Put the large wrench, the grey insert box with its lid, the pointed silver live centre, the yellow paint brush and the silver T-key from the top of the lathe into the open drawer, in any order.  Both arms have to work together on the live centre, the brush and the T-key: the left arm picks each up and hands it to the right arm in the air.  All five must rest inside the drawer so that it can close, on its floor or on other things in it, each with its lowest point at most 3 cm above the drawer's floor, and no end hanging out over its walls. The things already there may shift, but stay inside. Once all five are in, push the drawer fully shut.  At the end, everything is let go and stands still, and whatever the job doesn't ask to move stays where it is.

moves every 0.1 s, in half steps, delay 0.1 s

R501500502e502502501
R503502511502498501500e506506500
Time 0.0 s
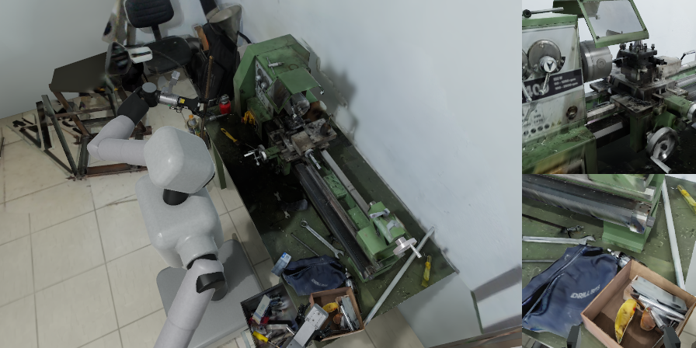C556 R547755296553558561575502433071e438747257 L445751509596526492492501400071e353731437

R505506524506494500500e514512502
R510508538508490500500e522518502
R513508548508488500500e530524503
R514508560510486501500e536528504
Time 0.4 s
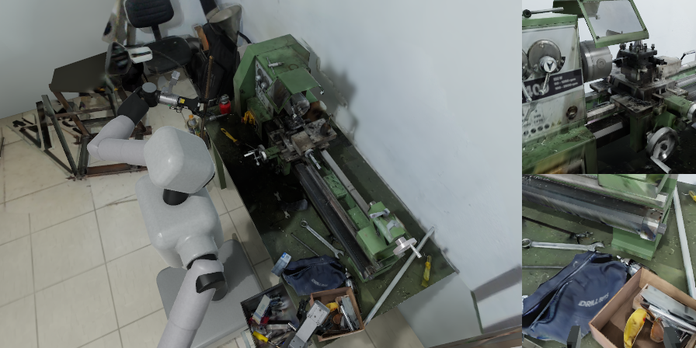C556 R548757302550556566578505437071e441750258 L445751509596526492492501400071e353731437

R512508572513484500500e542530506
R513506583513480500500e550532508
R513502591513476500500e560534509
R510498601513474500500e566532511
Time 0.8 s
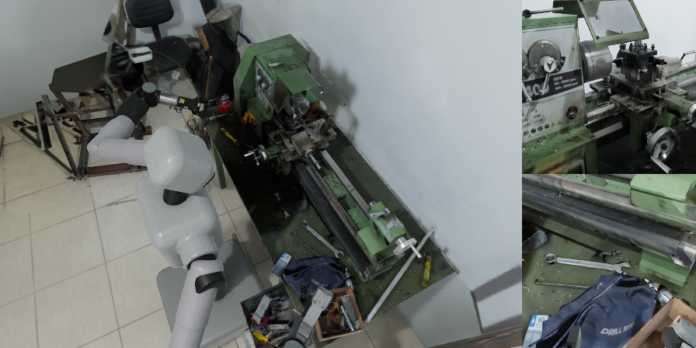C556 R551759317541550576585510448071e450755259 L445751509596526492492501400071e353731437

R506496608511472499500e569530514
R500494613507470496500e575526516
R495492615506468495500e578522517
R489490616504466495500e584516519
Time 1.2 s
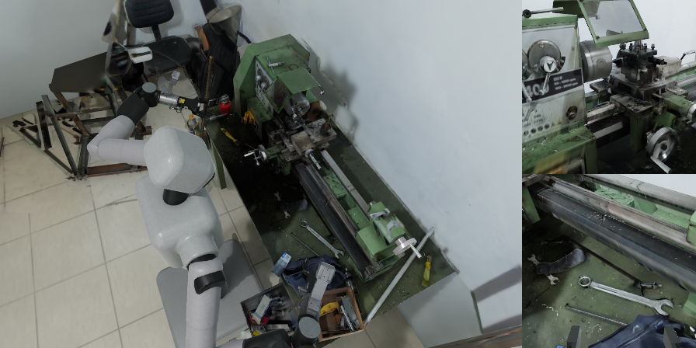C556 R551759339525545586594512467071e464761262 L445751509596526492492501400071e353731437

R482490611500466494500e586510519
R477490608495466494500e588502520
R472494602493466494500e590494520
R470498593490466491500e588486520
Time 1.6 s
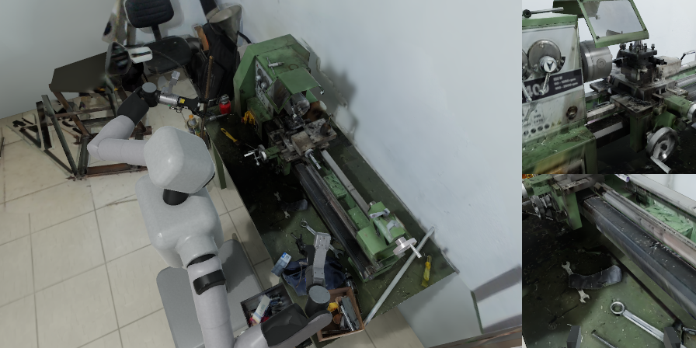C556 R546758361505546589599509490071e481762266 L445751509596526492492501400071e353731437

R470504581485468487500e584478519
R470510568483470487500e582470518
R471516556481472488500e577464516
R479524544477476487500e575458514
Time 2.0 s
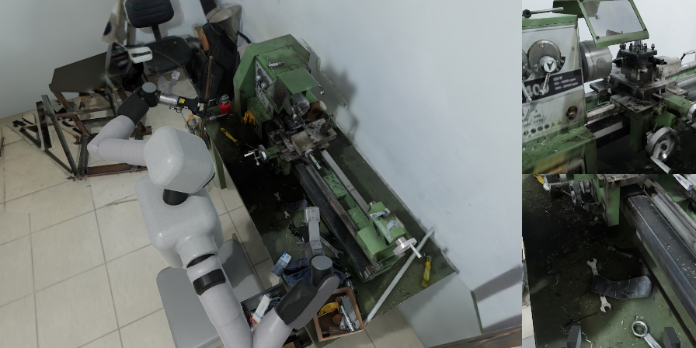C556 R539760377489555583599502512071e497758269 L445751509596526492492501400071e353731437

R485528529473478484500e569452512
R494534515472480483500e562448510
R501536502472484483500e555446506
R511536491472488483500e547444503
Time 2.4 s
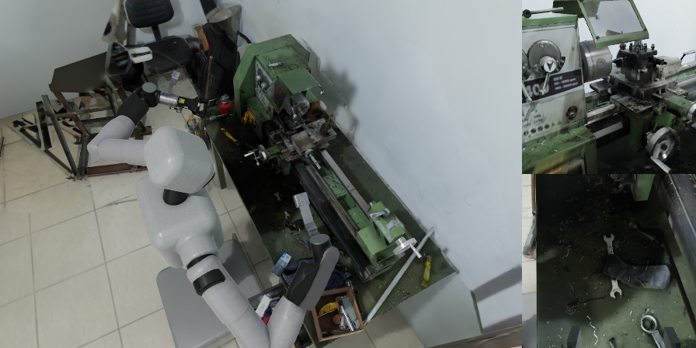C556 R536767383483571569596496527071e510749271 L445751509596526492492501400071e353731437

R518538480471492485500e539444501
R525536472471494485500e534444499
R530534463473496486500e526446495
R535530458475500486500e521448494
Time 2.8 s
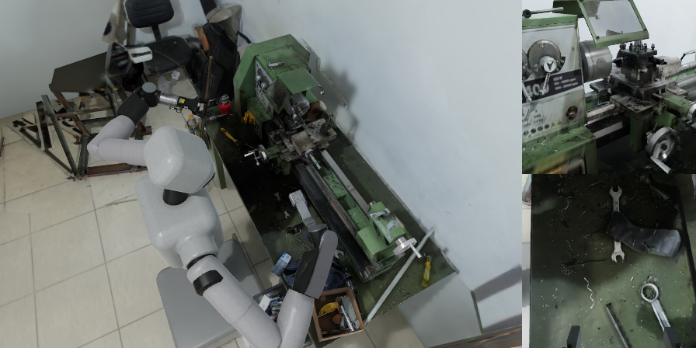C556 R538776378487584552594493535071e517738272 L445751509596526492492501400071e353731437

R539530453475502486500e515450492
R539524451477502487500e512454493
R540520449478504489500e507458492
R537516451480506490500e505462491
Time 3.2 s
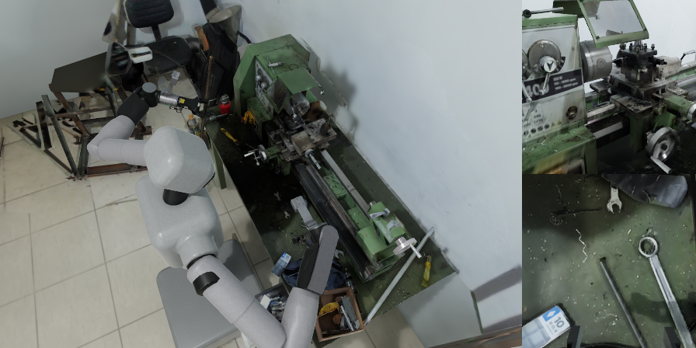C556 R545782369495593537593491536071e520729270 L445751509596526492492501400071e353731437

R534514454484506491500e501468490
R529510457486504492500e499472489
R528508462487504494500e498478491
R521504471491504495500e498482493
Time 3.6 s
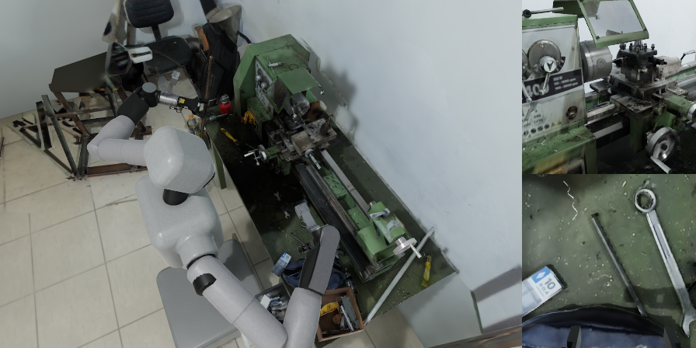C556 R551785360501597526594490534071e521723269 L445751509596526492492501400071e353731437

R517502478495504496500e498488493
R511502484e497492495
R506500493e499496498
R503500497
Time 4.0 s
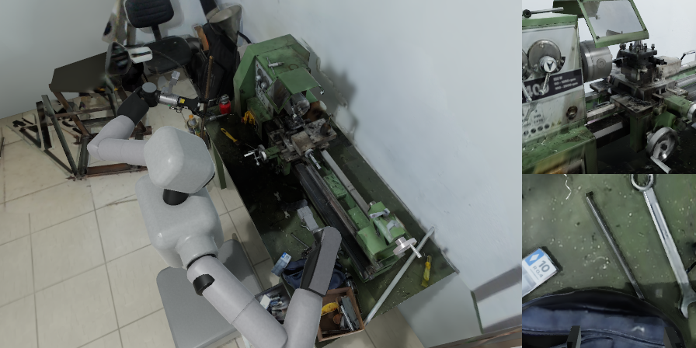C556 R553786357503597522594490533071e521721268 L445751509596526492492501400071e353731437

hold
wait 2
R500506508498498499500e508500509
R497524532495492503500e525504535
R490544562491484503500e547506568
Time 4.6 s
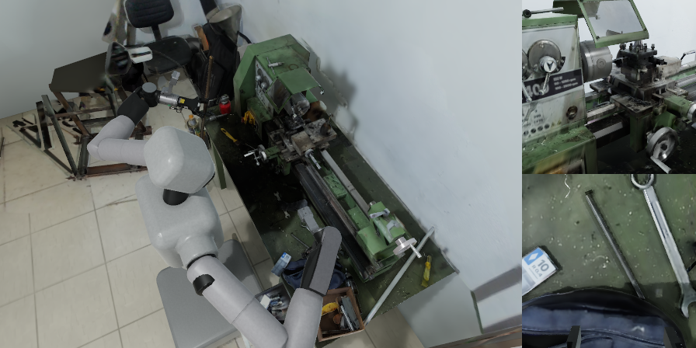C556 R553787358502598521594490534071e522720270 L445751509596526492492501400071e353731437

R489560580485476502500e559500597
R494566584480472496500e561488620
R507562577474470488500e555474633
R519552564470470481500e542462635
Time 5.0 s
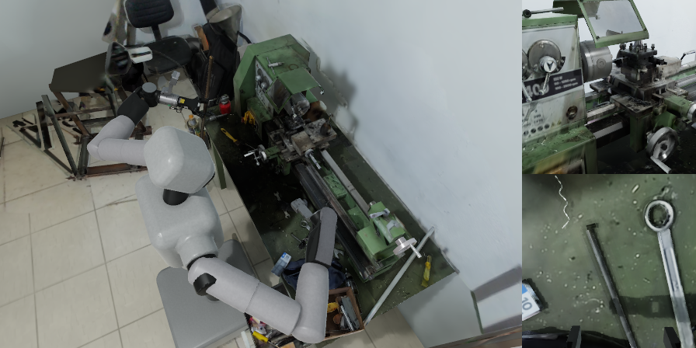C556 R552800372500600510587495549071e532720289 L445751509596526492492501400071e353731437

R533534549472472475500e528458625
R540518533476478476500e513460598
R532504520484488483500e505472562
R516498509494496492500e500488527
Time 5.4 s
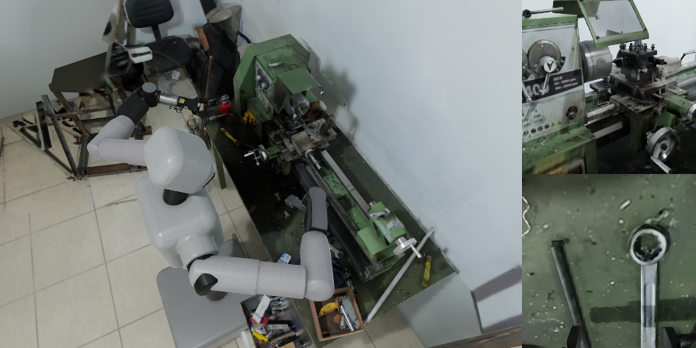C556 R557807380514599493577494564071e538713310 L445751509596526492492501400071e353731437

R505498504
hold
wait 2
R501502502500498500488
R503504503500498500488
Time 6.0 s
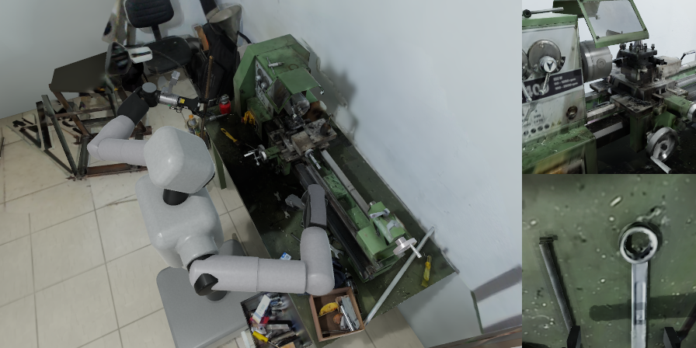C556 R559807381516598491576493565069e538712313 L445751509596526492492501400071e353731437

R504506501500498500492
R504508501
R502508501e501486511
R502508501e501484511
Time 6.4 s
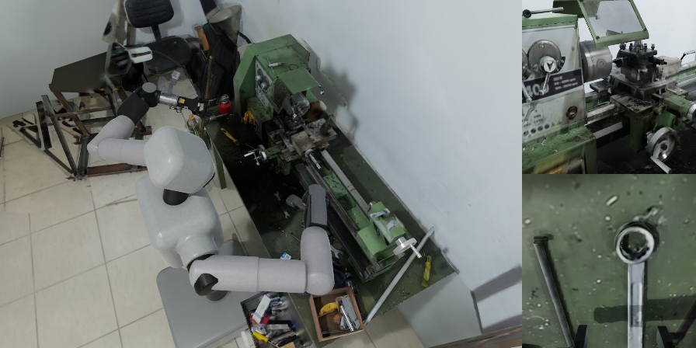C556 R559808381516598492576493565059e538712313 L445751509596526492492501400071e353731437

R506502500499498498490
R504504501500498500490
R501506502500498500494
R504508501
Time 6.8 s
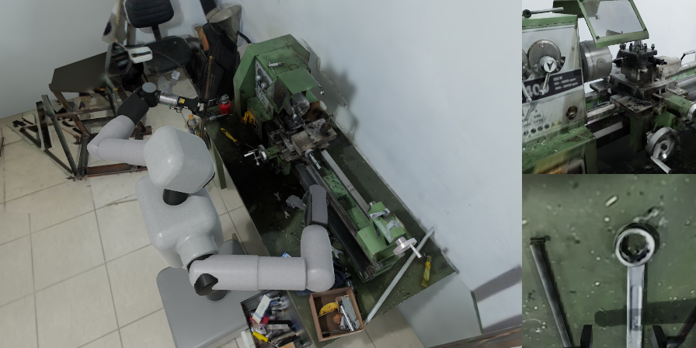C556 R560809382517598492575493566050e538710315 L445751509596526492492501400071e353731437

R502510501
R500506500e500492508
R500506500e500490508
R502504501
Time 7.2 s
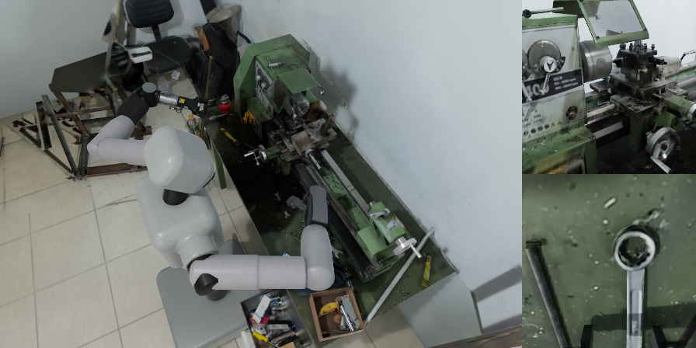C556 R560810382516598492575493566050e538710316 L445751509596526492492501400071e353731437

R500506500
R500508500
R498510499
R498508499
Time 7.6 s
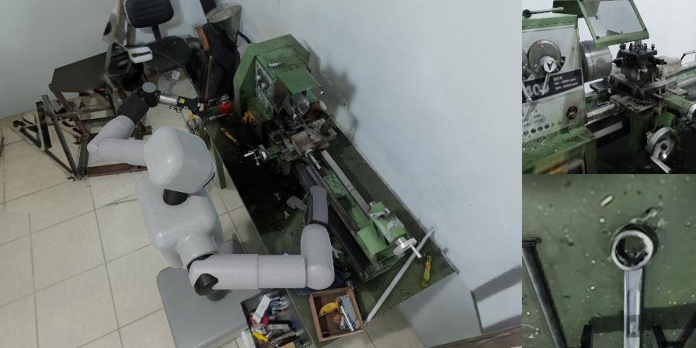C556 R561811382517598492575493566050e538710316 L445751509596526492492501400071e353731437

R498508501
R498508501
R496510499
R498510499
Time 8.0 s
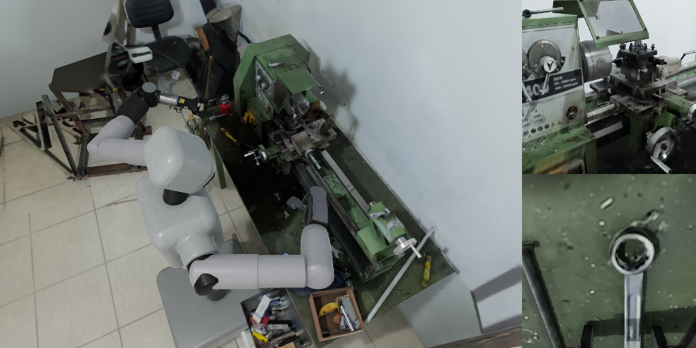C556 R561812382517598492575493566050e538710317 L445751509596526492492501400071e353731437

R498510499
R500500500
hold
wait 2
R500502500500500500460
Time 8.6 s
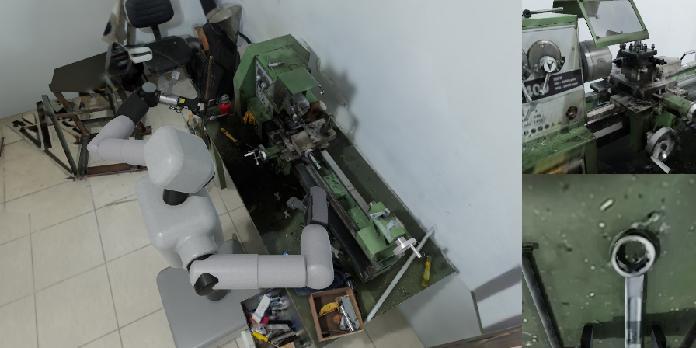C556 R561812382517598492575493566050e538711317 L445751509596526492492501400071e353731437

R500504500500500500460
R500504500500500500463
R498506499500500500481
R498506499500500500486
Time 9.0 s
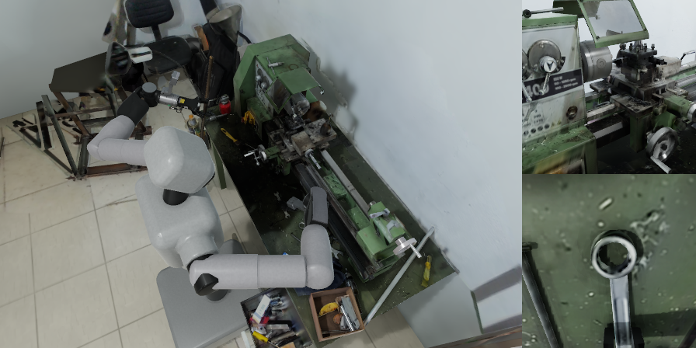C556 R561813382517598492575493566014e538711317 L445751509596526492492501400071e353731437

R498504499500500500486
R479484523500500500486
R458462544
R436440540495490494490
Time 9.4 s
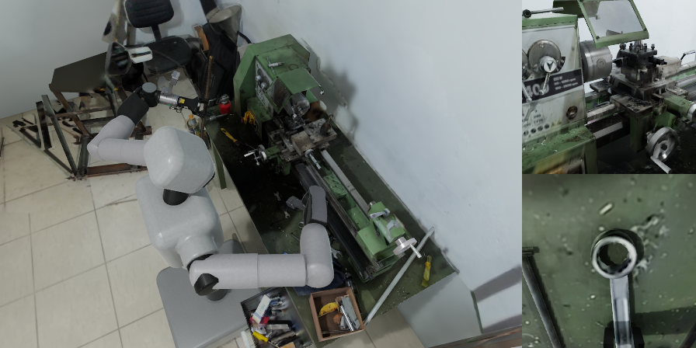C556 R559811383517598491576493565014e538710318 L445751509596526492492501400071e353731437

R432428520491482487490
R424428505493474490490
R423430500498470493490e490424499
R427428499507468498490e489426480
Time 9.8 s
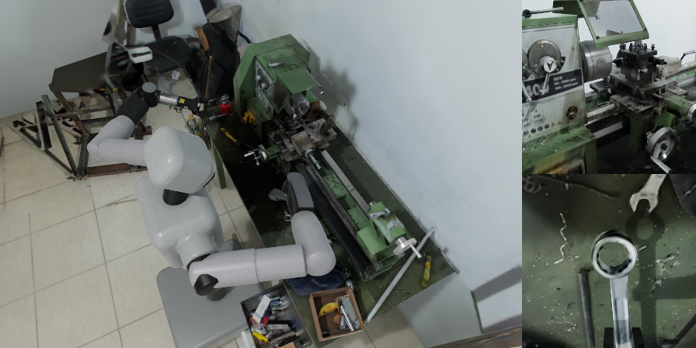C556 R544798387523597489566493574014e537700321 L445751509596526492492501400071e353731437

R432422503512468501490
R440424505514472508490
R443428510517474511490
R471456506512486508490
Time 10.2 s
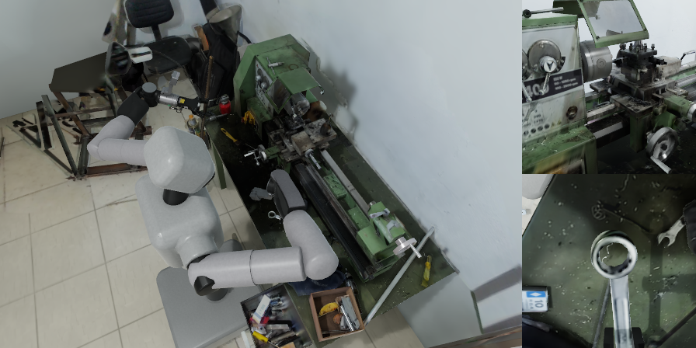C556 R530785387520598501549489586014e535690315 L445751509596526492492501400071e353731437

R493482502506496502490
R502496501e498490501
Re497490503
hold
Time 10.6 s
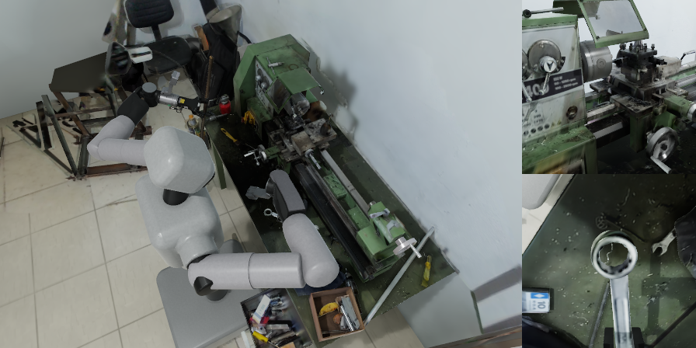C556 R527781387518598505546487588014e534688311 L445751509596526492492501400071e353731437

hold
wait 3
R502504471494510505490e497496489
R503514397483536514490e492490448
R489522317473564528490e480488396
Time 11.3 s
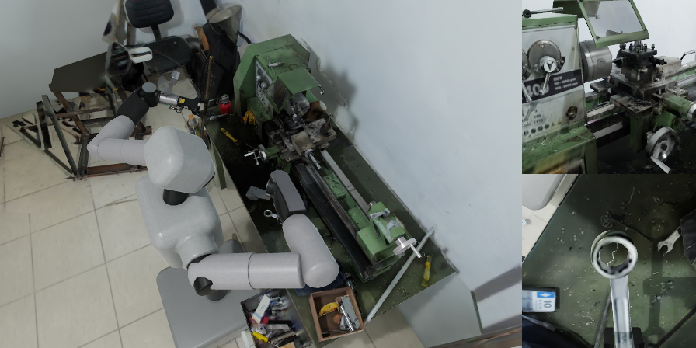C556 R527781382515599501552491585014e533687308 L445751509596526492492501400071e353731437

R450518281467580540490e467494365
R407506300469582549490e455504362
R388496355480568548490e453512382
R417492419488544532490e464514423
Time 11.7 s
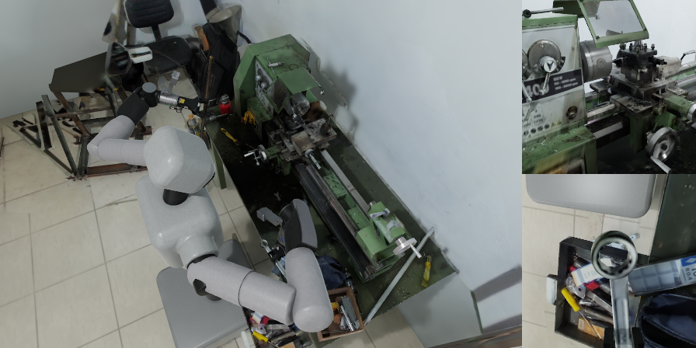C556 R513784343480596480585528545014e528686286 L445751509596526492492501400071e353731437

R465494471496518513490e485508466
R493498496
hold
hold
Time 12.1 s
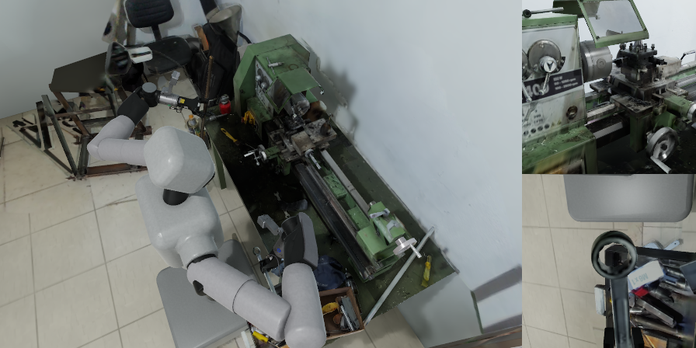C556 R506784337468593481587537533014e524688277 L445751509596526492492501400071e353731437

hold
R501514496502502499490e499512489
R514552489508504494490e494540469
R519596477515506490490e483574443
R512626460519510487490e462592422
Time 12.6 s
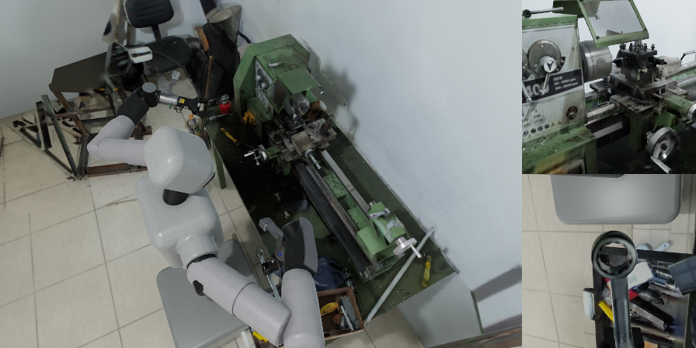C556 R510790336473595486589531534014e522693273 L445751509596526492492501400071e353731437

R499636441517516484490e437594411
R484628427513518483490e418580411
R474608419509518484490e408556423
R466578423504516487490e417530440
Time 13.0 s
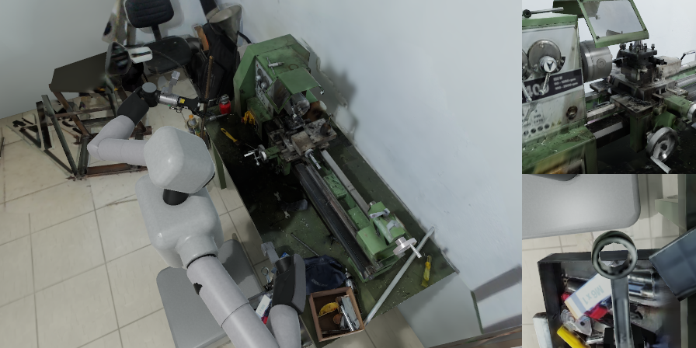C556 R513816325488599500595511529014e511709258 L445751509596526492492501400071e353731437

R472544446500510492490e444512465
R482516476499504498488e477502487
R493504494
hold
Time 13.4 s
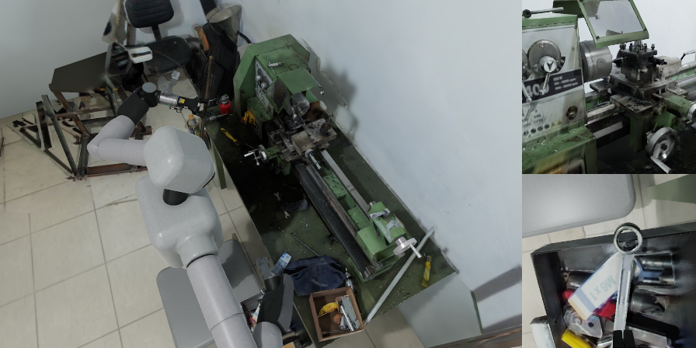C556 R510824316494600501597506523000e501712250 L445751509596526492492501400071e353731437

hold
hold
R501504498e500500500
R510512495499500496500e505500504
R523520492497500489500e512502508
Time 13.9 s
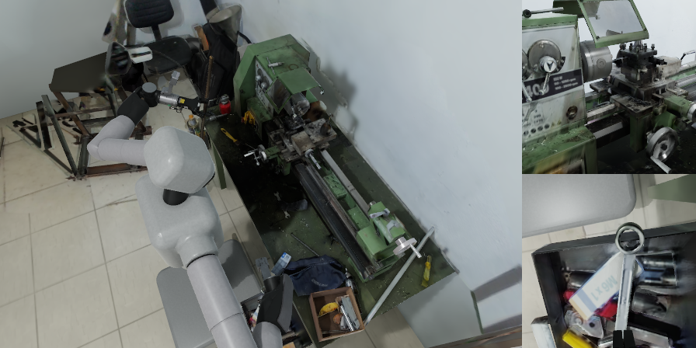C556 R510824316495600501597505523000e501712251 L445751509596526492492501400071e353731437

R531530488496498484500e521504513
R537538486495496480500e527506516
R538542484494496477500e530510519
R538544484494494477500e531516522
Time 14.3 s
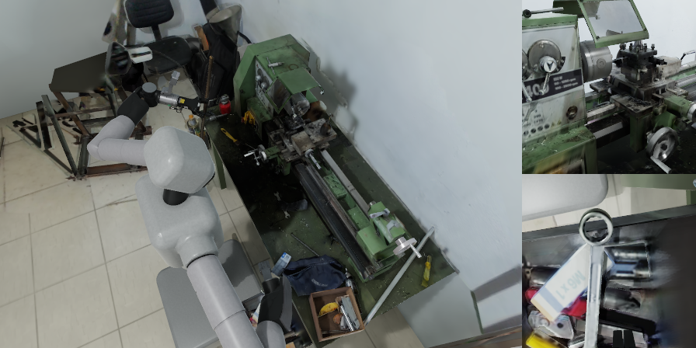C556 R518830314509600499597491524000e505713253 L445751509596526492492501400071e353731437

R537544488495492476500e531520524
R534542491495492474500e530524526
R526538495497490474500e528526525
R523534499499490477500e524528524
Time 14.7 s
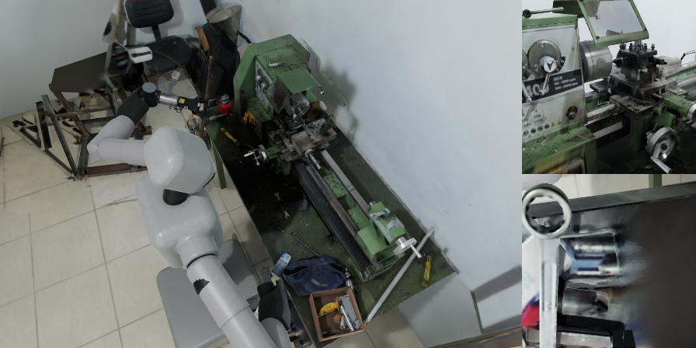C556 R527838313530596498591472530000e511717258 L445751509596526492492501400071e353731437

R516530501498490479500e520528523
R512524503499490481500e517528522
R504518507500492485500e512524516
R503514505501494490500e507520512
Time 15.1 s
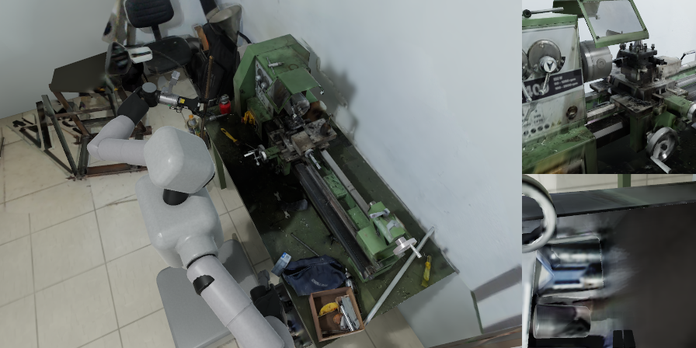C556 R532842314545589500583458536000e515722262 L445751509596526492492501400071e353731437

R499510504500496494500e504512507
R499504502e503506505
hold
hold
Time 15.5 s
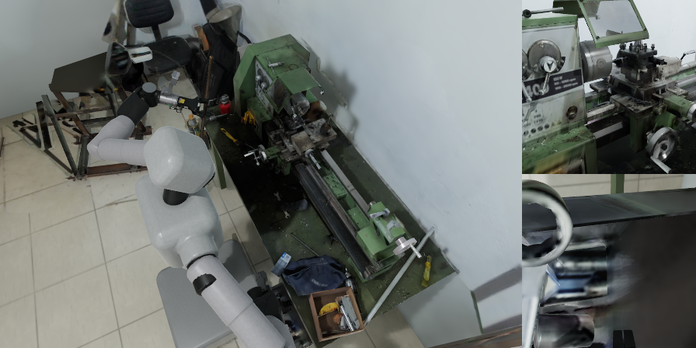C556 R532844314548588501581455537000e515724263 L445751509596526492492501400071e353731437

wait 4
R478476491501500504514
R453452482502502507509
R452460486502506513512
R466480496503508520506
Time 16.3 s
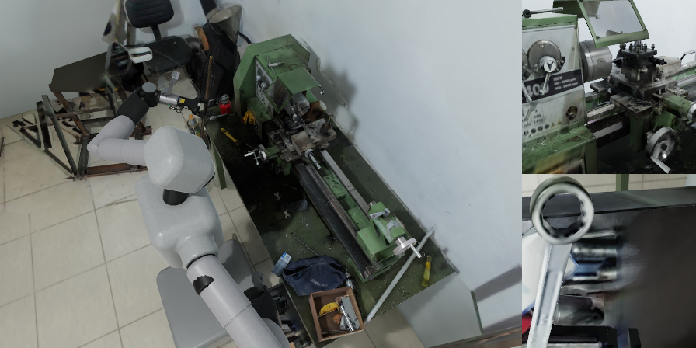C556 R526839312545589501583458537010e512721259 L445751509596526492492501400071e353731437

R480486505503508518500e472486475
R491490503503504509500e477494481
R482496499502506513507
R475498501501508517507
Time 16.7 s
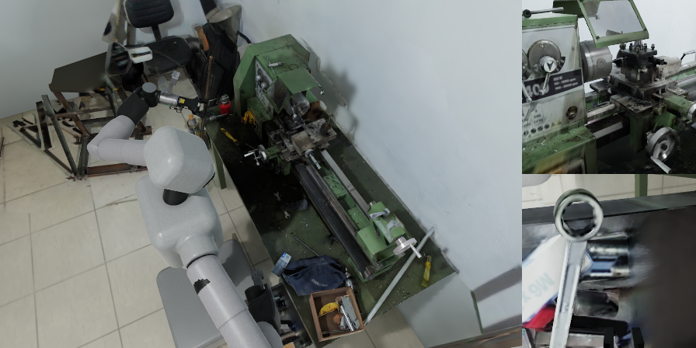C556 R522837312534594501589467532015e508718255 L445751509596526492492501400071e353731437

R485494508504506516505
R487494509504504514500
R490494505503506511507
R488496505502506513507
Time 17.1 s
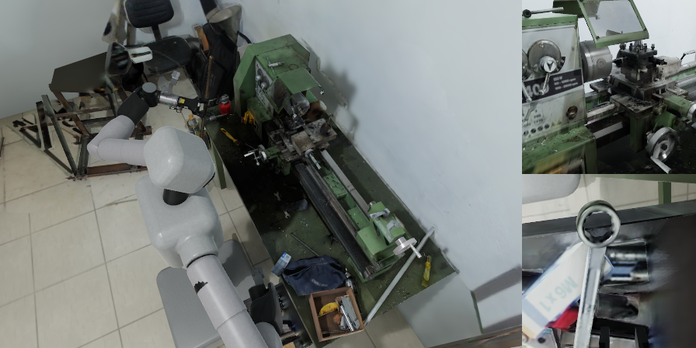C556 R518836313523597501593477528022e506716254 L445751509596526492492501400071e353731437

R490496505503504511500
R493496504502504509500
R491496502502504509500
R493496502502504509500
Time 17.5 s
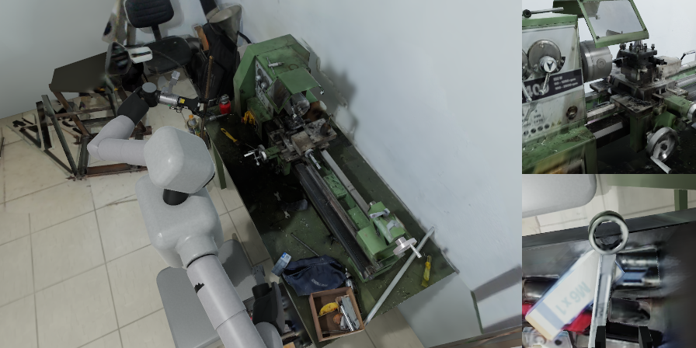C556 R515836314515599502596485525027e506716254 L445751509596526492492501400071e353731437

R498498501500504506500
R498498501501502504507
R495498503500502506507
R495498503502502507505
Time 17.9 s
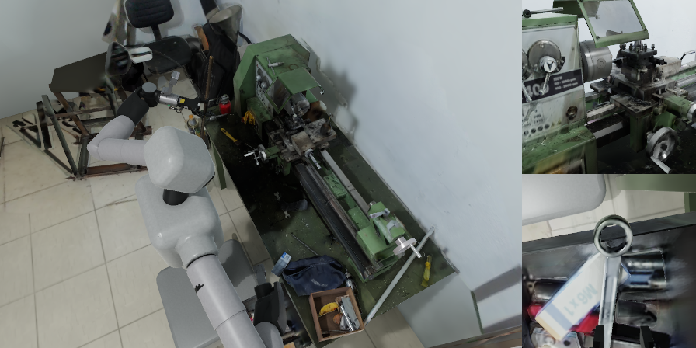C556 R513835314510599502597490523031e505715253 L445751509596526492492501400071e353731437

R497498503503502505500
R496498501501502504500
R496498501500502506500
R496498501500504506500
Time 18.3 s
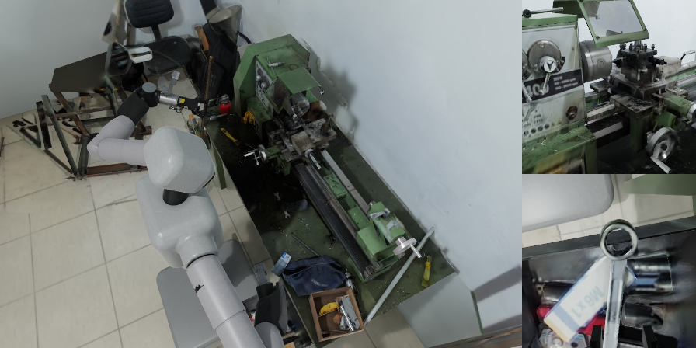C556 R512835315506600503597494522034e505715253 L445751509596526492492501400071e353731437

R496498501500504506500
R496500501502502507500
R495500503503502505500
R496498501501502504500
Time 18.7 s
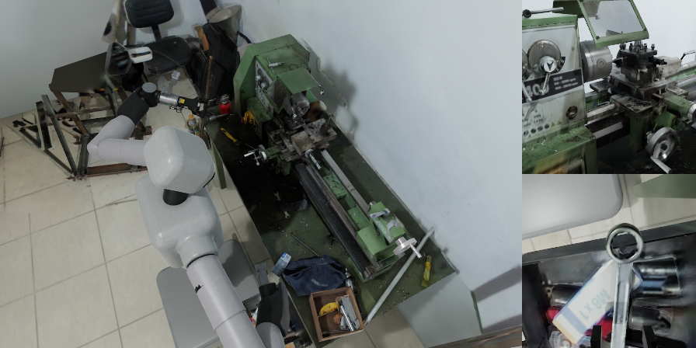C556 R510835315501600503598499520034e505715253 L445751509596526492492501400071e353731437

hold
hold
hold
hold
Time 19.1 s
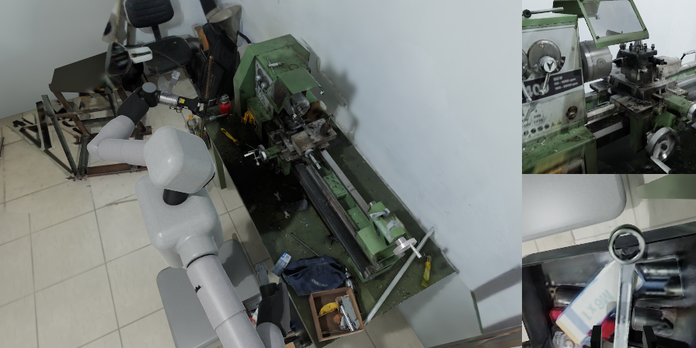C556 R510835315499600504598500519034e505715253 L445751509596526492492501400071e353731437

R502502501
R501504502
R501506504
R499506504
R497508503
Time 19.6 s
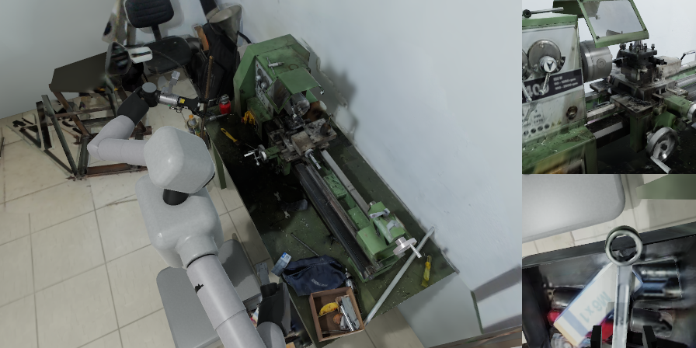C556 R510836316499600504598500519034e506715254 L445751509596526492492501400071e353731437

R497506503
R497506503
R497506503
R497508503
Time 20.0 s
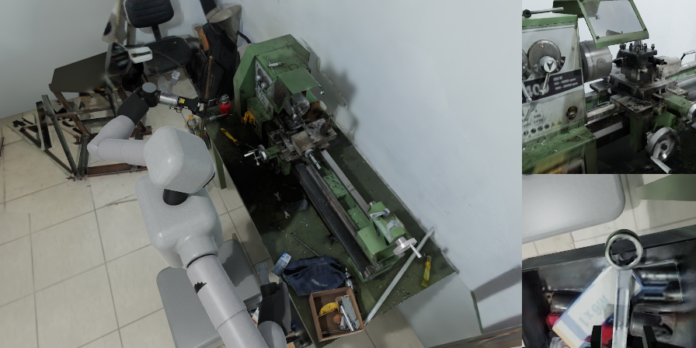C556 R510837316499600504598500519034e507716254 L445751509596526492492501400071e353731437

R497508503
R497508503
R497504503
R497504503
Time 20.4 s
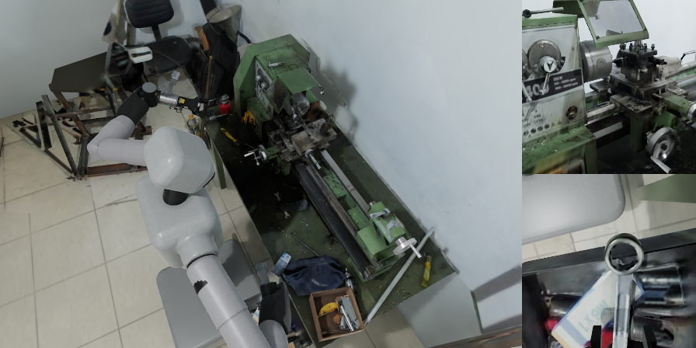C556 R510838317499600504598500519034e508717255 L445751509596526492492501400071e353731437

R499506504
R499508504
R497508503500502500500
R497508503
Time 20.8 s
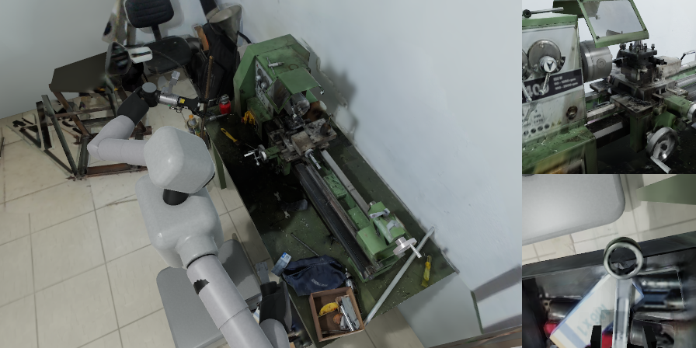C556 R510839317499600504598500519034e509717256 L445751509596526492492501400071e353731437

R497506503
R497504503
R497506503
R499508502
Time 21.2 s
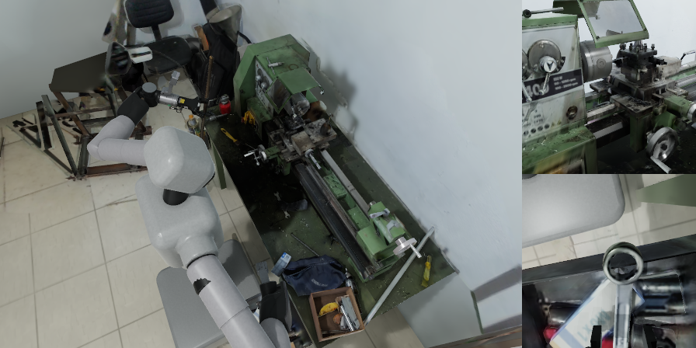C556 R510840318499600504598500518034e510718257 L445751509596526492492501400071e353731437

R499508502
R497508503
R497508503
R498508501
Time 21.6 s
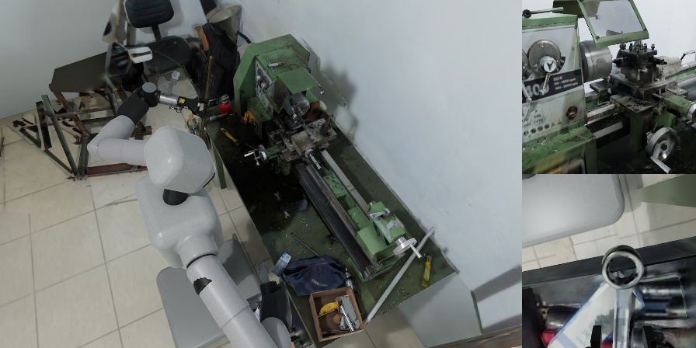C556 R510841318499600504598500518034e511719258 L445751509596526492492501400071e353731437

R498508499
R498508501
R498508501
R498508501
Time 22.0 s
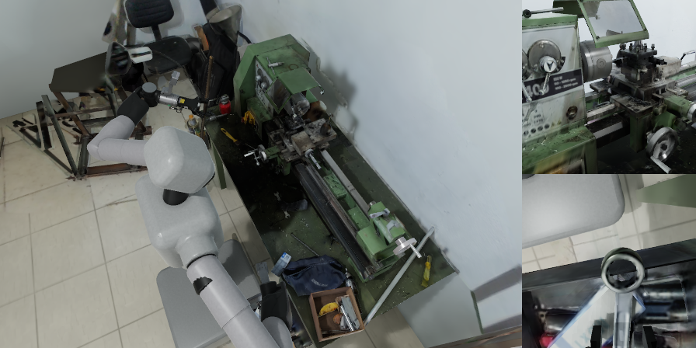C556 R510842318499600504598500518034e512719259 L445751509596526492492501400071e353731437

R498508499
R498508501
R496510501
R500500500
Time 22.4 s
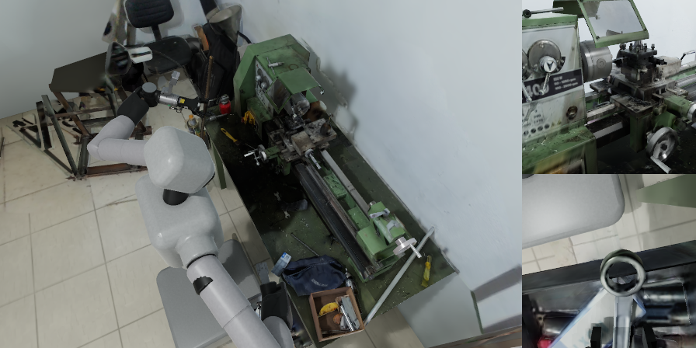C556 R510843318500600504598500518034e512720259 L445751509596526492492501400071e353731437

R500500500
hold
hold
R500502500500500500465
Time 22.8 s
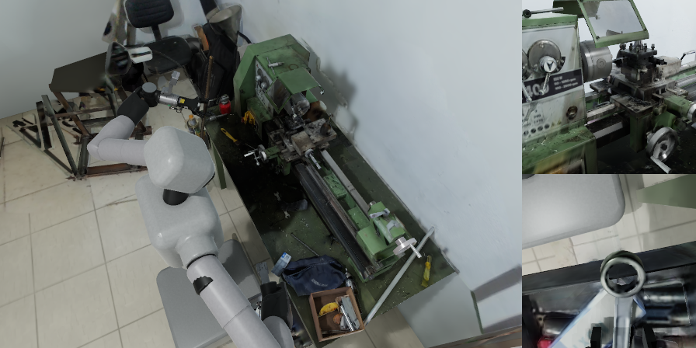C556 R510843319499600504598500518034e512720259 L445751509596526492492501400071e353731437

R500502500500500500465
R501502498500500500478
R498502499500500500487
R498502499500500500486
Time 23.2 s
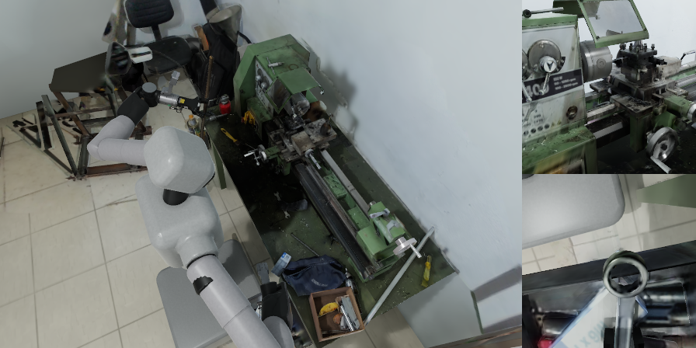C556 R510844318499600504598500518014e512720259 L445751509596526492492501400071e353731437

R498500499500500500486
R502486499499498498490
R506472495498498493490
R515468490496492484490
R523474484495488476490
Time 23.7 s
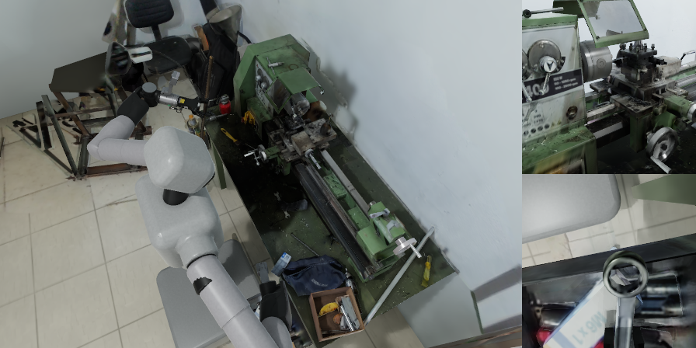C556 R512841317504600502598496520014e511719258 L445751509596526492492501400071e353731437

R517482486495490480490
R505488491497492489490
R504492493497494491490
R506492493497496491490
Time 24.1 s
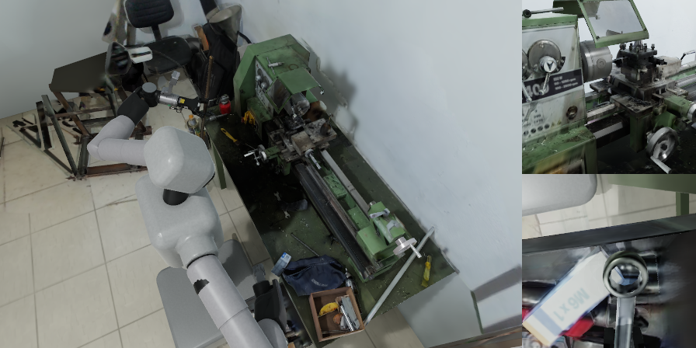C556 R516837315517599500595484527014e509717256 L445751509596526492492501400071e353731437

R504494495498496491490
R501496496500496494490
R499496496499496496490
R502496494497498495490
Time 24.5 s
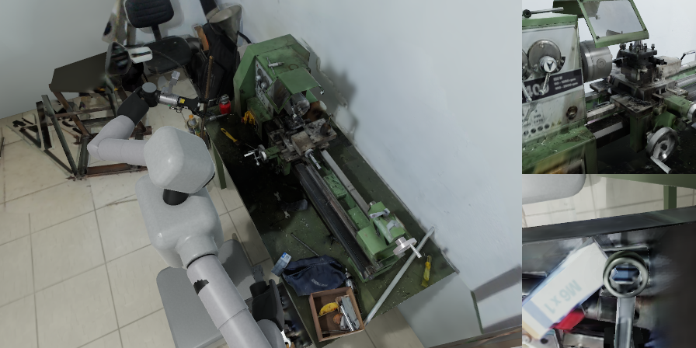C556 R518836314523597499593478530014e508717255 L445751509596526492492501400071e353731437

R502496494497498495490
R501496496499496496490
R501496498499496496490
R501496496499498496490
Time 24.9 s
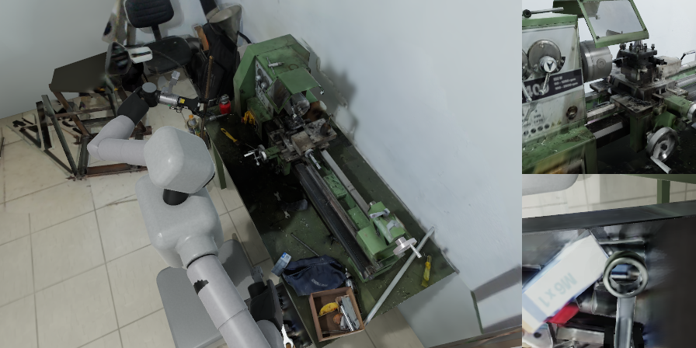C556 R519835313527596499591475532014e508717255 L445751509596526492492501400071e353731437

R502496499499498496490
R501496496497498495490
R501496496497496495490
R501496498499496496490
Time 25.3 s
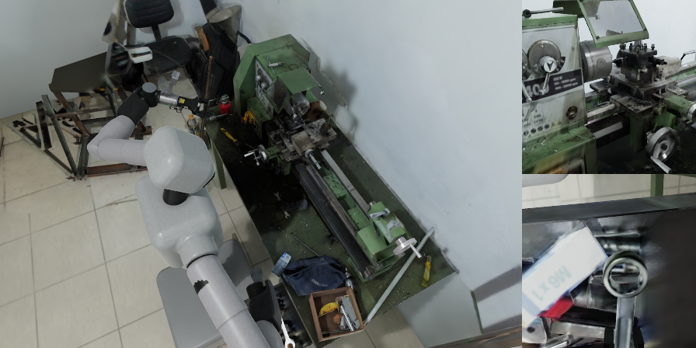C556 R520835312531595498590472534014e507717255 L445751509596526492492501400071e353731437

R501496498499498496490
R501496496499498496490
R499496498499498498490
hold
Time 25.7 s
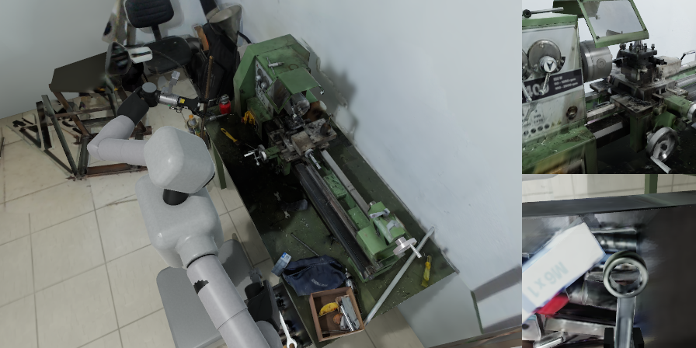C556 R521834312534594498588469536014e507717255 L445751509596526492492501400071e353731437

hold
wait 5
R502502501501498498490e500502500
R510506503e501506502
R517510507501496496490e503512503
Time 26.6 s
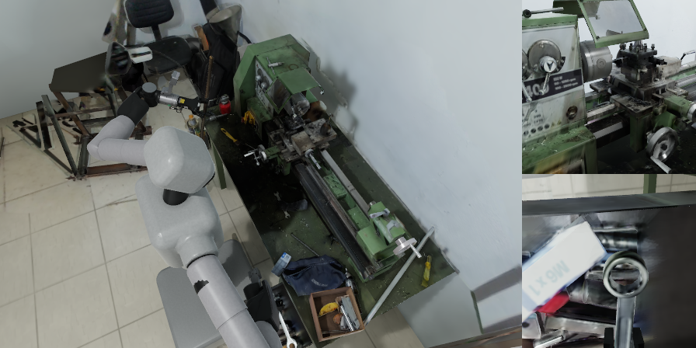C556 R521834312534594498588469537014e507718255 L445751509596526492492501400071e353731437

R523514513502494492490e503520505
R521520514502494492490e502528507
R521524514503494490490e498532506
R519526514503496490490e494536505
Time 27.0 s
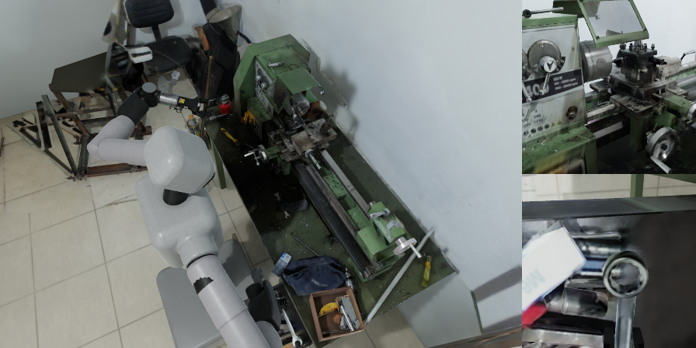C556 R526836314540592501584463539014e507721255 L445751509596526492492501400071e353731437

R514530510502498492490e491536502
R510528507502500494490e487534500
R508526502502500494490e484530497
R507522498501502496490e482526497
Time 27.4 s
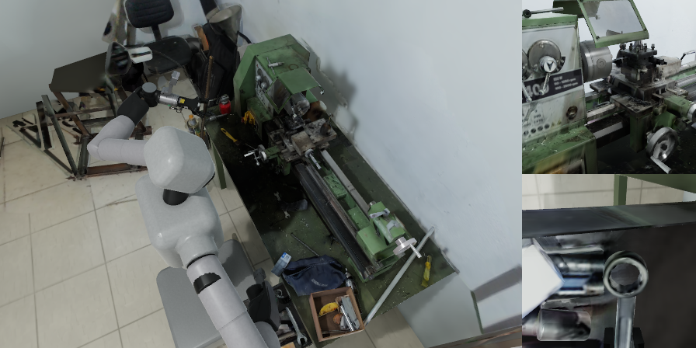C556 R530841317546589503581456540014e505727256 L445751509596526492492501400071e353731437

R504520495501502498490e485518495
R501512496e490512497
R499506498e496506499
R500502500
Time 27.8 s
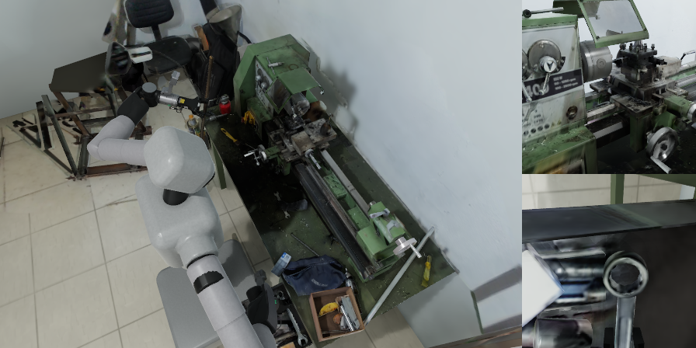C556 R531843316547588503580455539014e503731255 L445751509596526492492501400071e353731437

hold
hold
hold
hold
hold
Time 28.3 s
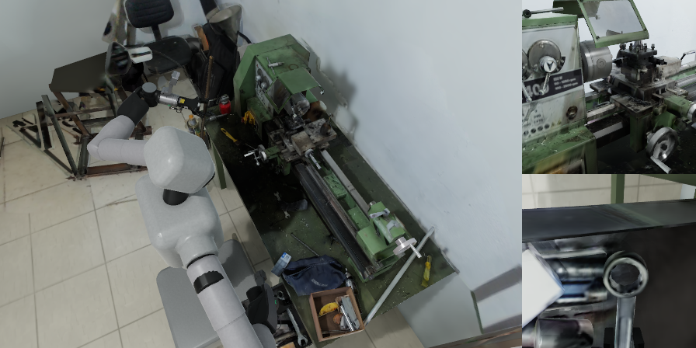C556 R531844316547588503580455539014e503731255 L445751509596526492492501400071e353731437

hold
R499500502501500498516
R499500502501500498516
R500500500500500500513
hold
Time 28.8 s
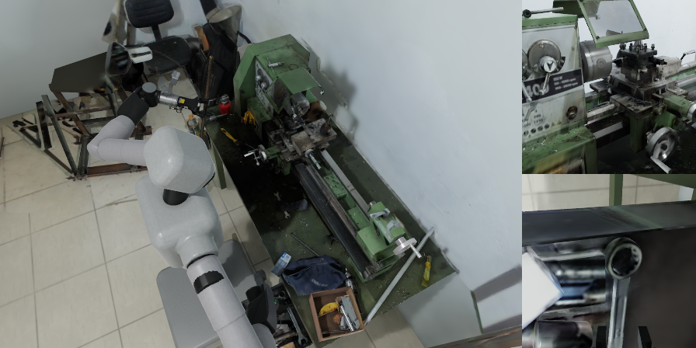C556 R531844316548588504580454539027e503730255 L445751509596526492492501400071e353731437

R478480481499498502500
R457462462499496504500
R455468470499484512500
R464480489498474520500
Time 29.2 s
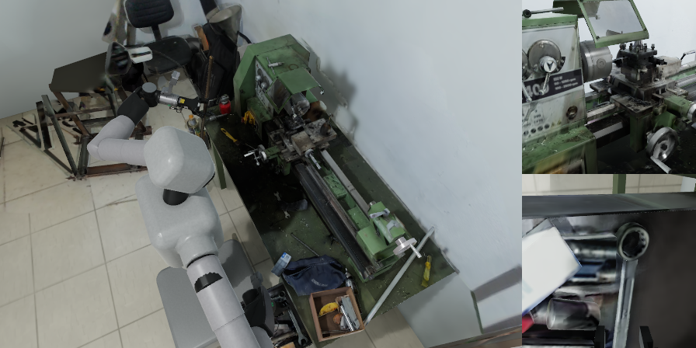C556 R526839313546589506580456542029e501724252 L445751509596526492492501400071e353731437

R481480501499472518500
R488480507499472516500
R487480509497470516500
R490476512499470516500
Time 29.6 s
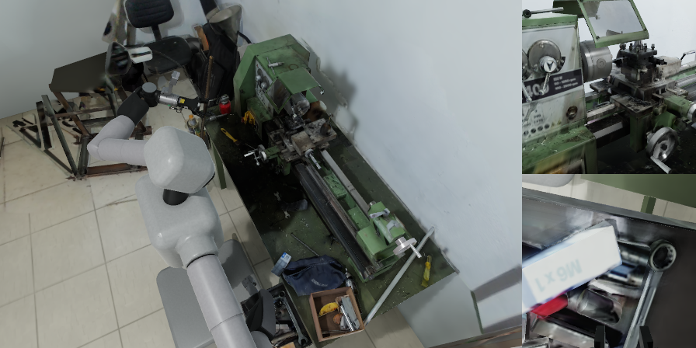C556 R520836313530595513574468559029e500715250 L445751509596526492492501400071e353731437

R491472516499470516500
R497470516500470515500
R498468522502470513500
R498466520500470513500
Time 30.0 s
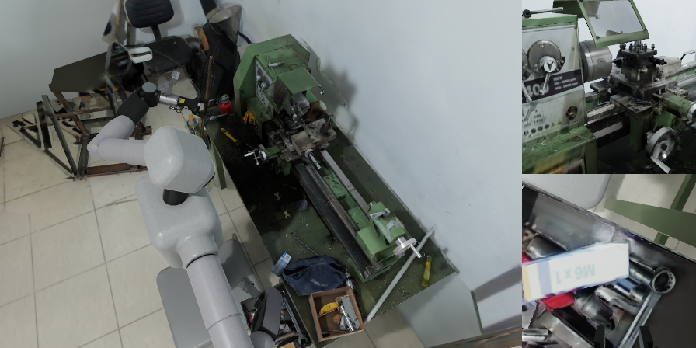C556 R517831317513598518562478575029e498709249 L445751509596526492492501400071e353731437

R498460520500470513500
R501456525503468511500
R502452528505468512500
R504448530505470512500
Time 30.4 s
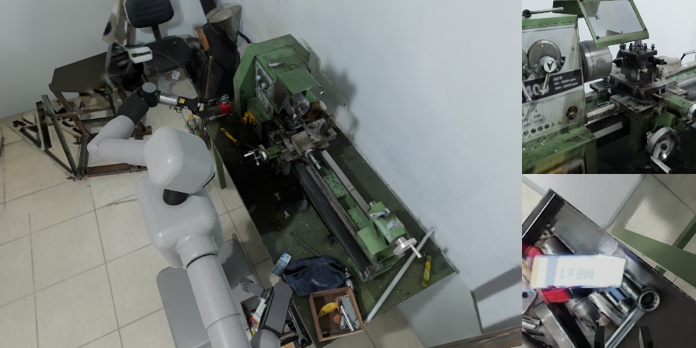C556 R515823321498598520545483588029e497707249 L445751509596526492492501400071e353731437

R509442532504470507522
R510436536506468508522
R510426543508466507513
R516420544509468505500
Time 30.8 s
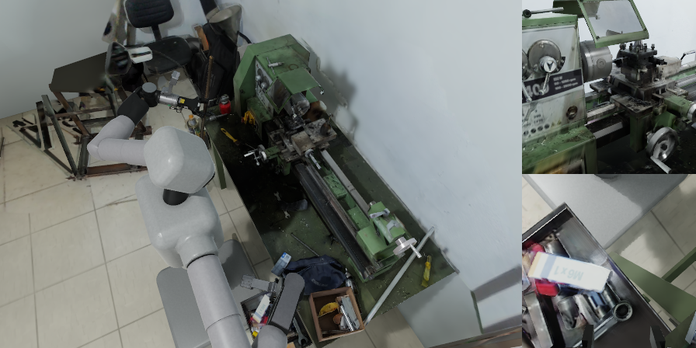C556 R514811327484597521524484596049e498708249 L445751509596526492492501400071e353731437

R519410547510468503500
R523402550512468501500
R517440534508482500500
R512482516505496497500
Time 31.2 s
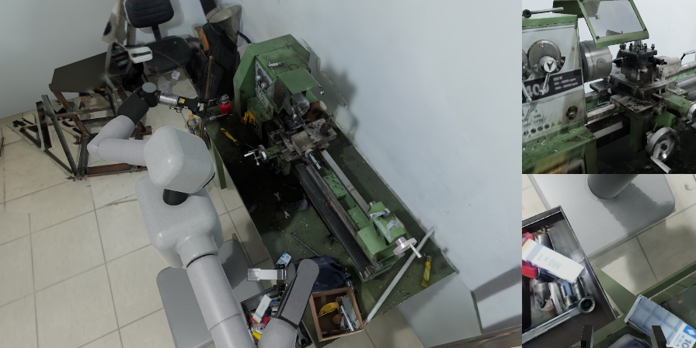C556 R517794335476595522503478598050e501712250 L445751509596526492492501400071e353731437

hold
hold
hold
hold
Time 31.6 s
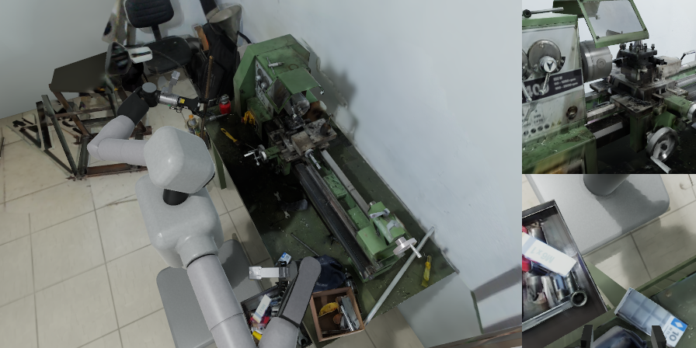C556 R518793336477594523502477597050e501712251 L445751509596526492492501400071e353731437

L525464507500492500493
L552428515500484500493
L564410510501486498488
L564412508501486498492
L564412510502484499488
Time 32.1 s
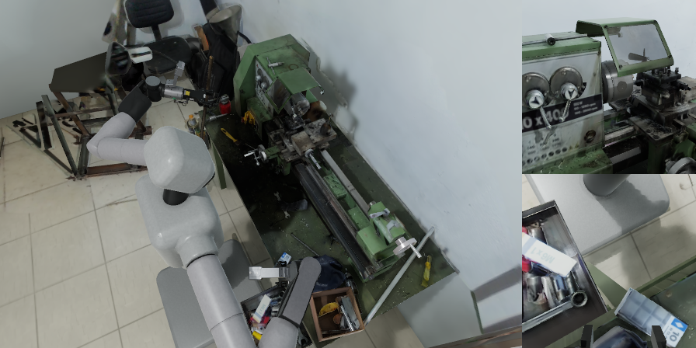C556 R517793336476594523503477597050e501712251 L454738512597525503503500400060e353729438

L566408509502484499492
L566406509502486499488
L566408509502486499492
L566408511502484499488
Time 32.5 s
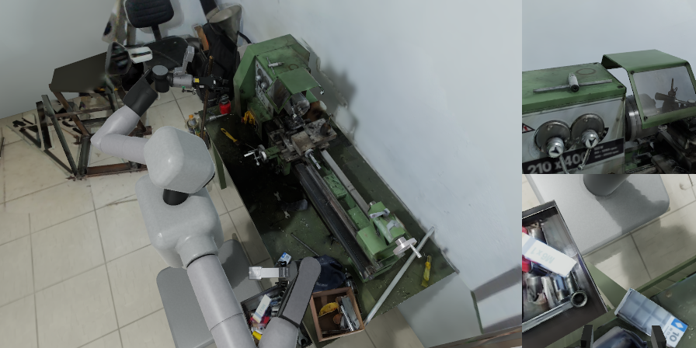C556 R517793336476594523502477597050e501712251 L467720516596525516516499401046e355728444

L566406509502486499492
L541440502502494499495
L516476494
L500498500
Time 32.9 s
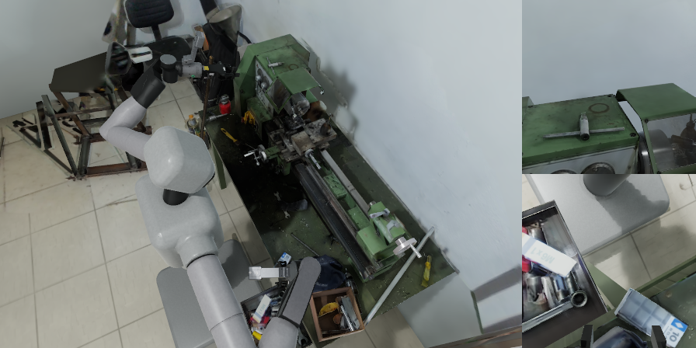C556 R517793336476594523502477597050e501712251 L477706517594524523524500403036e360727453

hold
hold
R499500504e504504501
R497504512502496499500e507508504
R494508527505492497500e516516511
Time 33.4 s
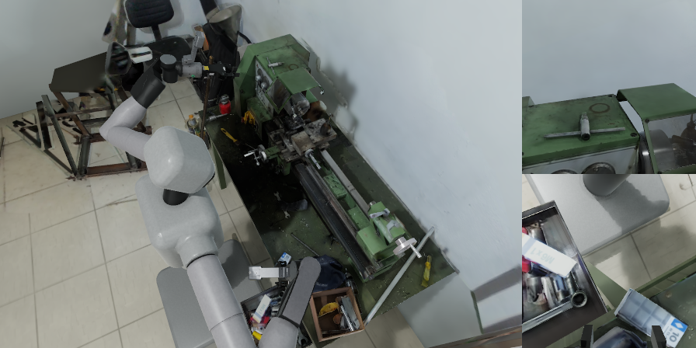C556 R517793337477594523502477597050e502713251 L477706518594524524524500403036e360727453

R488510542507488498500e525522516
R484510554509482497500e533524522
R484510562510478493500e540522528
R480510567511472491500e544520536
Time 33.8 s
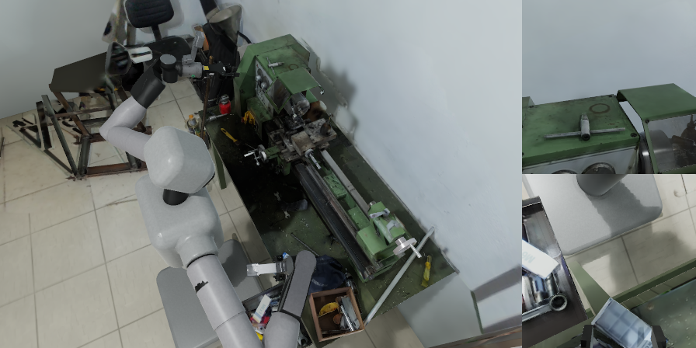C556 R515796345477594525492472596050e507716254 L477706518594524524524500403036e360727453

R478510569509468490500e550516542
R475512564508466488500e554506549
R477512558507462483500e555496554
R480512548503460482500e556484558
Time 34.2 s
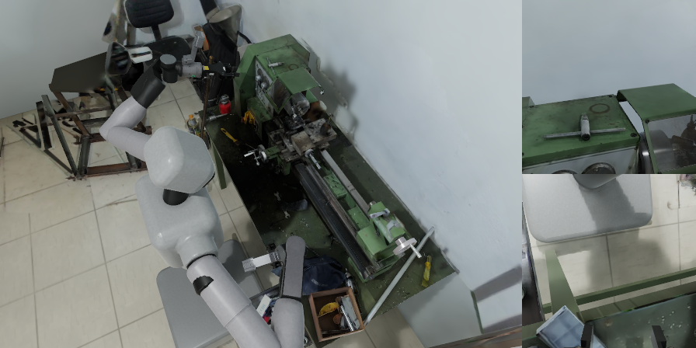C556 R510799357479594526468469590050e516719263 L477706518594524524524500403036e360727453

R485512537500460479500e555472562
R495514524498460479500e548462562
R503514511494462477500e543454560
R513514498491464474500e535448558
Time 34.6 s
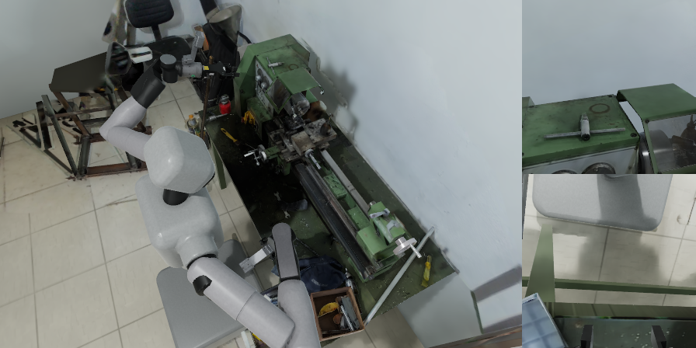C556 R507803363486597520441475577050e526713274 L477706517594524524524500403036e360727453

R519512491490466476500e528444554
R526510483490472478500e519442547
R531506480489476480500e513446539
R531504480491482483500e507454531
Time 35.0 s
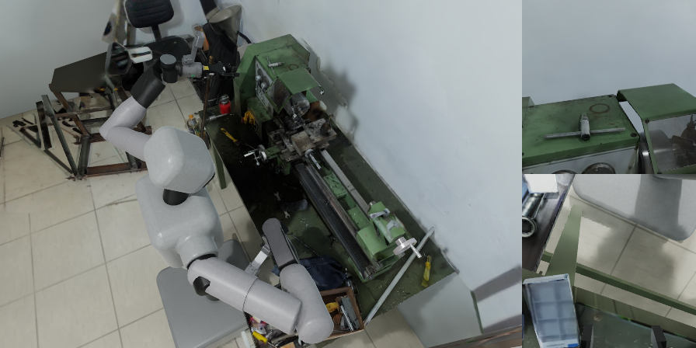C556 R511806360498599511423491563050e531703284 L477706517594524524524500403036e360727453

R525502485493486488500e503466524
R515500490496492493500e502478513
R507498496e500490506
hold
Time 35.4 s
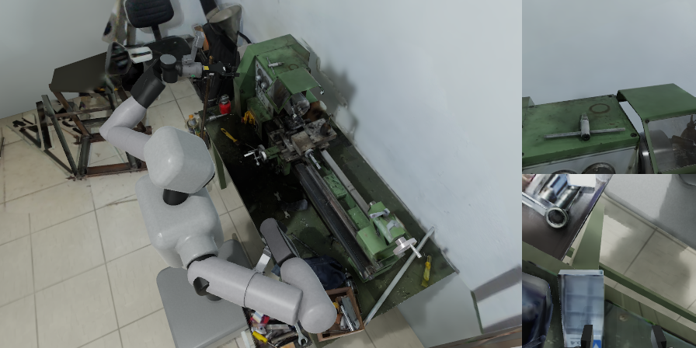C556 R515807357504600507417499556050e532697289 L477706517594524524524500403036e360727453

hold
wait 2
R511500505488500505500
R521500508476500510500
R531498515479500506500
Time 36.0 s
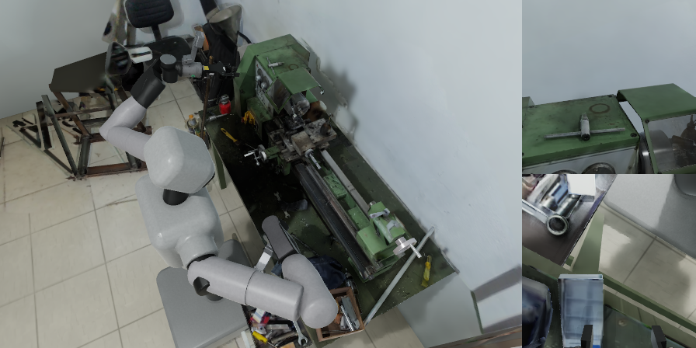C556 R515807357500600501417500556050e533696292 L477706517594524524524500403036e360727453

R529500515482500505500e512514543
R526500510481500507500e511520541
R519504512482502511500
R516502509488500505500
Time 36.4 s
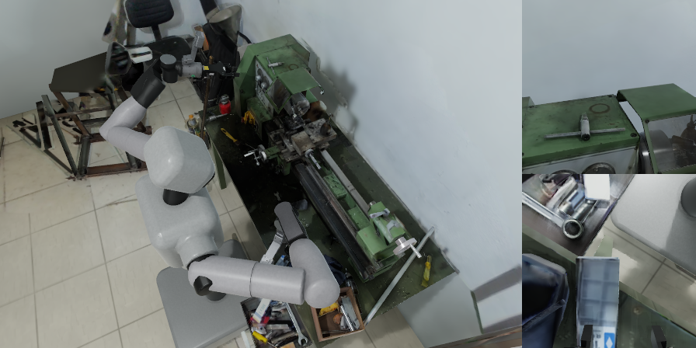C556 R520806358494599486417503556050e536697303 L477706517594524524524500403036e360727453

R517502507491500503500
R512504503488500505500
R518504503489500503500
R514504502488500505500e503514526
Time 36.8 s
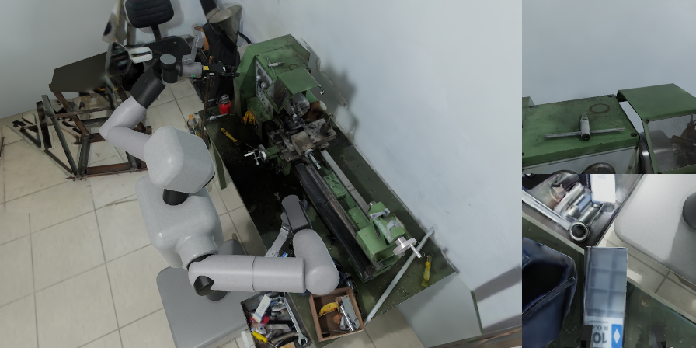C556 R523807360491597479417504555050e536697310 L477706517594524524524500403036e360727453

R512504501493502504500e502514513
R505508504
R504508501
R506508500
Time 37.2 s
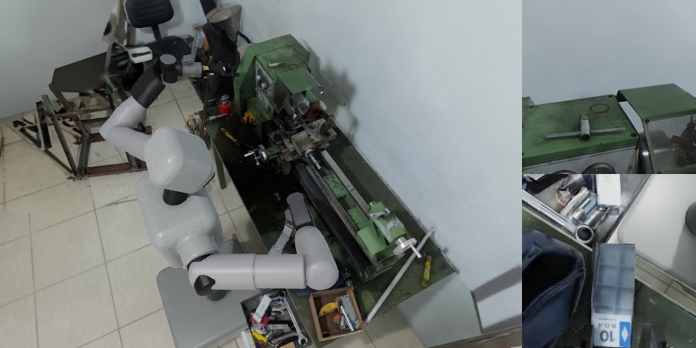C556 R525808360489596474417505556050e537698313 L477706517594524524524500403036e360727453

R506506500
R506506500
R504506499
R504504499
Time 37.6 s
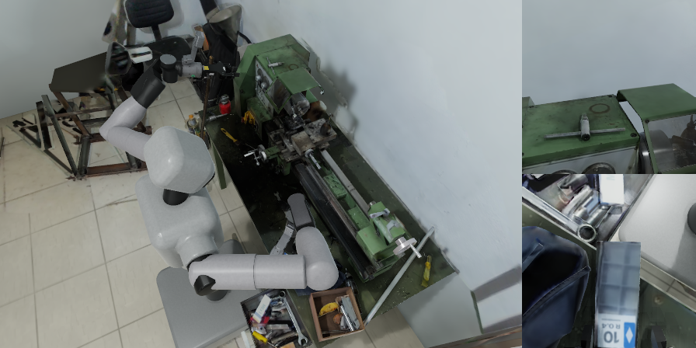C556 R526809359489596474417505555050e537700313 L477706517594524524524500403036e360727453

R502506501
R502506501
R502508501
R502508501
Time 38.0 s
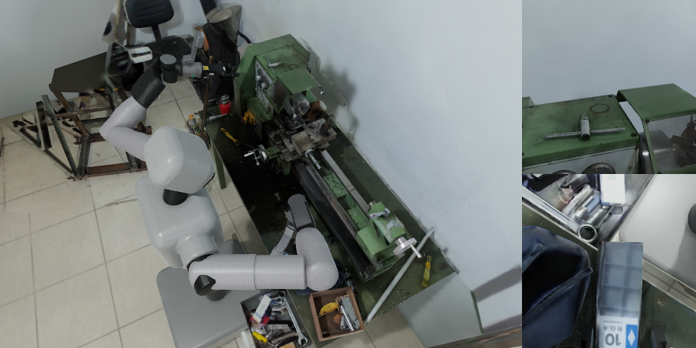C556 R526810359489596474417505555050e537700313 L477706517594524524524500403036e360727453

R502508501
R502506501
R502506501
R501508502
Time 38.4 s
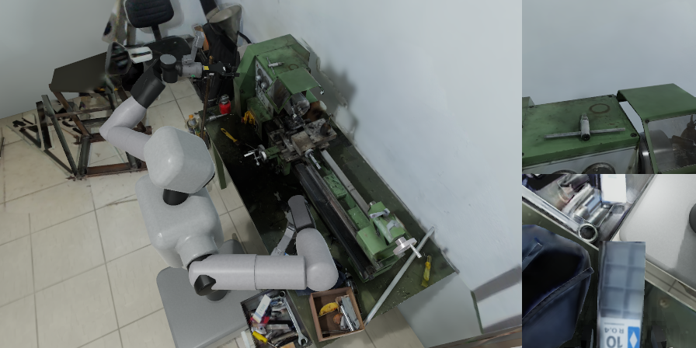C556 R527811359489596474417505555050e537701313 L477706517594524524524500403036e360727453

R501506502
hold
hold
hold
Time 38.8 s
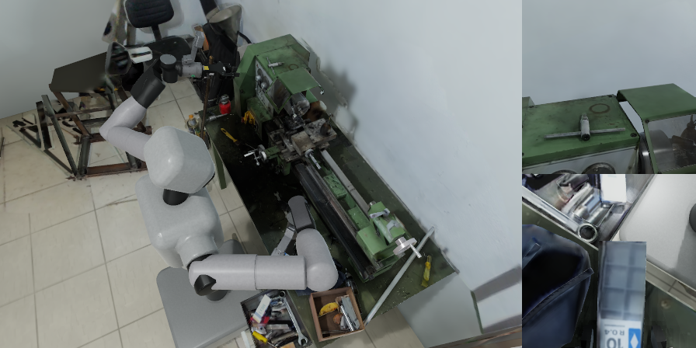C556 R527812359489596474417505556050e537702313 L477706517594524524524500403036e360727453

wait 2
R500500500500500500460
R500500500498500499460
R500500500498500499460
R501500498500500500460
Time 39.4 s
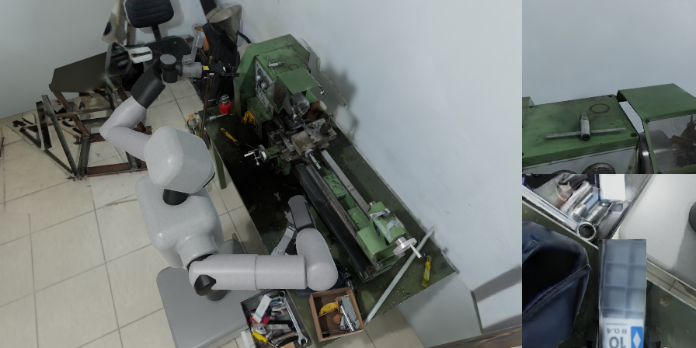C556 R527812360489596474417505556041e537702313 L477706517594524524524500403036e360727453

R501500496500500500460
hold
hold
hold
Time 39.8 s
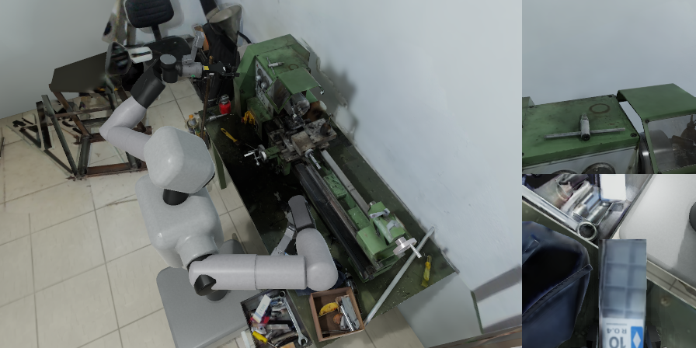C556 R527812359489596474417505556041e537702313 L477706517594524524524500403036e360727453

hold
R477474506503500503490
R456450514508502507490
R455446505517510507490
R459456490522516509490
R463462477521522508490
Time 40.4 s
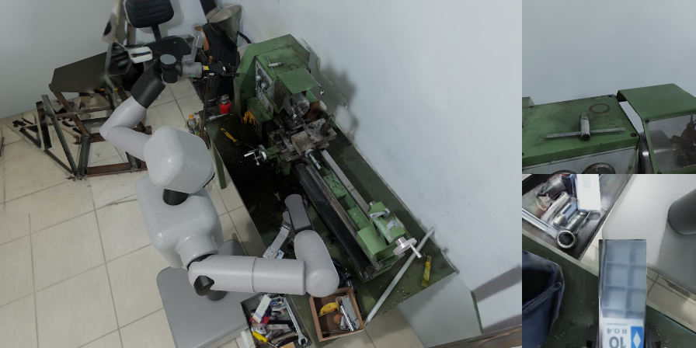C556 R519804360483597482419497559041e536698306 L477706517594524524524500403036e360727453

R471464473518526503490
R477468470514530502490
R480470467512530501490
R487470465509530498490e457514406
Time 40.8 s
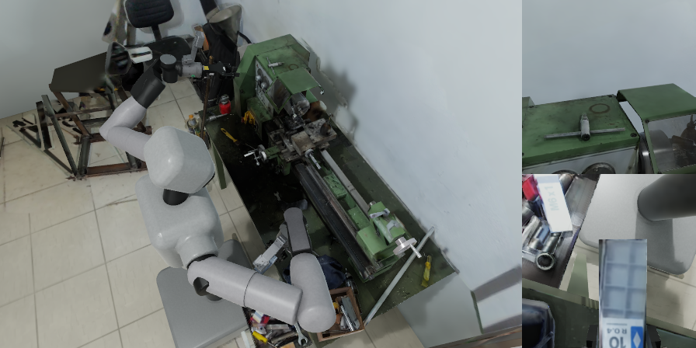C556 R512798354478598497432487572041e531697287 L477706517594524524524500403036e360727453

R487470465507530498490e450520408
R492482483506518500490
R499492498504506499490
R501496502
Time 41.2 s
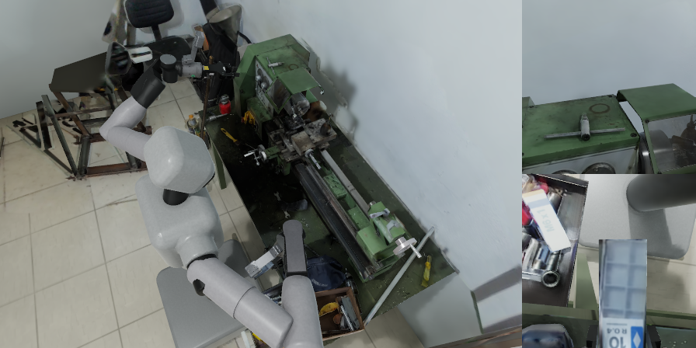C556 R510794348479598504444485582041e524699273 L477706517594524524524500403036e360727453

R501498502
R503498503
R503498503
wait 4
R503504497499506502490e497504495
R505514489501520504490e486518477
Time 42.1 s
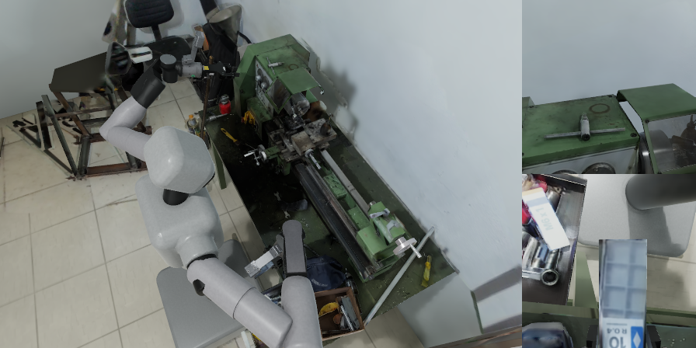C556 R511794349480598505445485582041e523700271 L477706517594524524524500403036e360727453

R510530474502536509490e468534453
R512546451500552515490e448546435
R512558431497566516490e429550423
R507566406493574517490e409544419
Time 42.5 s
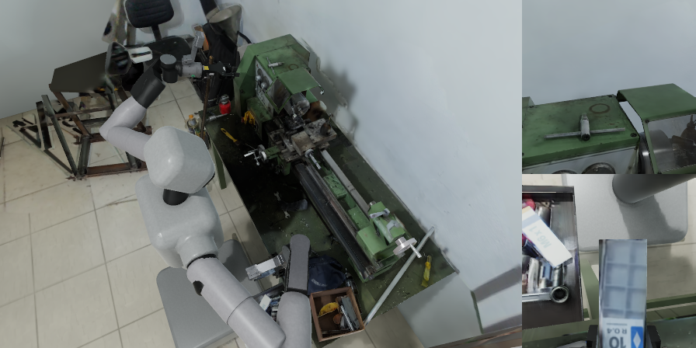C556 R514800342476596512472482594041e516706262 L477706517594524524524500403036e360727453

R496570384489578517490e395534423
R487570367483578516490e388520434
R473566359479570515490e391506447
R466552367480560513490e403498461
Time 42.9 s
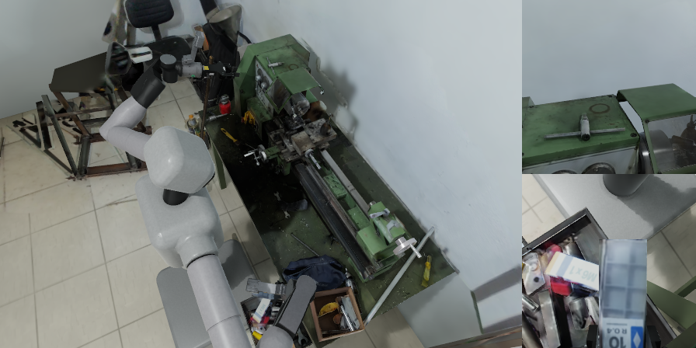C556 R514813319475595517526490596041e496712248 L477706517594524524524500403036e360727453

R465536392483546509490e424492476
R475522430488528507490e454492486
R486510471494512505490e483498495
R493502494
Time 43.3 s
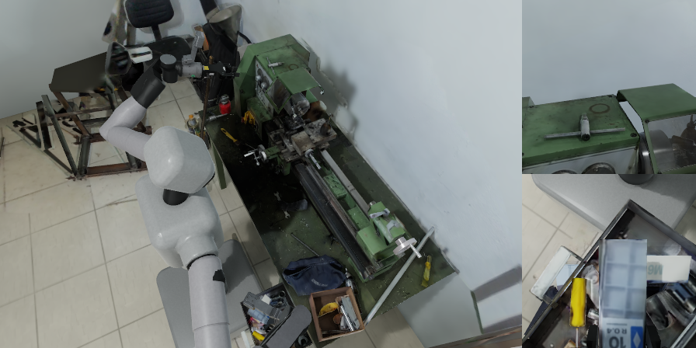C556 R509819301474596514552501586041e483711243 L477706517594524524524500403036e360727453

hold
hold
hold
R505510491e510498503
R526536474494504498490e536494511
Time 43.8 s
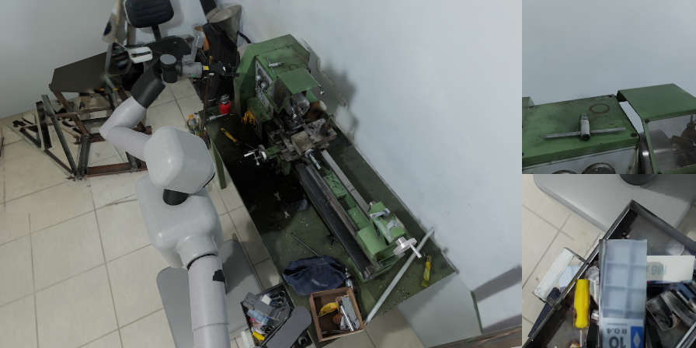C556 R509820301473595514552502585041e484711243 L477706517594524524524500403036e360727453

R550568458490508497490e570496523
R560590451488508497490e592506533
R557600456490506497490e592520542
R540592470494504498490e576532539
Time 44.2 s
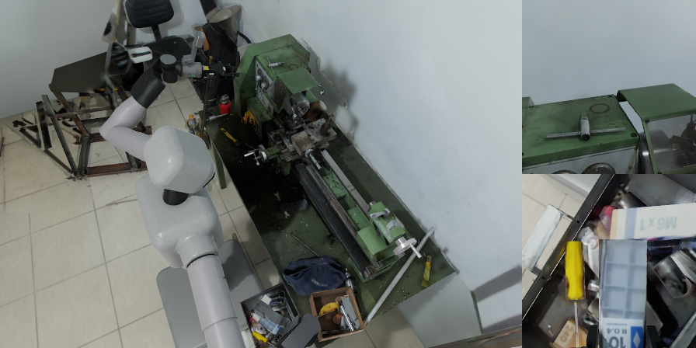C556 R521833294478597511558504582041e495711247 L477706517594524524524500403036e360727453

R518564482e548526529
R504528493e521514514
R499508502
R497502503
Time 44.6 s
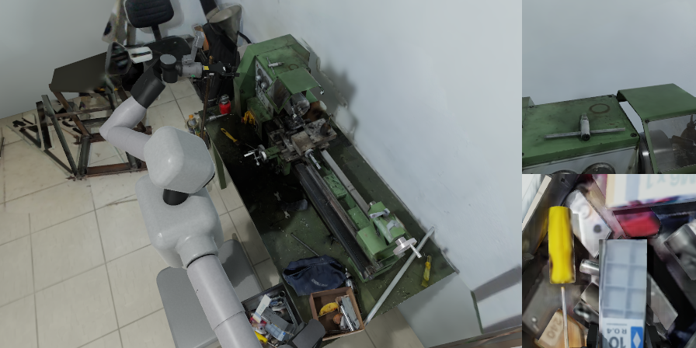C556 R525844290479597509559505581041e504715252 L477706517594524524524500403036e360727453

hold
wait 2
R499500502500500500514
R499500502500500500512
R500500500500500500510
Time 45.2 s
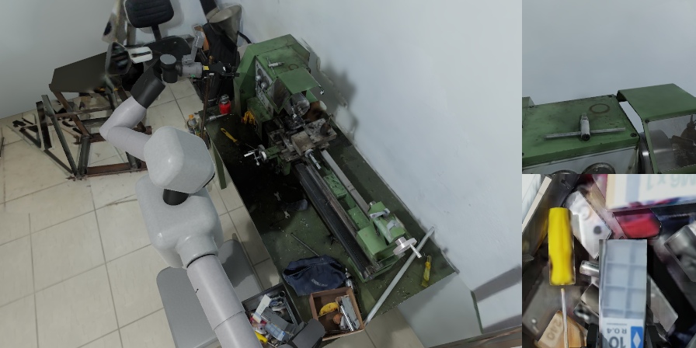C556 R525844291479597509559505581046e504715252 L477706517594524524524500403036e360727453

hold
R496468501
R491436502
R482424526502502501478
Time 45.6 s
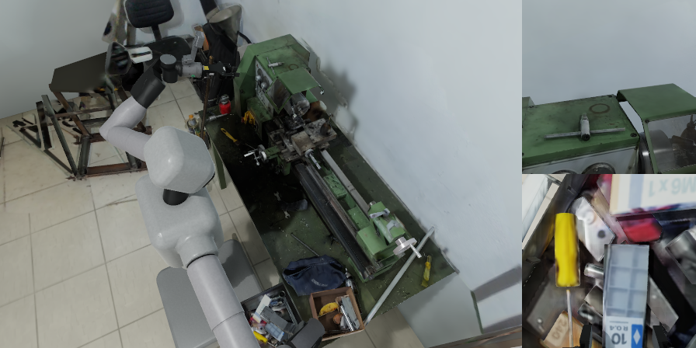C556 R524840291478597509558506581051e502713251 L477706517594524524524500403036e360727453

R471428548504502501478
R464436560506500502486
R459440561505500504500
R457440560
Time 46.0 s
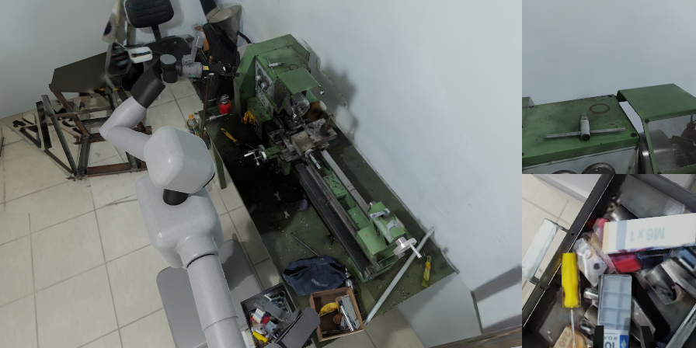C556 R517826300476596511559506580030e494710247 L477706517594524524524500403036e360727453

R459440561504496501500
R477464537
R496488513
hold
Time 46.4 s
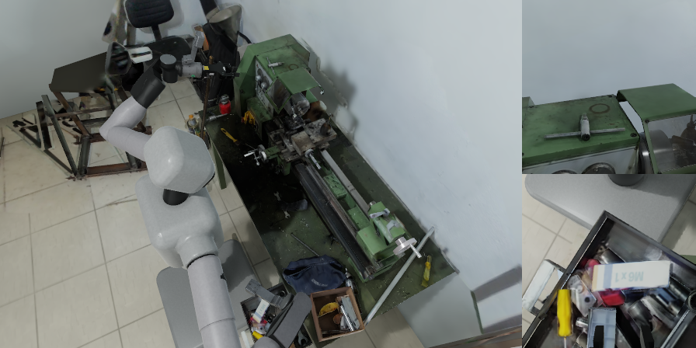C556 R510818309474596512557505582030e491709246 L477706517594524524524500403036e360727453

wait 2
L507500506e504496507
L520498523498498506500e517482528
L543500544497498512500e536464554
L567498557495498515500e555450575
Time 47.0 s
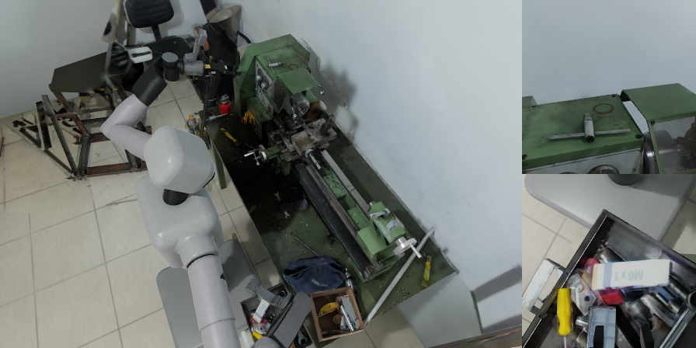C556 R510817309474596512558505582030e491709246 L479706521593527524525500403036e363724457

L584498562495496517500e572442582
L596500555494496519500e586440577
L602504544494498519500e594444569
L597506531495500517500e590452556
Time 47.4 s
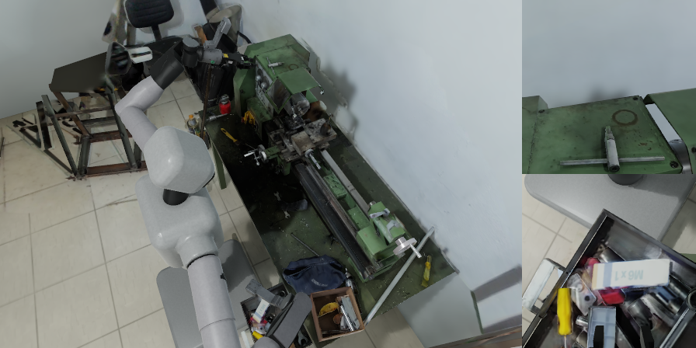C556 R510817309474596512558505582030e491709246 L496706532588539526528499404036e377714471

L580508519496500513500e576464539
L552510509497500510500e548478522
L522508504e521492508
L503506503
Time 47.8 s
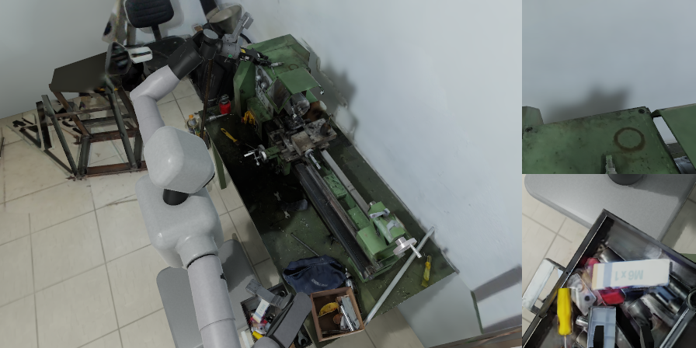C556 R510817309474596512558505582030e491709246 L509707536585546525528500404036e390707479

L499504502
hold
hold
L505502504
L509502505
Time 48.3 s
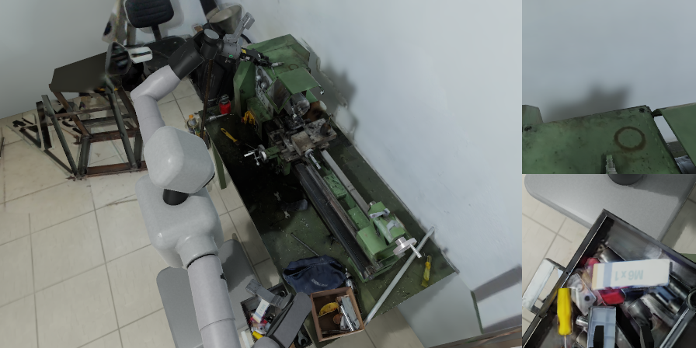C556 R510817309474596512558505582030e491709246 L509707536585547525528499404036e391707479

L512502503
L513502504
L513504504
L513504504
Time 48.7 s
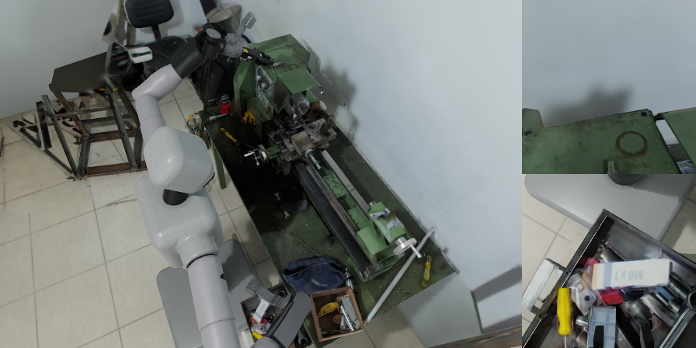C556 R510817309474596512558505582030e491709246 L511707537585547525528499404036e392706480

L512504503
L512504503
L513504504
L513504504
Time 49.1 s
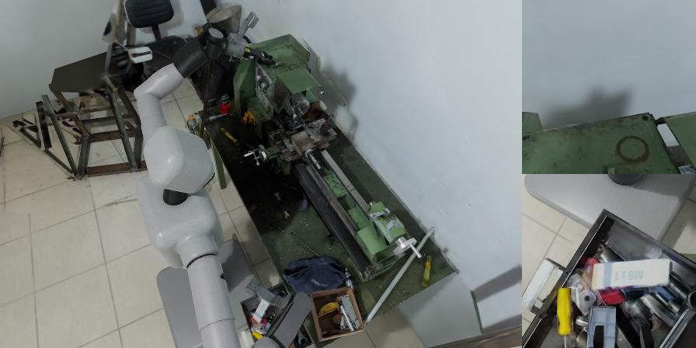C556 R510817309474596512558505582030e491709246 L514707537585547525528499404036e394706480

L513504504
L511506505
L512506503
L513506504
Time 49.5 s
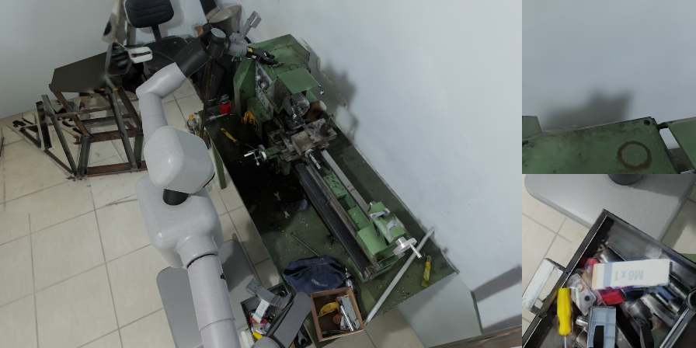C556 R510817309474596512558505582030e491709246 L516707538585547525528499404036e396705481

L513504504
L512504503
L512506503
L512508503
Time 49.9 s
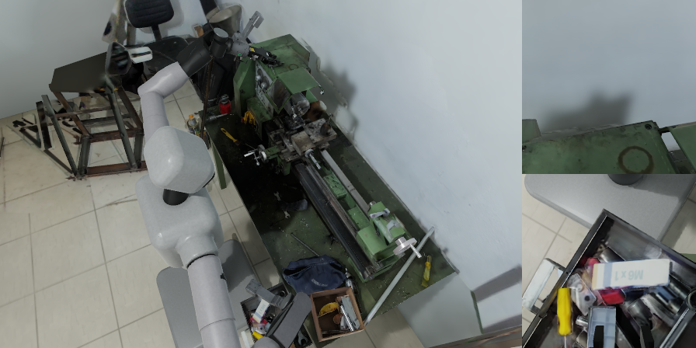C556 R510817309474596512558505582030e491709246 L518708539585547525528499404036e398704481

L510510503
L508512502
L506514502
L504514501
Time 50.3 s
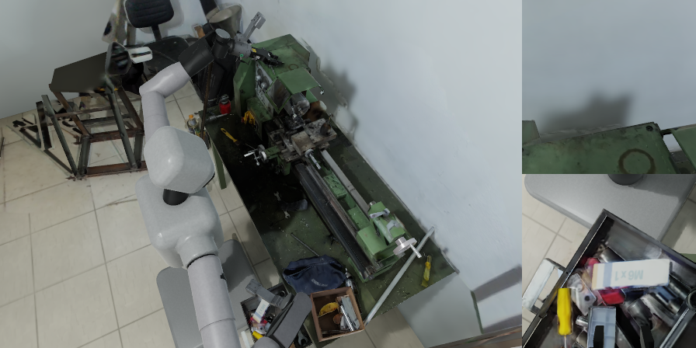C556 R510817309474596512558505582030e491709246 L520709539585547525528499404036e399704482

L504514501
L502516501
L500516500
L500512500
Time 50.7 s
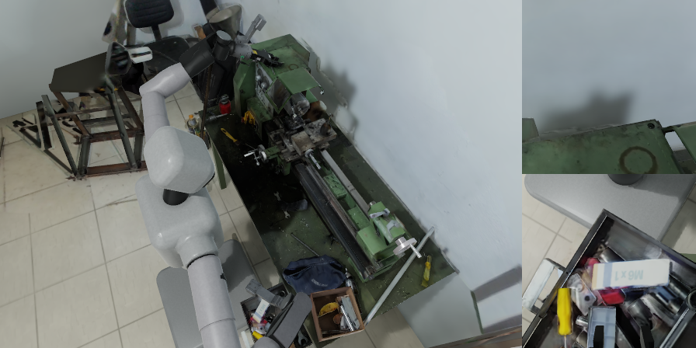C556 R510817309474596512558505582030e491709246 L520711540585547525528499404036e399705482

L500512500
L501514498
L500518500
L500514500
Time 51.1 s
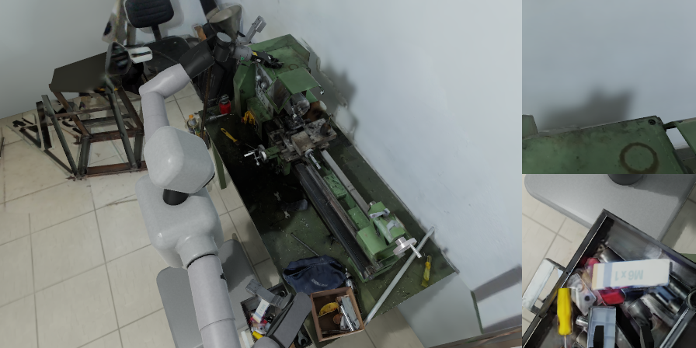C556 R510817309474596512558505582030e491709246 L520713540585547525528499404036e398705481

L498516499
L498520499
L498524499
L498524499
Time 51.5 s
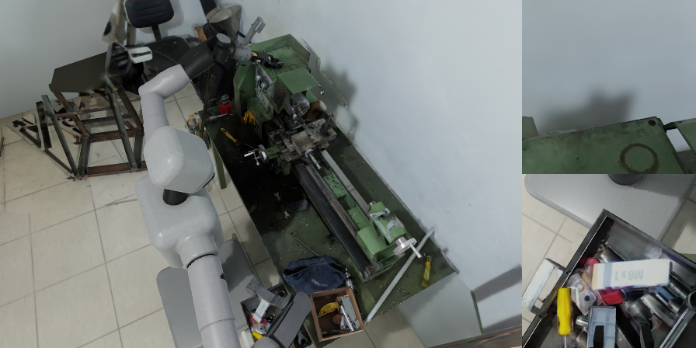C556 R510817309474596512558505582030e491709246 L520713540586545525528500404036e398705481

L500500500500500500500
hold
hold
hold
L500504500500500500464
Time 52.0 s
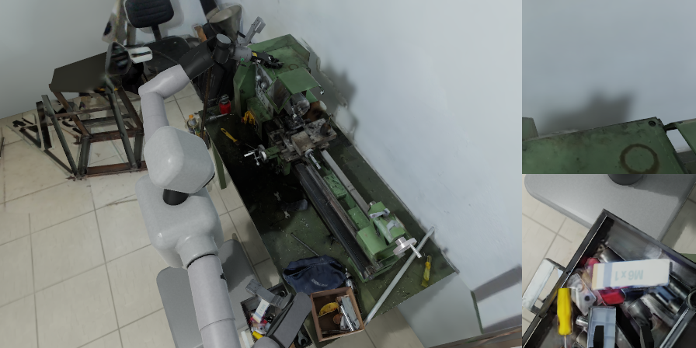C556 R510817309474596512558505582030e491709246 L520713540586545525528500404036e398705481

L500504500500500500464
L500502500500500500478
L500500500500500500487
L500500500500500500487
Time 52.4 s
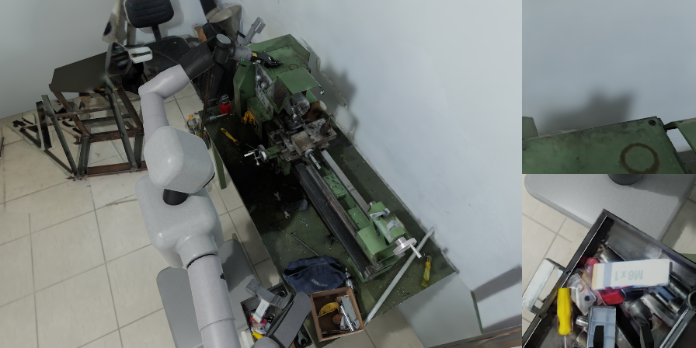C556 R510817309474596512558505582030e491709246 L520713540586545525528500404014e397705481

L500500500500500500487
L488466484494504492490
L479430467490506485490
L467414455486508475490
L463422443484510470490
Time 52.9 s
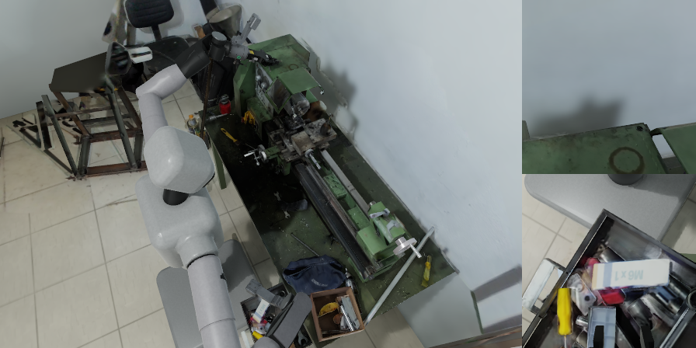C556 R510817309474596512558505582030e491709246 L518706535589541520525492403014e394706480

L458436444482508468490
L460438444482506468490
L460442444482504470490
L462442445482504470490
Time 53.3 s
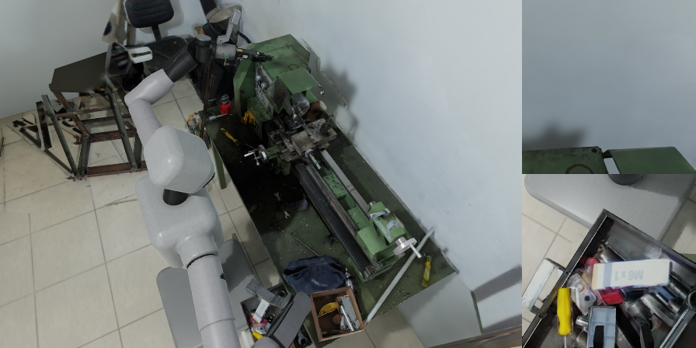C556 R510817309474596512558505582030e491709246 L510694523597522510516473405014e383710475

L464446446482502470490
L465448448482500470490
L470454447481500472490
L473454448479498471490
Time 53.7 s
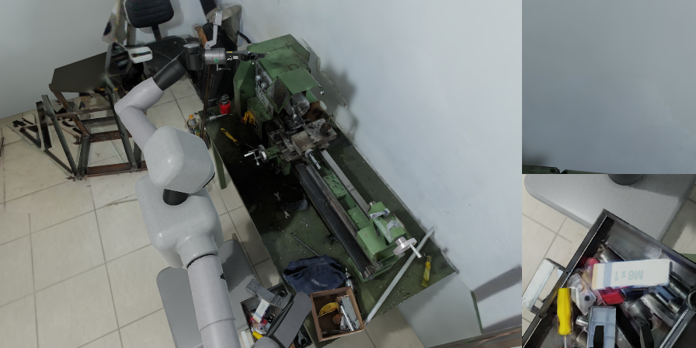C556 R510817309474596512558505582030e491709246 L503683512600502507507457410014e374715469

L484472468488498484490
L493492488
L498494499
L498494499
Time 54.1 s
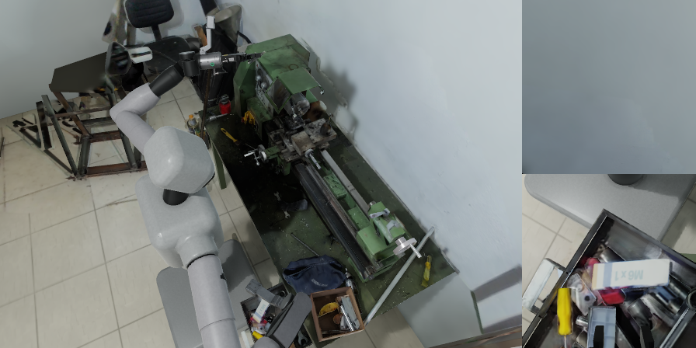C556 R510817309474596512558505582030e491709246 L501680507599493508503450414014e370717466

L500494500
L500494500
L500494500
L500496500
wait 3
L498508499e499502498
L494536498494504505490e492506491
L489578495485506510490e482512482
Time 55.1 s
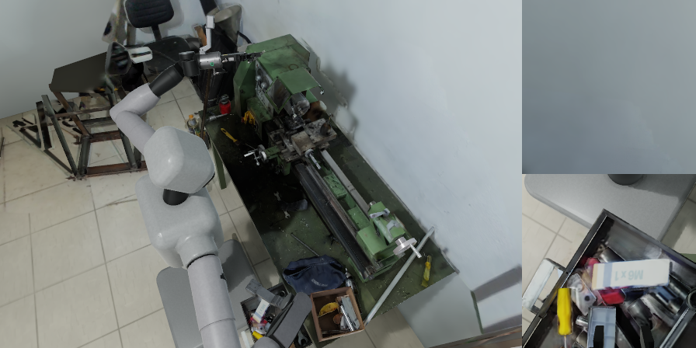C556 R510817309474596512558505582030e491709246 L500680507599493507503450414014e369718465

L481616492478508512490e473520471
L475646480469510514490e468526461
L466666465460512515490e462530451
L458674444455516512490e461534443
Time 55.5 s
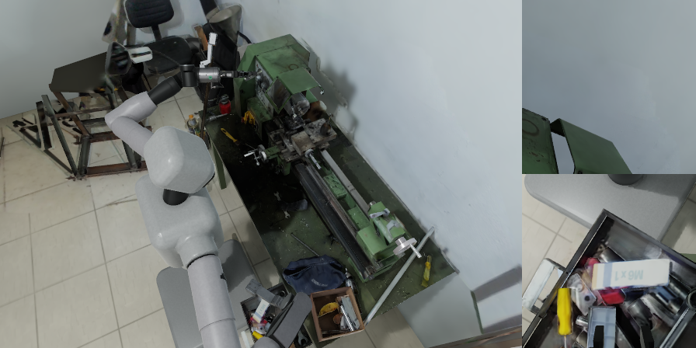C556 R510817309474596512558505582030e491709246 L496704504600502501502436424014e364722459

L452672423448518508490e461538434
L450662400439518503490e463540427
L452640380433518495490e465542419
L454612366431516488490e471540414
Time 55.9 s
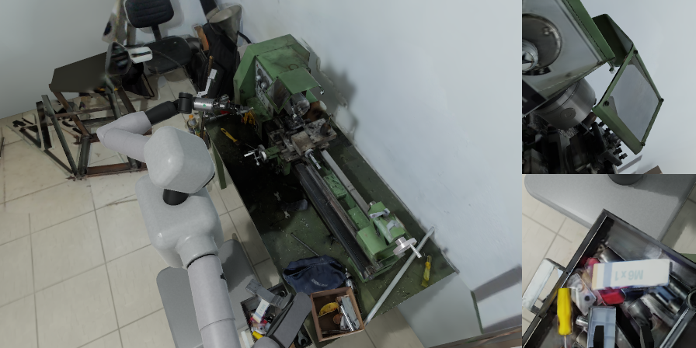C556 R510817309474596512558505582030e491709246 L487737487599503487496411454014e357729446

L460580361428514483490e476540412
L468546361428514477490e482538411
L474516369428512468490e490536414
L478492385431508465490e496532415
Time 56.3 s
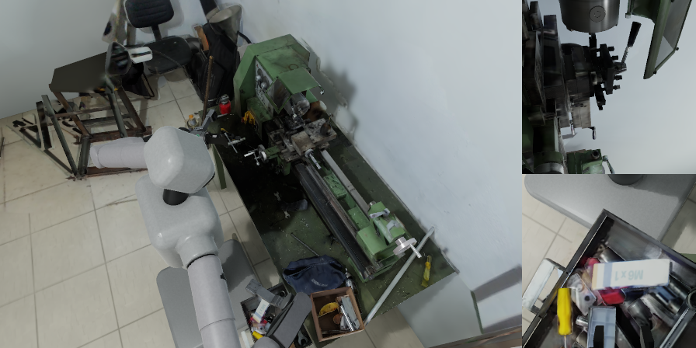C556 R510817309474596512558505582030e491709246 L479751460596480480480402503014e353737429

L483474403437504465490e499526418
L485462423443502467490e503522426
L486458442451502469490e506518437
L487462459460500472490e507514448
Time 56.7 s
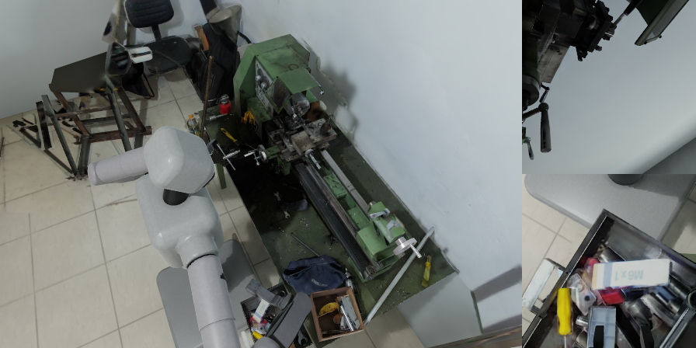C556 R510817309474596512558505582030e491709246 L475746442587451492459419542014e353742414

L491470472471498479490e507510462
L494480484483500487490e505506476
L496490493492500493490e503502490
L499496498
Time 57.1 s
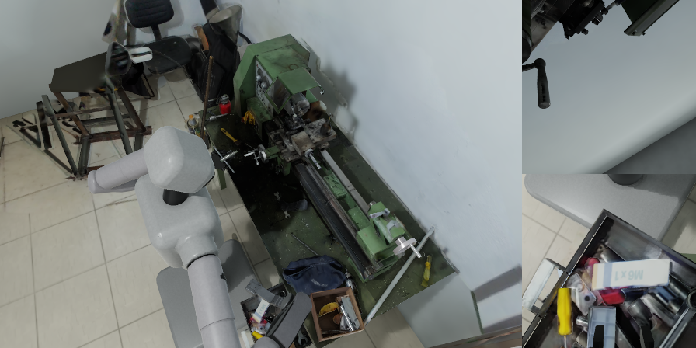C556 R510817309474596512558505582030e491709246 L474741437580440502449434555014e354744407

hold
L499498498
L499496498
L499496498
L501498498
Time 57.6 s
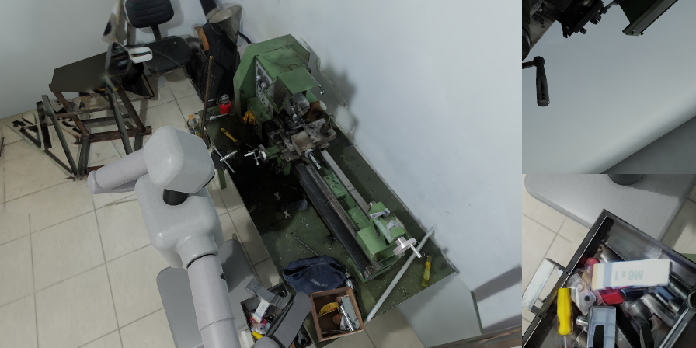C556 R510817309474596512558505582030e491709246 L474740437580440503449434555014e354744407

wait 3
R500498521504498499500e508502502
R498488579520498502500e526510510
R489472657542496506500e554518522
R476446718557494511500e577526537
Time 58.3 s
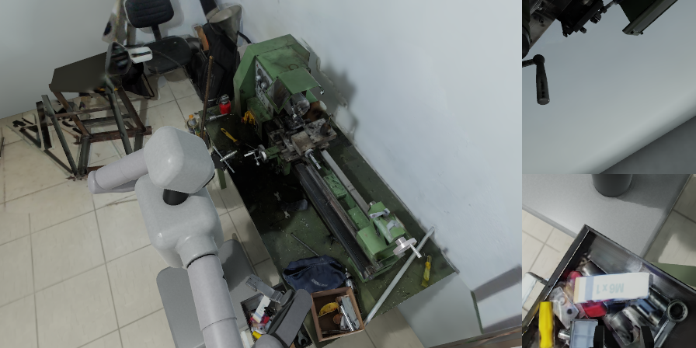C556 R510815320474594522558497581030e495710248 L474740437580440503449435556014e354744407

R451416752568494518500e591534554
R428382766572496525500e599536569
R414350756572498532500e599536583
R401330729566500536500e591534594
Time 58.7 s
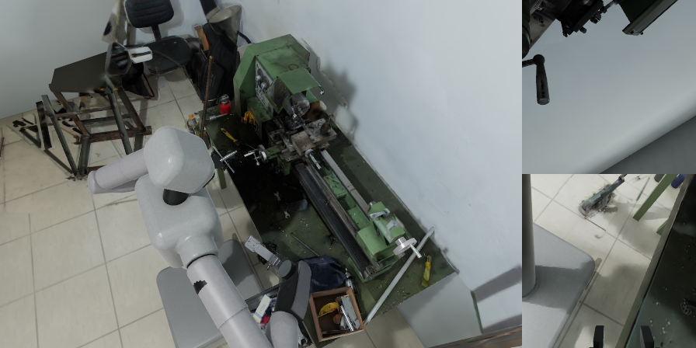C556 R500795372462567564562467571030e511716258 L474740437580440503449435556014e354744407

R400326692557502542500e579532598
R407338652546502543500e565528596
R421364614535502537500e551522588
R438398578523500530500e536516569
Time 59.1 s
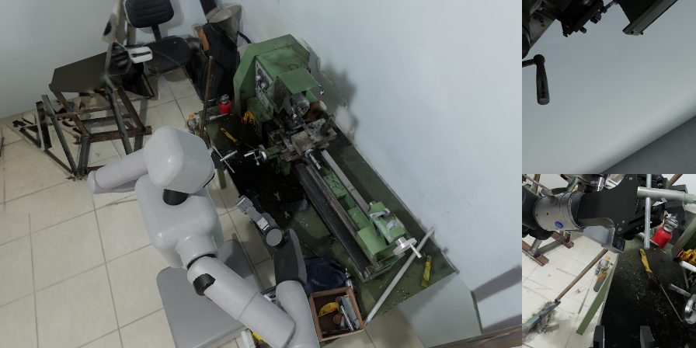C556 R483761409452525584576463554030e526722276 L474740437580440503449435556014e354744407

R460438543511498518500e519510543
R483474516507500506500e508504517
R495494503
R496502499
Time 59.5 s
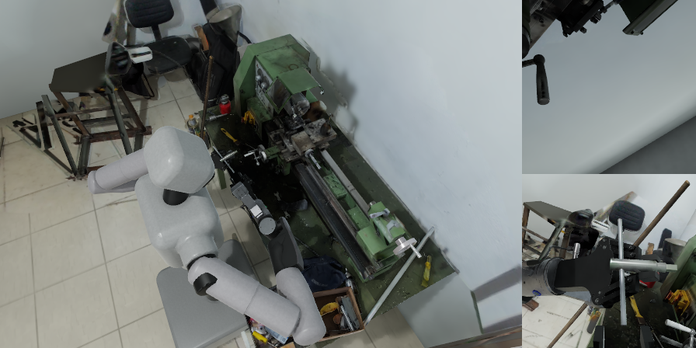C556 R477750417450512586580467551030e530724284 L474740437580440503449435556014e354744407

hold
hold
R489504524e510508530
R470508568e524522580
R463508577e524526595
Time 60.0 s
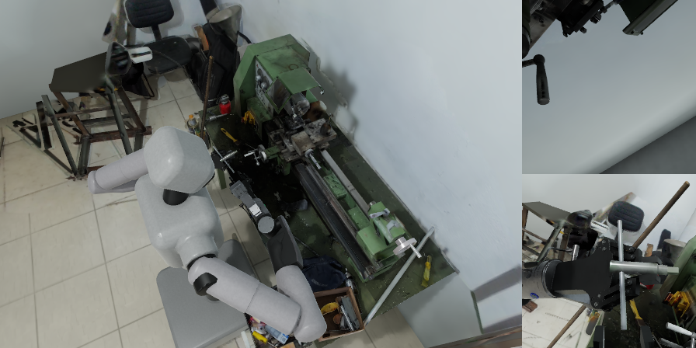C556 R476750421451512586580467550030e531725288 L474740437580440503449435556014e354744407

R473500542e511514553
R492500512
hold
hold
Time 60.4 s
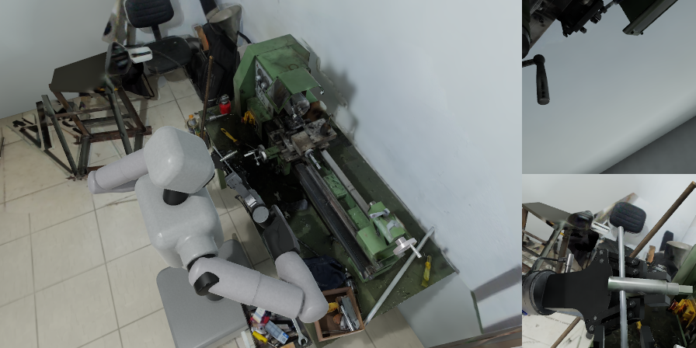C556 R471751428450512586580467551030e534727298 L474740437580440503449435556014e354744407

hold
R501500502498500499469
R502500501498500499469
R500498500500500500482
R500498500500500500495
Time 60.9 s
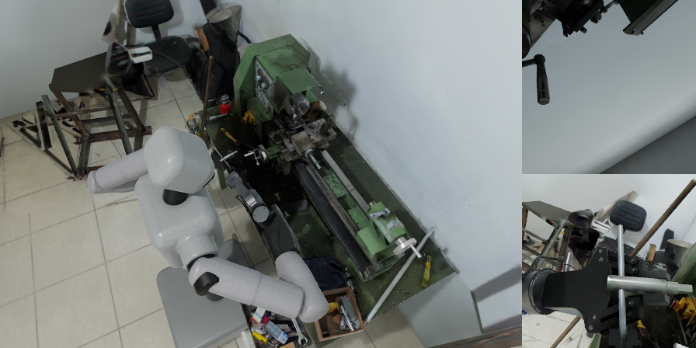C556 R471751428450513586580468551006e534727298 L474740437580440503449435556014e354744407

R500498500500500500495
R500500500500500500495
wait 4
L500500500500500500517
L500500500500500500517
L500500500500500500514
hold
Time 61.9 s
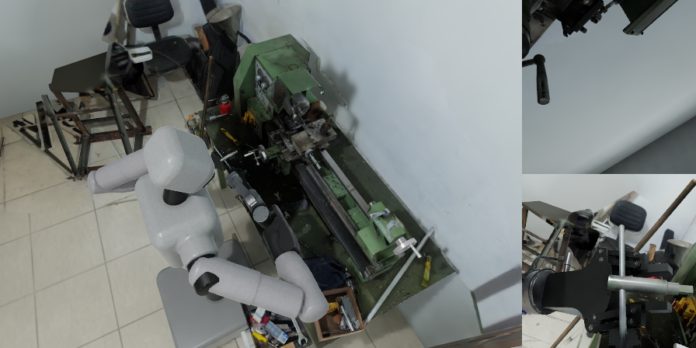C556 R471751428450513586580468551006e534727298 L474740437580440503449435556028e354744407

hold
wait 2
L482518503508504502500
L465536506515506506500
L477540516523508515500
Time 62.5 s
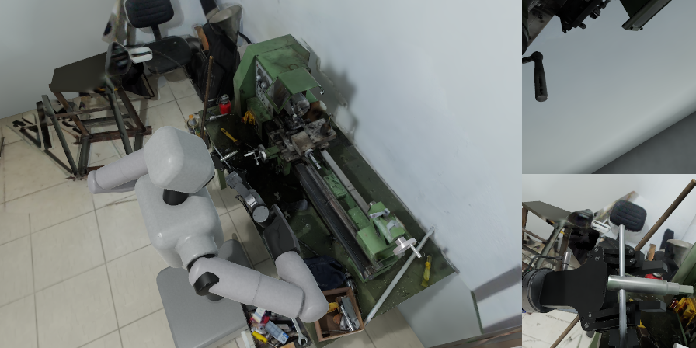C556 R471751428450513586580468551006e534727298 L471742437580440499450433554029e353743408

L494530521528510517500e488474576
L505522520531512515500e492472591
L508524517530514517500
L507520519532514518500
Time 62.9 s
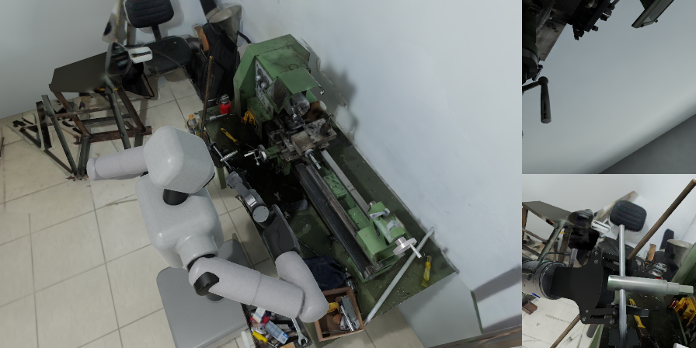C556 R471751428450513586580468551006e534727298 L470747441585450483461419543029e352739420

L505518520531512515500
L502512513520506510500e500472550
L503512511516504509500e500468548
L503514509518506509500
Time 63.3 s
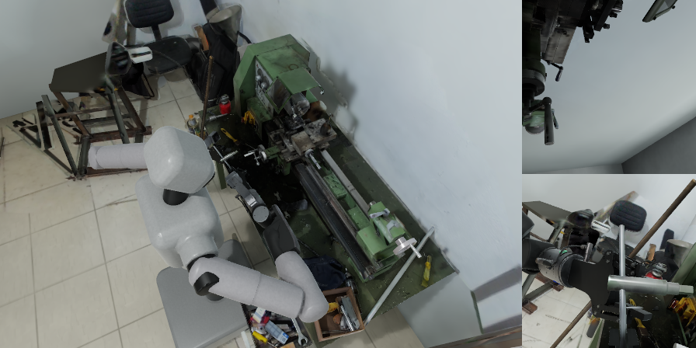C556 R471751428450513586580468551006e534727298 L471750444587461470470409530029e352735429

L503512511518506509500
L503510511514504508500
L500510508513498506522
L495512509513494506522e494484498
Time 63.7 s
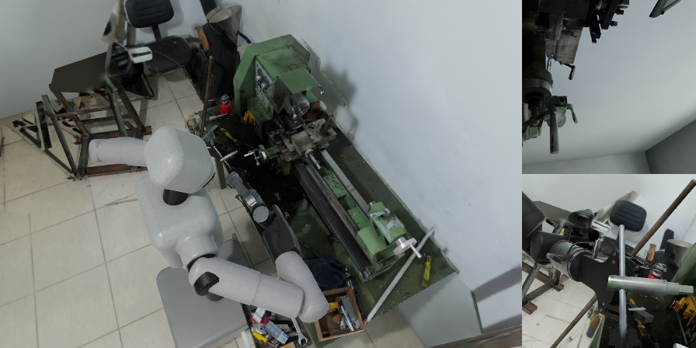C556 R471751428450513586580468551006e534727298 L472751446588469463476405521033e352732434

L493512508513494504513e492486491
L495508503510496503500
hold
hold
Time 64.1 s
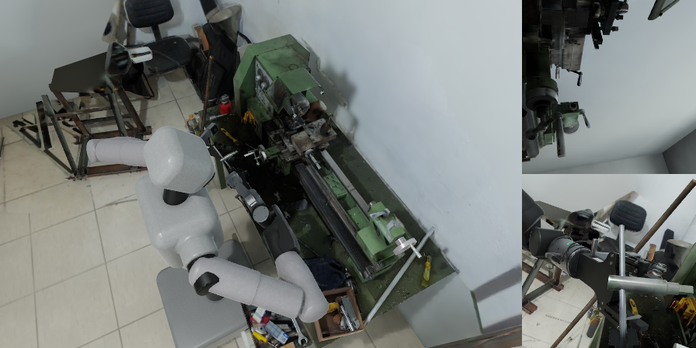C556 R471751428450513586580468551006e534727298 L471753447590474465477404513051e351731432

hold
hold
L500510500507502506500e499496502
L499536498520504518500e498494499
L494570500536506534500e495492494
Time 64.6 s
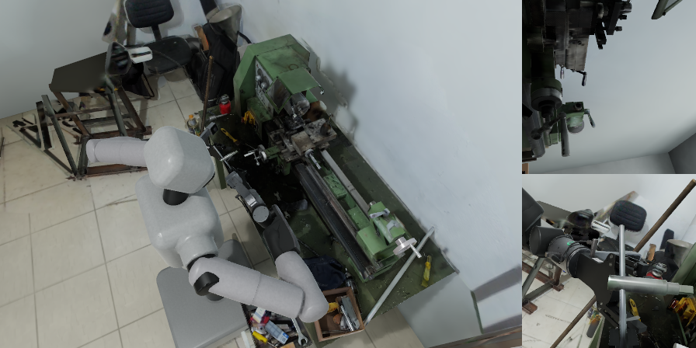C556 R471751428450513586580468551006e534727298 L471755447590479463481402509051e351730432

L480600517551506546500e495488490
L461622547565504557500e493486488
L433632587574498566500e492482485
L403620630581494572500e491480483
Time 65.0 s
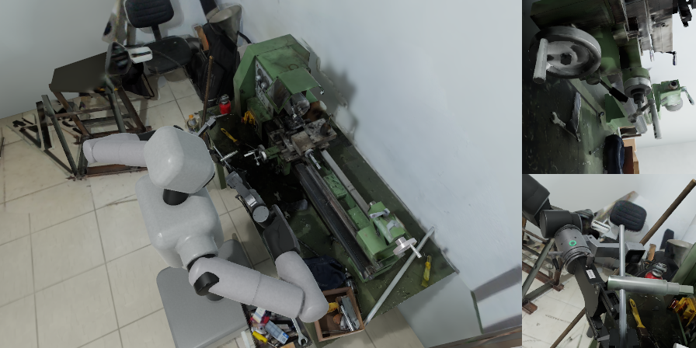C556 R471751428450513586580468551006e534727298 L465779453587530461518407468051e350728430

L376592666582488574500e491480483
L360550686580484569500e492480485
L355510682573482563500e494482486
L365476661563482554500e495484488
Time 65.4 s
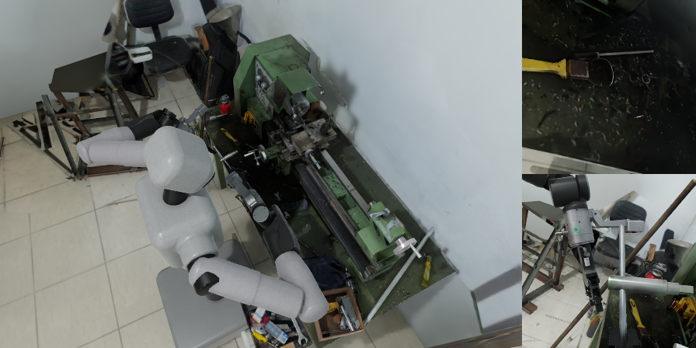C556 R471751428450513586580468551006e534727298 L438796488557582503561461431051e348724427

L395460621548486541500e497488491
L435468571529490523500e497492495
L476486524510496507500e499496498
L494498505
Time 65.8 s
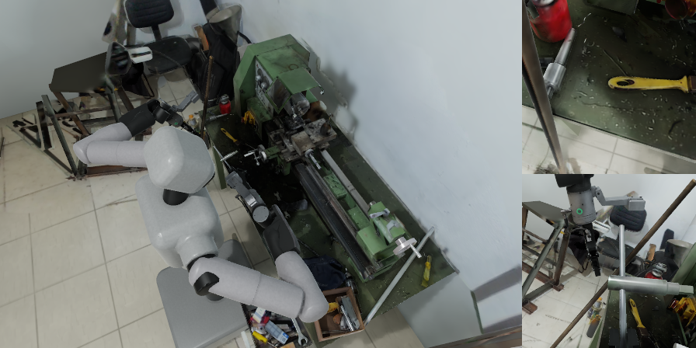C556 R471751428450513586580468551006e534727298 L420791509533588533572499431051e347722425

hold
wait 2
R506506495499502502495e498502493
R523522486496506505495e494504477
R544550469491512510495e486506454
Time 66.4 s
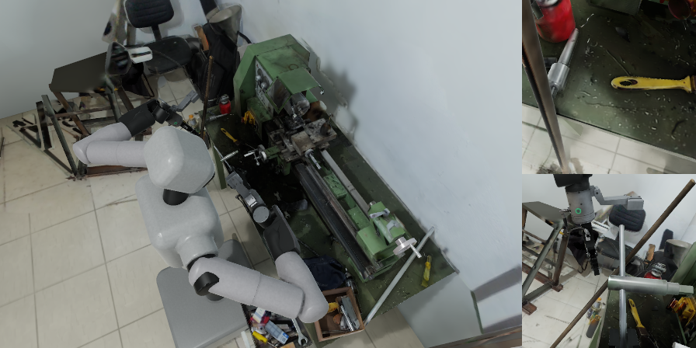C556 R472752428451512586580468550006e533727296 L419790510533588534572499431051e347722425

R565576450484518512495e476506433
R578600427481522515495e465506413
R583614403478528519495e452500400
R579628379473532521495e440492393
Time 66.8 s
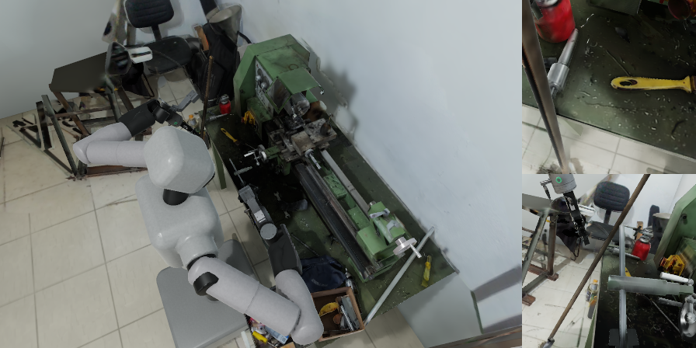C556 R486766417461517591589481542006e528728283 L419790510533588534572499431051e347722425

R568630353472534525495e428480389
R554630330470536524495e419466393
R536626313468538524495e410454401
R516610303470538524495e405442412
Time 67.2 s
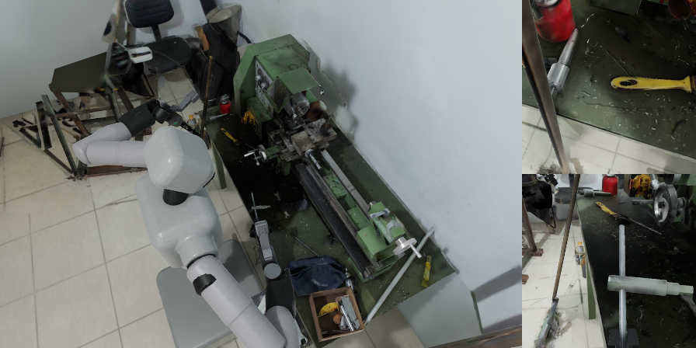C556 R499791387480529594598502520006e514723262 L419790510533588534572499431051e347722425

R497592297470538524495e405432426
R480574298469536522495e407422441
R465556308469534520495e414418458
R461534328475530515495e421422472
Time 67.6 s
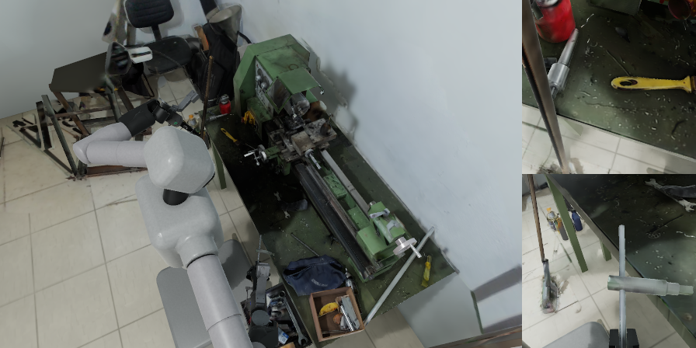C556 R498808348498546589598519492006e496709248 L419790510533588534572499431051e347722425

R461514355478526512495e432428484
R462508380480522511495e446438492
R465500413485516508495e461452499
R476500447493508504495e477472501
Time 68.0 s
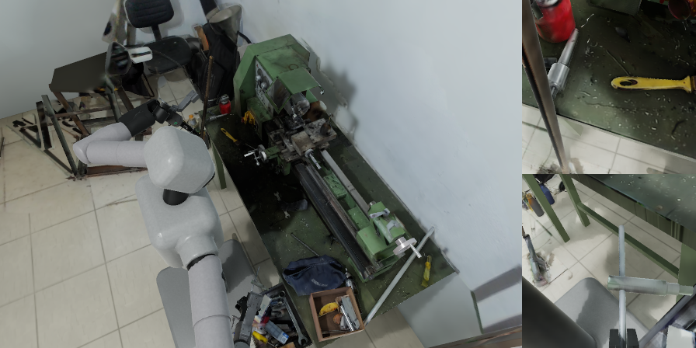C556 R492811321509558581593524472006e483697245 L419790510533588534572499431051e347722425

R488500478e489488501
R496500493
hold
hold
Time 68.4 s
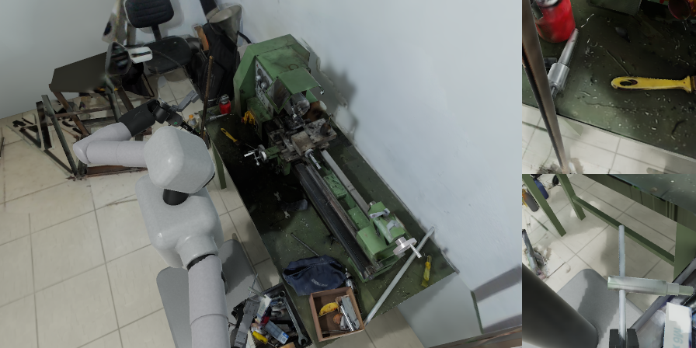C556 R490810316511560579592524469006e481694245 L419790510533588534572499431051e347722425

hold
R509512492496500499495e506504500
R539544480488496492495e530524503
R581582472480492484495e560550507
R621604479478490475495e579576515
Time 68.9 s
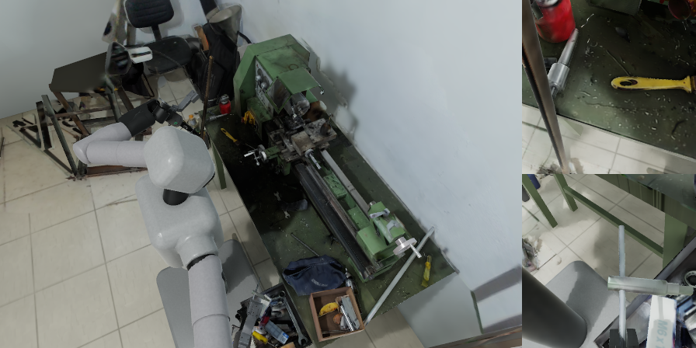C556 R496817313512564576593518469006e485697245 L419790510533588534572499431051e347722425

R649610498482494470495e583594524
R660604522487498467495e574602532
R647588539491502468495e558600536
R617564543495506474495e542582533
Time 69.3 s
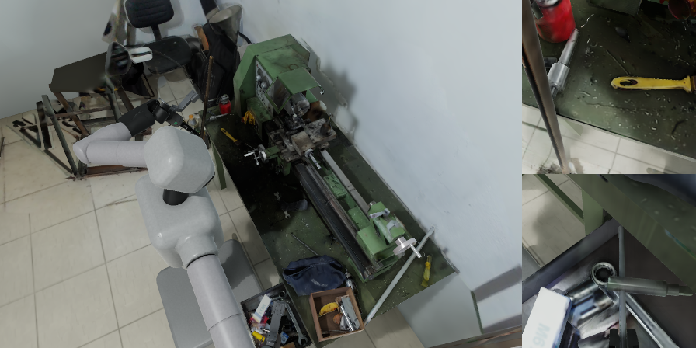C556 R527837313526569567595493470006e499714250 L419790510533588534572499431051e347722425

R573536536499504483495e524552524
R530514519500502494495e509522511
R503506503
R496502499
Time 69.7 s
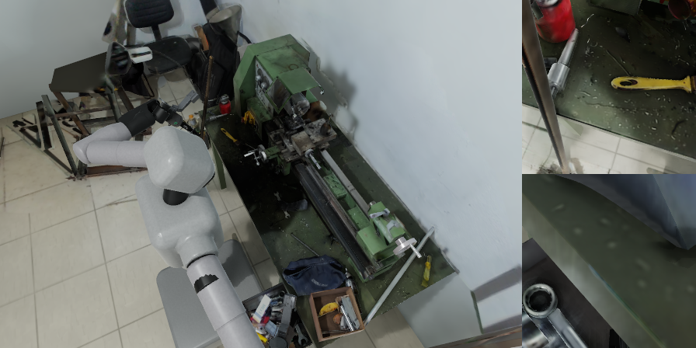C556 R540844318535567565593483468006e504723254 L419790510533588534572499431051e347722425

hold
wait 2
R498500499500500500517
R498500501500500500517
R498500501500500500513
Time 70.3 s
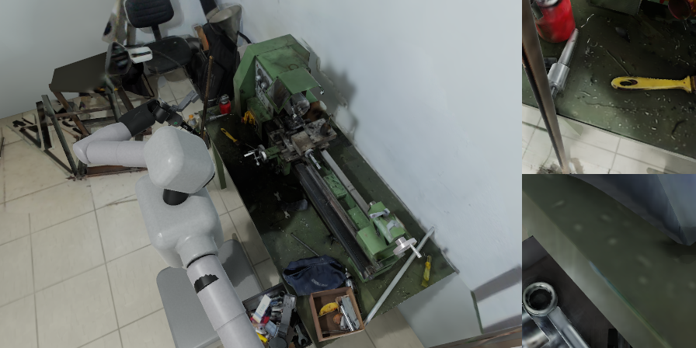C556 R540844318535567565593483468013e504723254 L419790510533588534572499431051e347722425

hold
R481482478502502501500
R464464458506504502500
R474476461513512506500
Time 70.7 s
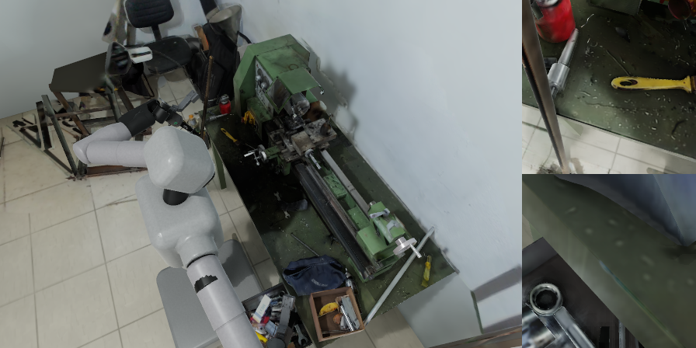C556 R538841317536566566593483467021e503722253 L419790510533588534572499431051e347722425

R493492481522518511500
R497500497526520512500
R492502500526518512500
R481496507525516516500
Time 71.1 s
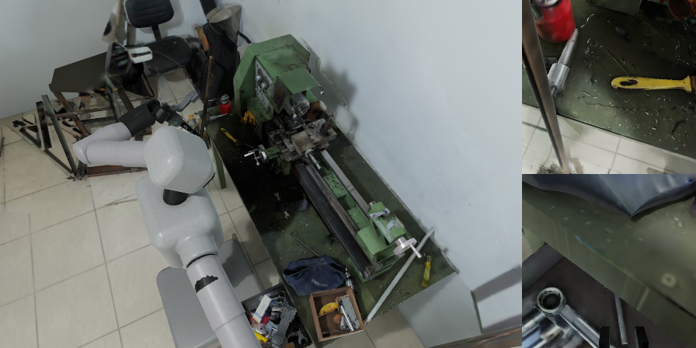C556 R536838313541557572588496453021e502722252 L419790510533588534572499431051e347722425

R476490510524514517500
R456470521523504519500
R438454528522496523500
R429438529513488520500
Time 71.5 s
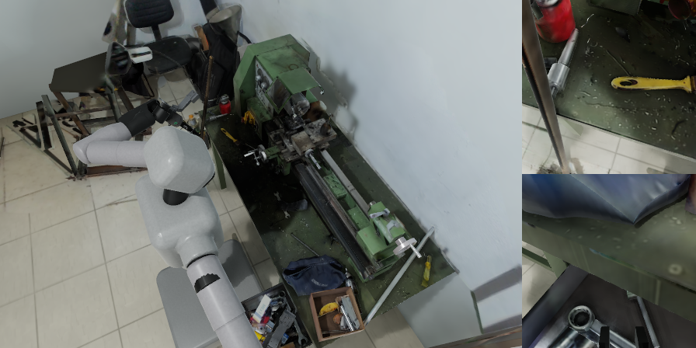C556 R529833317538549579584517449021e502723252 L419790510533588534572499431051e347722425

R424432530504480516500
R428426531498474514535
R435424531495470511535
R472450519497484503523
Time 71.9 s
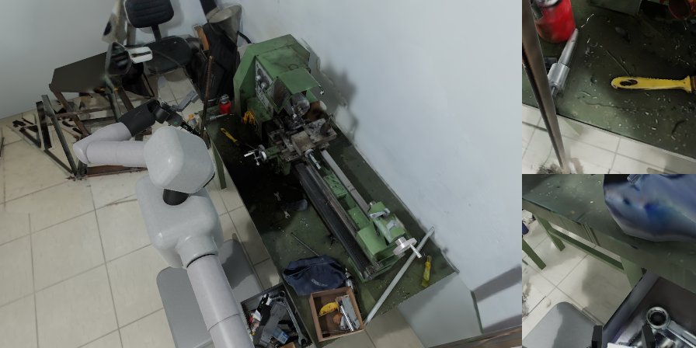C556 R512821323517552584588530464041e498711249 L419790510533588534572499431051e347722425

R500480506501498498506
R504496499
R504498501
hold
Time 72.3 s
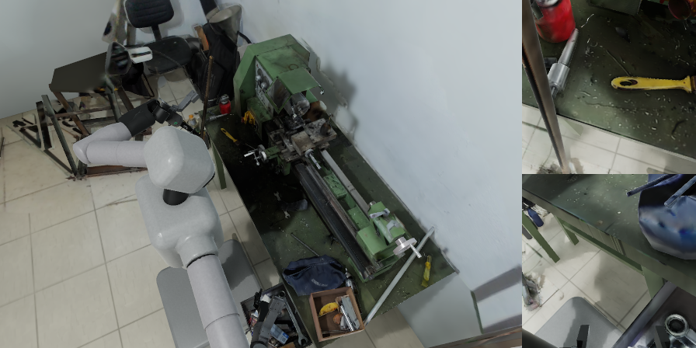C556 R510816325513552584589530467056e495706248 L419790510533588534572499431051e347722424

hold
L497500503504498499500e498504491
L490504512514494494500e497518468
L485508514523492486500e498534437
L487510509528490481500e505550414
L496508501533490479500e515558400
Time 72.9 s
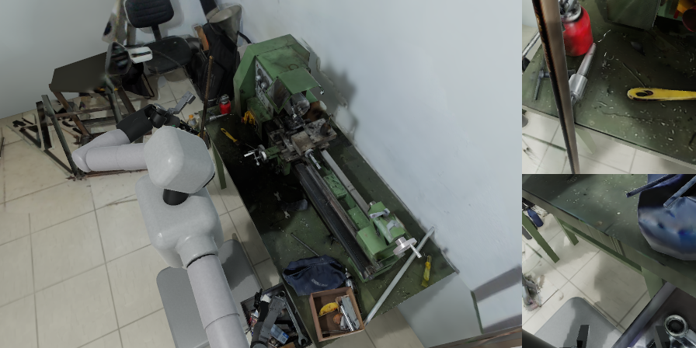C556 R510816325513552584590530467056e495706248 L416791514536581547575505434051e347726417

L512504487534492477500e524560397
L523500478530496477500e531554407
L530496476523498480500e530544426
L524496482515498486500e522528452
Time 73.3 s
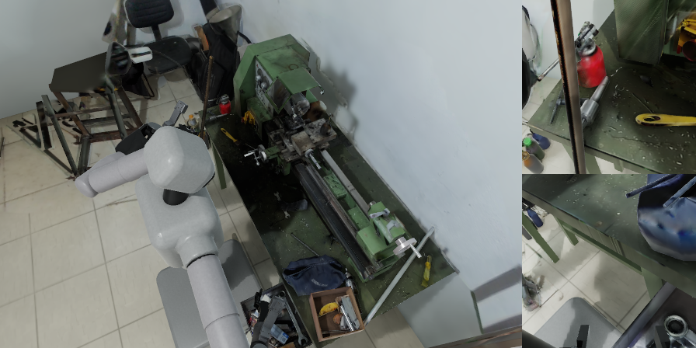C556 R510816325514552584590530467056e495706248 L418790513543561566579510439051e351736399

L514500489504500493500e510512480
L506500495
hold
hold
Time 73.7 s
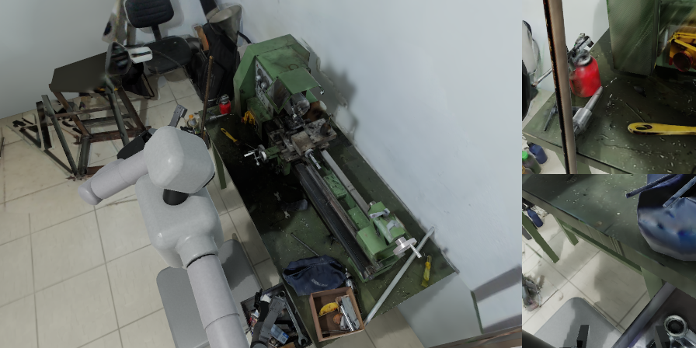C556 R510816325514552584590530467056e495706248 L420790511546557569579509440051e354739394

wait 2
L502498501502500501500e500502500
L502498507505502504500e499502504
L502494515510504507500e497502512
L503492524514506510500e494500521
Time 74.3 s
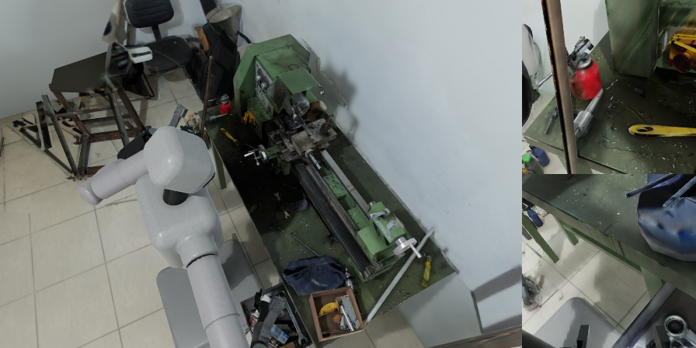C556 R510816325514552584590530467056e495706248 L420789512545556570578512439051e353739395

L505492533517510513500e493500529
L507488540522512517500e491500537
L512484543525516520500e492498541
L522478544529518523500e492498548
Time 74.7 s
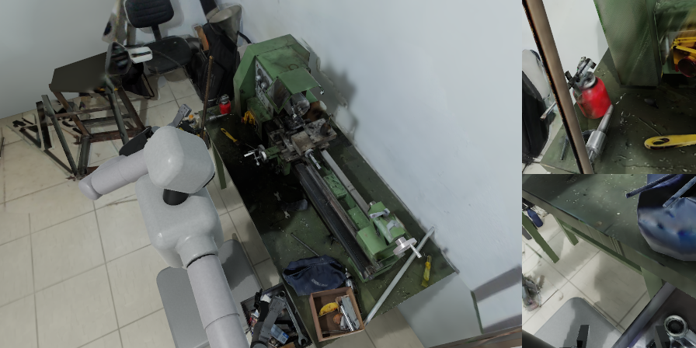C556 R510816325514552584590530467056e495706248 L421786519545550574571530437051e352739400

L530474546533522524500e493498552
L539472545536526525500e496496557
L548472543538528528500e497494562
L560470536539532530500e499492566
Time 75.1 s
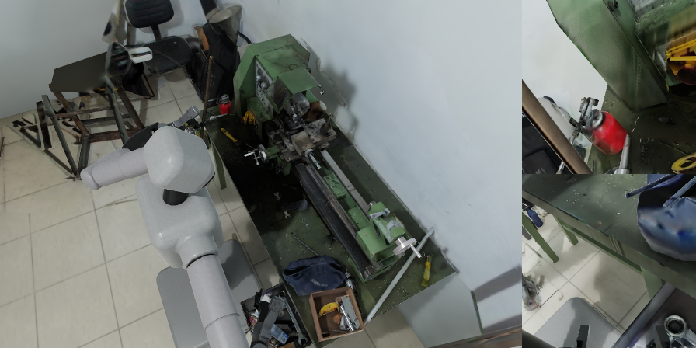C556 R510816325514552584590530467056e495706248 L428780528549539578552558437051e351738411

L570468531541538531500e501490569
L579472521541542531500e504490572
L586480513542544533500e508488573
L592488500542548533500e513484575
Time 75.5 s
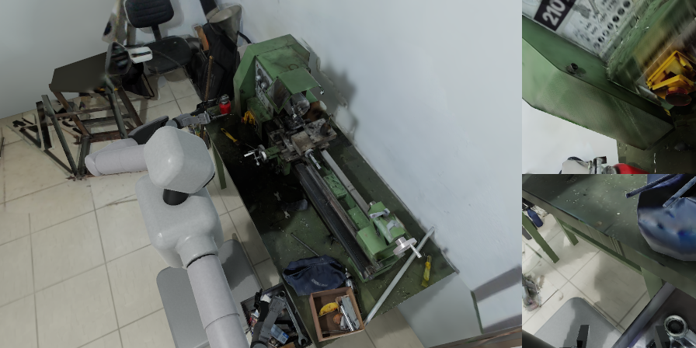C556 R510816325514552584590530467056e495706248 L443773534563529572519584450051e352736425

L593498490542552535500e515482575
L589510480541554539500e519480577
L585522473538554540500e524478576
L577534466536556542500e528476575
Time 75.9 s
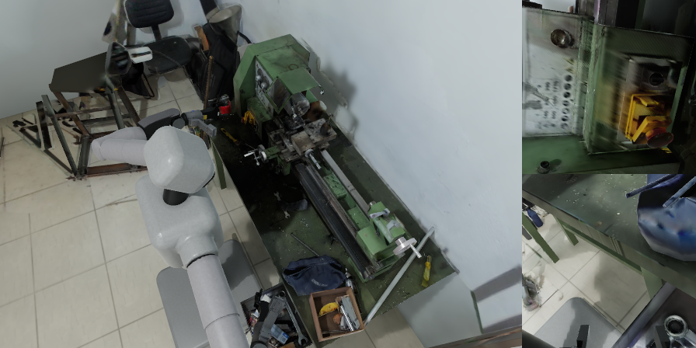C556 R510816325514552584590530467056e495706248 L461773530580529553480596479051e355733440

L565546463535558544500e533474572
L550556465533556545500e537472571
L534564470530554548500e540470568
L515570477529554550500e544470563
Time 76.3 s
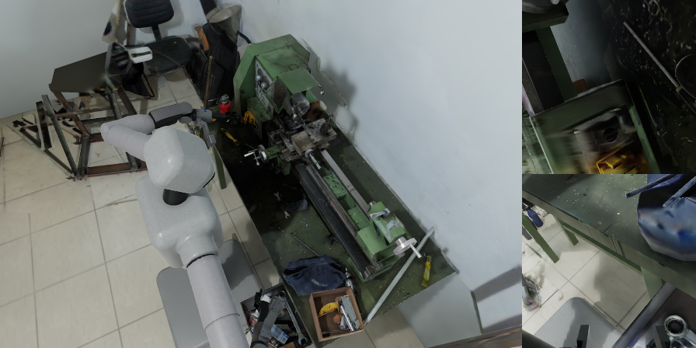C556 R510816325514552584590530467056e495706248 L473784523584546528448584517051e362728454

L499570489528552552500e545468559
L483566501528546554500e546468555
L471558514526542553500e548466550
L459550526524538553500e549466546
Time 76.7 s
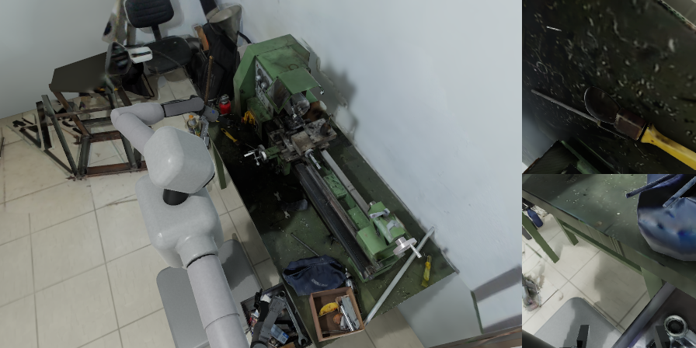C556 R510816325514552584590530467056e495706248 L471798521568573512434552554051e371721466

L451540538524534553500e548468541
L447528547525530551500e548470535
L446514555523526549500e547470533
L448502558521522548500e546472528
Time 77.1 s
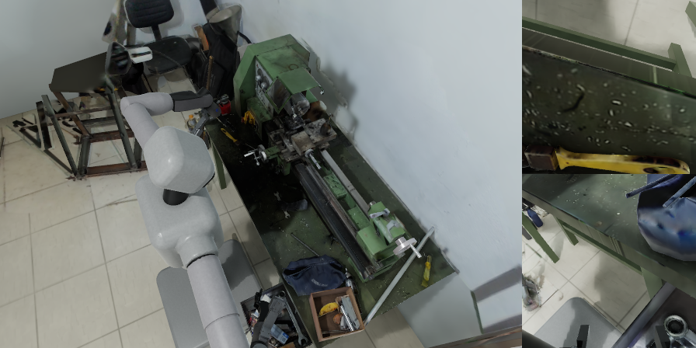C556 R510816325514552584590530467056e495706248 L461805529539591514437515576051e380715473

L451492561521518544500e543474523
L455484560520514539500e538478520
L456478556519510535500e535480516
L466474551516510530500e530480513
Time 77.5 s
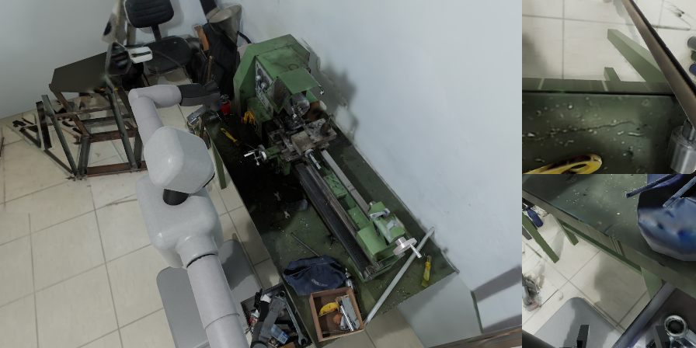C556 R510816325514552584590530467056e495706248 L450804542512596525447485583051e388710478

L474472545514508525500e528482510
L481474536513504520500e522486509
L484482525508502515500e515490505
L490490514505502510500e510494503
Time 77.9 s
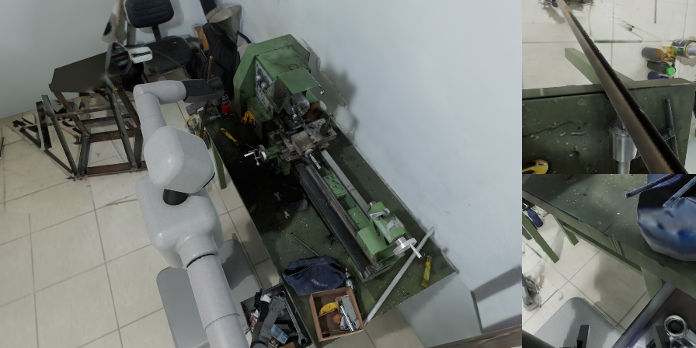C556 R510816325514552584590530467056e495706248 L445798550498594534455468583051e393707480

L494498505e504498501
hold
hold
hold
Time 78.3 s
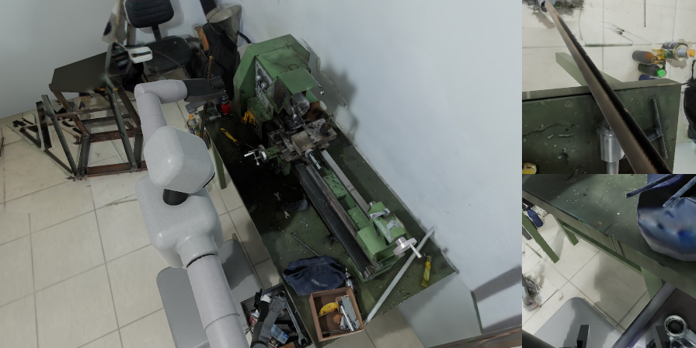C556 R510816325514552584590530467056e495706248 L444798551495593536456466583051e394706480

hold
L498504501500500500479
L499508504500500500479
L498512506500500500486
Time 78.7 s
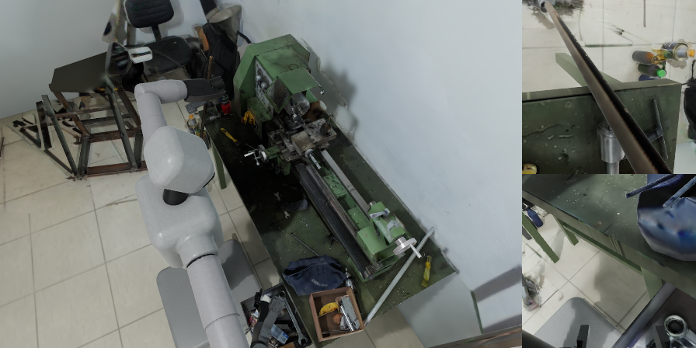C556 R510816325514552584590530467056e495706248 L444798551495593536456466583038e394706480

L496512505
L494514505
L496514505
L494512505
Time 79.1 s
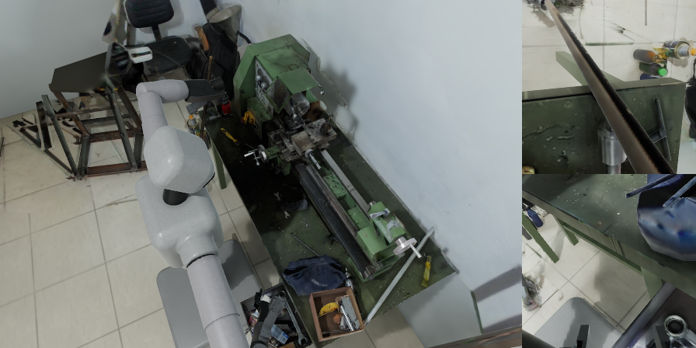C556 R510816325514552584590530467056e495706248 L445800552496593536456466583030e396706481

L494512505
L496512505
L496512505
L496512507
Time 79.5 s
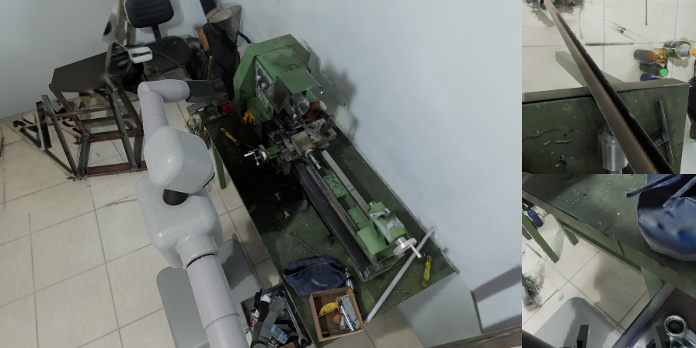C556 R510816325514552584590530467056e495706248 L445802553496593536456466583030e398705481

L494512507e516488503
L494512505e516488503
L495508509
L498510508
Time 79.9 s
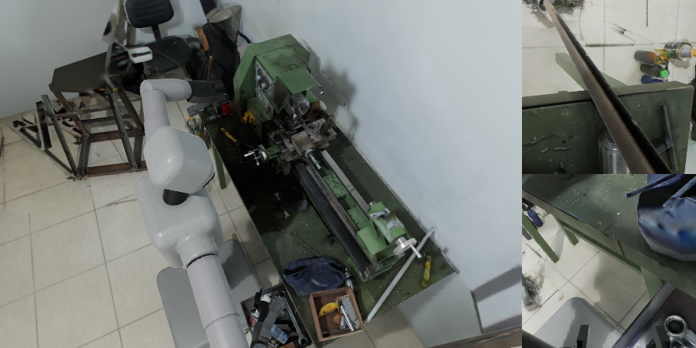C556 R510816325514552584590530467056e495706248 L444805554496593536456466583030e400704482

L496512505
L494512505
L496512505
L496512505
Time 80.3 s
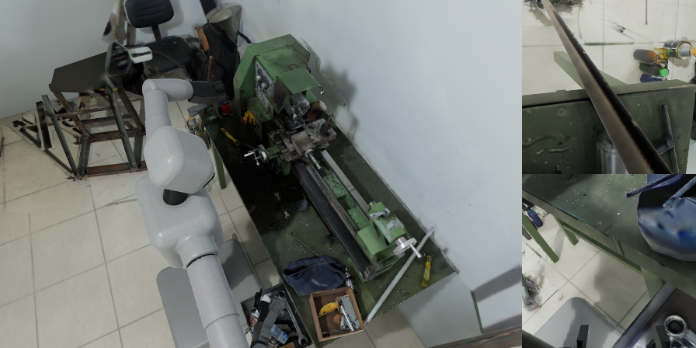C556 R510816325514552584590530467056e495706248 L445807555496593536456466583030e402704482

L496512505
L494512505
L495512503
L497512503
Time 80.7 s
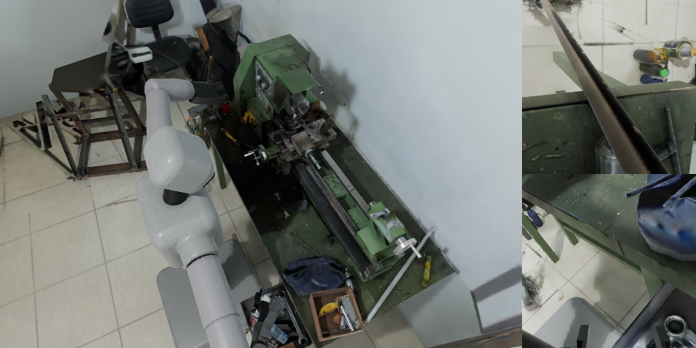C556 R510816325514552584590530467056e495706248 L444809556495593536456466583030e404704483

L497512503
L496512505
L498512506
L498510506
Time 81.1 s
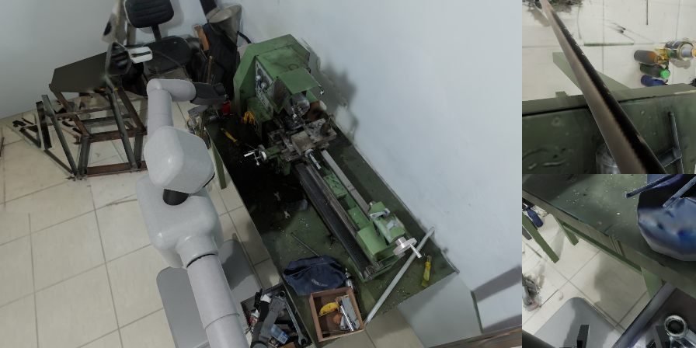C556 R510816325514552584590530467056e495706248 L444811556495593536456466583030e406705483

L497512503
L500500500
L500500500
L498506499
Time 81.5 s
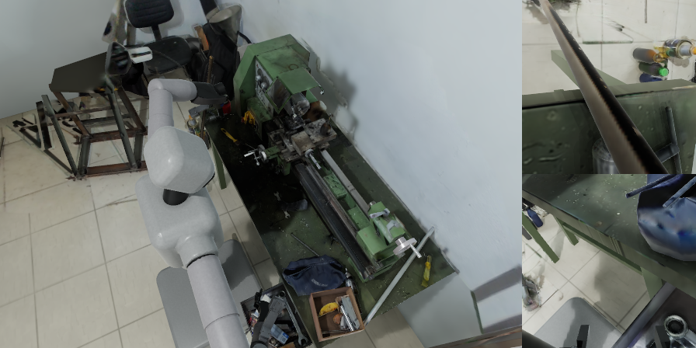C556 R510816325514552584590530467056e495706248 L445811557496593536456465583028e407705483

L498504501
L498502501501500498472
L498502501501500498472
L496500499500500500484
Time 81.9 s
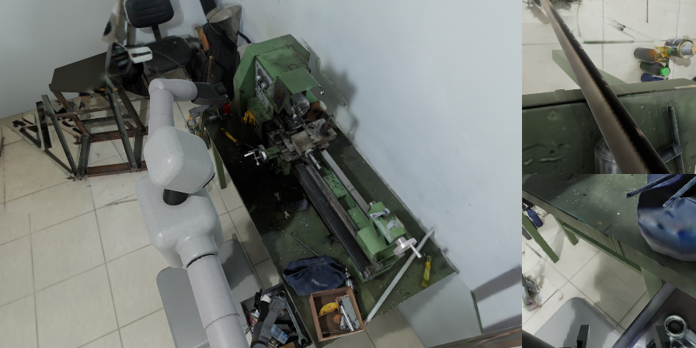C556 R510816325514552584590530467056e495706248 L445811557496593536456466583016e408705483

L496500499500500500485
L498500499500500500485
L498500501500500500485
L498492499501504502490
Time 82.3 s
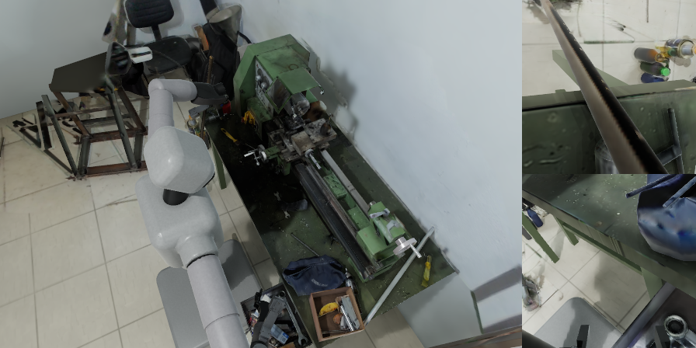C556 R510816325514552584590530467056e495706248 L445811557496593536456466583016e407705483

L499484498501508502490
L504486495501512502490
L506492495503514503490
L504496493503516503490
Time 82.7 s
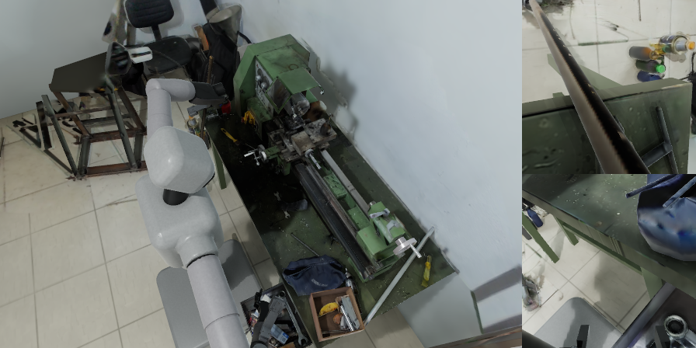C556 R510816325514552584590530467056e495706248 L444810557495592538463463585016e405704483

L504496493501518502490
L506496493501518504490
L508494494501516502490
L509494492501518502490
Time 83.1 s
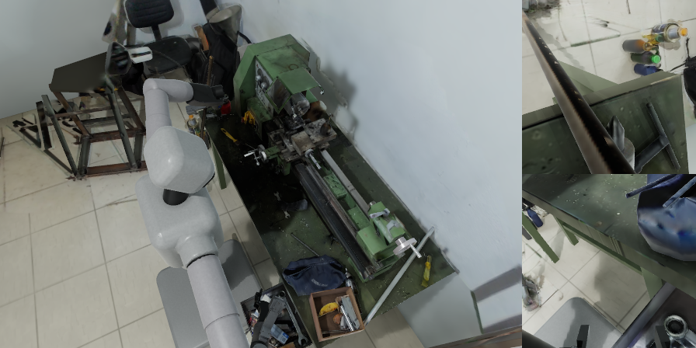C556 R510816325514552584590530467056e495706248 L444809555497592540475461589016e402704482

L507496492501518502490
L509496492499518502490
L511494491499518502490
L512494493500516500490
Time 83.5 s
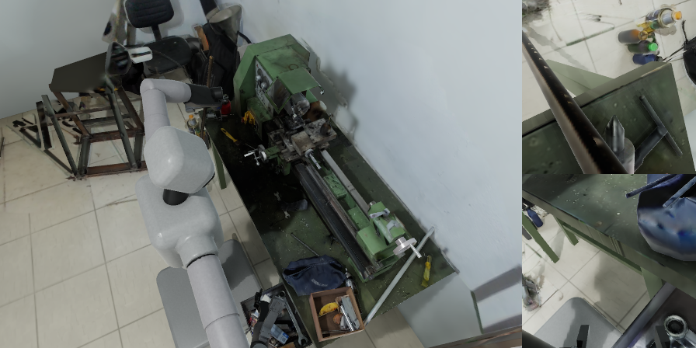C556 R510816325514552584590530467056e495706248 L444809554500592540488460591016e400703482

L513496491500514500490
L510496495500510500490
L507496496
L504496499
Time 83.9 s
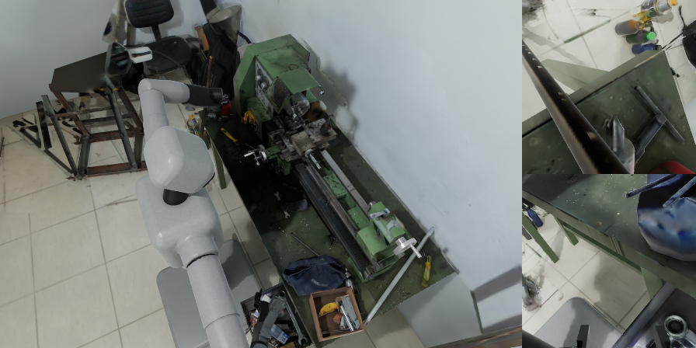C556 R510816325514552584590530467056e495706248 L446808552502592540497460592016e398703481

L504496501
L504498501
L504498501
L504496501
L503496503
L501498502
hold
L508496494498510499490
L516494488496518501490
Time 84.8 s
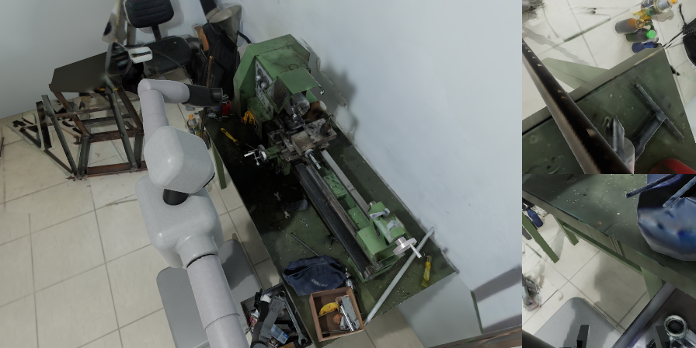C556 R510816325514552584590530467056e495706248 L447808552503592540498460592016e398703481

L528494477490518499490
L534490470485518495490
L535482466480510496490
L529476467476500497490e532470503
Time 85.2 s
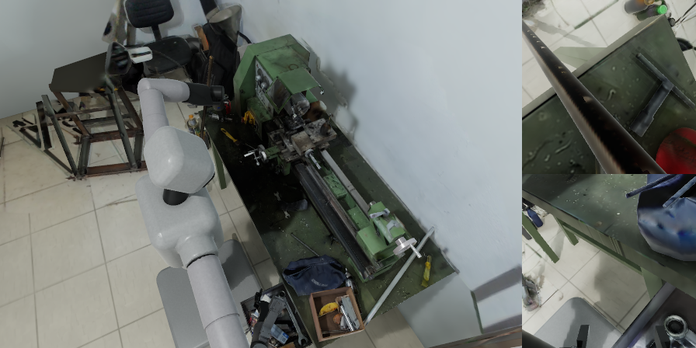C556 R510816325514552584590530467056e495706248 L452806547509595530509469595016e399702481

L521472464475498501490e536468504
L508468467476498505490
L500470465476496510490
L493470467480496513490
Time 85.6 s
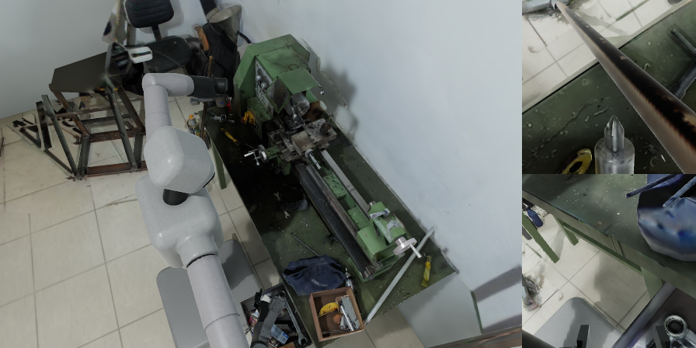C556 R510816325514552584590530467056e495706248 L456801538508599511508488599016e405696482

L484468462479500515490
L479466458478500519490
L487478480488500511490
L496494499e500502500
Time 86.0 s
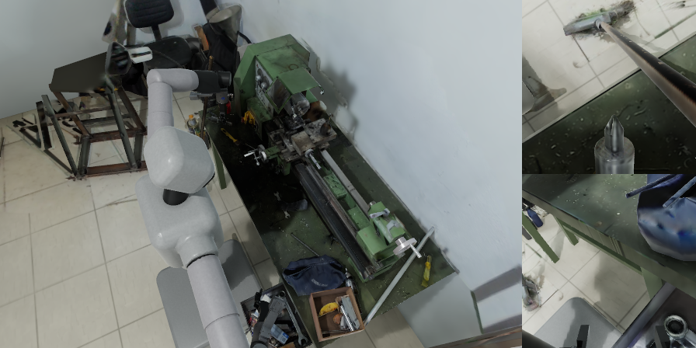C556 R510816325514552584590530467056e495706248 L453795530497600496508504600016e410692482

L494502500
hold
hold
hold
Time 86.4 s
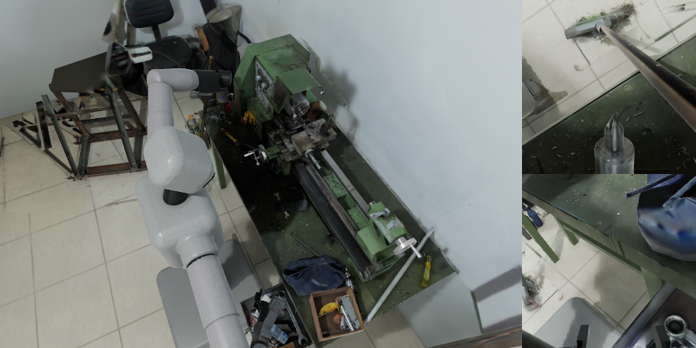C556 R510816325514552584590530467056e495706248 L453794530497600496508505600016e410693482

hold
L501504490498502499490e498500499
L504516464491506495490e496498499
L509528426478512491490e494496498
L508538388469518487490e492496498
L508542352459518482490e488492497
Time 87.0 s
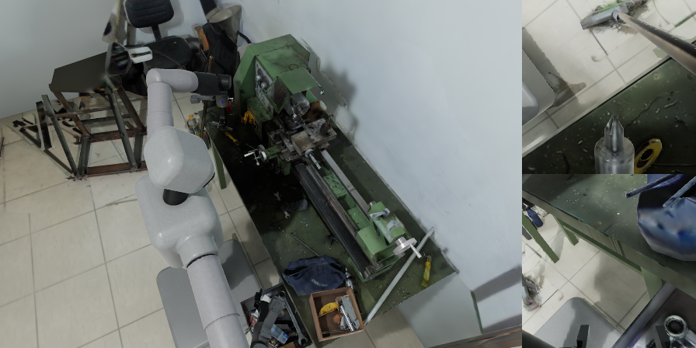C556 R510816325514552584590530467056e495706248 L455798519501599485515515598016e409692481

L504536324450516477490e485492495
L502520302446510472490e483490495
L501500290441502468490e481488494
L504476288439494465490e481490494
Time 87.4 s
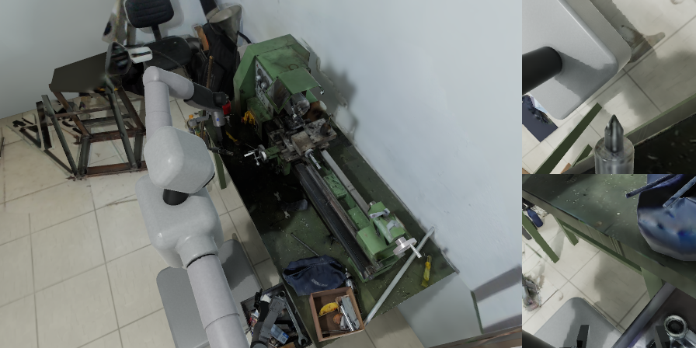C556 R510816325514552584590530467056e495706248 L458803482518585450529544585016e406690481

L510454303440482464490e479492494
L520432325442470464490e477492493
L528420356448462466490e479492494
L532416391455454470490e479492492
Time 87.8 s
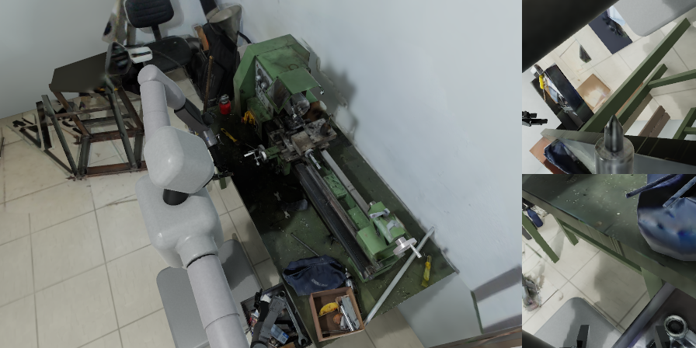C556 R510816325514552584590530467056e495706248 L463792444548548427533567566016e402688479

L533420424461450476490e479492492
L533428453468450482490e481494492
L526440476474452488490e483494493
L520454489481460492490e487496494
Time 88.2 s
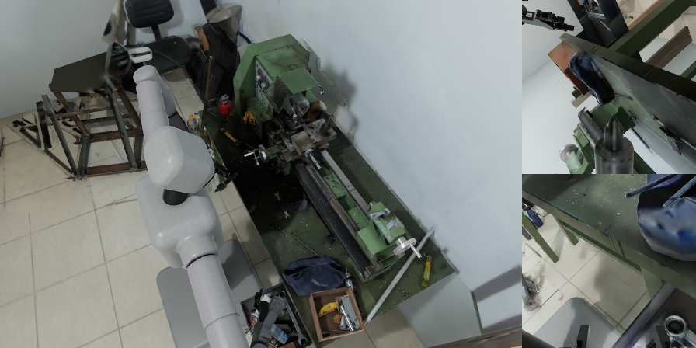C556 R510816325514552584590530467056e495706248 L470777431579520442523578558016e399687478

L514468496489470495490e490498497
L507482498492482498490e494498498
L501492498496492499490e496500499
L501496498
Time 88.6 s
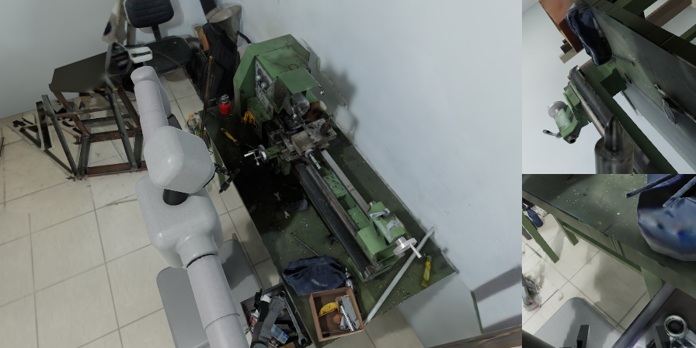C556 R510816325514552584590530467056e495706248 L473772431589514457514582556016e397687477

L501496496
L501496496
L501498496
hold
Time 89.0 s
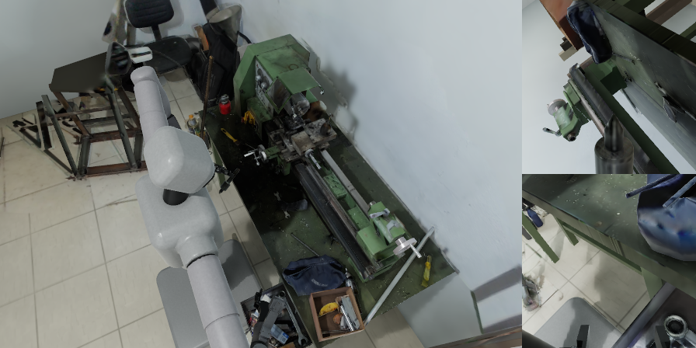C556 R510816325514552584590530467056e495706248 L473771431589514457514582556016e397687477

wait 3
R498502508501498502500e504506501
R488510534504494507500e513522504
R475522570509488513500e524548511
R459524605515484521500e532572518
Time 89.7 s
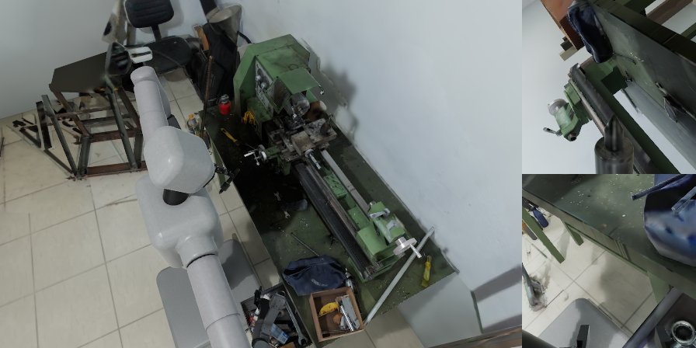C556 R509818329509551586589534470056e497709249 L473771431589514457514582556016e397687477

R446520634519480527500e534592527
R432508661524478530500e532608539
R422486681529478536500e527620550
R409462688532478541500e516626559
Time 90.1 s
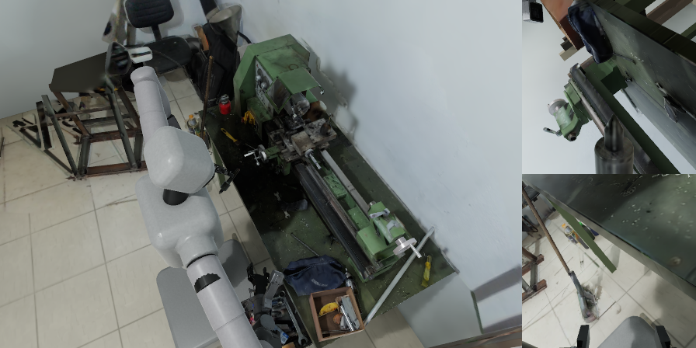C556 R497821357488538592583554489056e503728255 L473771431589514457514582556016e397687477

R407436687536480542500e502626570
R410410680539482545500e490622576
R419390664538484547500e477612579
R434380641537486544500e469598578
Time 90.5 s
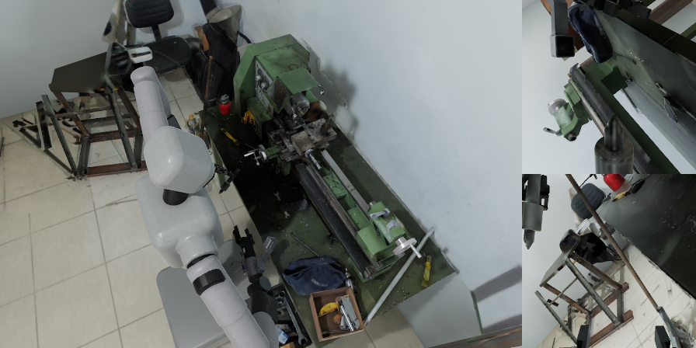C556 R479807394467508594562577516056e503751268 L473771431589514457514582556016e397687477

R448380614534488539500e464582573
R464390585530490534500e465564563
R478414560522494525500e471544548
R490448535513498514500e481526528
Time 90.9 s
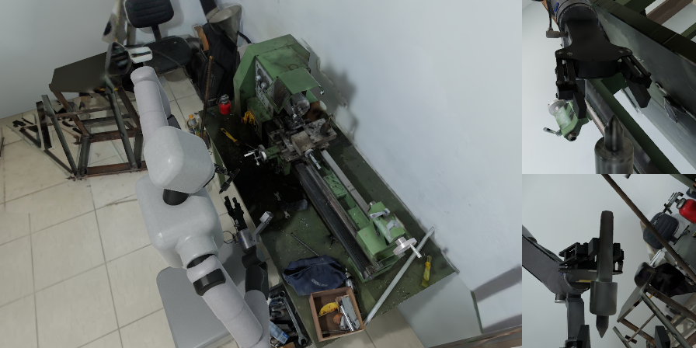C556 R469784415460478589538584538056e498766281 L473771431589514457514582556016e397687477

R496480513507500506500e490510512
R499496502
hold
hold
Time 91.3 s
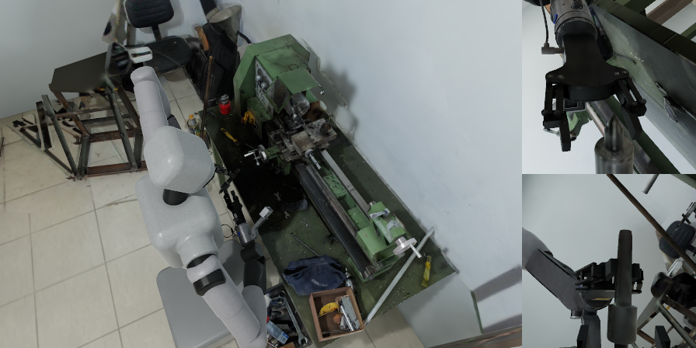C556 R468779418461472588535584542056e495770285 L473771431589514457514582556016e397687477

hold
R488498519499500502500e496508513
R465492556498500501500e490524543
R458484565e487526550
R473484534e493514529
R493496508
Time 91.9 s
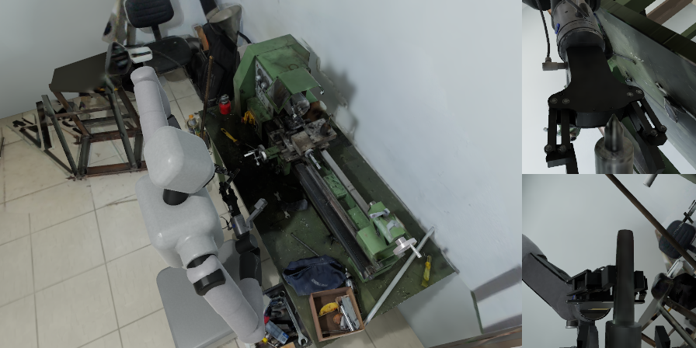C556 R463777427461472588534584541056e494773291 L473771431589514457514582556016e397687477

hold
hold
hold
R499502502500500500460
R499502502500500500460
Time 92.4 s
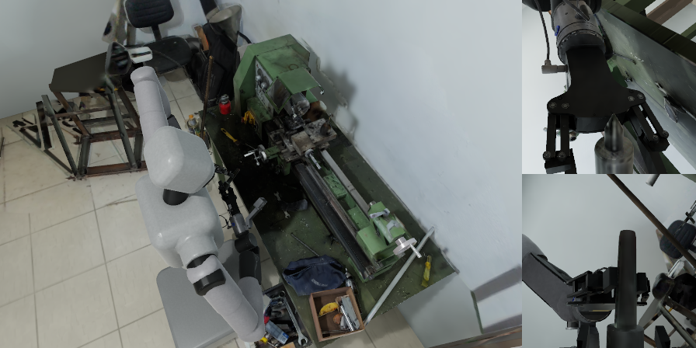C556 R462777427461472588534584541050e494773292 L473771431589514457514582556016e397687477

R500500500500498500460
R500500500500500500472
R500500500500500500471
R500498500500500500471
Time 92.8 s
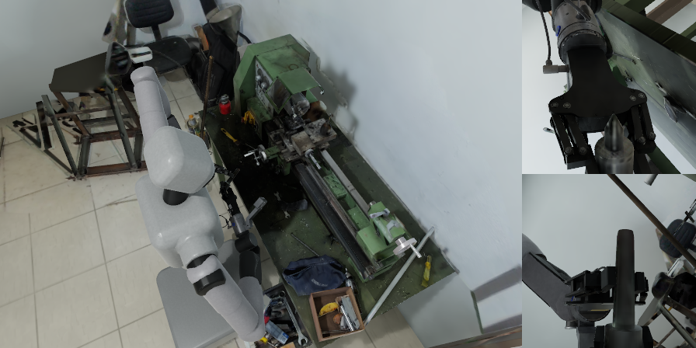C556 R462777428461473588534584541029e494773292 L473771431589514457514582556016e397687477

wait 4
L500500500500500500534
L500500500500500500534
L500500500500500500528
L499500502500500500508
hold
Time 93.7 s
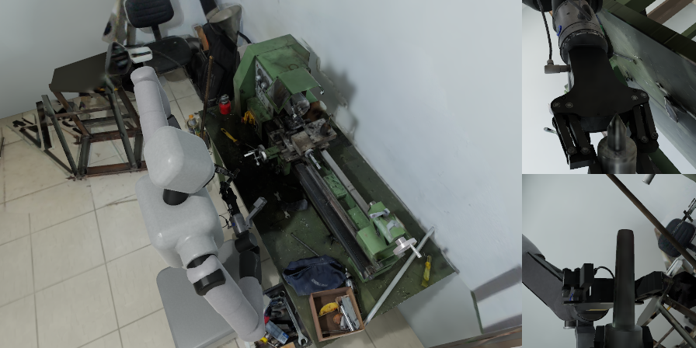C556 R462778428461473588534585541029e494773292 L473771431589513457515582556048e397687477

hold
hold
L486502511502498501500
L475502515504496499500
L472504517506496500500
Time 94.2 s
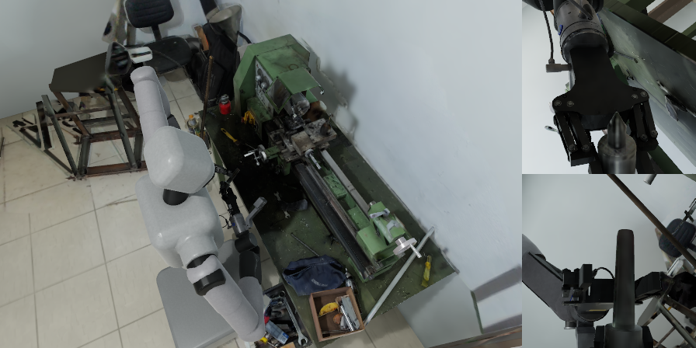C556 R462777428461473588534585541029e494773292 L471771432590513458515581556049e397687477

L477504514504496499500
L481504513
L487504509502496501500e485498494
L493506508506492502484e483498493
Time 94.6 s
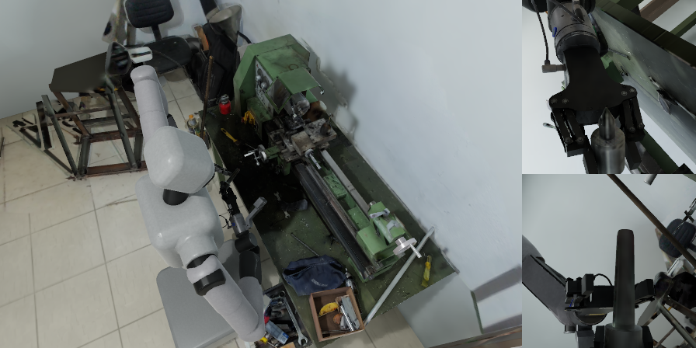C556 R462777428461473588534585541029e494773292 L467771434591513460514580558049e397686477

L497506510508488500484
L496506507508488500490
L494508505508488502500
L493508502506490502500
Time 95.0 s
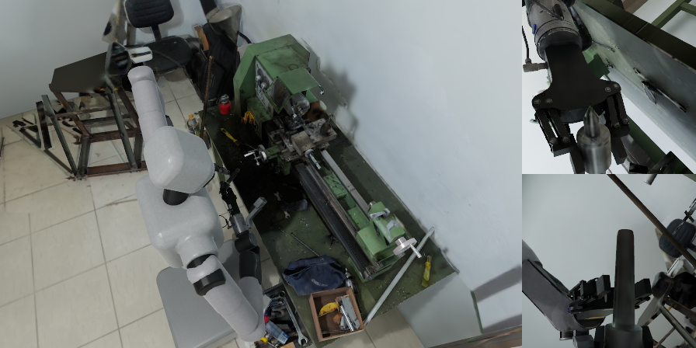C556 R462777428461473588534585541029e494773292 L466772436594516469509576564034e395686476

L496506501501494502500
L498504499
hold
hold
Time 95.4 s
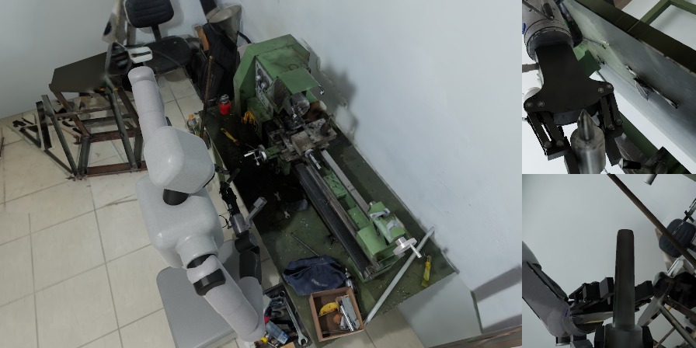C556 R462777428461473588534585541029e494773292 L466773437594517472506575566034e395686476

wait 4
L500504506502498501500e500500500
L506514523503494505500e502500501
L513528548505488510500e504500501
L520540575511482514500e506498502
L524550597513476519500e508500502
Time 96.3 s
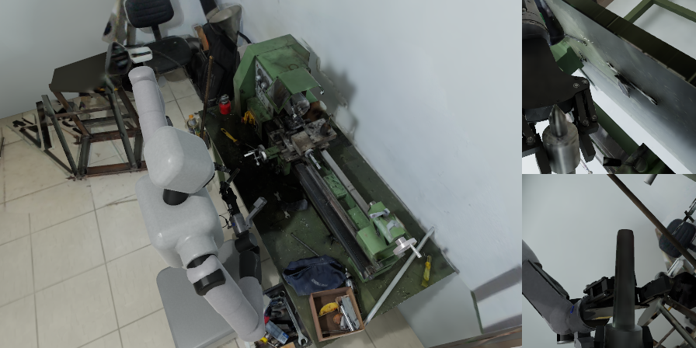C556 R462777428461473588534585541029e494773292 L467778443595524480496574568034e395686477

L524556617515470521500e508500502
L520556637516464523500e510500503
L516556653515458525500e512500503
L510550664514454525500e513500504
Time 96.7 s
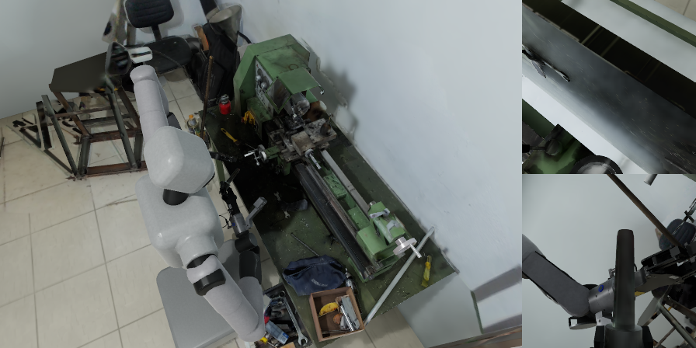C556 R462777428461473588534585541029e494773292 L471790470591541507466563569034e397686477

L500542669513452527500e513500504
L492534671511450526500e516498503
L484524666508446523500e515500505
L476518653504444522500e515500505
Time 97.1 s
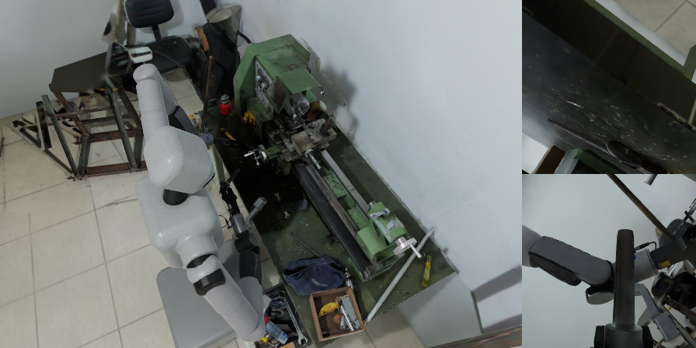C556 R462777428461473588534585541029e494773292 L469800505571557543430548553034e400685478

L469510633498444520500e518498503
L467506613492444519500e518498503
L469504591489446517500e516500503
L473500565485448514500e515502505
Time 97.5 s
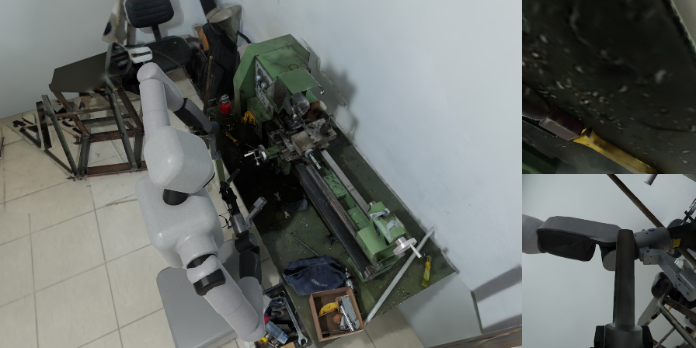C556 R462777428461473588534585541029e494773292 L460804531536569563407535515034e403685479

L478500539482450511500e516502503
L487500517476454510500e518502503
L496500499473460507500e516502503
L506496485474464505500e514502502
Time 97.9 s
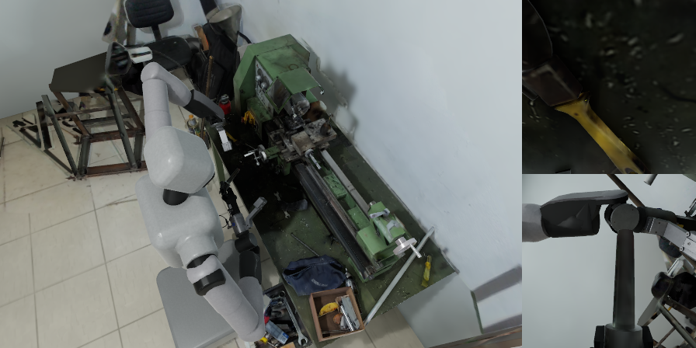C556 R462777428461473588534585541029e494773292 L453806537505581558406524475034e406686479

L512496472472468504500e513502504
L519494464472474502500e512502501
L521492463475480501500e510502501
L523490465477484500500e508502502
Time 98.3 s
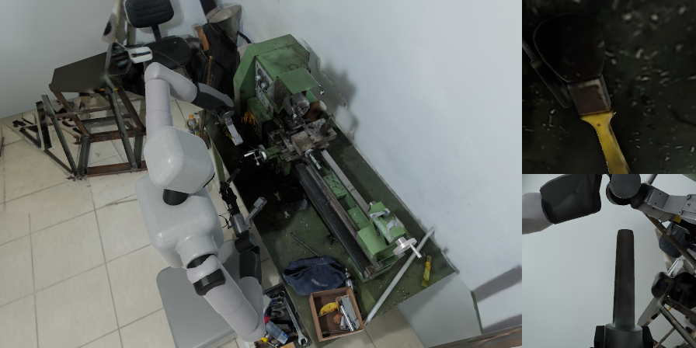C556 R462777428461473588534585541029e494773292 L454806529490592539414512450034e409686480

L521490471482488499500e508502502
L519490478488492499500e506500502
L512494489494496500500e504500501
L509496498e502502501
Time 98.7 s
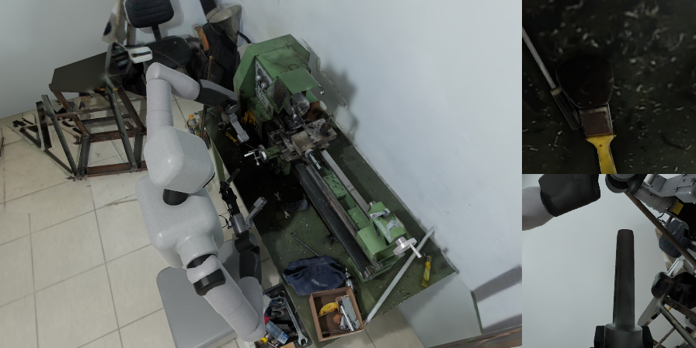C556 R462777428461473588534585541029e494773292 L457804523487596526419505442034e410686480

L506498502
L503498503
L501498504
L501498502
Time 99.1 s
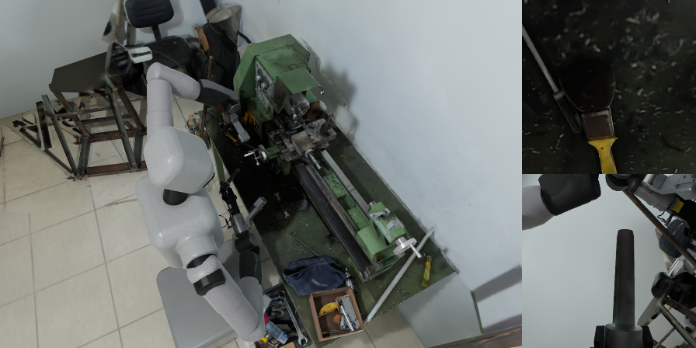C556 R462777428461473588534585541029e494773292 L458804523487596525419504442034e410687480

hold
L506502500495498496500e491510502
L513508498484492491500e477532508
L512512501473486484500e460554509
L499508510468482480500e448564506
L482502518472482481500e449560502
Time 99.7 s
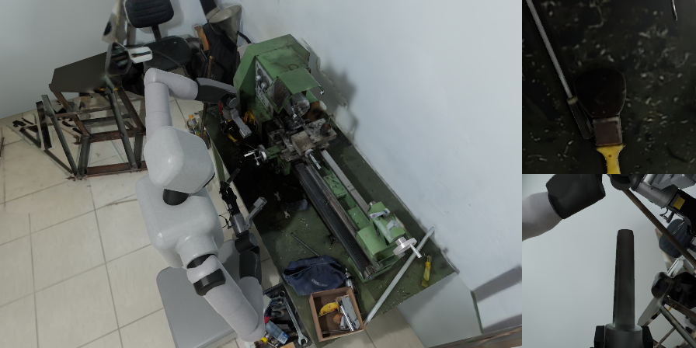C556 R462777428461473588534585541029e494773292 L460805522493599511422502437034e405693481

L480500519483486489500e463540498
L489502509493492496500e484518499
hold
hold
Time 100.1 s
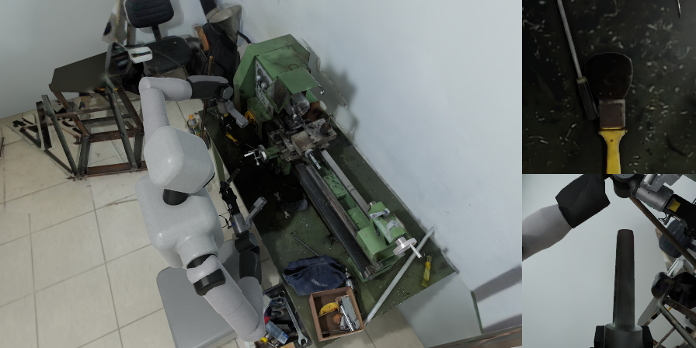C556 R462777428461473588534585541029e494773292 L457805525500600500428500431034e399701481

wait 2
R499508496498500499490e501498496
R503524482493500494490e509490484
R506550464487498486490e518480468
R512572445481498480490e524468453
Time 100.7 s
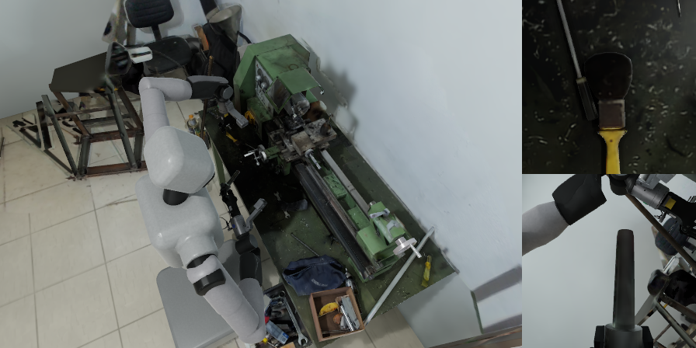C556 R463780425460476589536585539029e495771289 L457805525500600500428500431034e399701481

R522590425474498474490e530454440
R530602405469496470490e534440429
R540608385464498466490e533426424
R548610366463498464490e528412419
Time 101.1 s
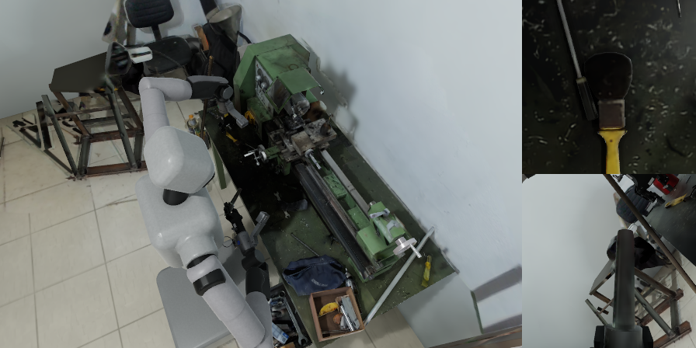C556 R468799409456501590552582524029e500761277 L457805525500600500428500431034e399701481

R557604350461498463490e522400419
R566594338457500462490e512390422
R570578327457500462490e503380426
R570562320458502465490e493376433
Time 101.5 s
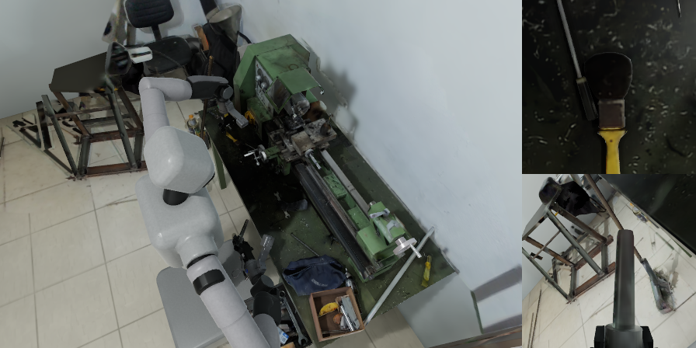C556 R479819378460537584572569503029e504742262 L457805525500600500428500431034e399701481

R572546319458504467490e483374443
R566528326459504469490e474378455
R561514335463504470490e466384465
R551502346466506473490e462394474
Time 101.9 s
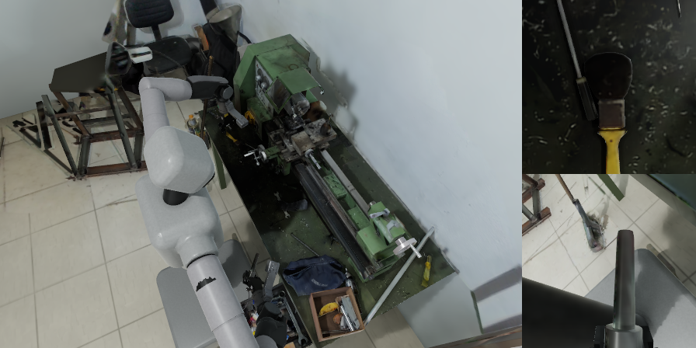C556 R492827343474567569586549485029e500718251 L457805525500600500428500431034e399701481

R543494362469506478490e459404484
R534486385474506482490e459420490
R529486408480506484490e464436494
R520488431485504487490e471452498
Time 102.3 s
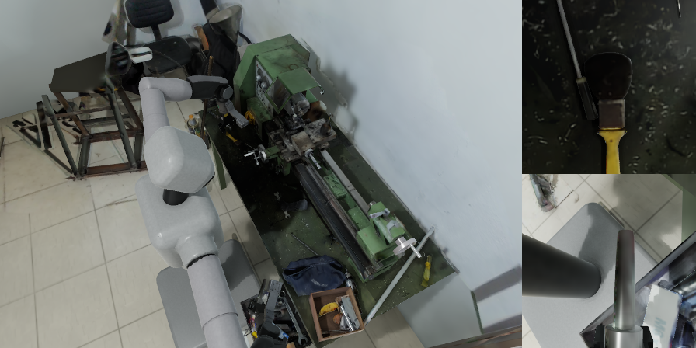C556 R500826318487582555591531474029e493700247 L457805525500600500428500431034e399701481

R512492458490502493490e484472499
R508496481e494488500
R504500495
R503502497
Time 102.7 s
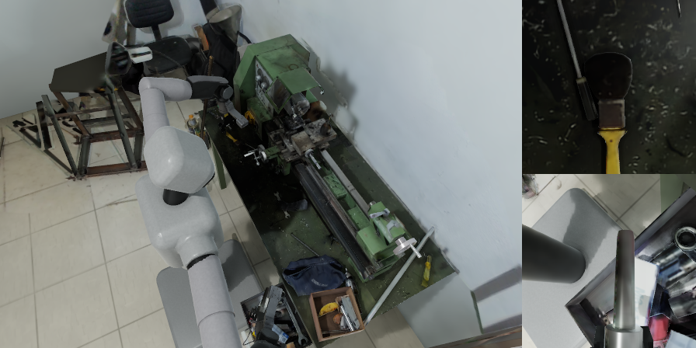C556 R502824311491586551592526472029e490694247 L457805525500600500428500431034e399701481

R502502494
R502502494
R502502494
R501502496
hold
R514510494499500496490e504506501
R551530484499502483490e516520501
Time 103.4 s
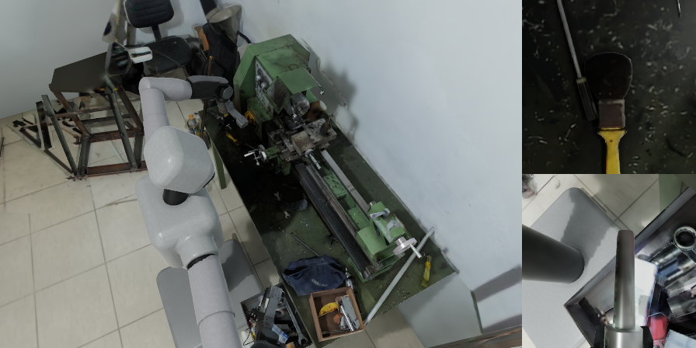C556 R503824311492586550592525471029e491695247 L457805525500600500428500431034e399701481

R595552476499502466490e528542504
R621566471500502456490e536560506
R629566471501504452490e535572508
R622558475505508454490e531576509
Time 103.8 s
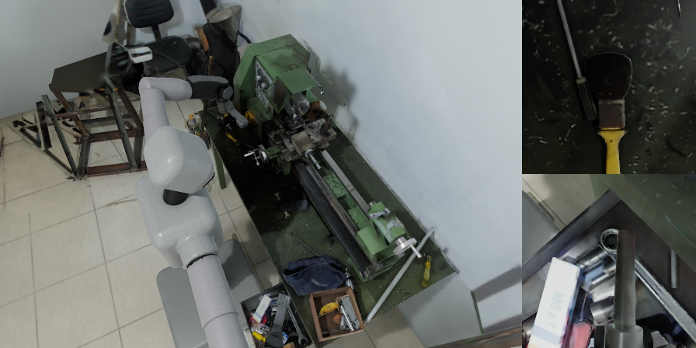C556 R524834305516585550595500470029e495703248 L457805525500600500428500431034e399701481

R602548480507508460490e522574511
R573536486505506468490e514562508
R540520491504504480490e507540506
R511510497502502494490e501518502
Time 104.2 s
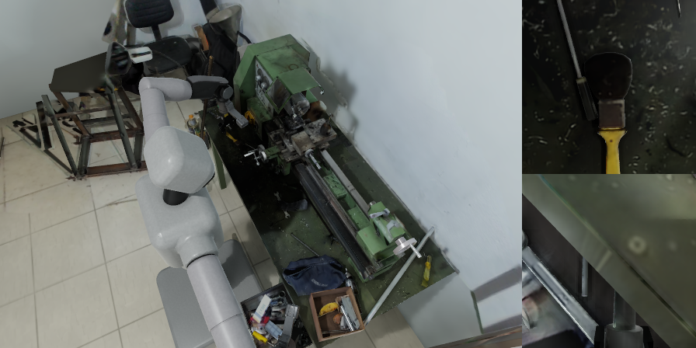C556 R543842302541575552590476465029e499715250 L457805525500600500428500431034e399701481

R502504499
hold
hold
hold
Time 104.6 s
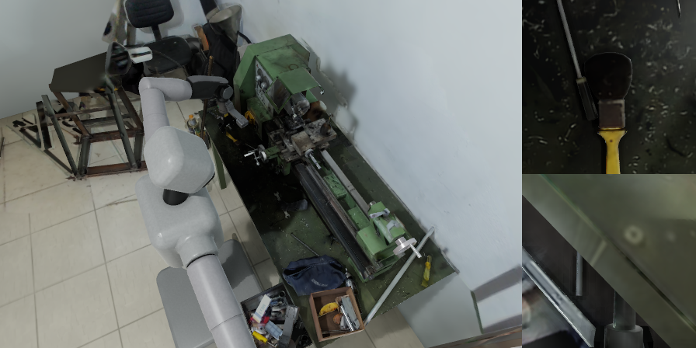C556 R544843301542574552590474464029e500717250 L457805525500600500428500431034e399701481

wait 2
R502500501500500500514
R502500501500500500512
R500498500500500500510
hold
R475478478504502501500
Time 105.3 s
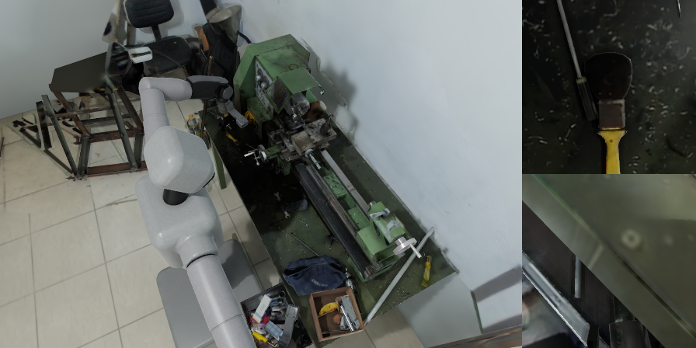C556 R544842301542574552590474464040e499716250 L457805525500600500428500431034e399701481

R453456455505502504500
R438458457511506512500
R437460479522508517500
R436450506522494517513
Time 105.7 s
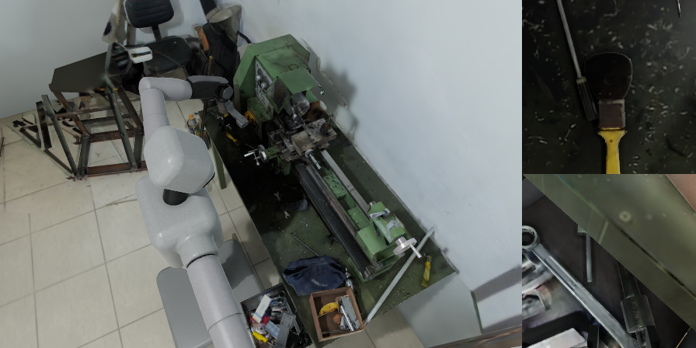C556 R536834297541571558589482459040e498709249 L457805525500600500428500431034e399701481

R439438517518482516513
R467458511510488507508
R492488500
hold
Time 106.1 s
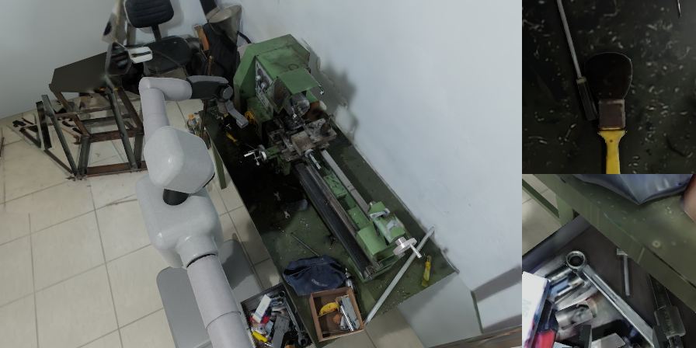C556 R528825299531567568593493464052e497703249 L457805525500600500428500431034e399701481

R496500499
R496500499
R496500499
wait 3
L501502498
L504506495
L504508493500502500500
L504508493
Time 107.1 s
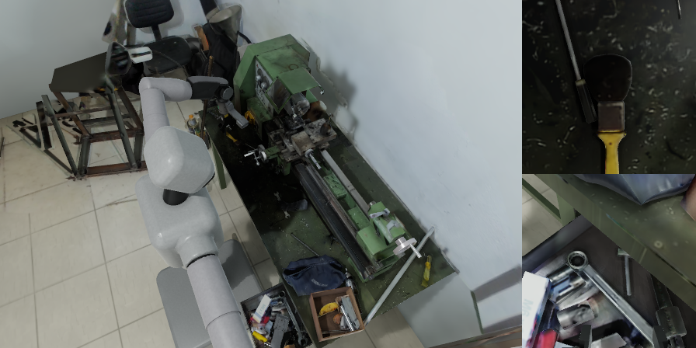C556 R527825299531567568593493464052e497702249 L457806524500600499428499431034e399701481

L506506493
L506508493
L506508493
L504506495502502501500
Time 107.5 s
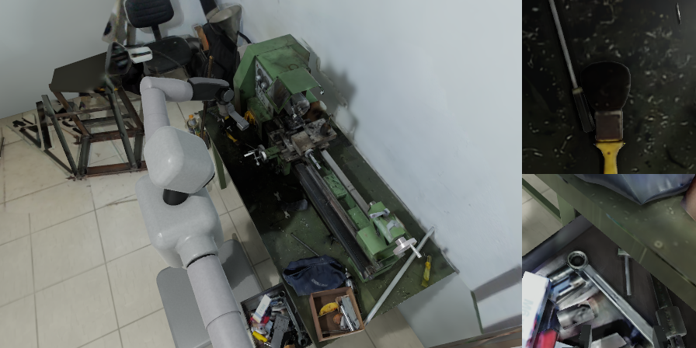C556 R527825299531567568593493464052e497702249 L458808523500600499427499431034e400701482

L506506495
L506508495
L504510493500502500500
L504506495
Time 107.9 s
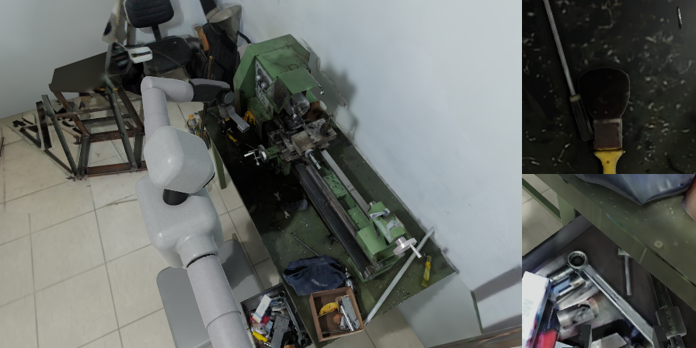C556 R527825299531567568593493464052e497702249 L459810522500600500427500432034e401701482

L503506497
L505508497
L505512497
L502506499
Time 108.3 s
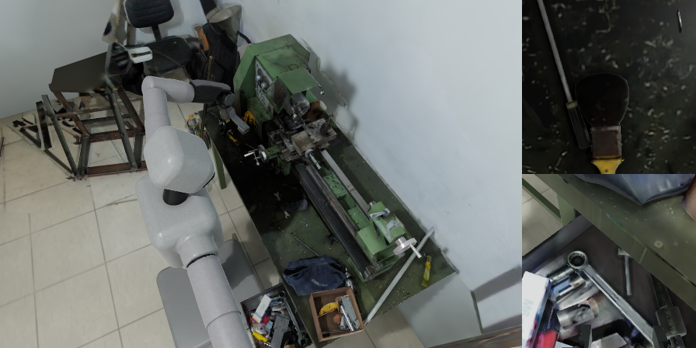C556 R527825299531567568593493464052e497702249 L459811521500600500427500432034e402701482

L499506502
L501508502
L501510502
L501510502
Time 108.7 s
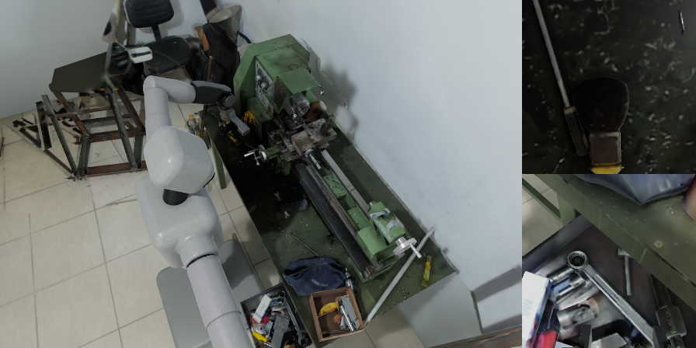C556 R527825299531567568593493464052e497702249 L459813520500600500427500432034e403701482

L500500500
L500500500
hold
hold
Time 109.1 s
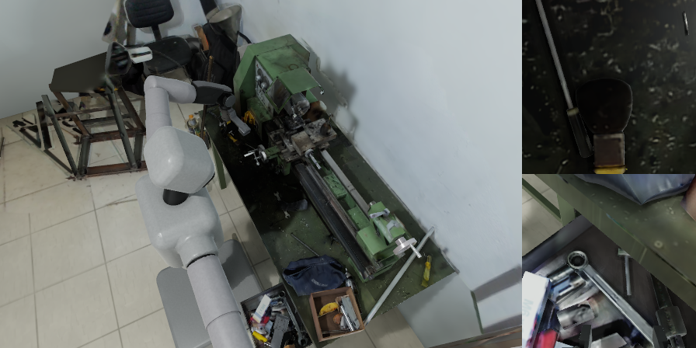C556 R527825299531567568593493464052e497702249 L460813521500600500427500432033e404701482

L500502500500500500467
L500502500500500500467
L499500502500500500480
L499498502500500500488
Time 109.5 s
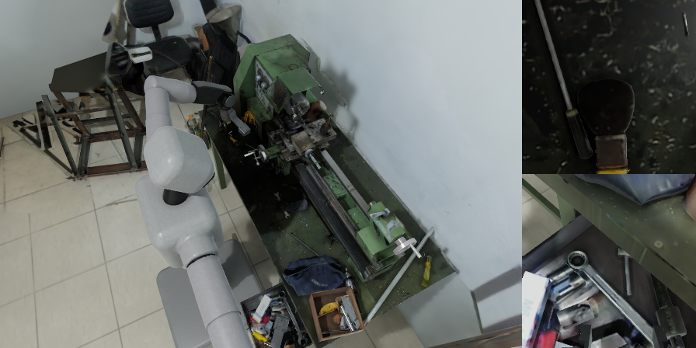C556 R527825299531567568593493464052e497702249 L460813520500600500427500432013e404701482

L499500502500500500488
L500500500500500500488
L501476496
L502454494499502502490
L514448481496502505490
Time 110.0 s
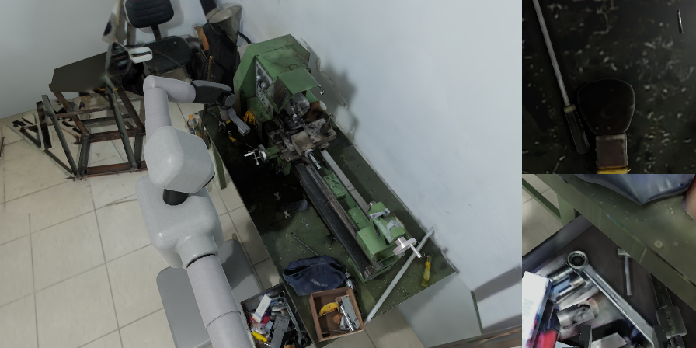C556 R527825299531567568593493464052e497702249 L459811520499600500426499432013e403701482

L522452469493504508490
L517472478496504505490
L510490495
hold
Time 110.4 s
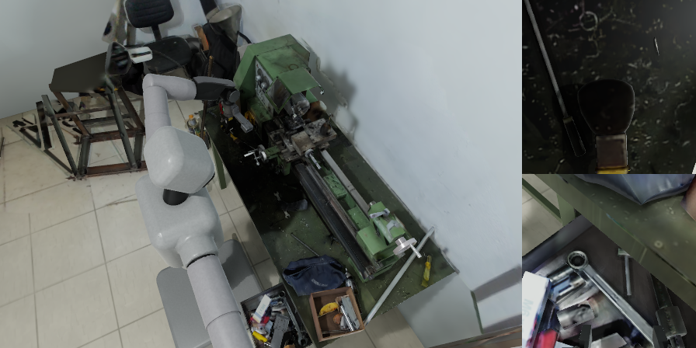C556 R527825299531567568593493464052e497702249 L462804516494600497425494434013e403698482

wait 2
L504500478494502498490e502496501
L511500428480506498490e507482498
L509498371463510498490e512466495
L498488343455510497490e510454493
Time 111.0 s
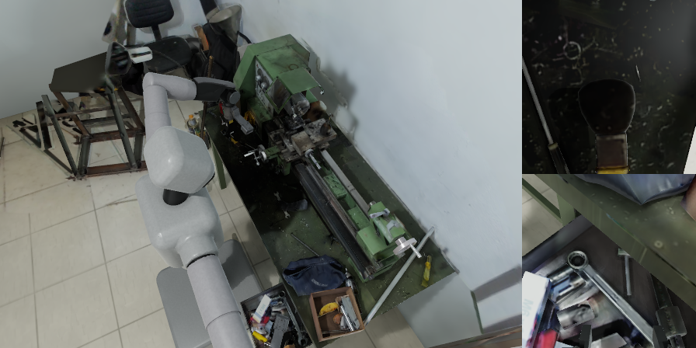C556 R527825299531567568593493464052e497702249 L463804505496599486424488436013e404696481

L487476346455504497490e508450488
L482470376461500497490e504454487
L485478425476498497490e501468490
L491490472492498500490e499486496
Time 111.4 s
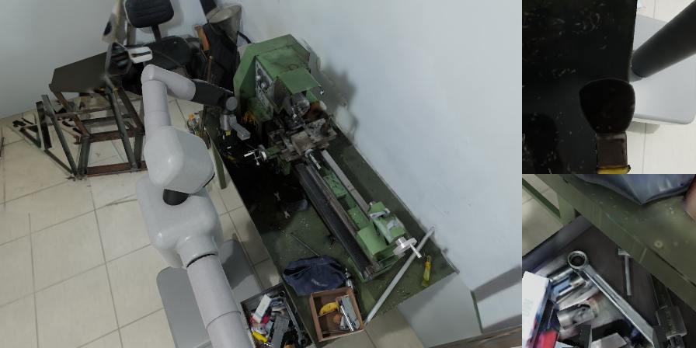C556 R527825299531567568593493464052e497702249 L461800477498590457422472444013e405688480

L497496495
hold
hold
hold
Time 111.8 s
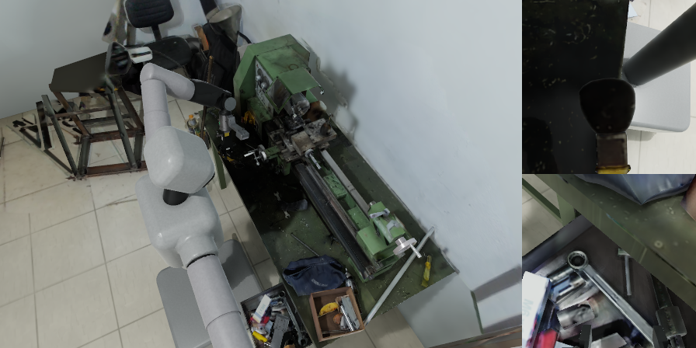C556 R527825299531567568593493464052e497702249 L461799475498589455422471444013e404687479

L497502480492498498490e492506500
L494504427472494490490e470524502
L497498355446488478490e443550502
L511478299426482468490e426574497
L534442272416480461490e427594493
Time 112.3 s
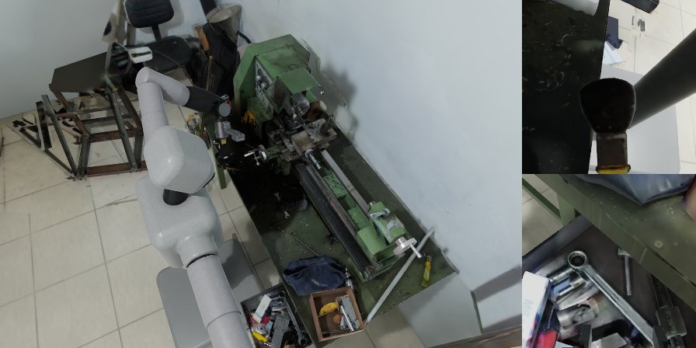C556 R527825299531567568593493464052e497702249 L461798455511574433422465448013e398693479

L549406277413482456490e439604488
L553380307417484457490e456602487
L546382357431488465490e475588486
L529418417459494477490e488558490
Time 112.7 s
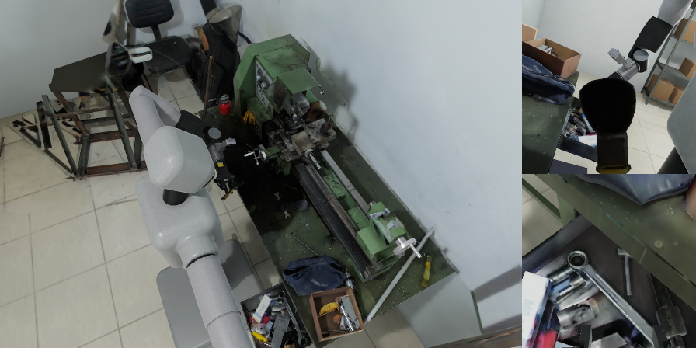C556 R527825299531567568593493464052e497702249 L470779413535518408417461460013e387711477

L512464466482498491490e495524494
L502492492
hold
hold
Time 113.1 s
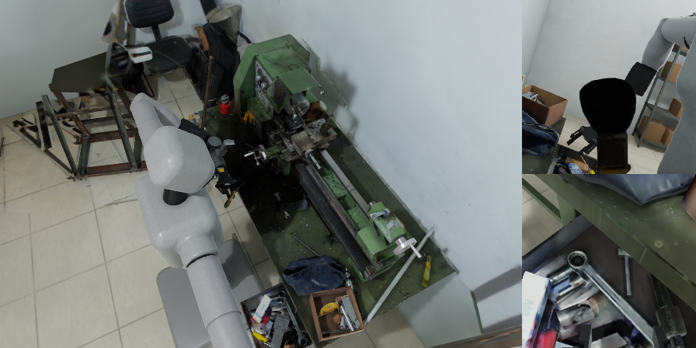C556 R527825299531567568593493464052e497703249 L472771406537503407415461464013e386717476

hold
R495504511501500502500e502504501
R481510544508496507500e504522499
R462516593521488514500e508546500
R442516639532484520500e510572503
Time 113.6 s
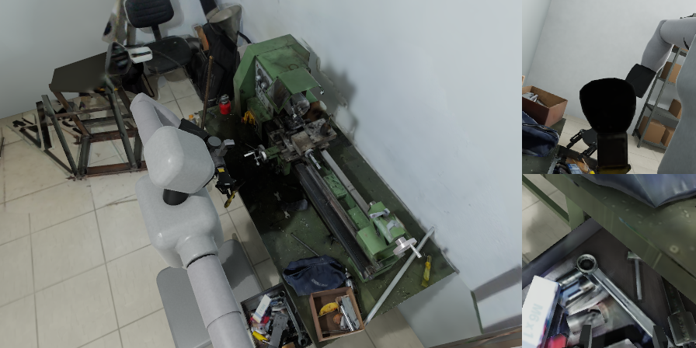C556 R524827305526565571594498467052e498706249 L472771406538503407415461464014e386717476

R428508673539482522500e508590507
R411490697547478526500e504606514
R400462712554478528500e494618519
R394434713560478530500e483624528
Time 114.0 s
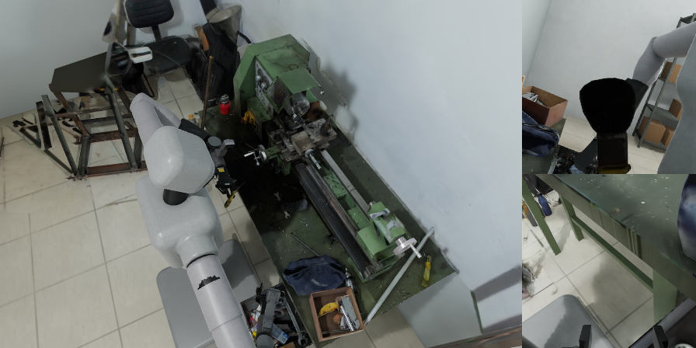C556 R508826340504545589596522484052e498724251 L472771406538503407415461464014e386717476

R396406705564480531500e472628538
R409380688564482529500e460624544
R423360663564486525500e449616552
R442348635564490523500e442604556
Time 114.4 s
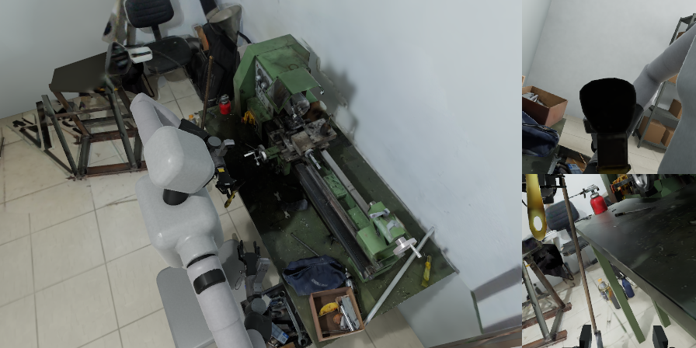C556 R487806379484501599589543514052e493748259 L472771406538503407415461464014e386717476

R459346605561494520500e439594559
R479356577556498516500e437578559
R491372553550500515500e442562556
R500396535540502512500e449548547
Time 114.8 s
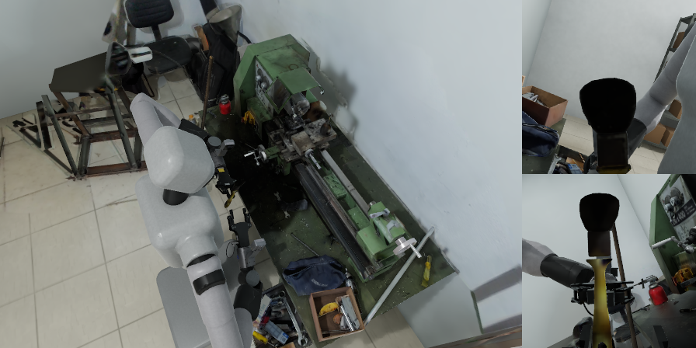C556 R478776398481459589582543537052e481765269 L472771406538503407415461464014e386717476

R505426520529502508500e460532536
R505456510517502505500e475518522
R505482506506502502500e489508509
R504496501
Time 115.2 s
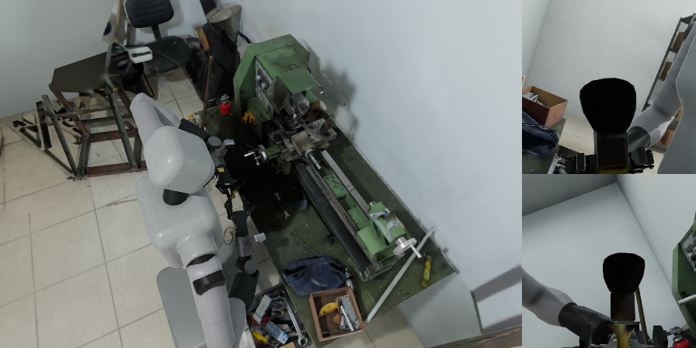C556 R478763402484443581580540544052e474771276 L472771406538503407415461464014e386717476

hold
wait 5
R497484524e498510514
R492454564e496522541
R492440571e497526547
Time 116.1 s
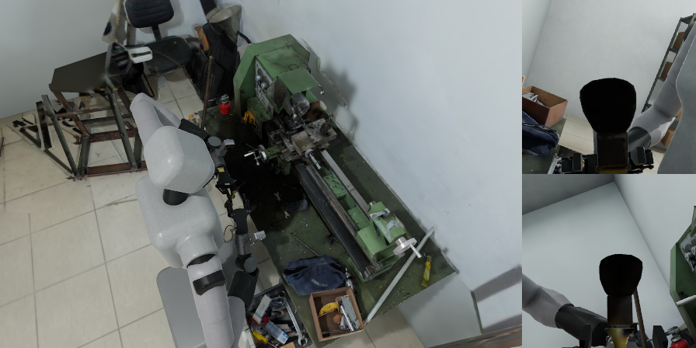C556 R478762406485444582581541543052e474772277 L472771406538503407415461464014e386717476

R496458536e500514529
R497486510
R498500501
hold
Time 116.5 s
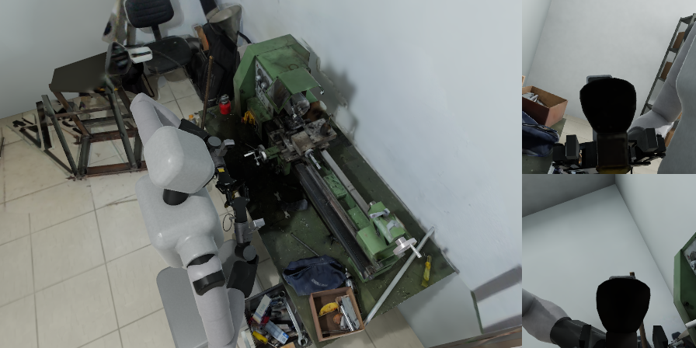C556 R477755412485443581581540544052e473775282 L472771406538503407415461464014e386717476

hold
R499500502500498500460
R500500500500498500460
R500500500500500500460
R502502501500500500470
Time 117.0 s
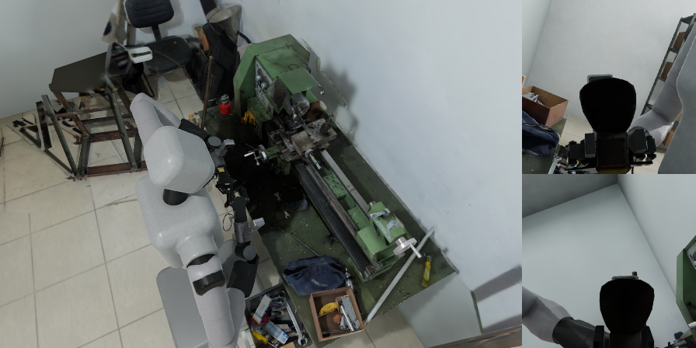C556 R477755412484443581580540544030e473775282 L472771406538503407415461464014e386717476

R502502501500500500470
R502502501500500500470
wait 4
L500500500500500500537
L500500500500500500537
L502500501500500500529
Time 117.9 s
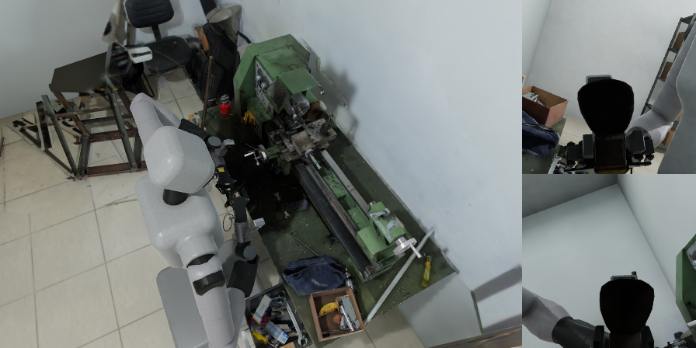C556 R477755412484443581580540544030e474775283 L472771406538503407415461464030e386717476

L502500501502500501510
hold
hold
hold
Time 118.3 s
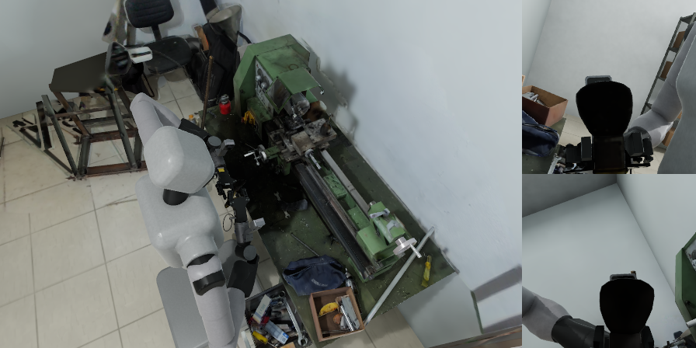C556 R477755412484443581580540544030e473775282 L472771406537503407415461464049e386717476

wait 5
R501500498e496500499
R502500494499502496490e489498495
R501502488498504491490e476498489
R506504481495504488490e465496485
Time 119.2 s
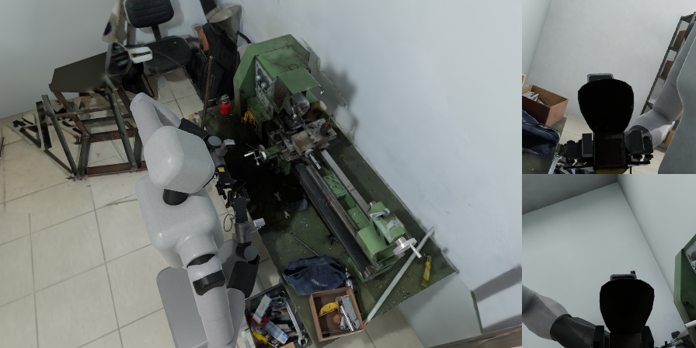C556 R478755412483444581582538543030e472775282 L472771406538504407415461464049e386717476

R509510476492506483490e454492480
R513520469489510480490e446488478
R517534463483510478490e439484474
R519550456476510476490e433478472
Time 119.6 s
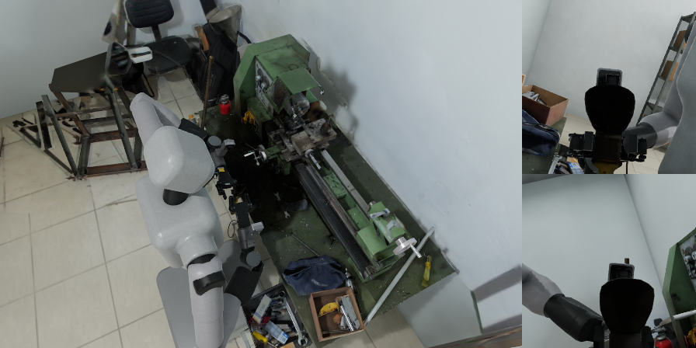C556 R479758407479452585588528538030e463773278 L472771406538504407415461464049e386717476

R524566447470512474490e430472469
R525582436462512474490e428464468
R524598424455510476490e426458468
R525606409448510478490e428452468
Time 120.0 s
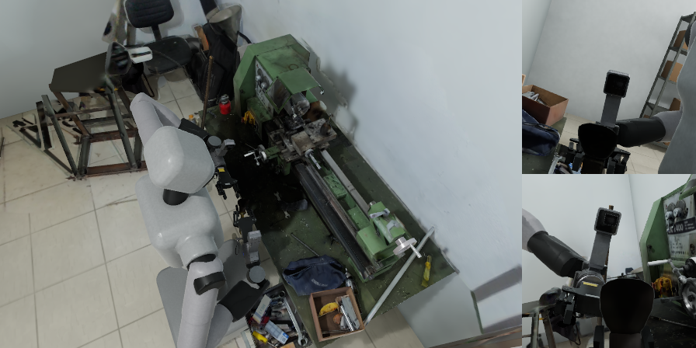C556 R483773395477479595595516526030e450767272 L472771406538504407415461464049e386717476

R523614392443510481490e430446469
R518612376440508484490e434440470
R515608363437508488490e441438474
R512596353436506490490e447438476
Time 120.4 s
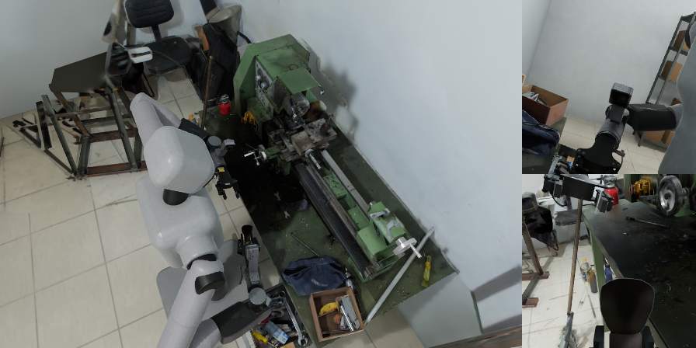C556 R488797373482523596598510516030e437757266 L472771406538504407415461464049e386717476

R507582350439504495490e454440480
R503566355445504496490e461444484
R499550368451504496490e466448488
R495534388459504498490e474456490
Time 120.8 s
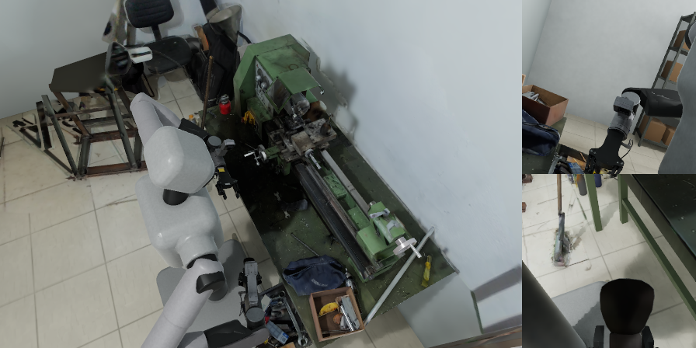C556 R490813344487561578599510509030e429746262 L472771406538504407415461464049e386717476

R496520415470504502490e481468494
R496510449483502501490e488480497
R496504478494500500490e494492498
R495502494
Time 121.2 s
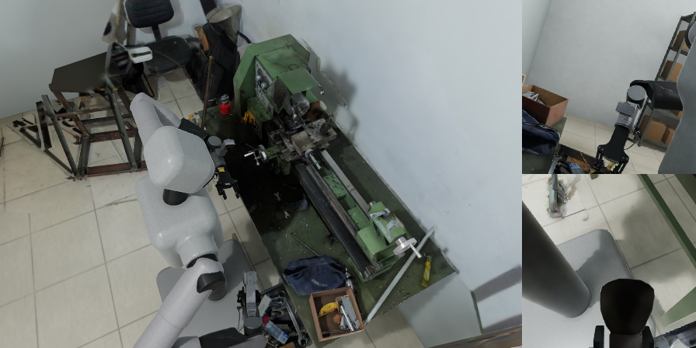C556 R490817329489575566599510505030e426741261 L472771406538504407415461464049e386717476

hold
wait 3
R521514494497506497490e500510506
R578548481494522484490e506540523
R644582470494540471490e514576544
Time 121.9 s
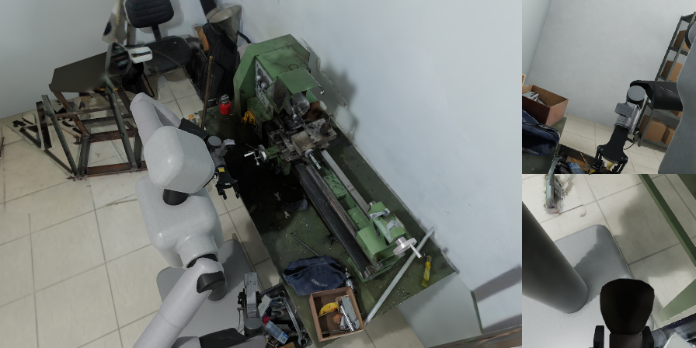C556 R494819327493576564600507501030e426743263 L472771406538504407415461464049e386717476

R677598465496550465490e526598560
R677592471498548466490e537600567
R644574484497538474490e540584564
R594546499501524484490e531554544
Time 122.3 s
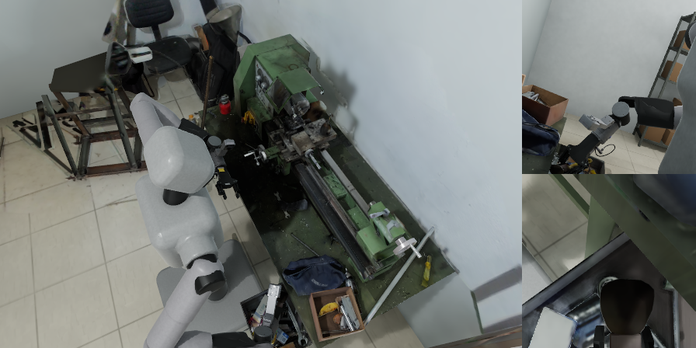C556 R526838319531577556594484470030e430758273 L472771406538504407415461464049e386717476

R540516507502510492490e515524521
R510504503
hold
hold
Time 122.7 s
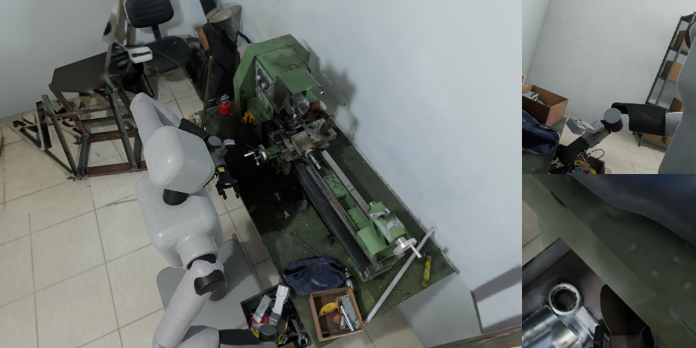C556 R534842320539575554591479463030e433764278 L472771406538504407415461464049e386717476

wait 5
R500500500500500500514
R500500500500500500507
R500500500500500500505
hold
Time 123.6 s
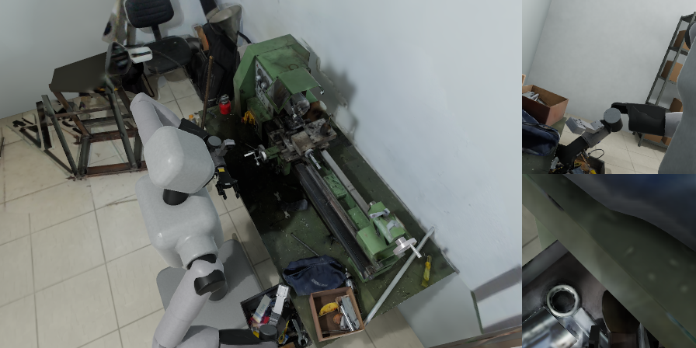C556 R535842320539575554591479463037e433764277 L472771406538504407415461464049e386717476

R479478479
R458458458
R442446441504504499469
R437440438509508497469
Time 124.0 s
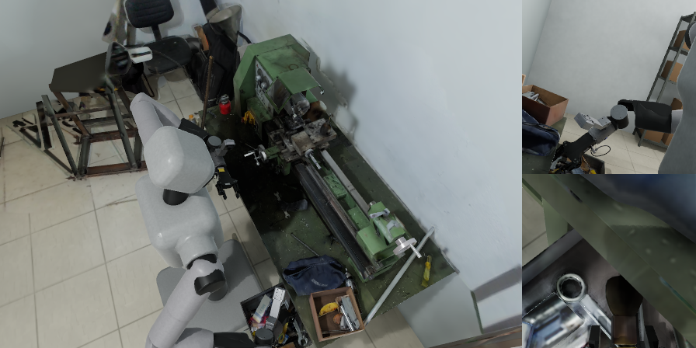C556 R530836315540573555590479463031e428760276 L472771406538504407415461464049e386717476

R434440433509510497481
R432442434509510497500
R432442432509508497500
R432442432509506498500e456416487
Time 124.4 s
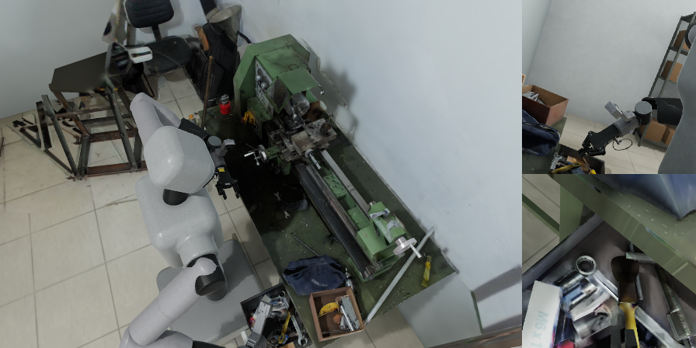C556 R518823304546566559587479455003e416747276 L472771406538504407415461464049e386717476

R443446433501500504500e472418473
R448454437491492510500
R473470465493494504500
R491490487
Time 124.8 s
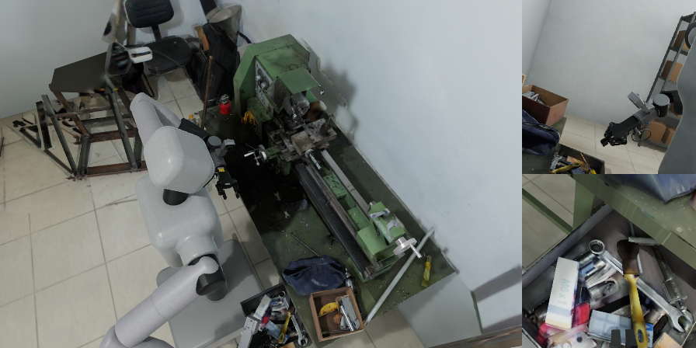C556 R508813292544567560588481455003e410734274 L472771406538504407415461464049e386717476

hold
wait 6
R497506495e502502499
R492528477e507510496
R484556454499504502500e512518493
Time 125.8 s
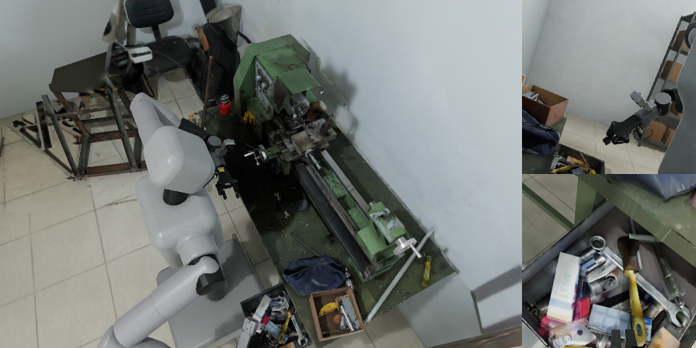C556 R507813290544567559588481456003e410733273 L472771406538504407415461464049e386717476

R476578441499506504500e519526491
R467586436499506504500e521528492
R460588438499506504500e523530492
R459580446499506504500e521528492
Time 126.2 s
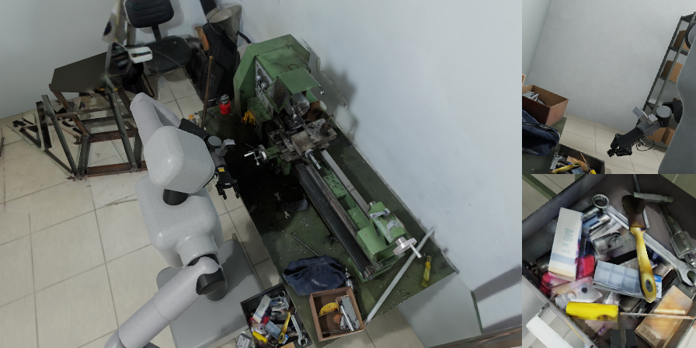C556 R501827278545568558587482454003e413738271 L472771406538504407415461464049e386717476

R466564461e518522495
R478540477e512514495
R492518491e505506497
R499506498
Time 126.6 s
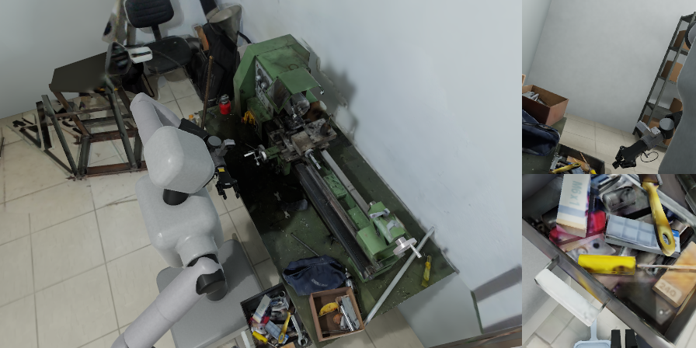C556 R495838271545569556586483452003e416741270 L472771406538504407415461464049e386717476

hold
hold
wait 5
R505512504499500502496
R512522508
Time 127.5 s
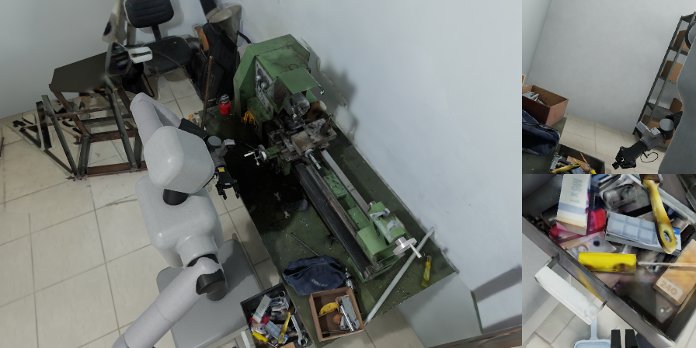C556 R495839271545569556586483452002e417742270 L472771406538504407415461464049e386717476

R516524509
R517524507
R517524507
R515520506
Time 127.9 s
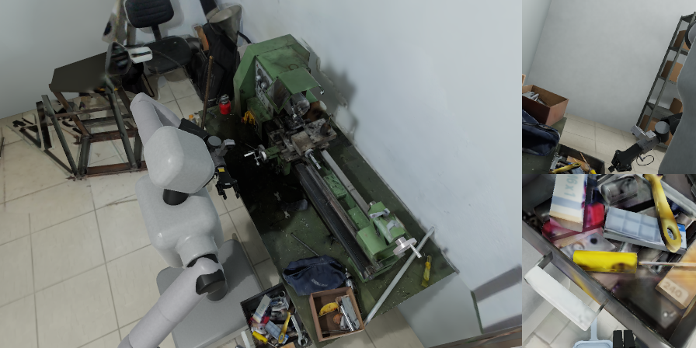C556 R498844273545570556586483452000e419746270 L472771406538504407415461464049e386717476

R518510509
R524502511
R529498515
R531496515
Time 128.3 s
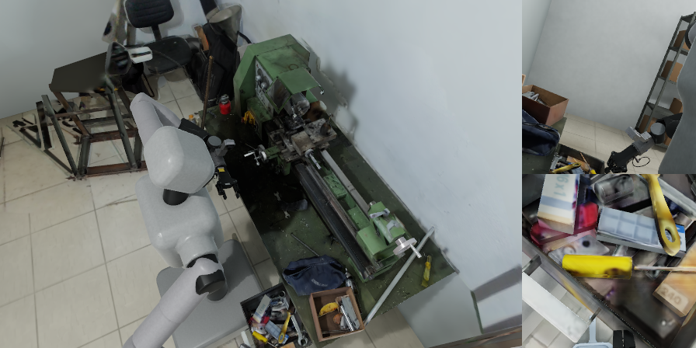C556 R500846274544570556586484452000e421748270 L472771406538504407415461464049e386717476

R540490520
R549486525502500492500
R545486524502500492500
R545486524502500492500
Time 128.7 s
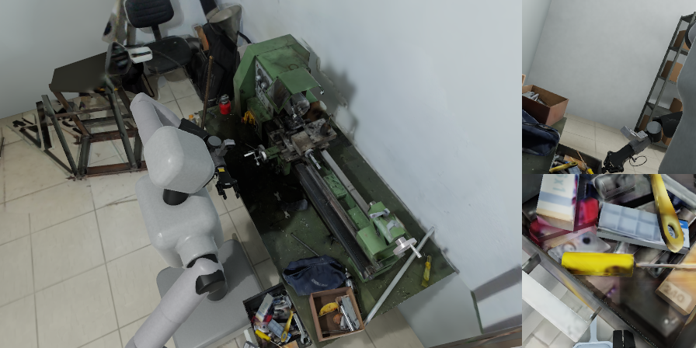C556 R504847275543572555586485452000e422749270 L472771406538504407415461464049e386717476

R545486524502498494500
R549486525502498494500
R549486525502498492500
R549486525502500492500
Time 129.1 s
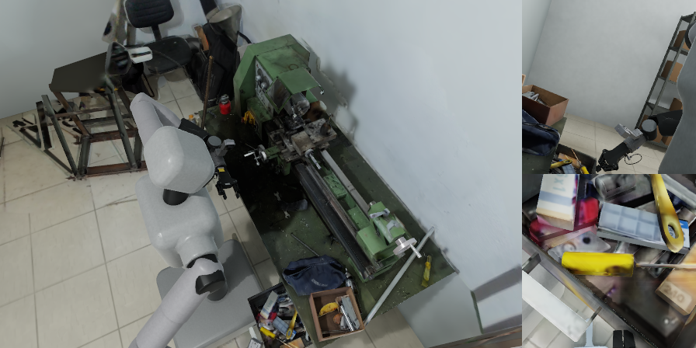C556 R509846278543572555587485452000e424750270 L472771406538504407415461464049e386717476

R549486525504500495500
R543486523504500495500
R542484521502500494500
R544484521502500494500
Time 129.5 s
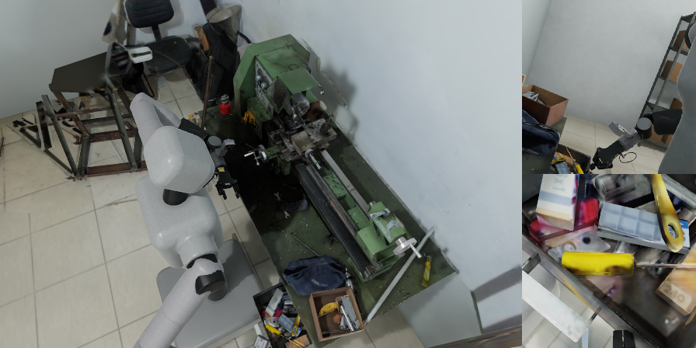C556 R514846280543572555586485452000e426752270 L472771406538504407415461464049e386717476

R549484525502498492500
R551484525502498492500
R549484525502500494500
R547484524502500494500
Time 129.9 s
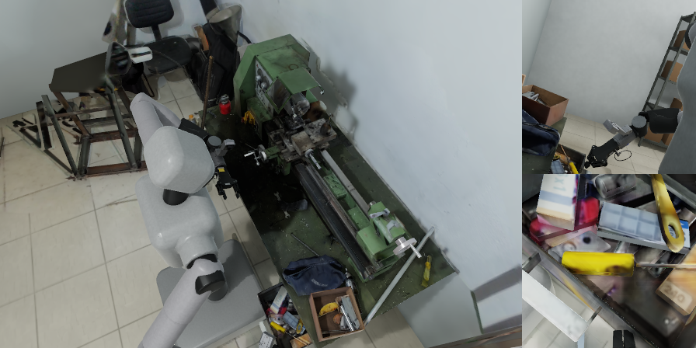C556 R519846283543572555587485452000e428754269 L472771406538504407415461464049e386717476

R542484521504500495500
R542484521504500495500
R543484523502500494500
R547484524502500492500
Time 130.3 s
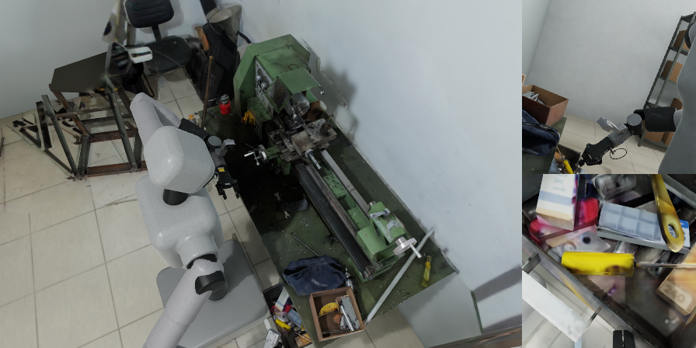C556 R524845285543572555586485452000e431756269 L472771406538504407415461464049e386717476

R547484524502498492500
R547484524504498495500
R547484524504500495500
R540484520502500494500
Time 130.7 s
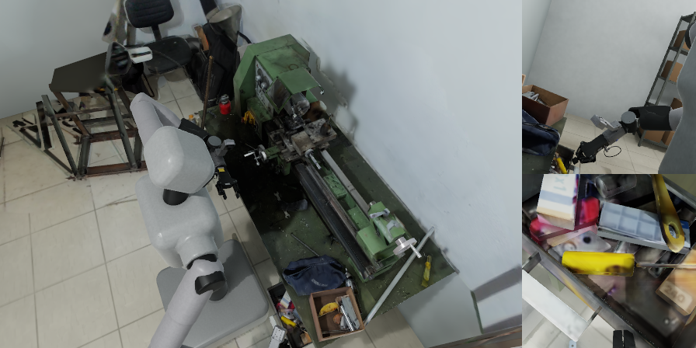C556 R529845288543571555587485452000e434758269 L472771406538504407415461464049e386717476

R538484520502500494500
R538484520502500494500
R538484520502500494500
R536484519502500494500
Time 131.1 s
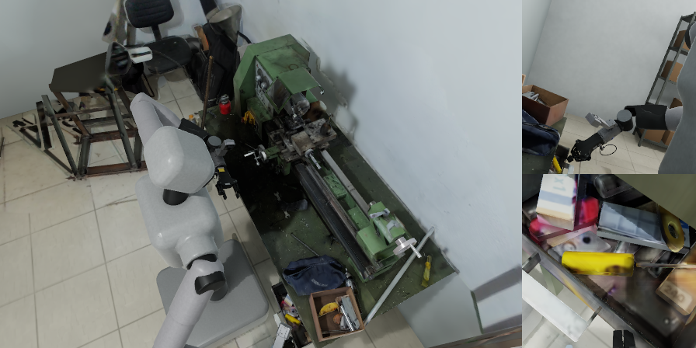C556 R534845290543572555586485452000e436759269 L472771406538504407415461464049e386717476

R534486518504500495500
R534486518504500495500
R531486515502500494500
R527486514
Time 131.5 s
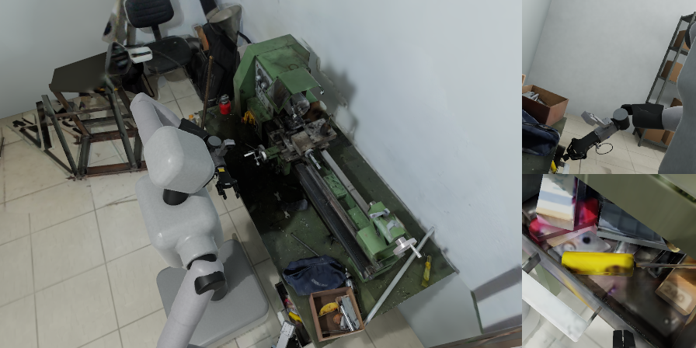C556 R537844292543571555586485452000e438760269 L472771406538504407415461464049e386717476

R527486514
R527486514
R525486514
R523486513
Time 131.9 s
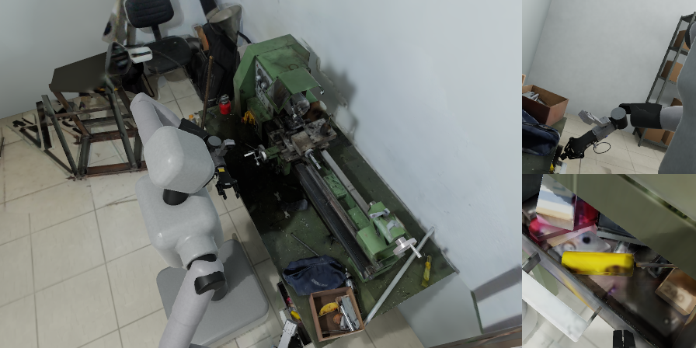C556 R539844293543571555586484452000e440761269 L472771406538504407415461464049e386717476

R523486513
R523486513
R523486513
R521486513
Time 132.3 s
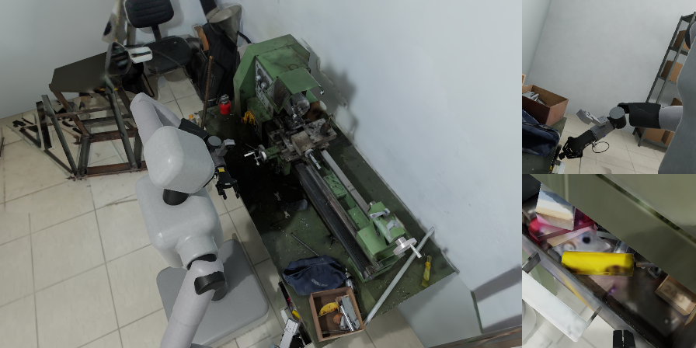C556 R540844293543571555586484452000e440762269 L472771406538504407415461464049e386717476

R521486513
R523486513
R523486513
R523486513
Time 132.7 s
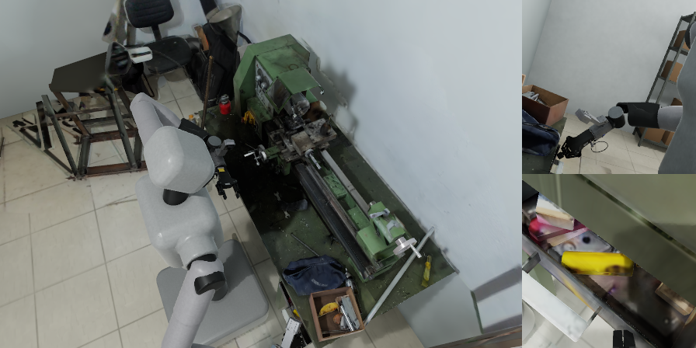C556 R542844294543571555586484452000e441762269 L472771406538504407415461464049e386717476

R521486513
R521486513
R522486511
R520486510
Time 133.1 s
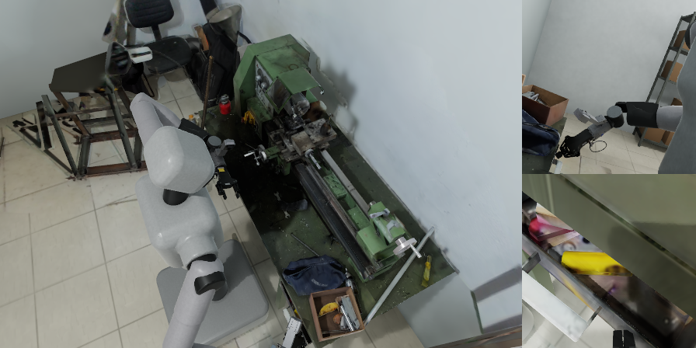C556 R543844295543571555586484452000e442762269 L472771406538504407415461464049e386717476

R516486509
R516486509
R518486509
R518486509
R516486509
R516486509
R518486509
R507482504504500495514
R498476499504500495508
R489472495504500495506
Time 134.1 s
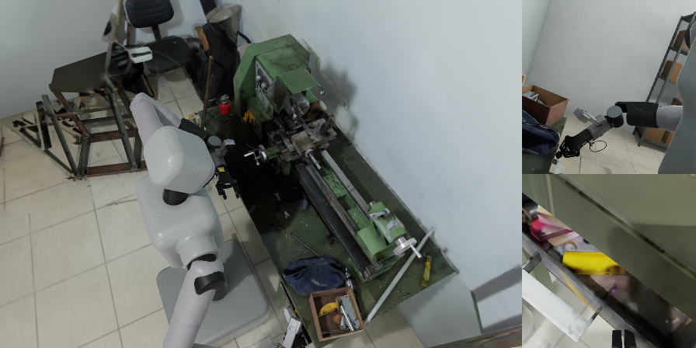C556 R542843295543571555586484452004e442762269 L472771406538504407415461464049e386717476

R486474492
R476484489
R472488488
R481492492
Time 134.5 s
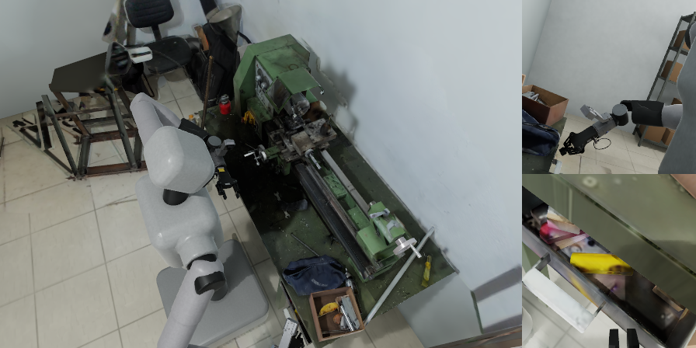C556 R540839293545569556586482452006e438759268 L472771406538504407415461464049e386717476

R472464488499500502528
R458434481500500500528
R450422473498500499540
R446424472499500502532
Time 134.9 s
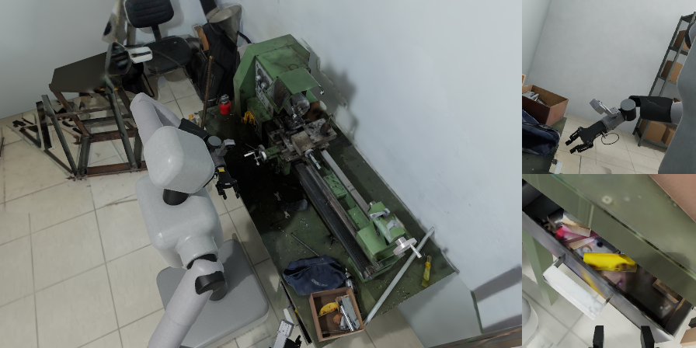C556 R534830290545569557586482452036e431755267 L472771406538504407415461464049e386717476

R468454482499502502521
R486488492498502501507
R496498501
hold
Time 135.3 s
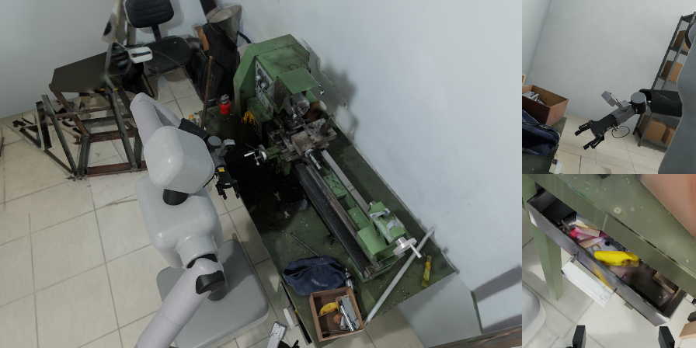C556 R529822288545570556586483452062e425749267 L472771406538504407415461464049e386717476

hold
hold
hold
hold
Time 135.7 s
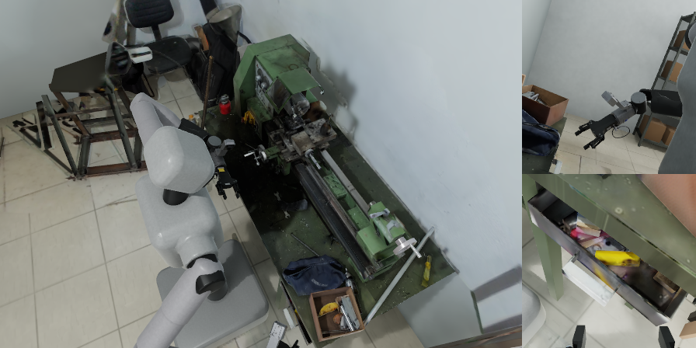C556 R529822288545570556586483452062e425749267 L472771406538504407415461464049e386717476

hold
hold
hold
hold
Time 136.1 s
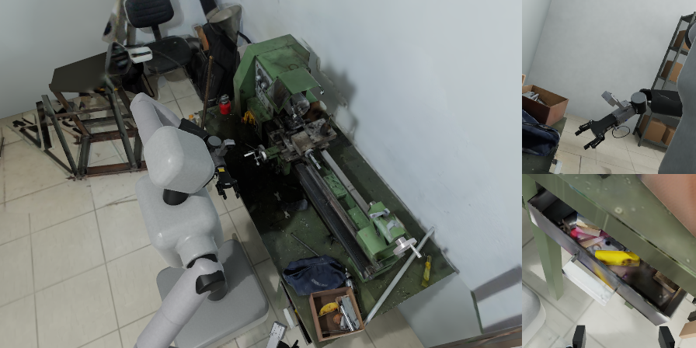C556 R528822288545570556586483452062e425749267 L472771406538504407415461464049e386717476

hold
hold
hold
hold
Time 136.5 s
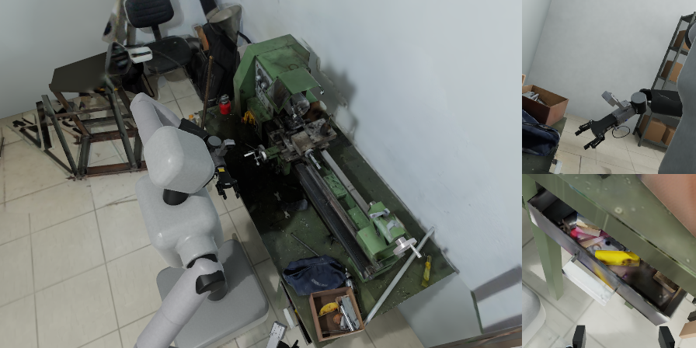C556 R528822288545570556586483452062e425749267 L472771406538504407415461464049e386717476

done
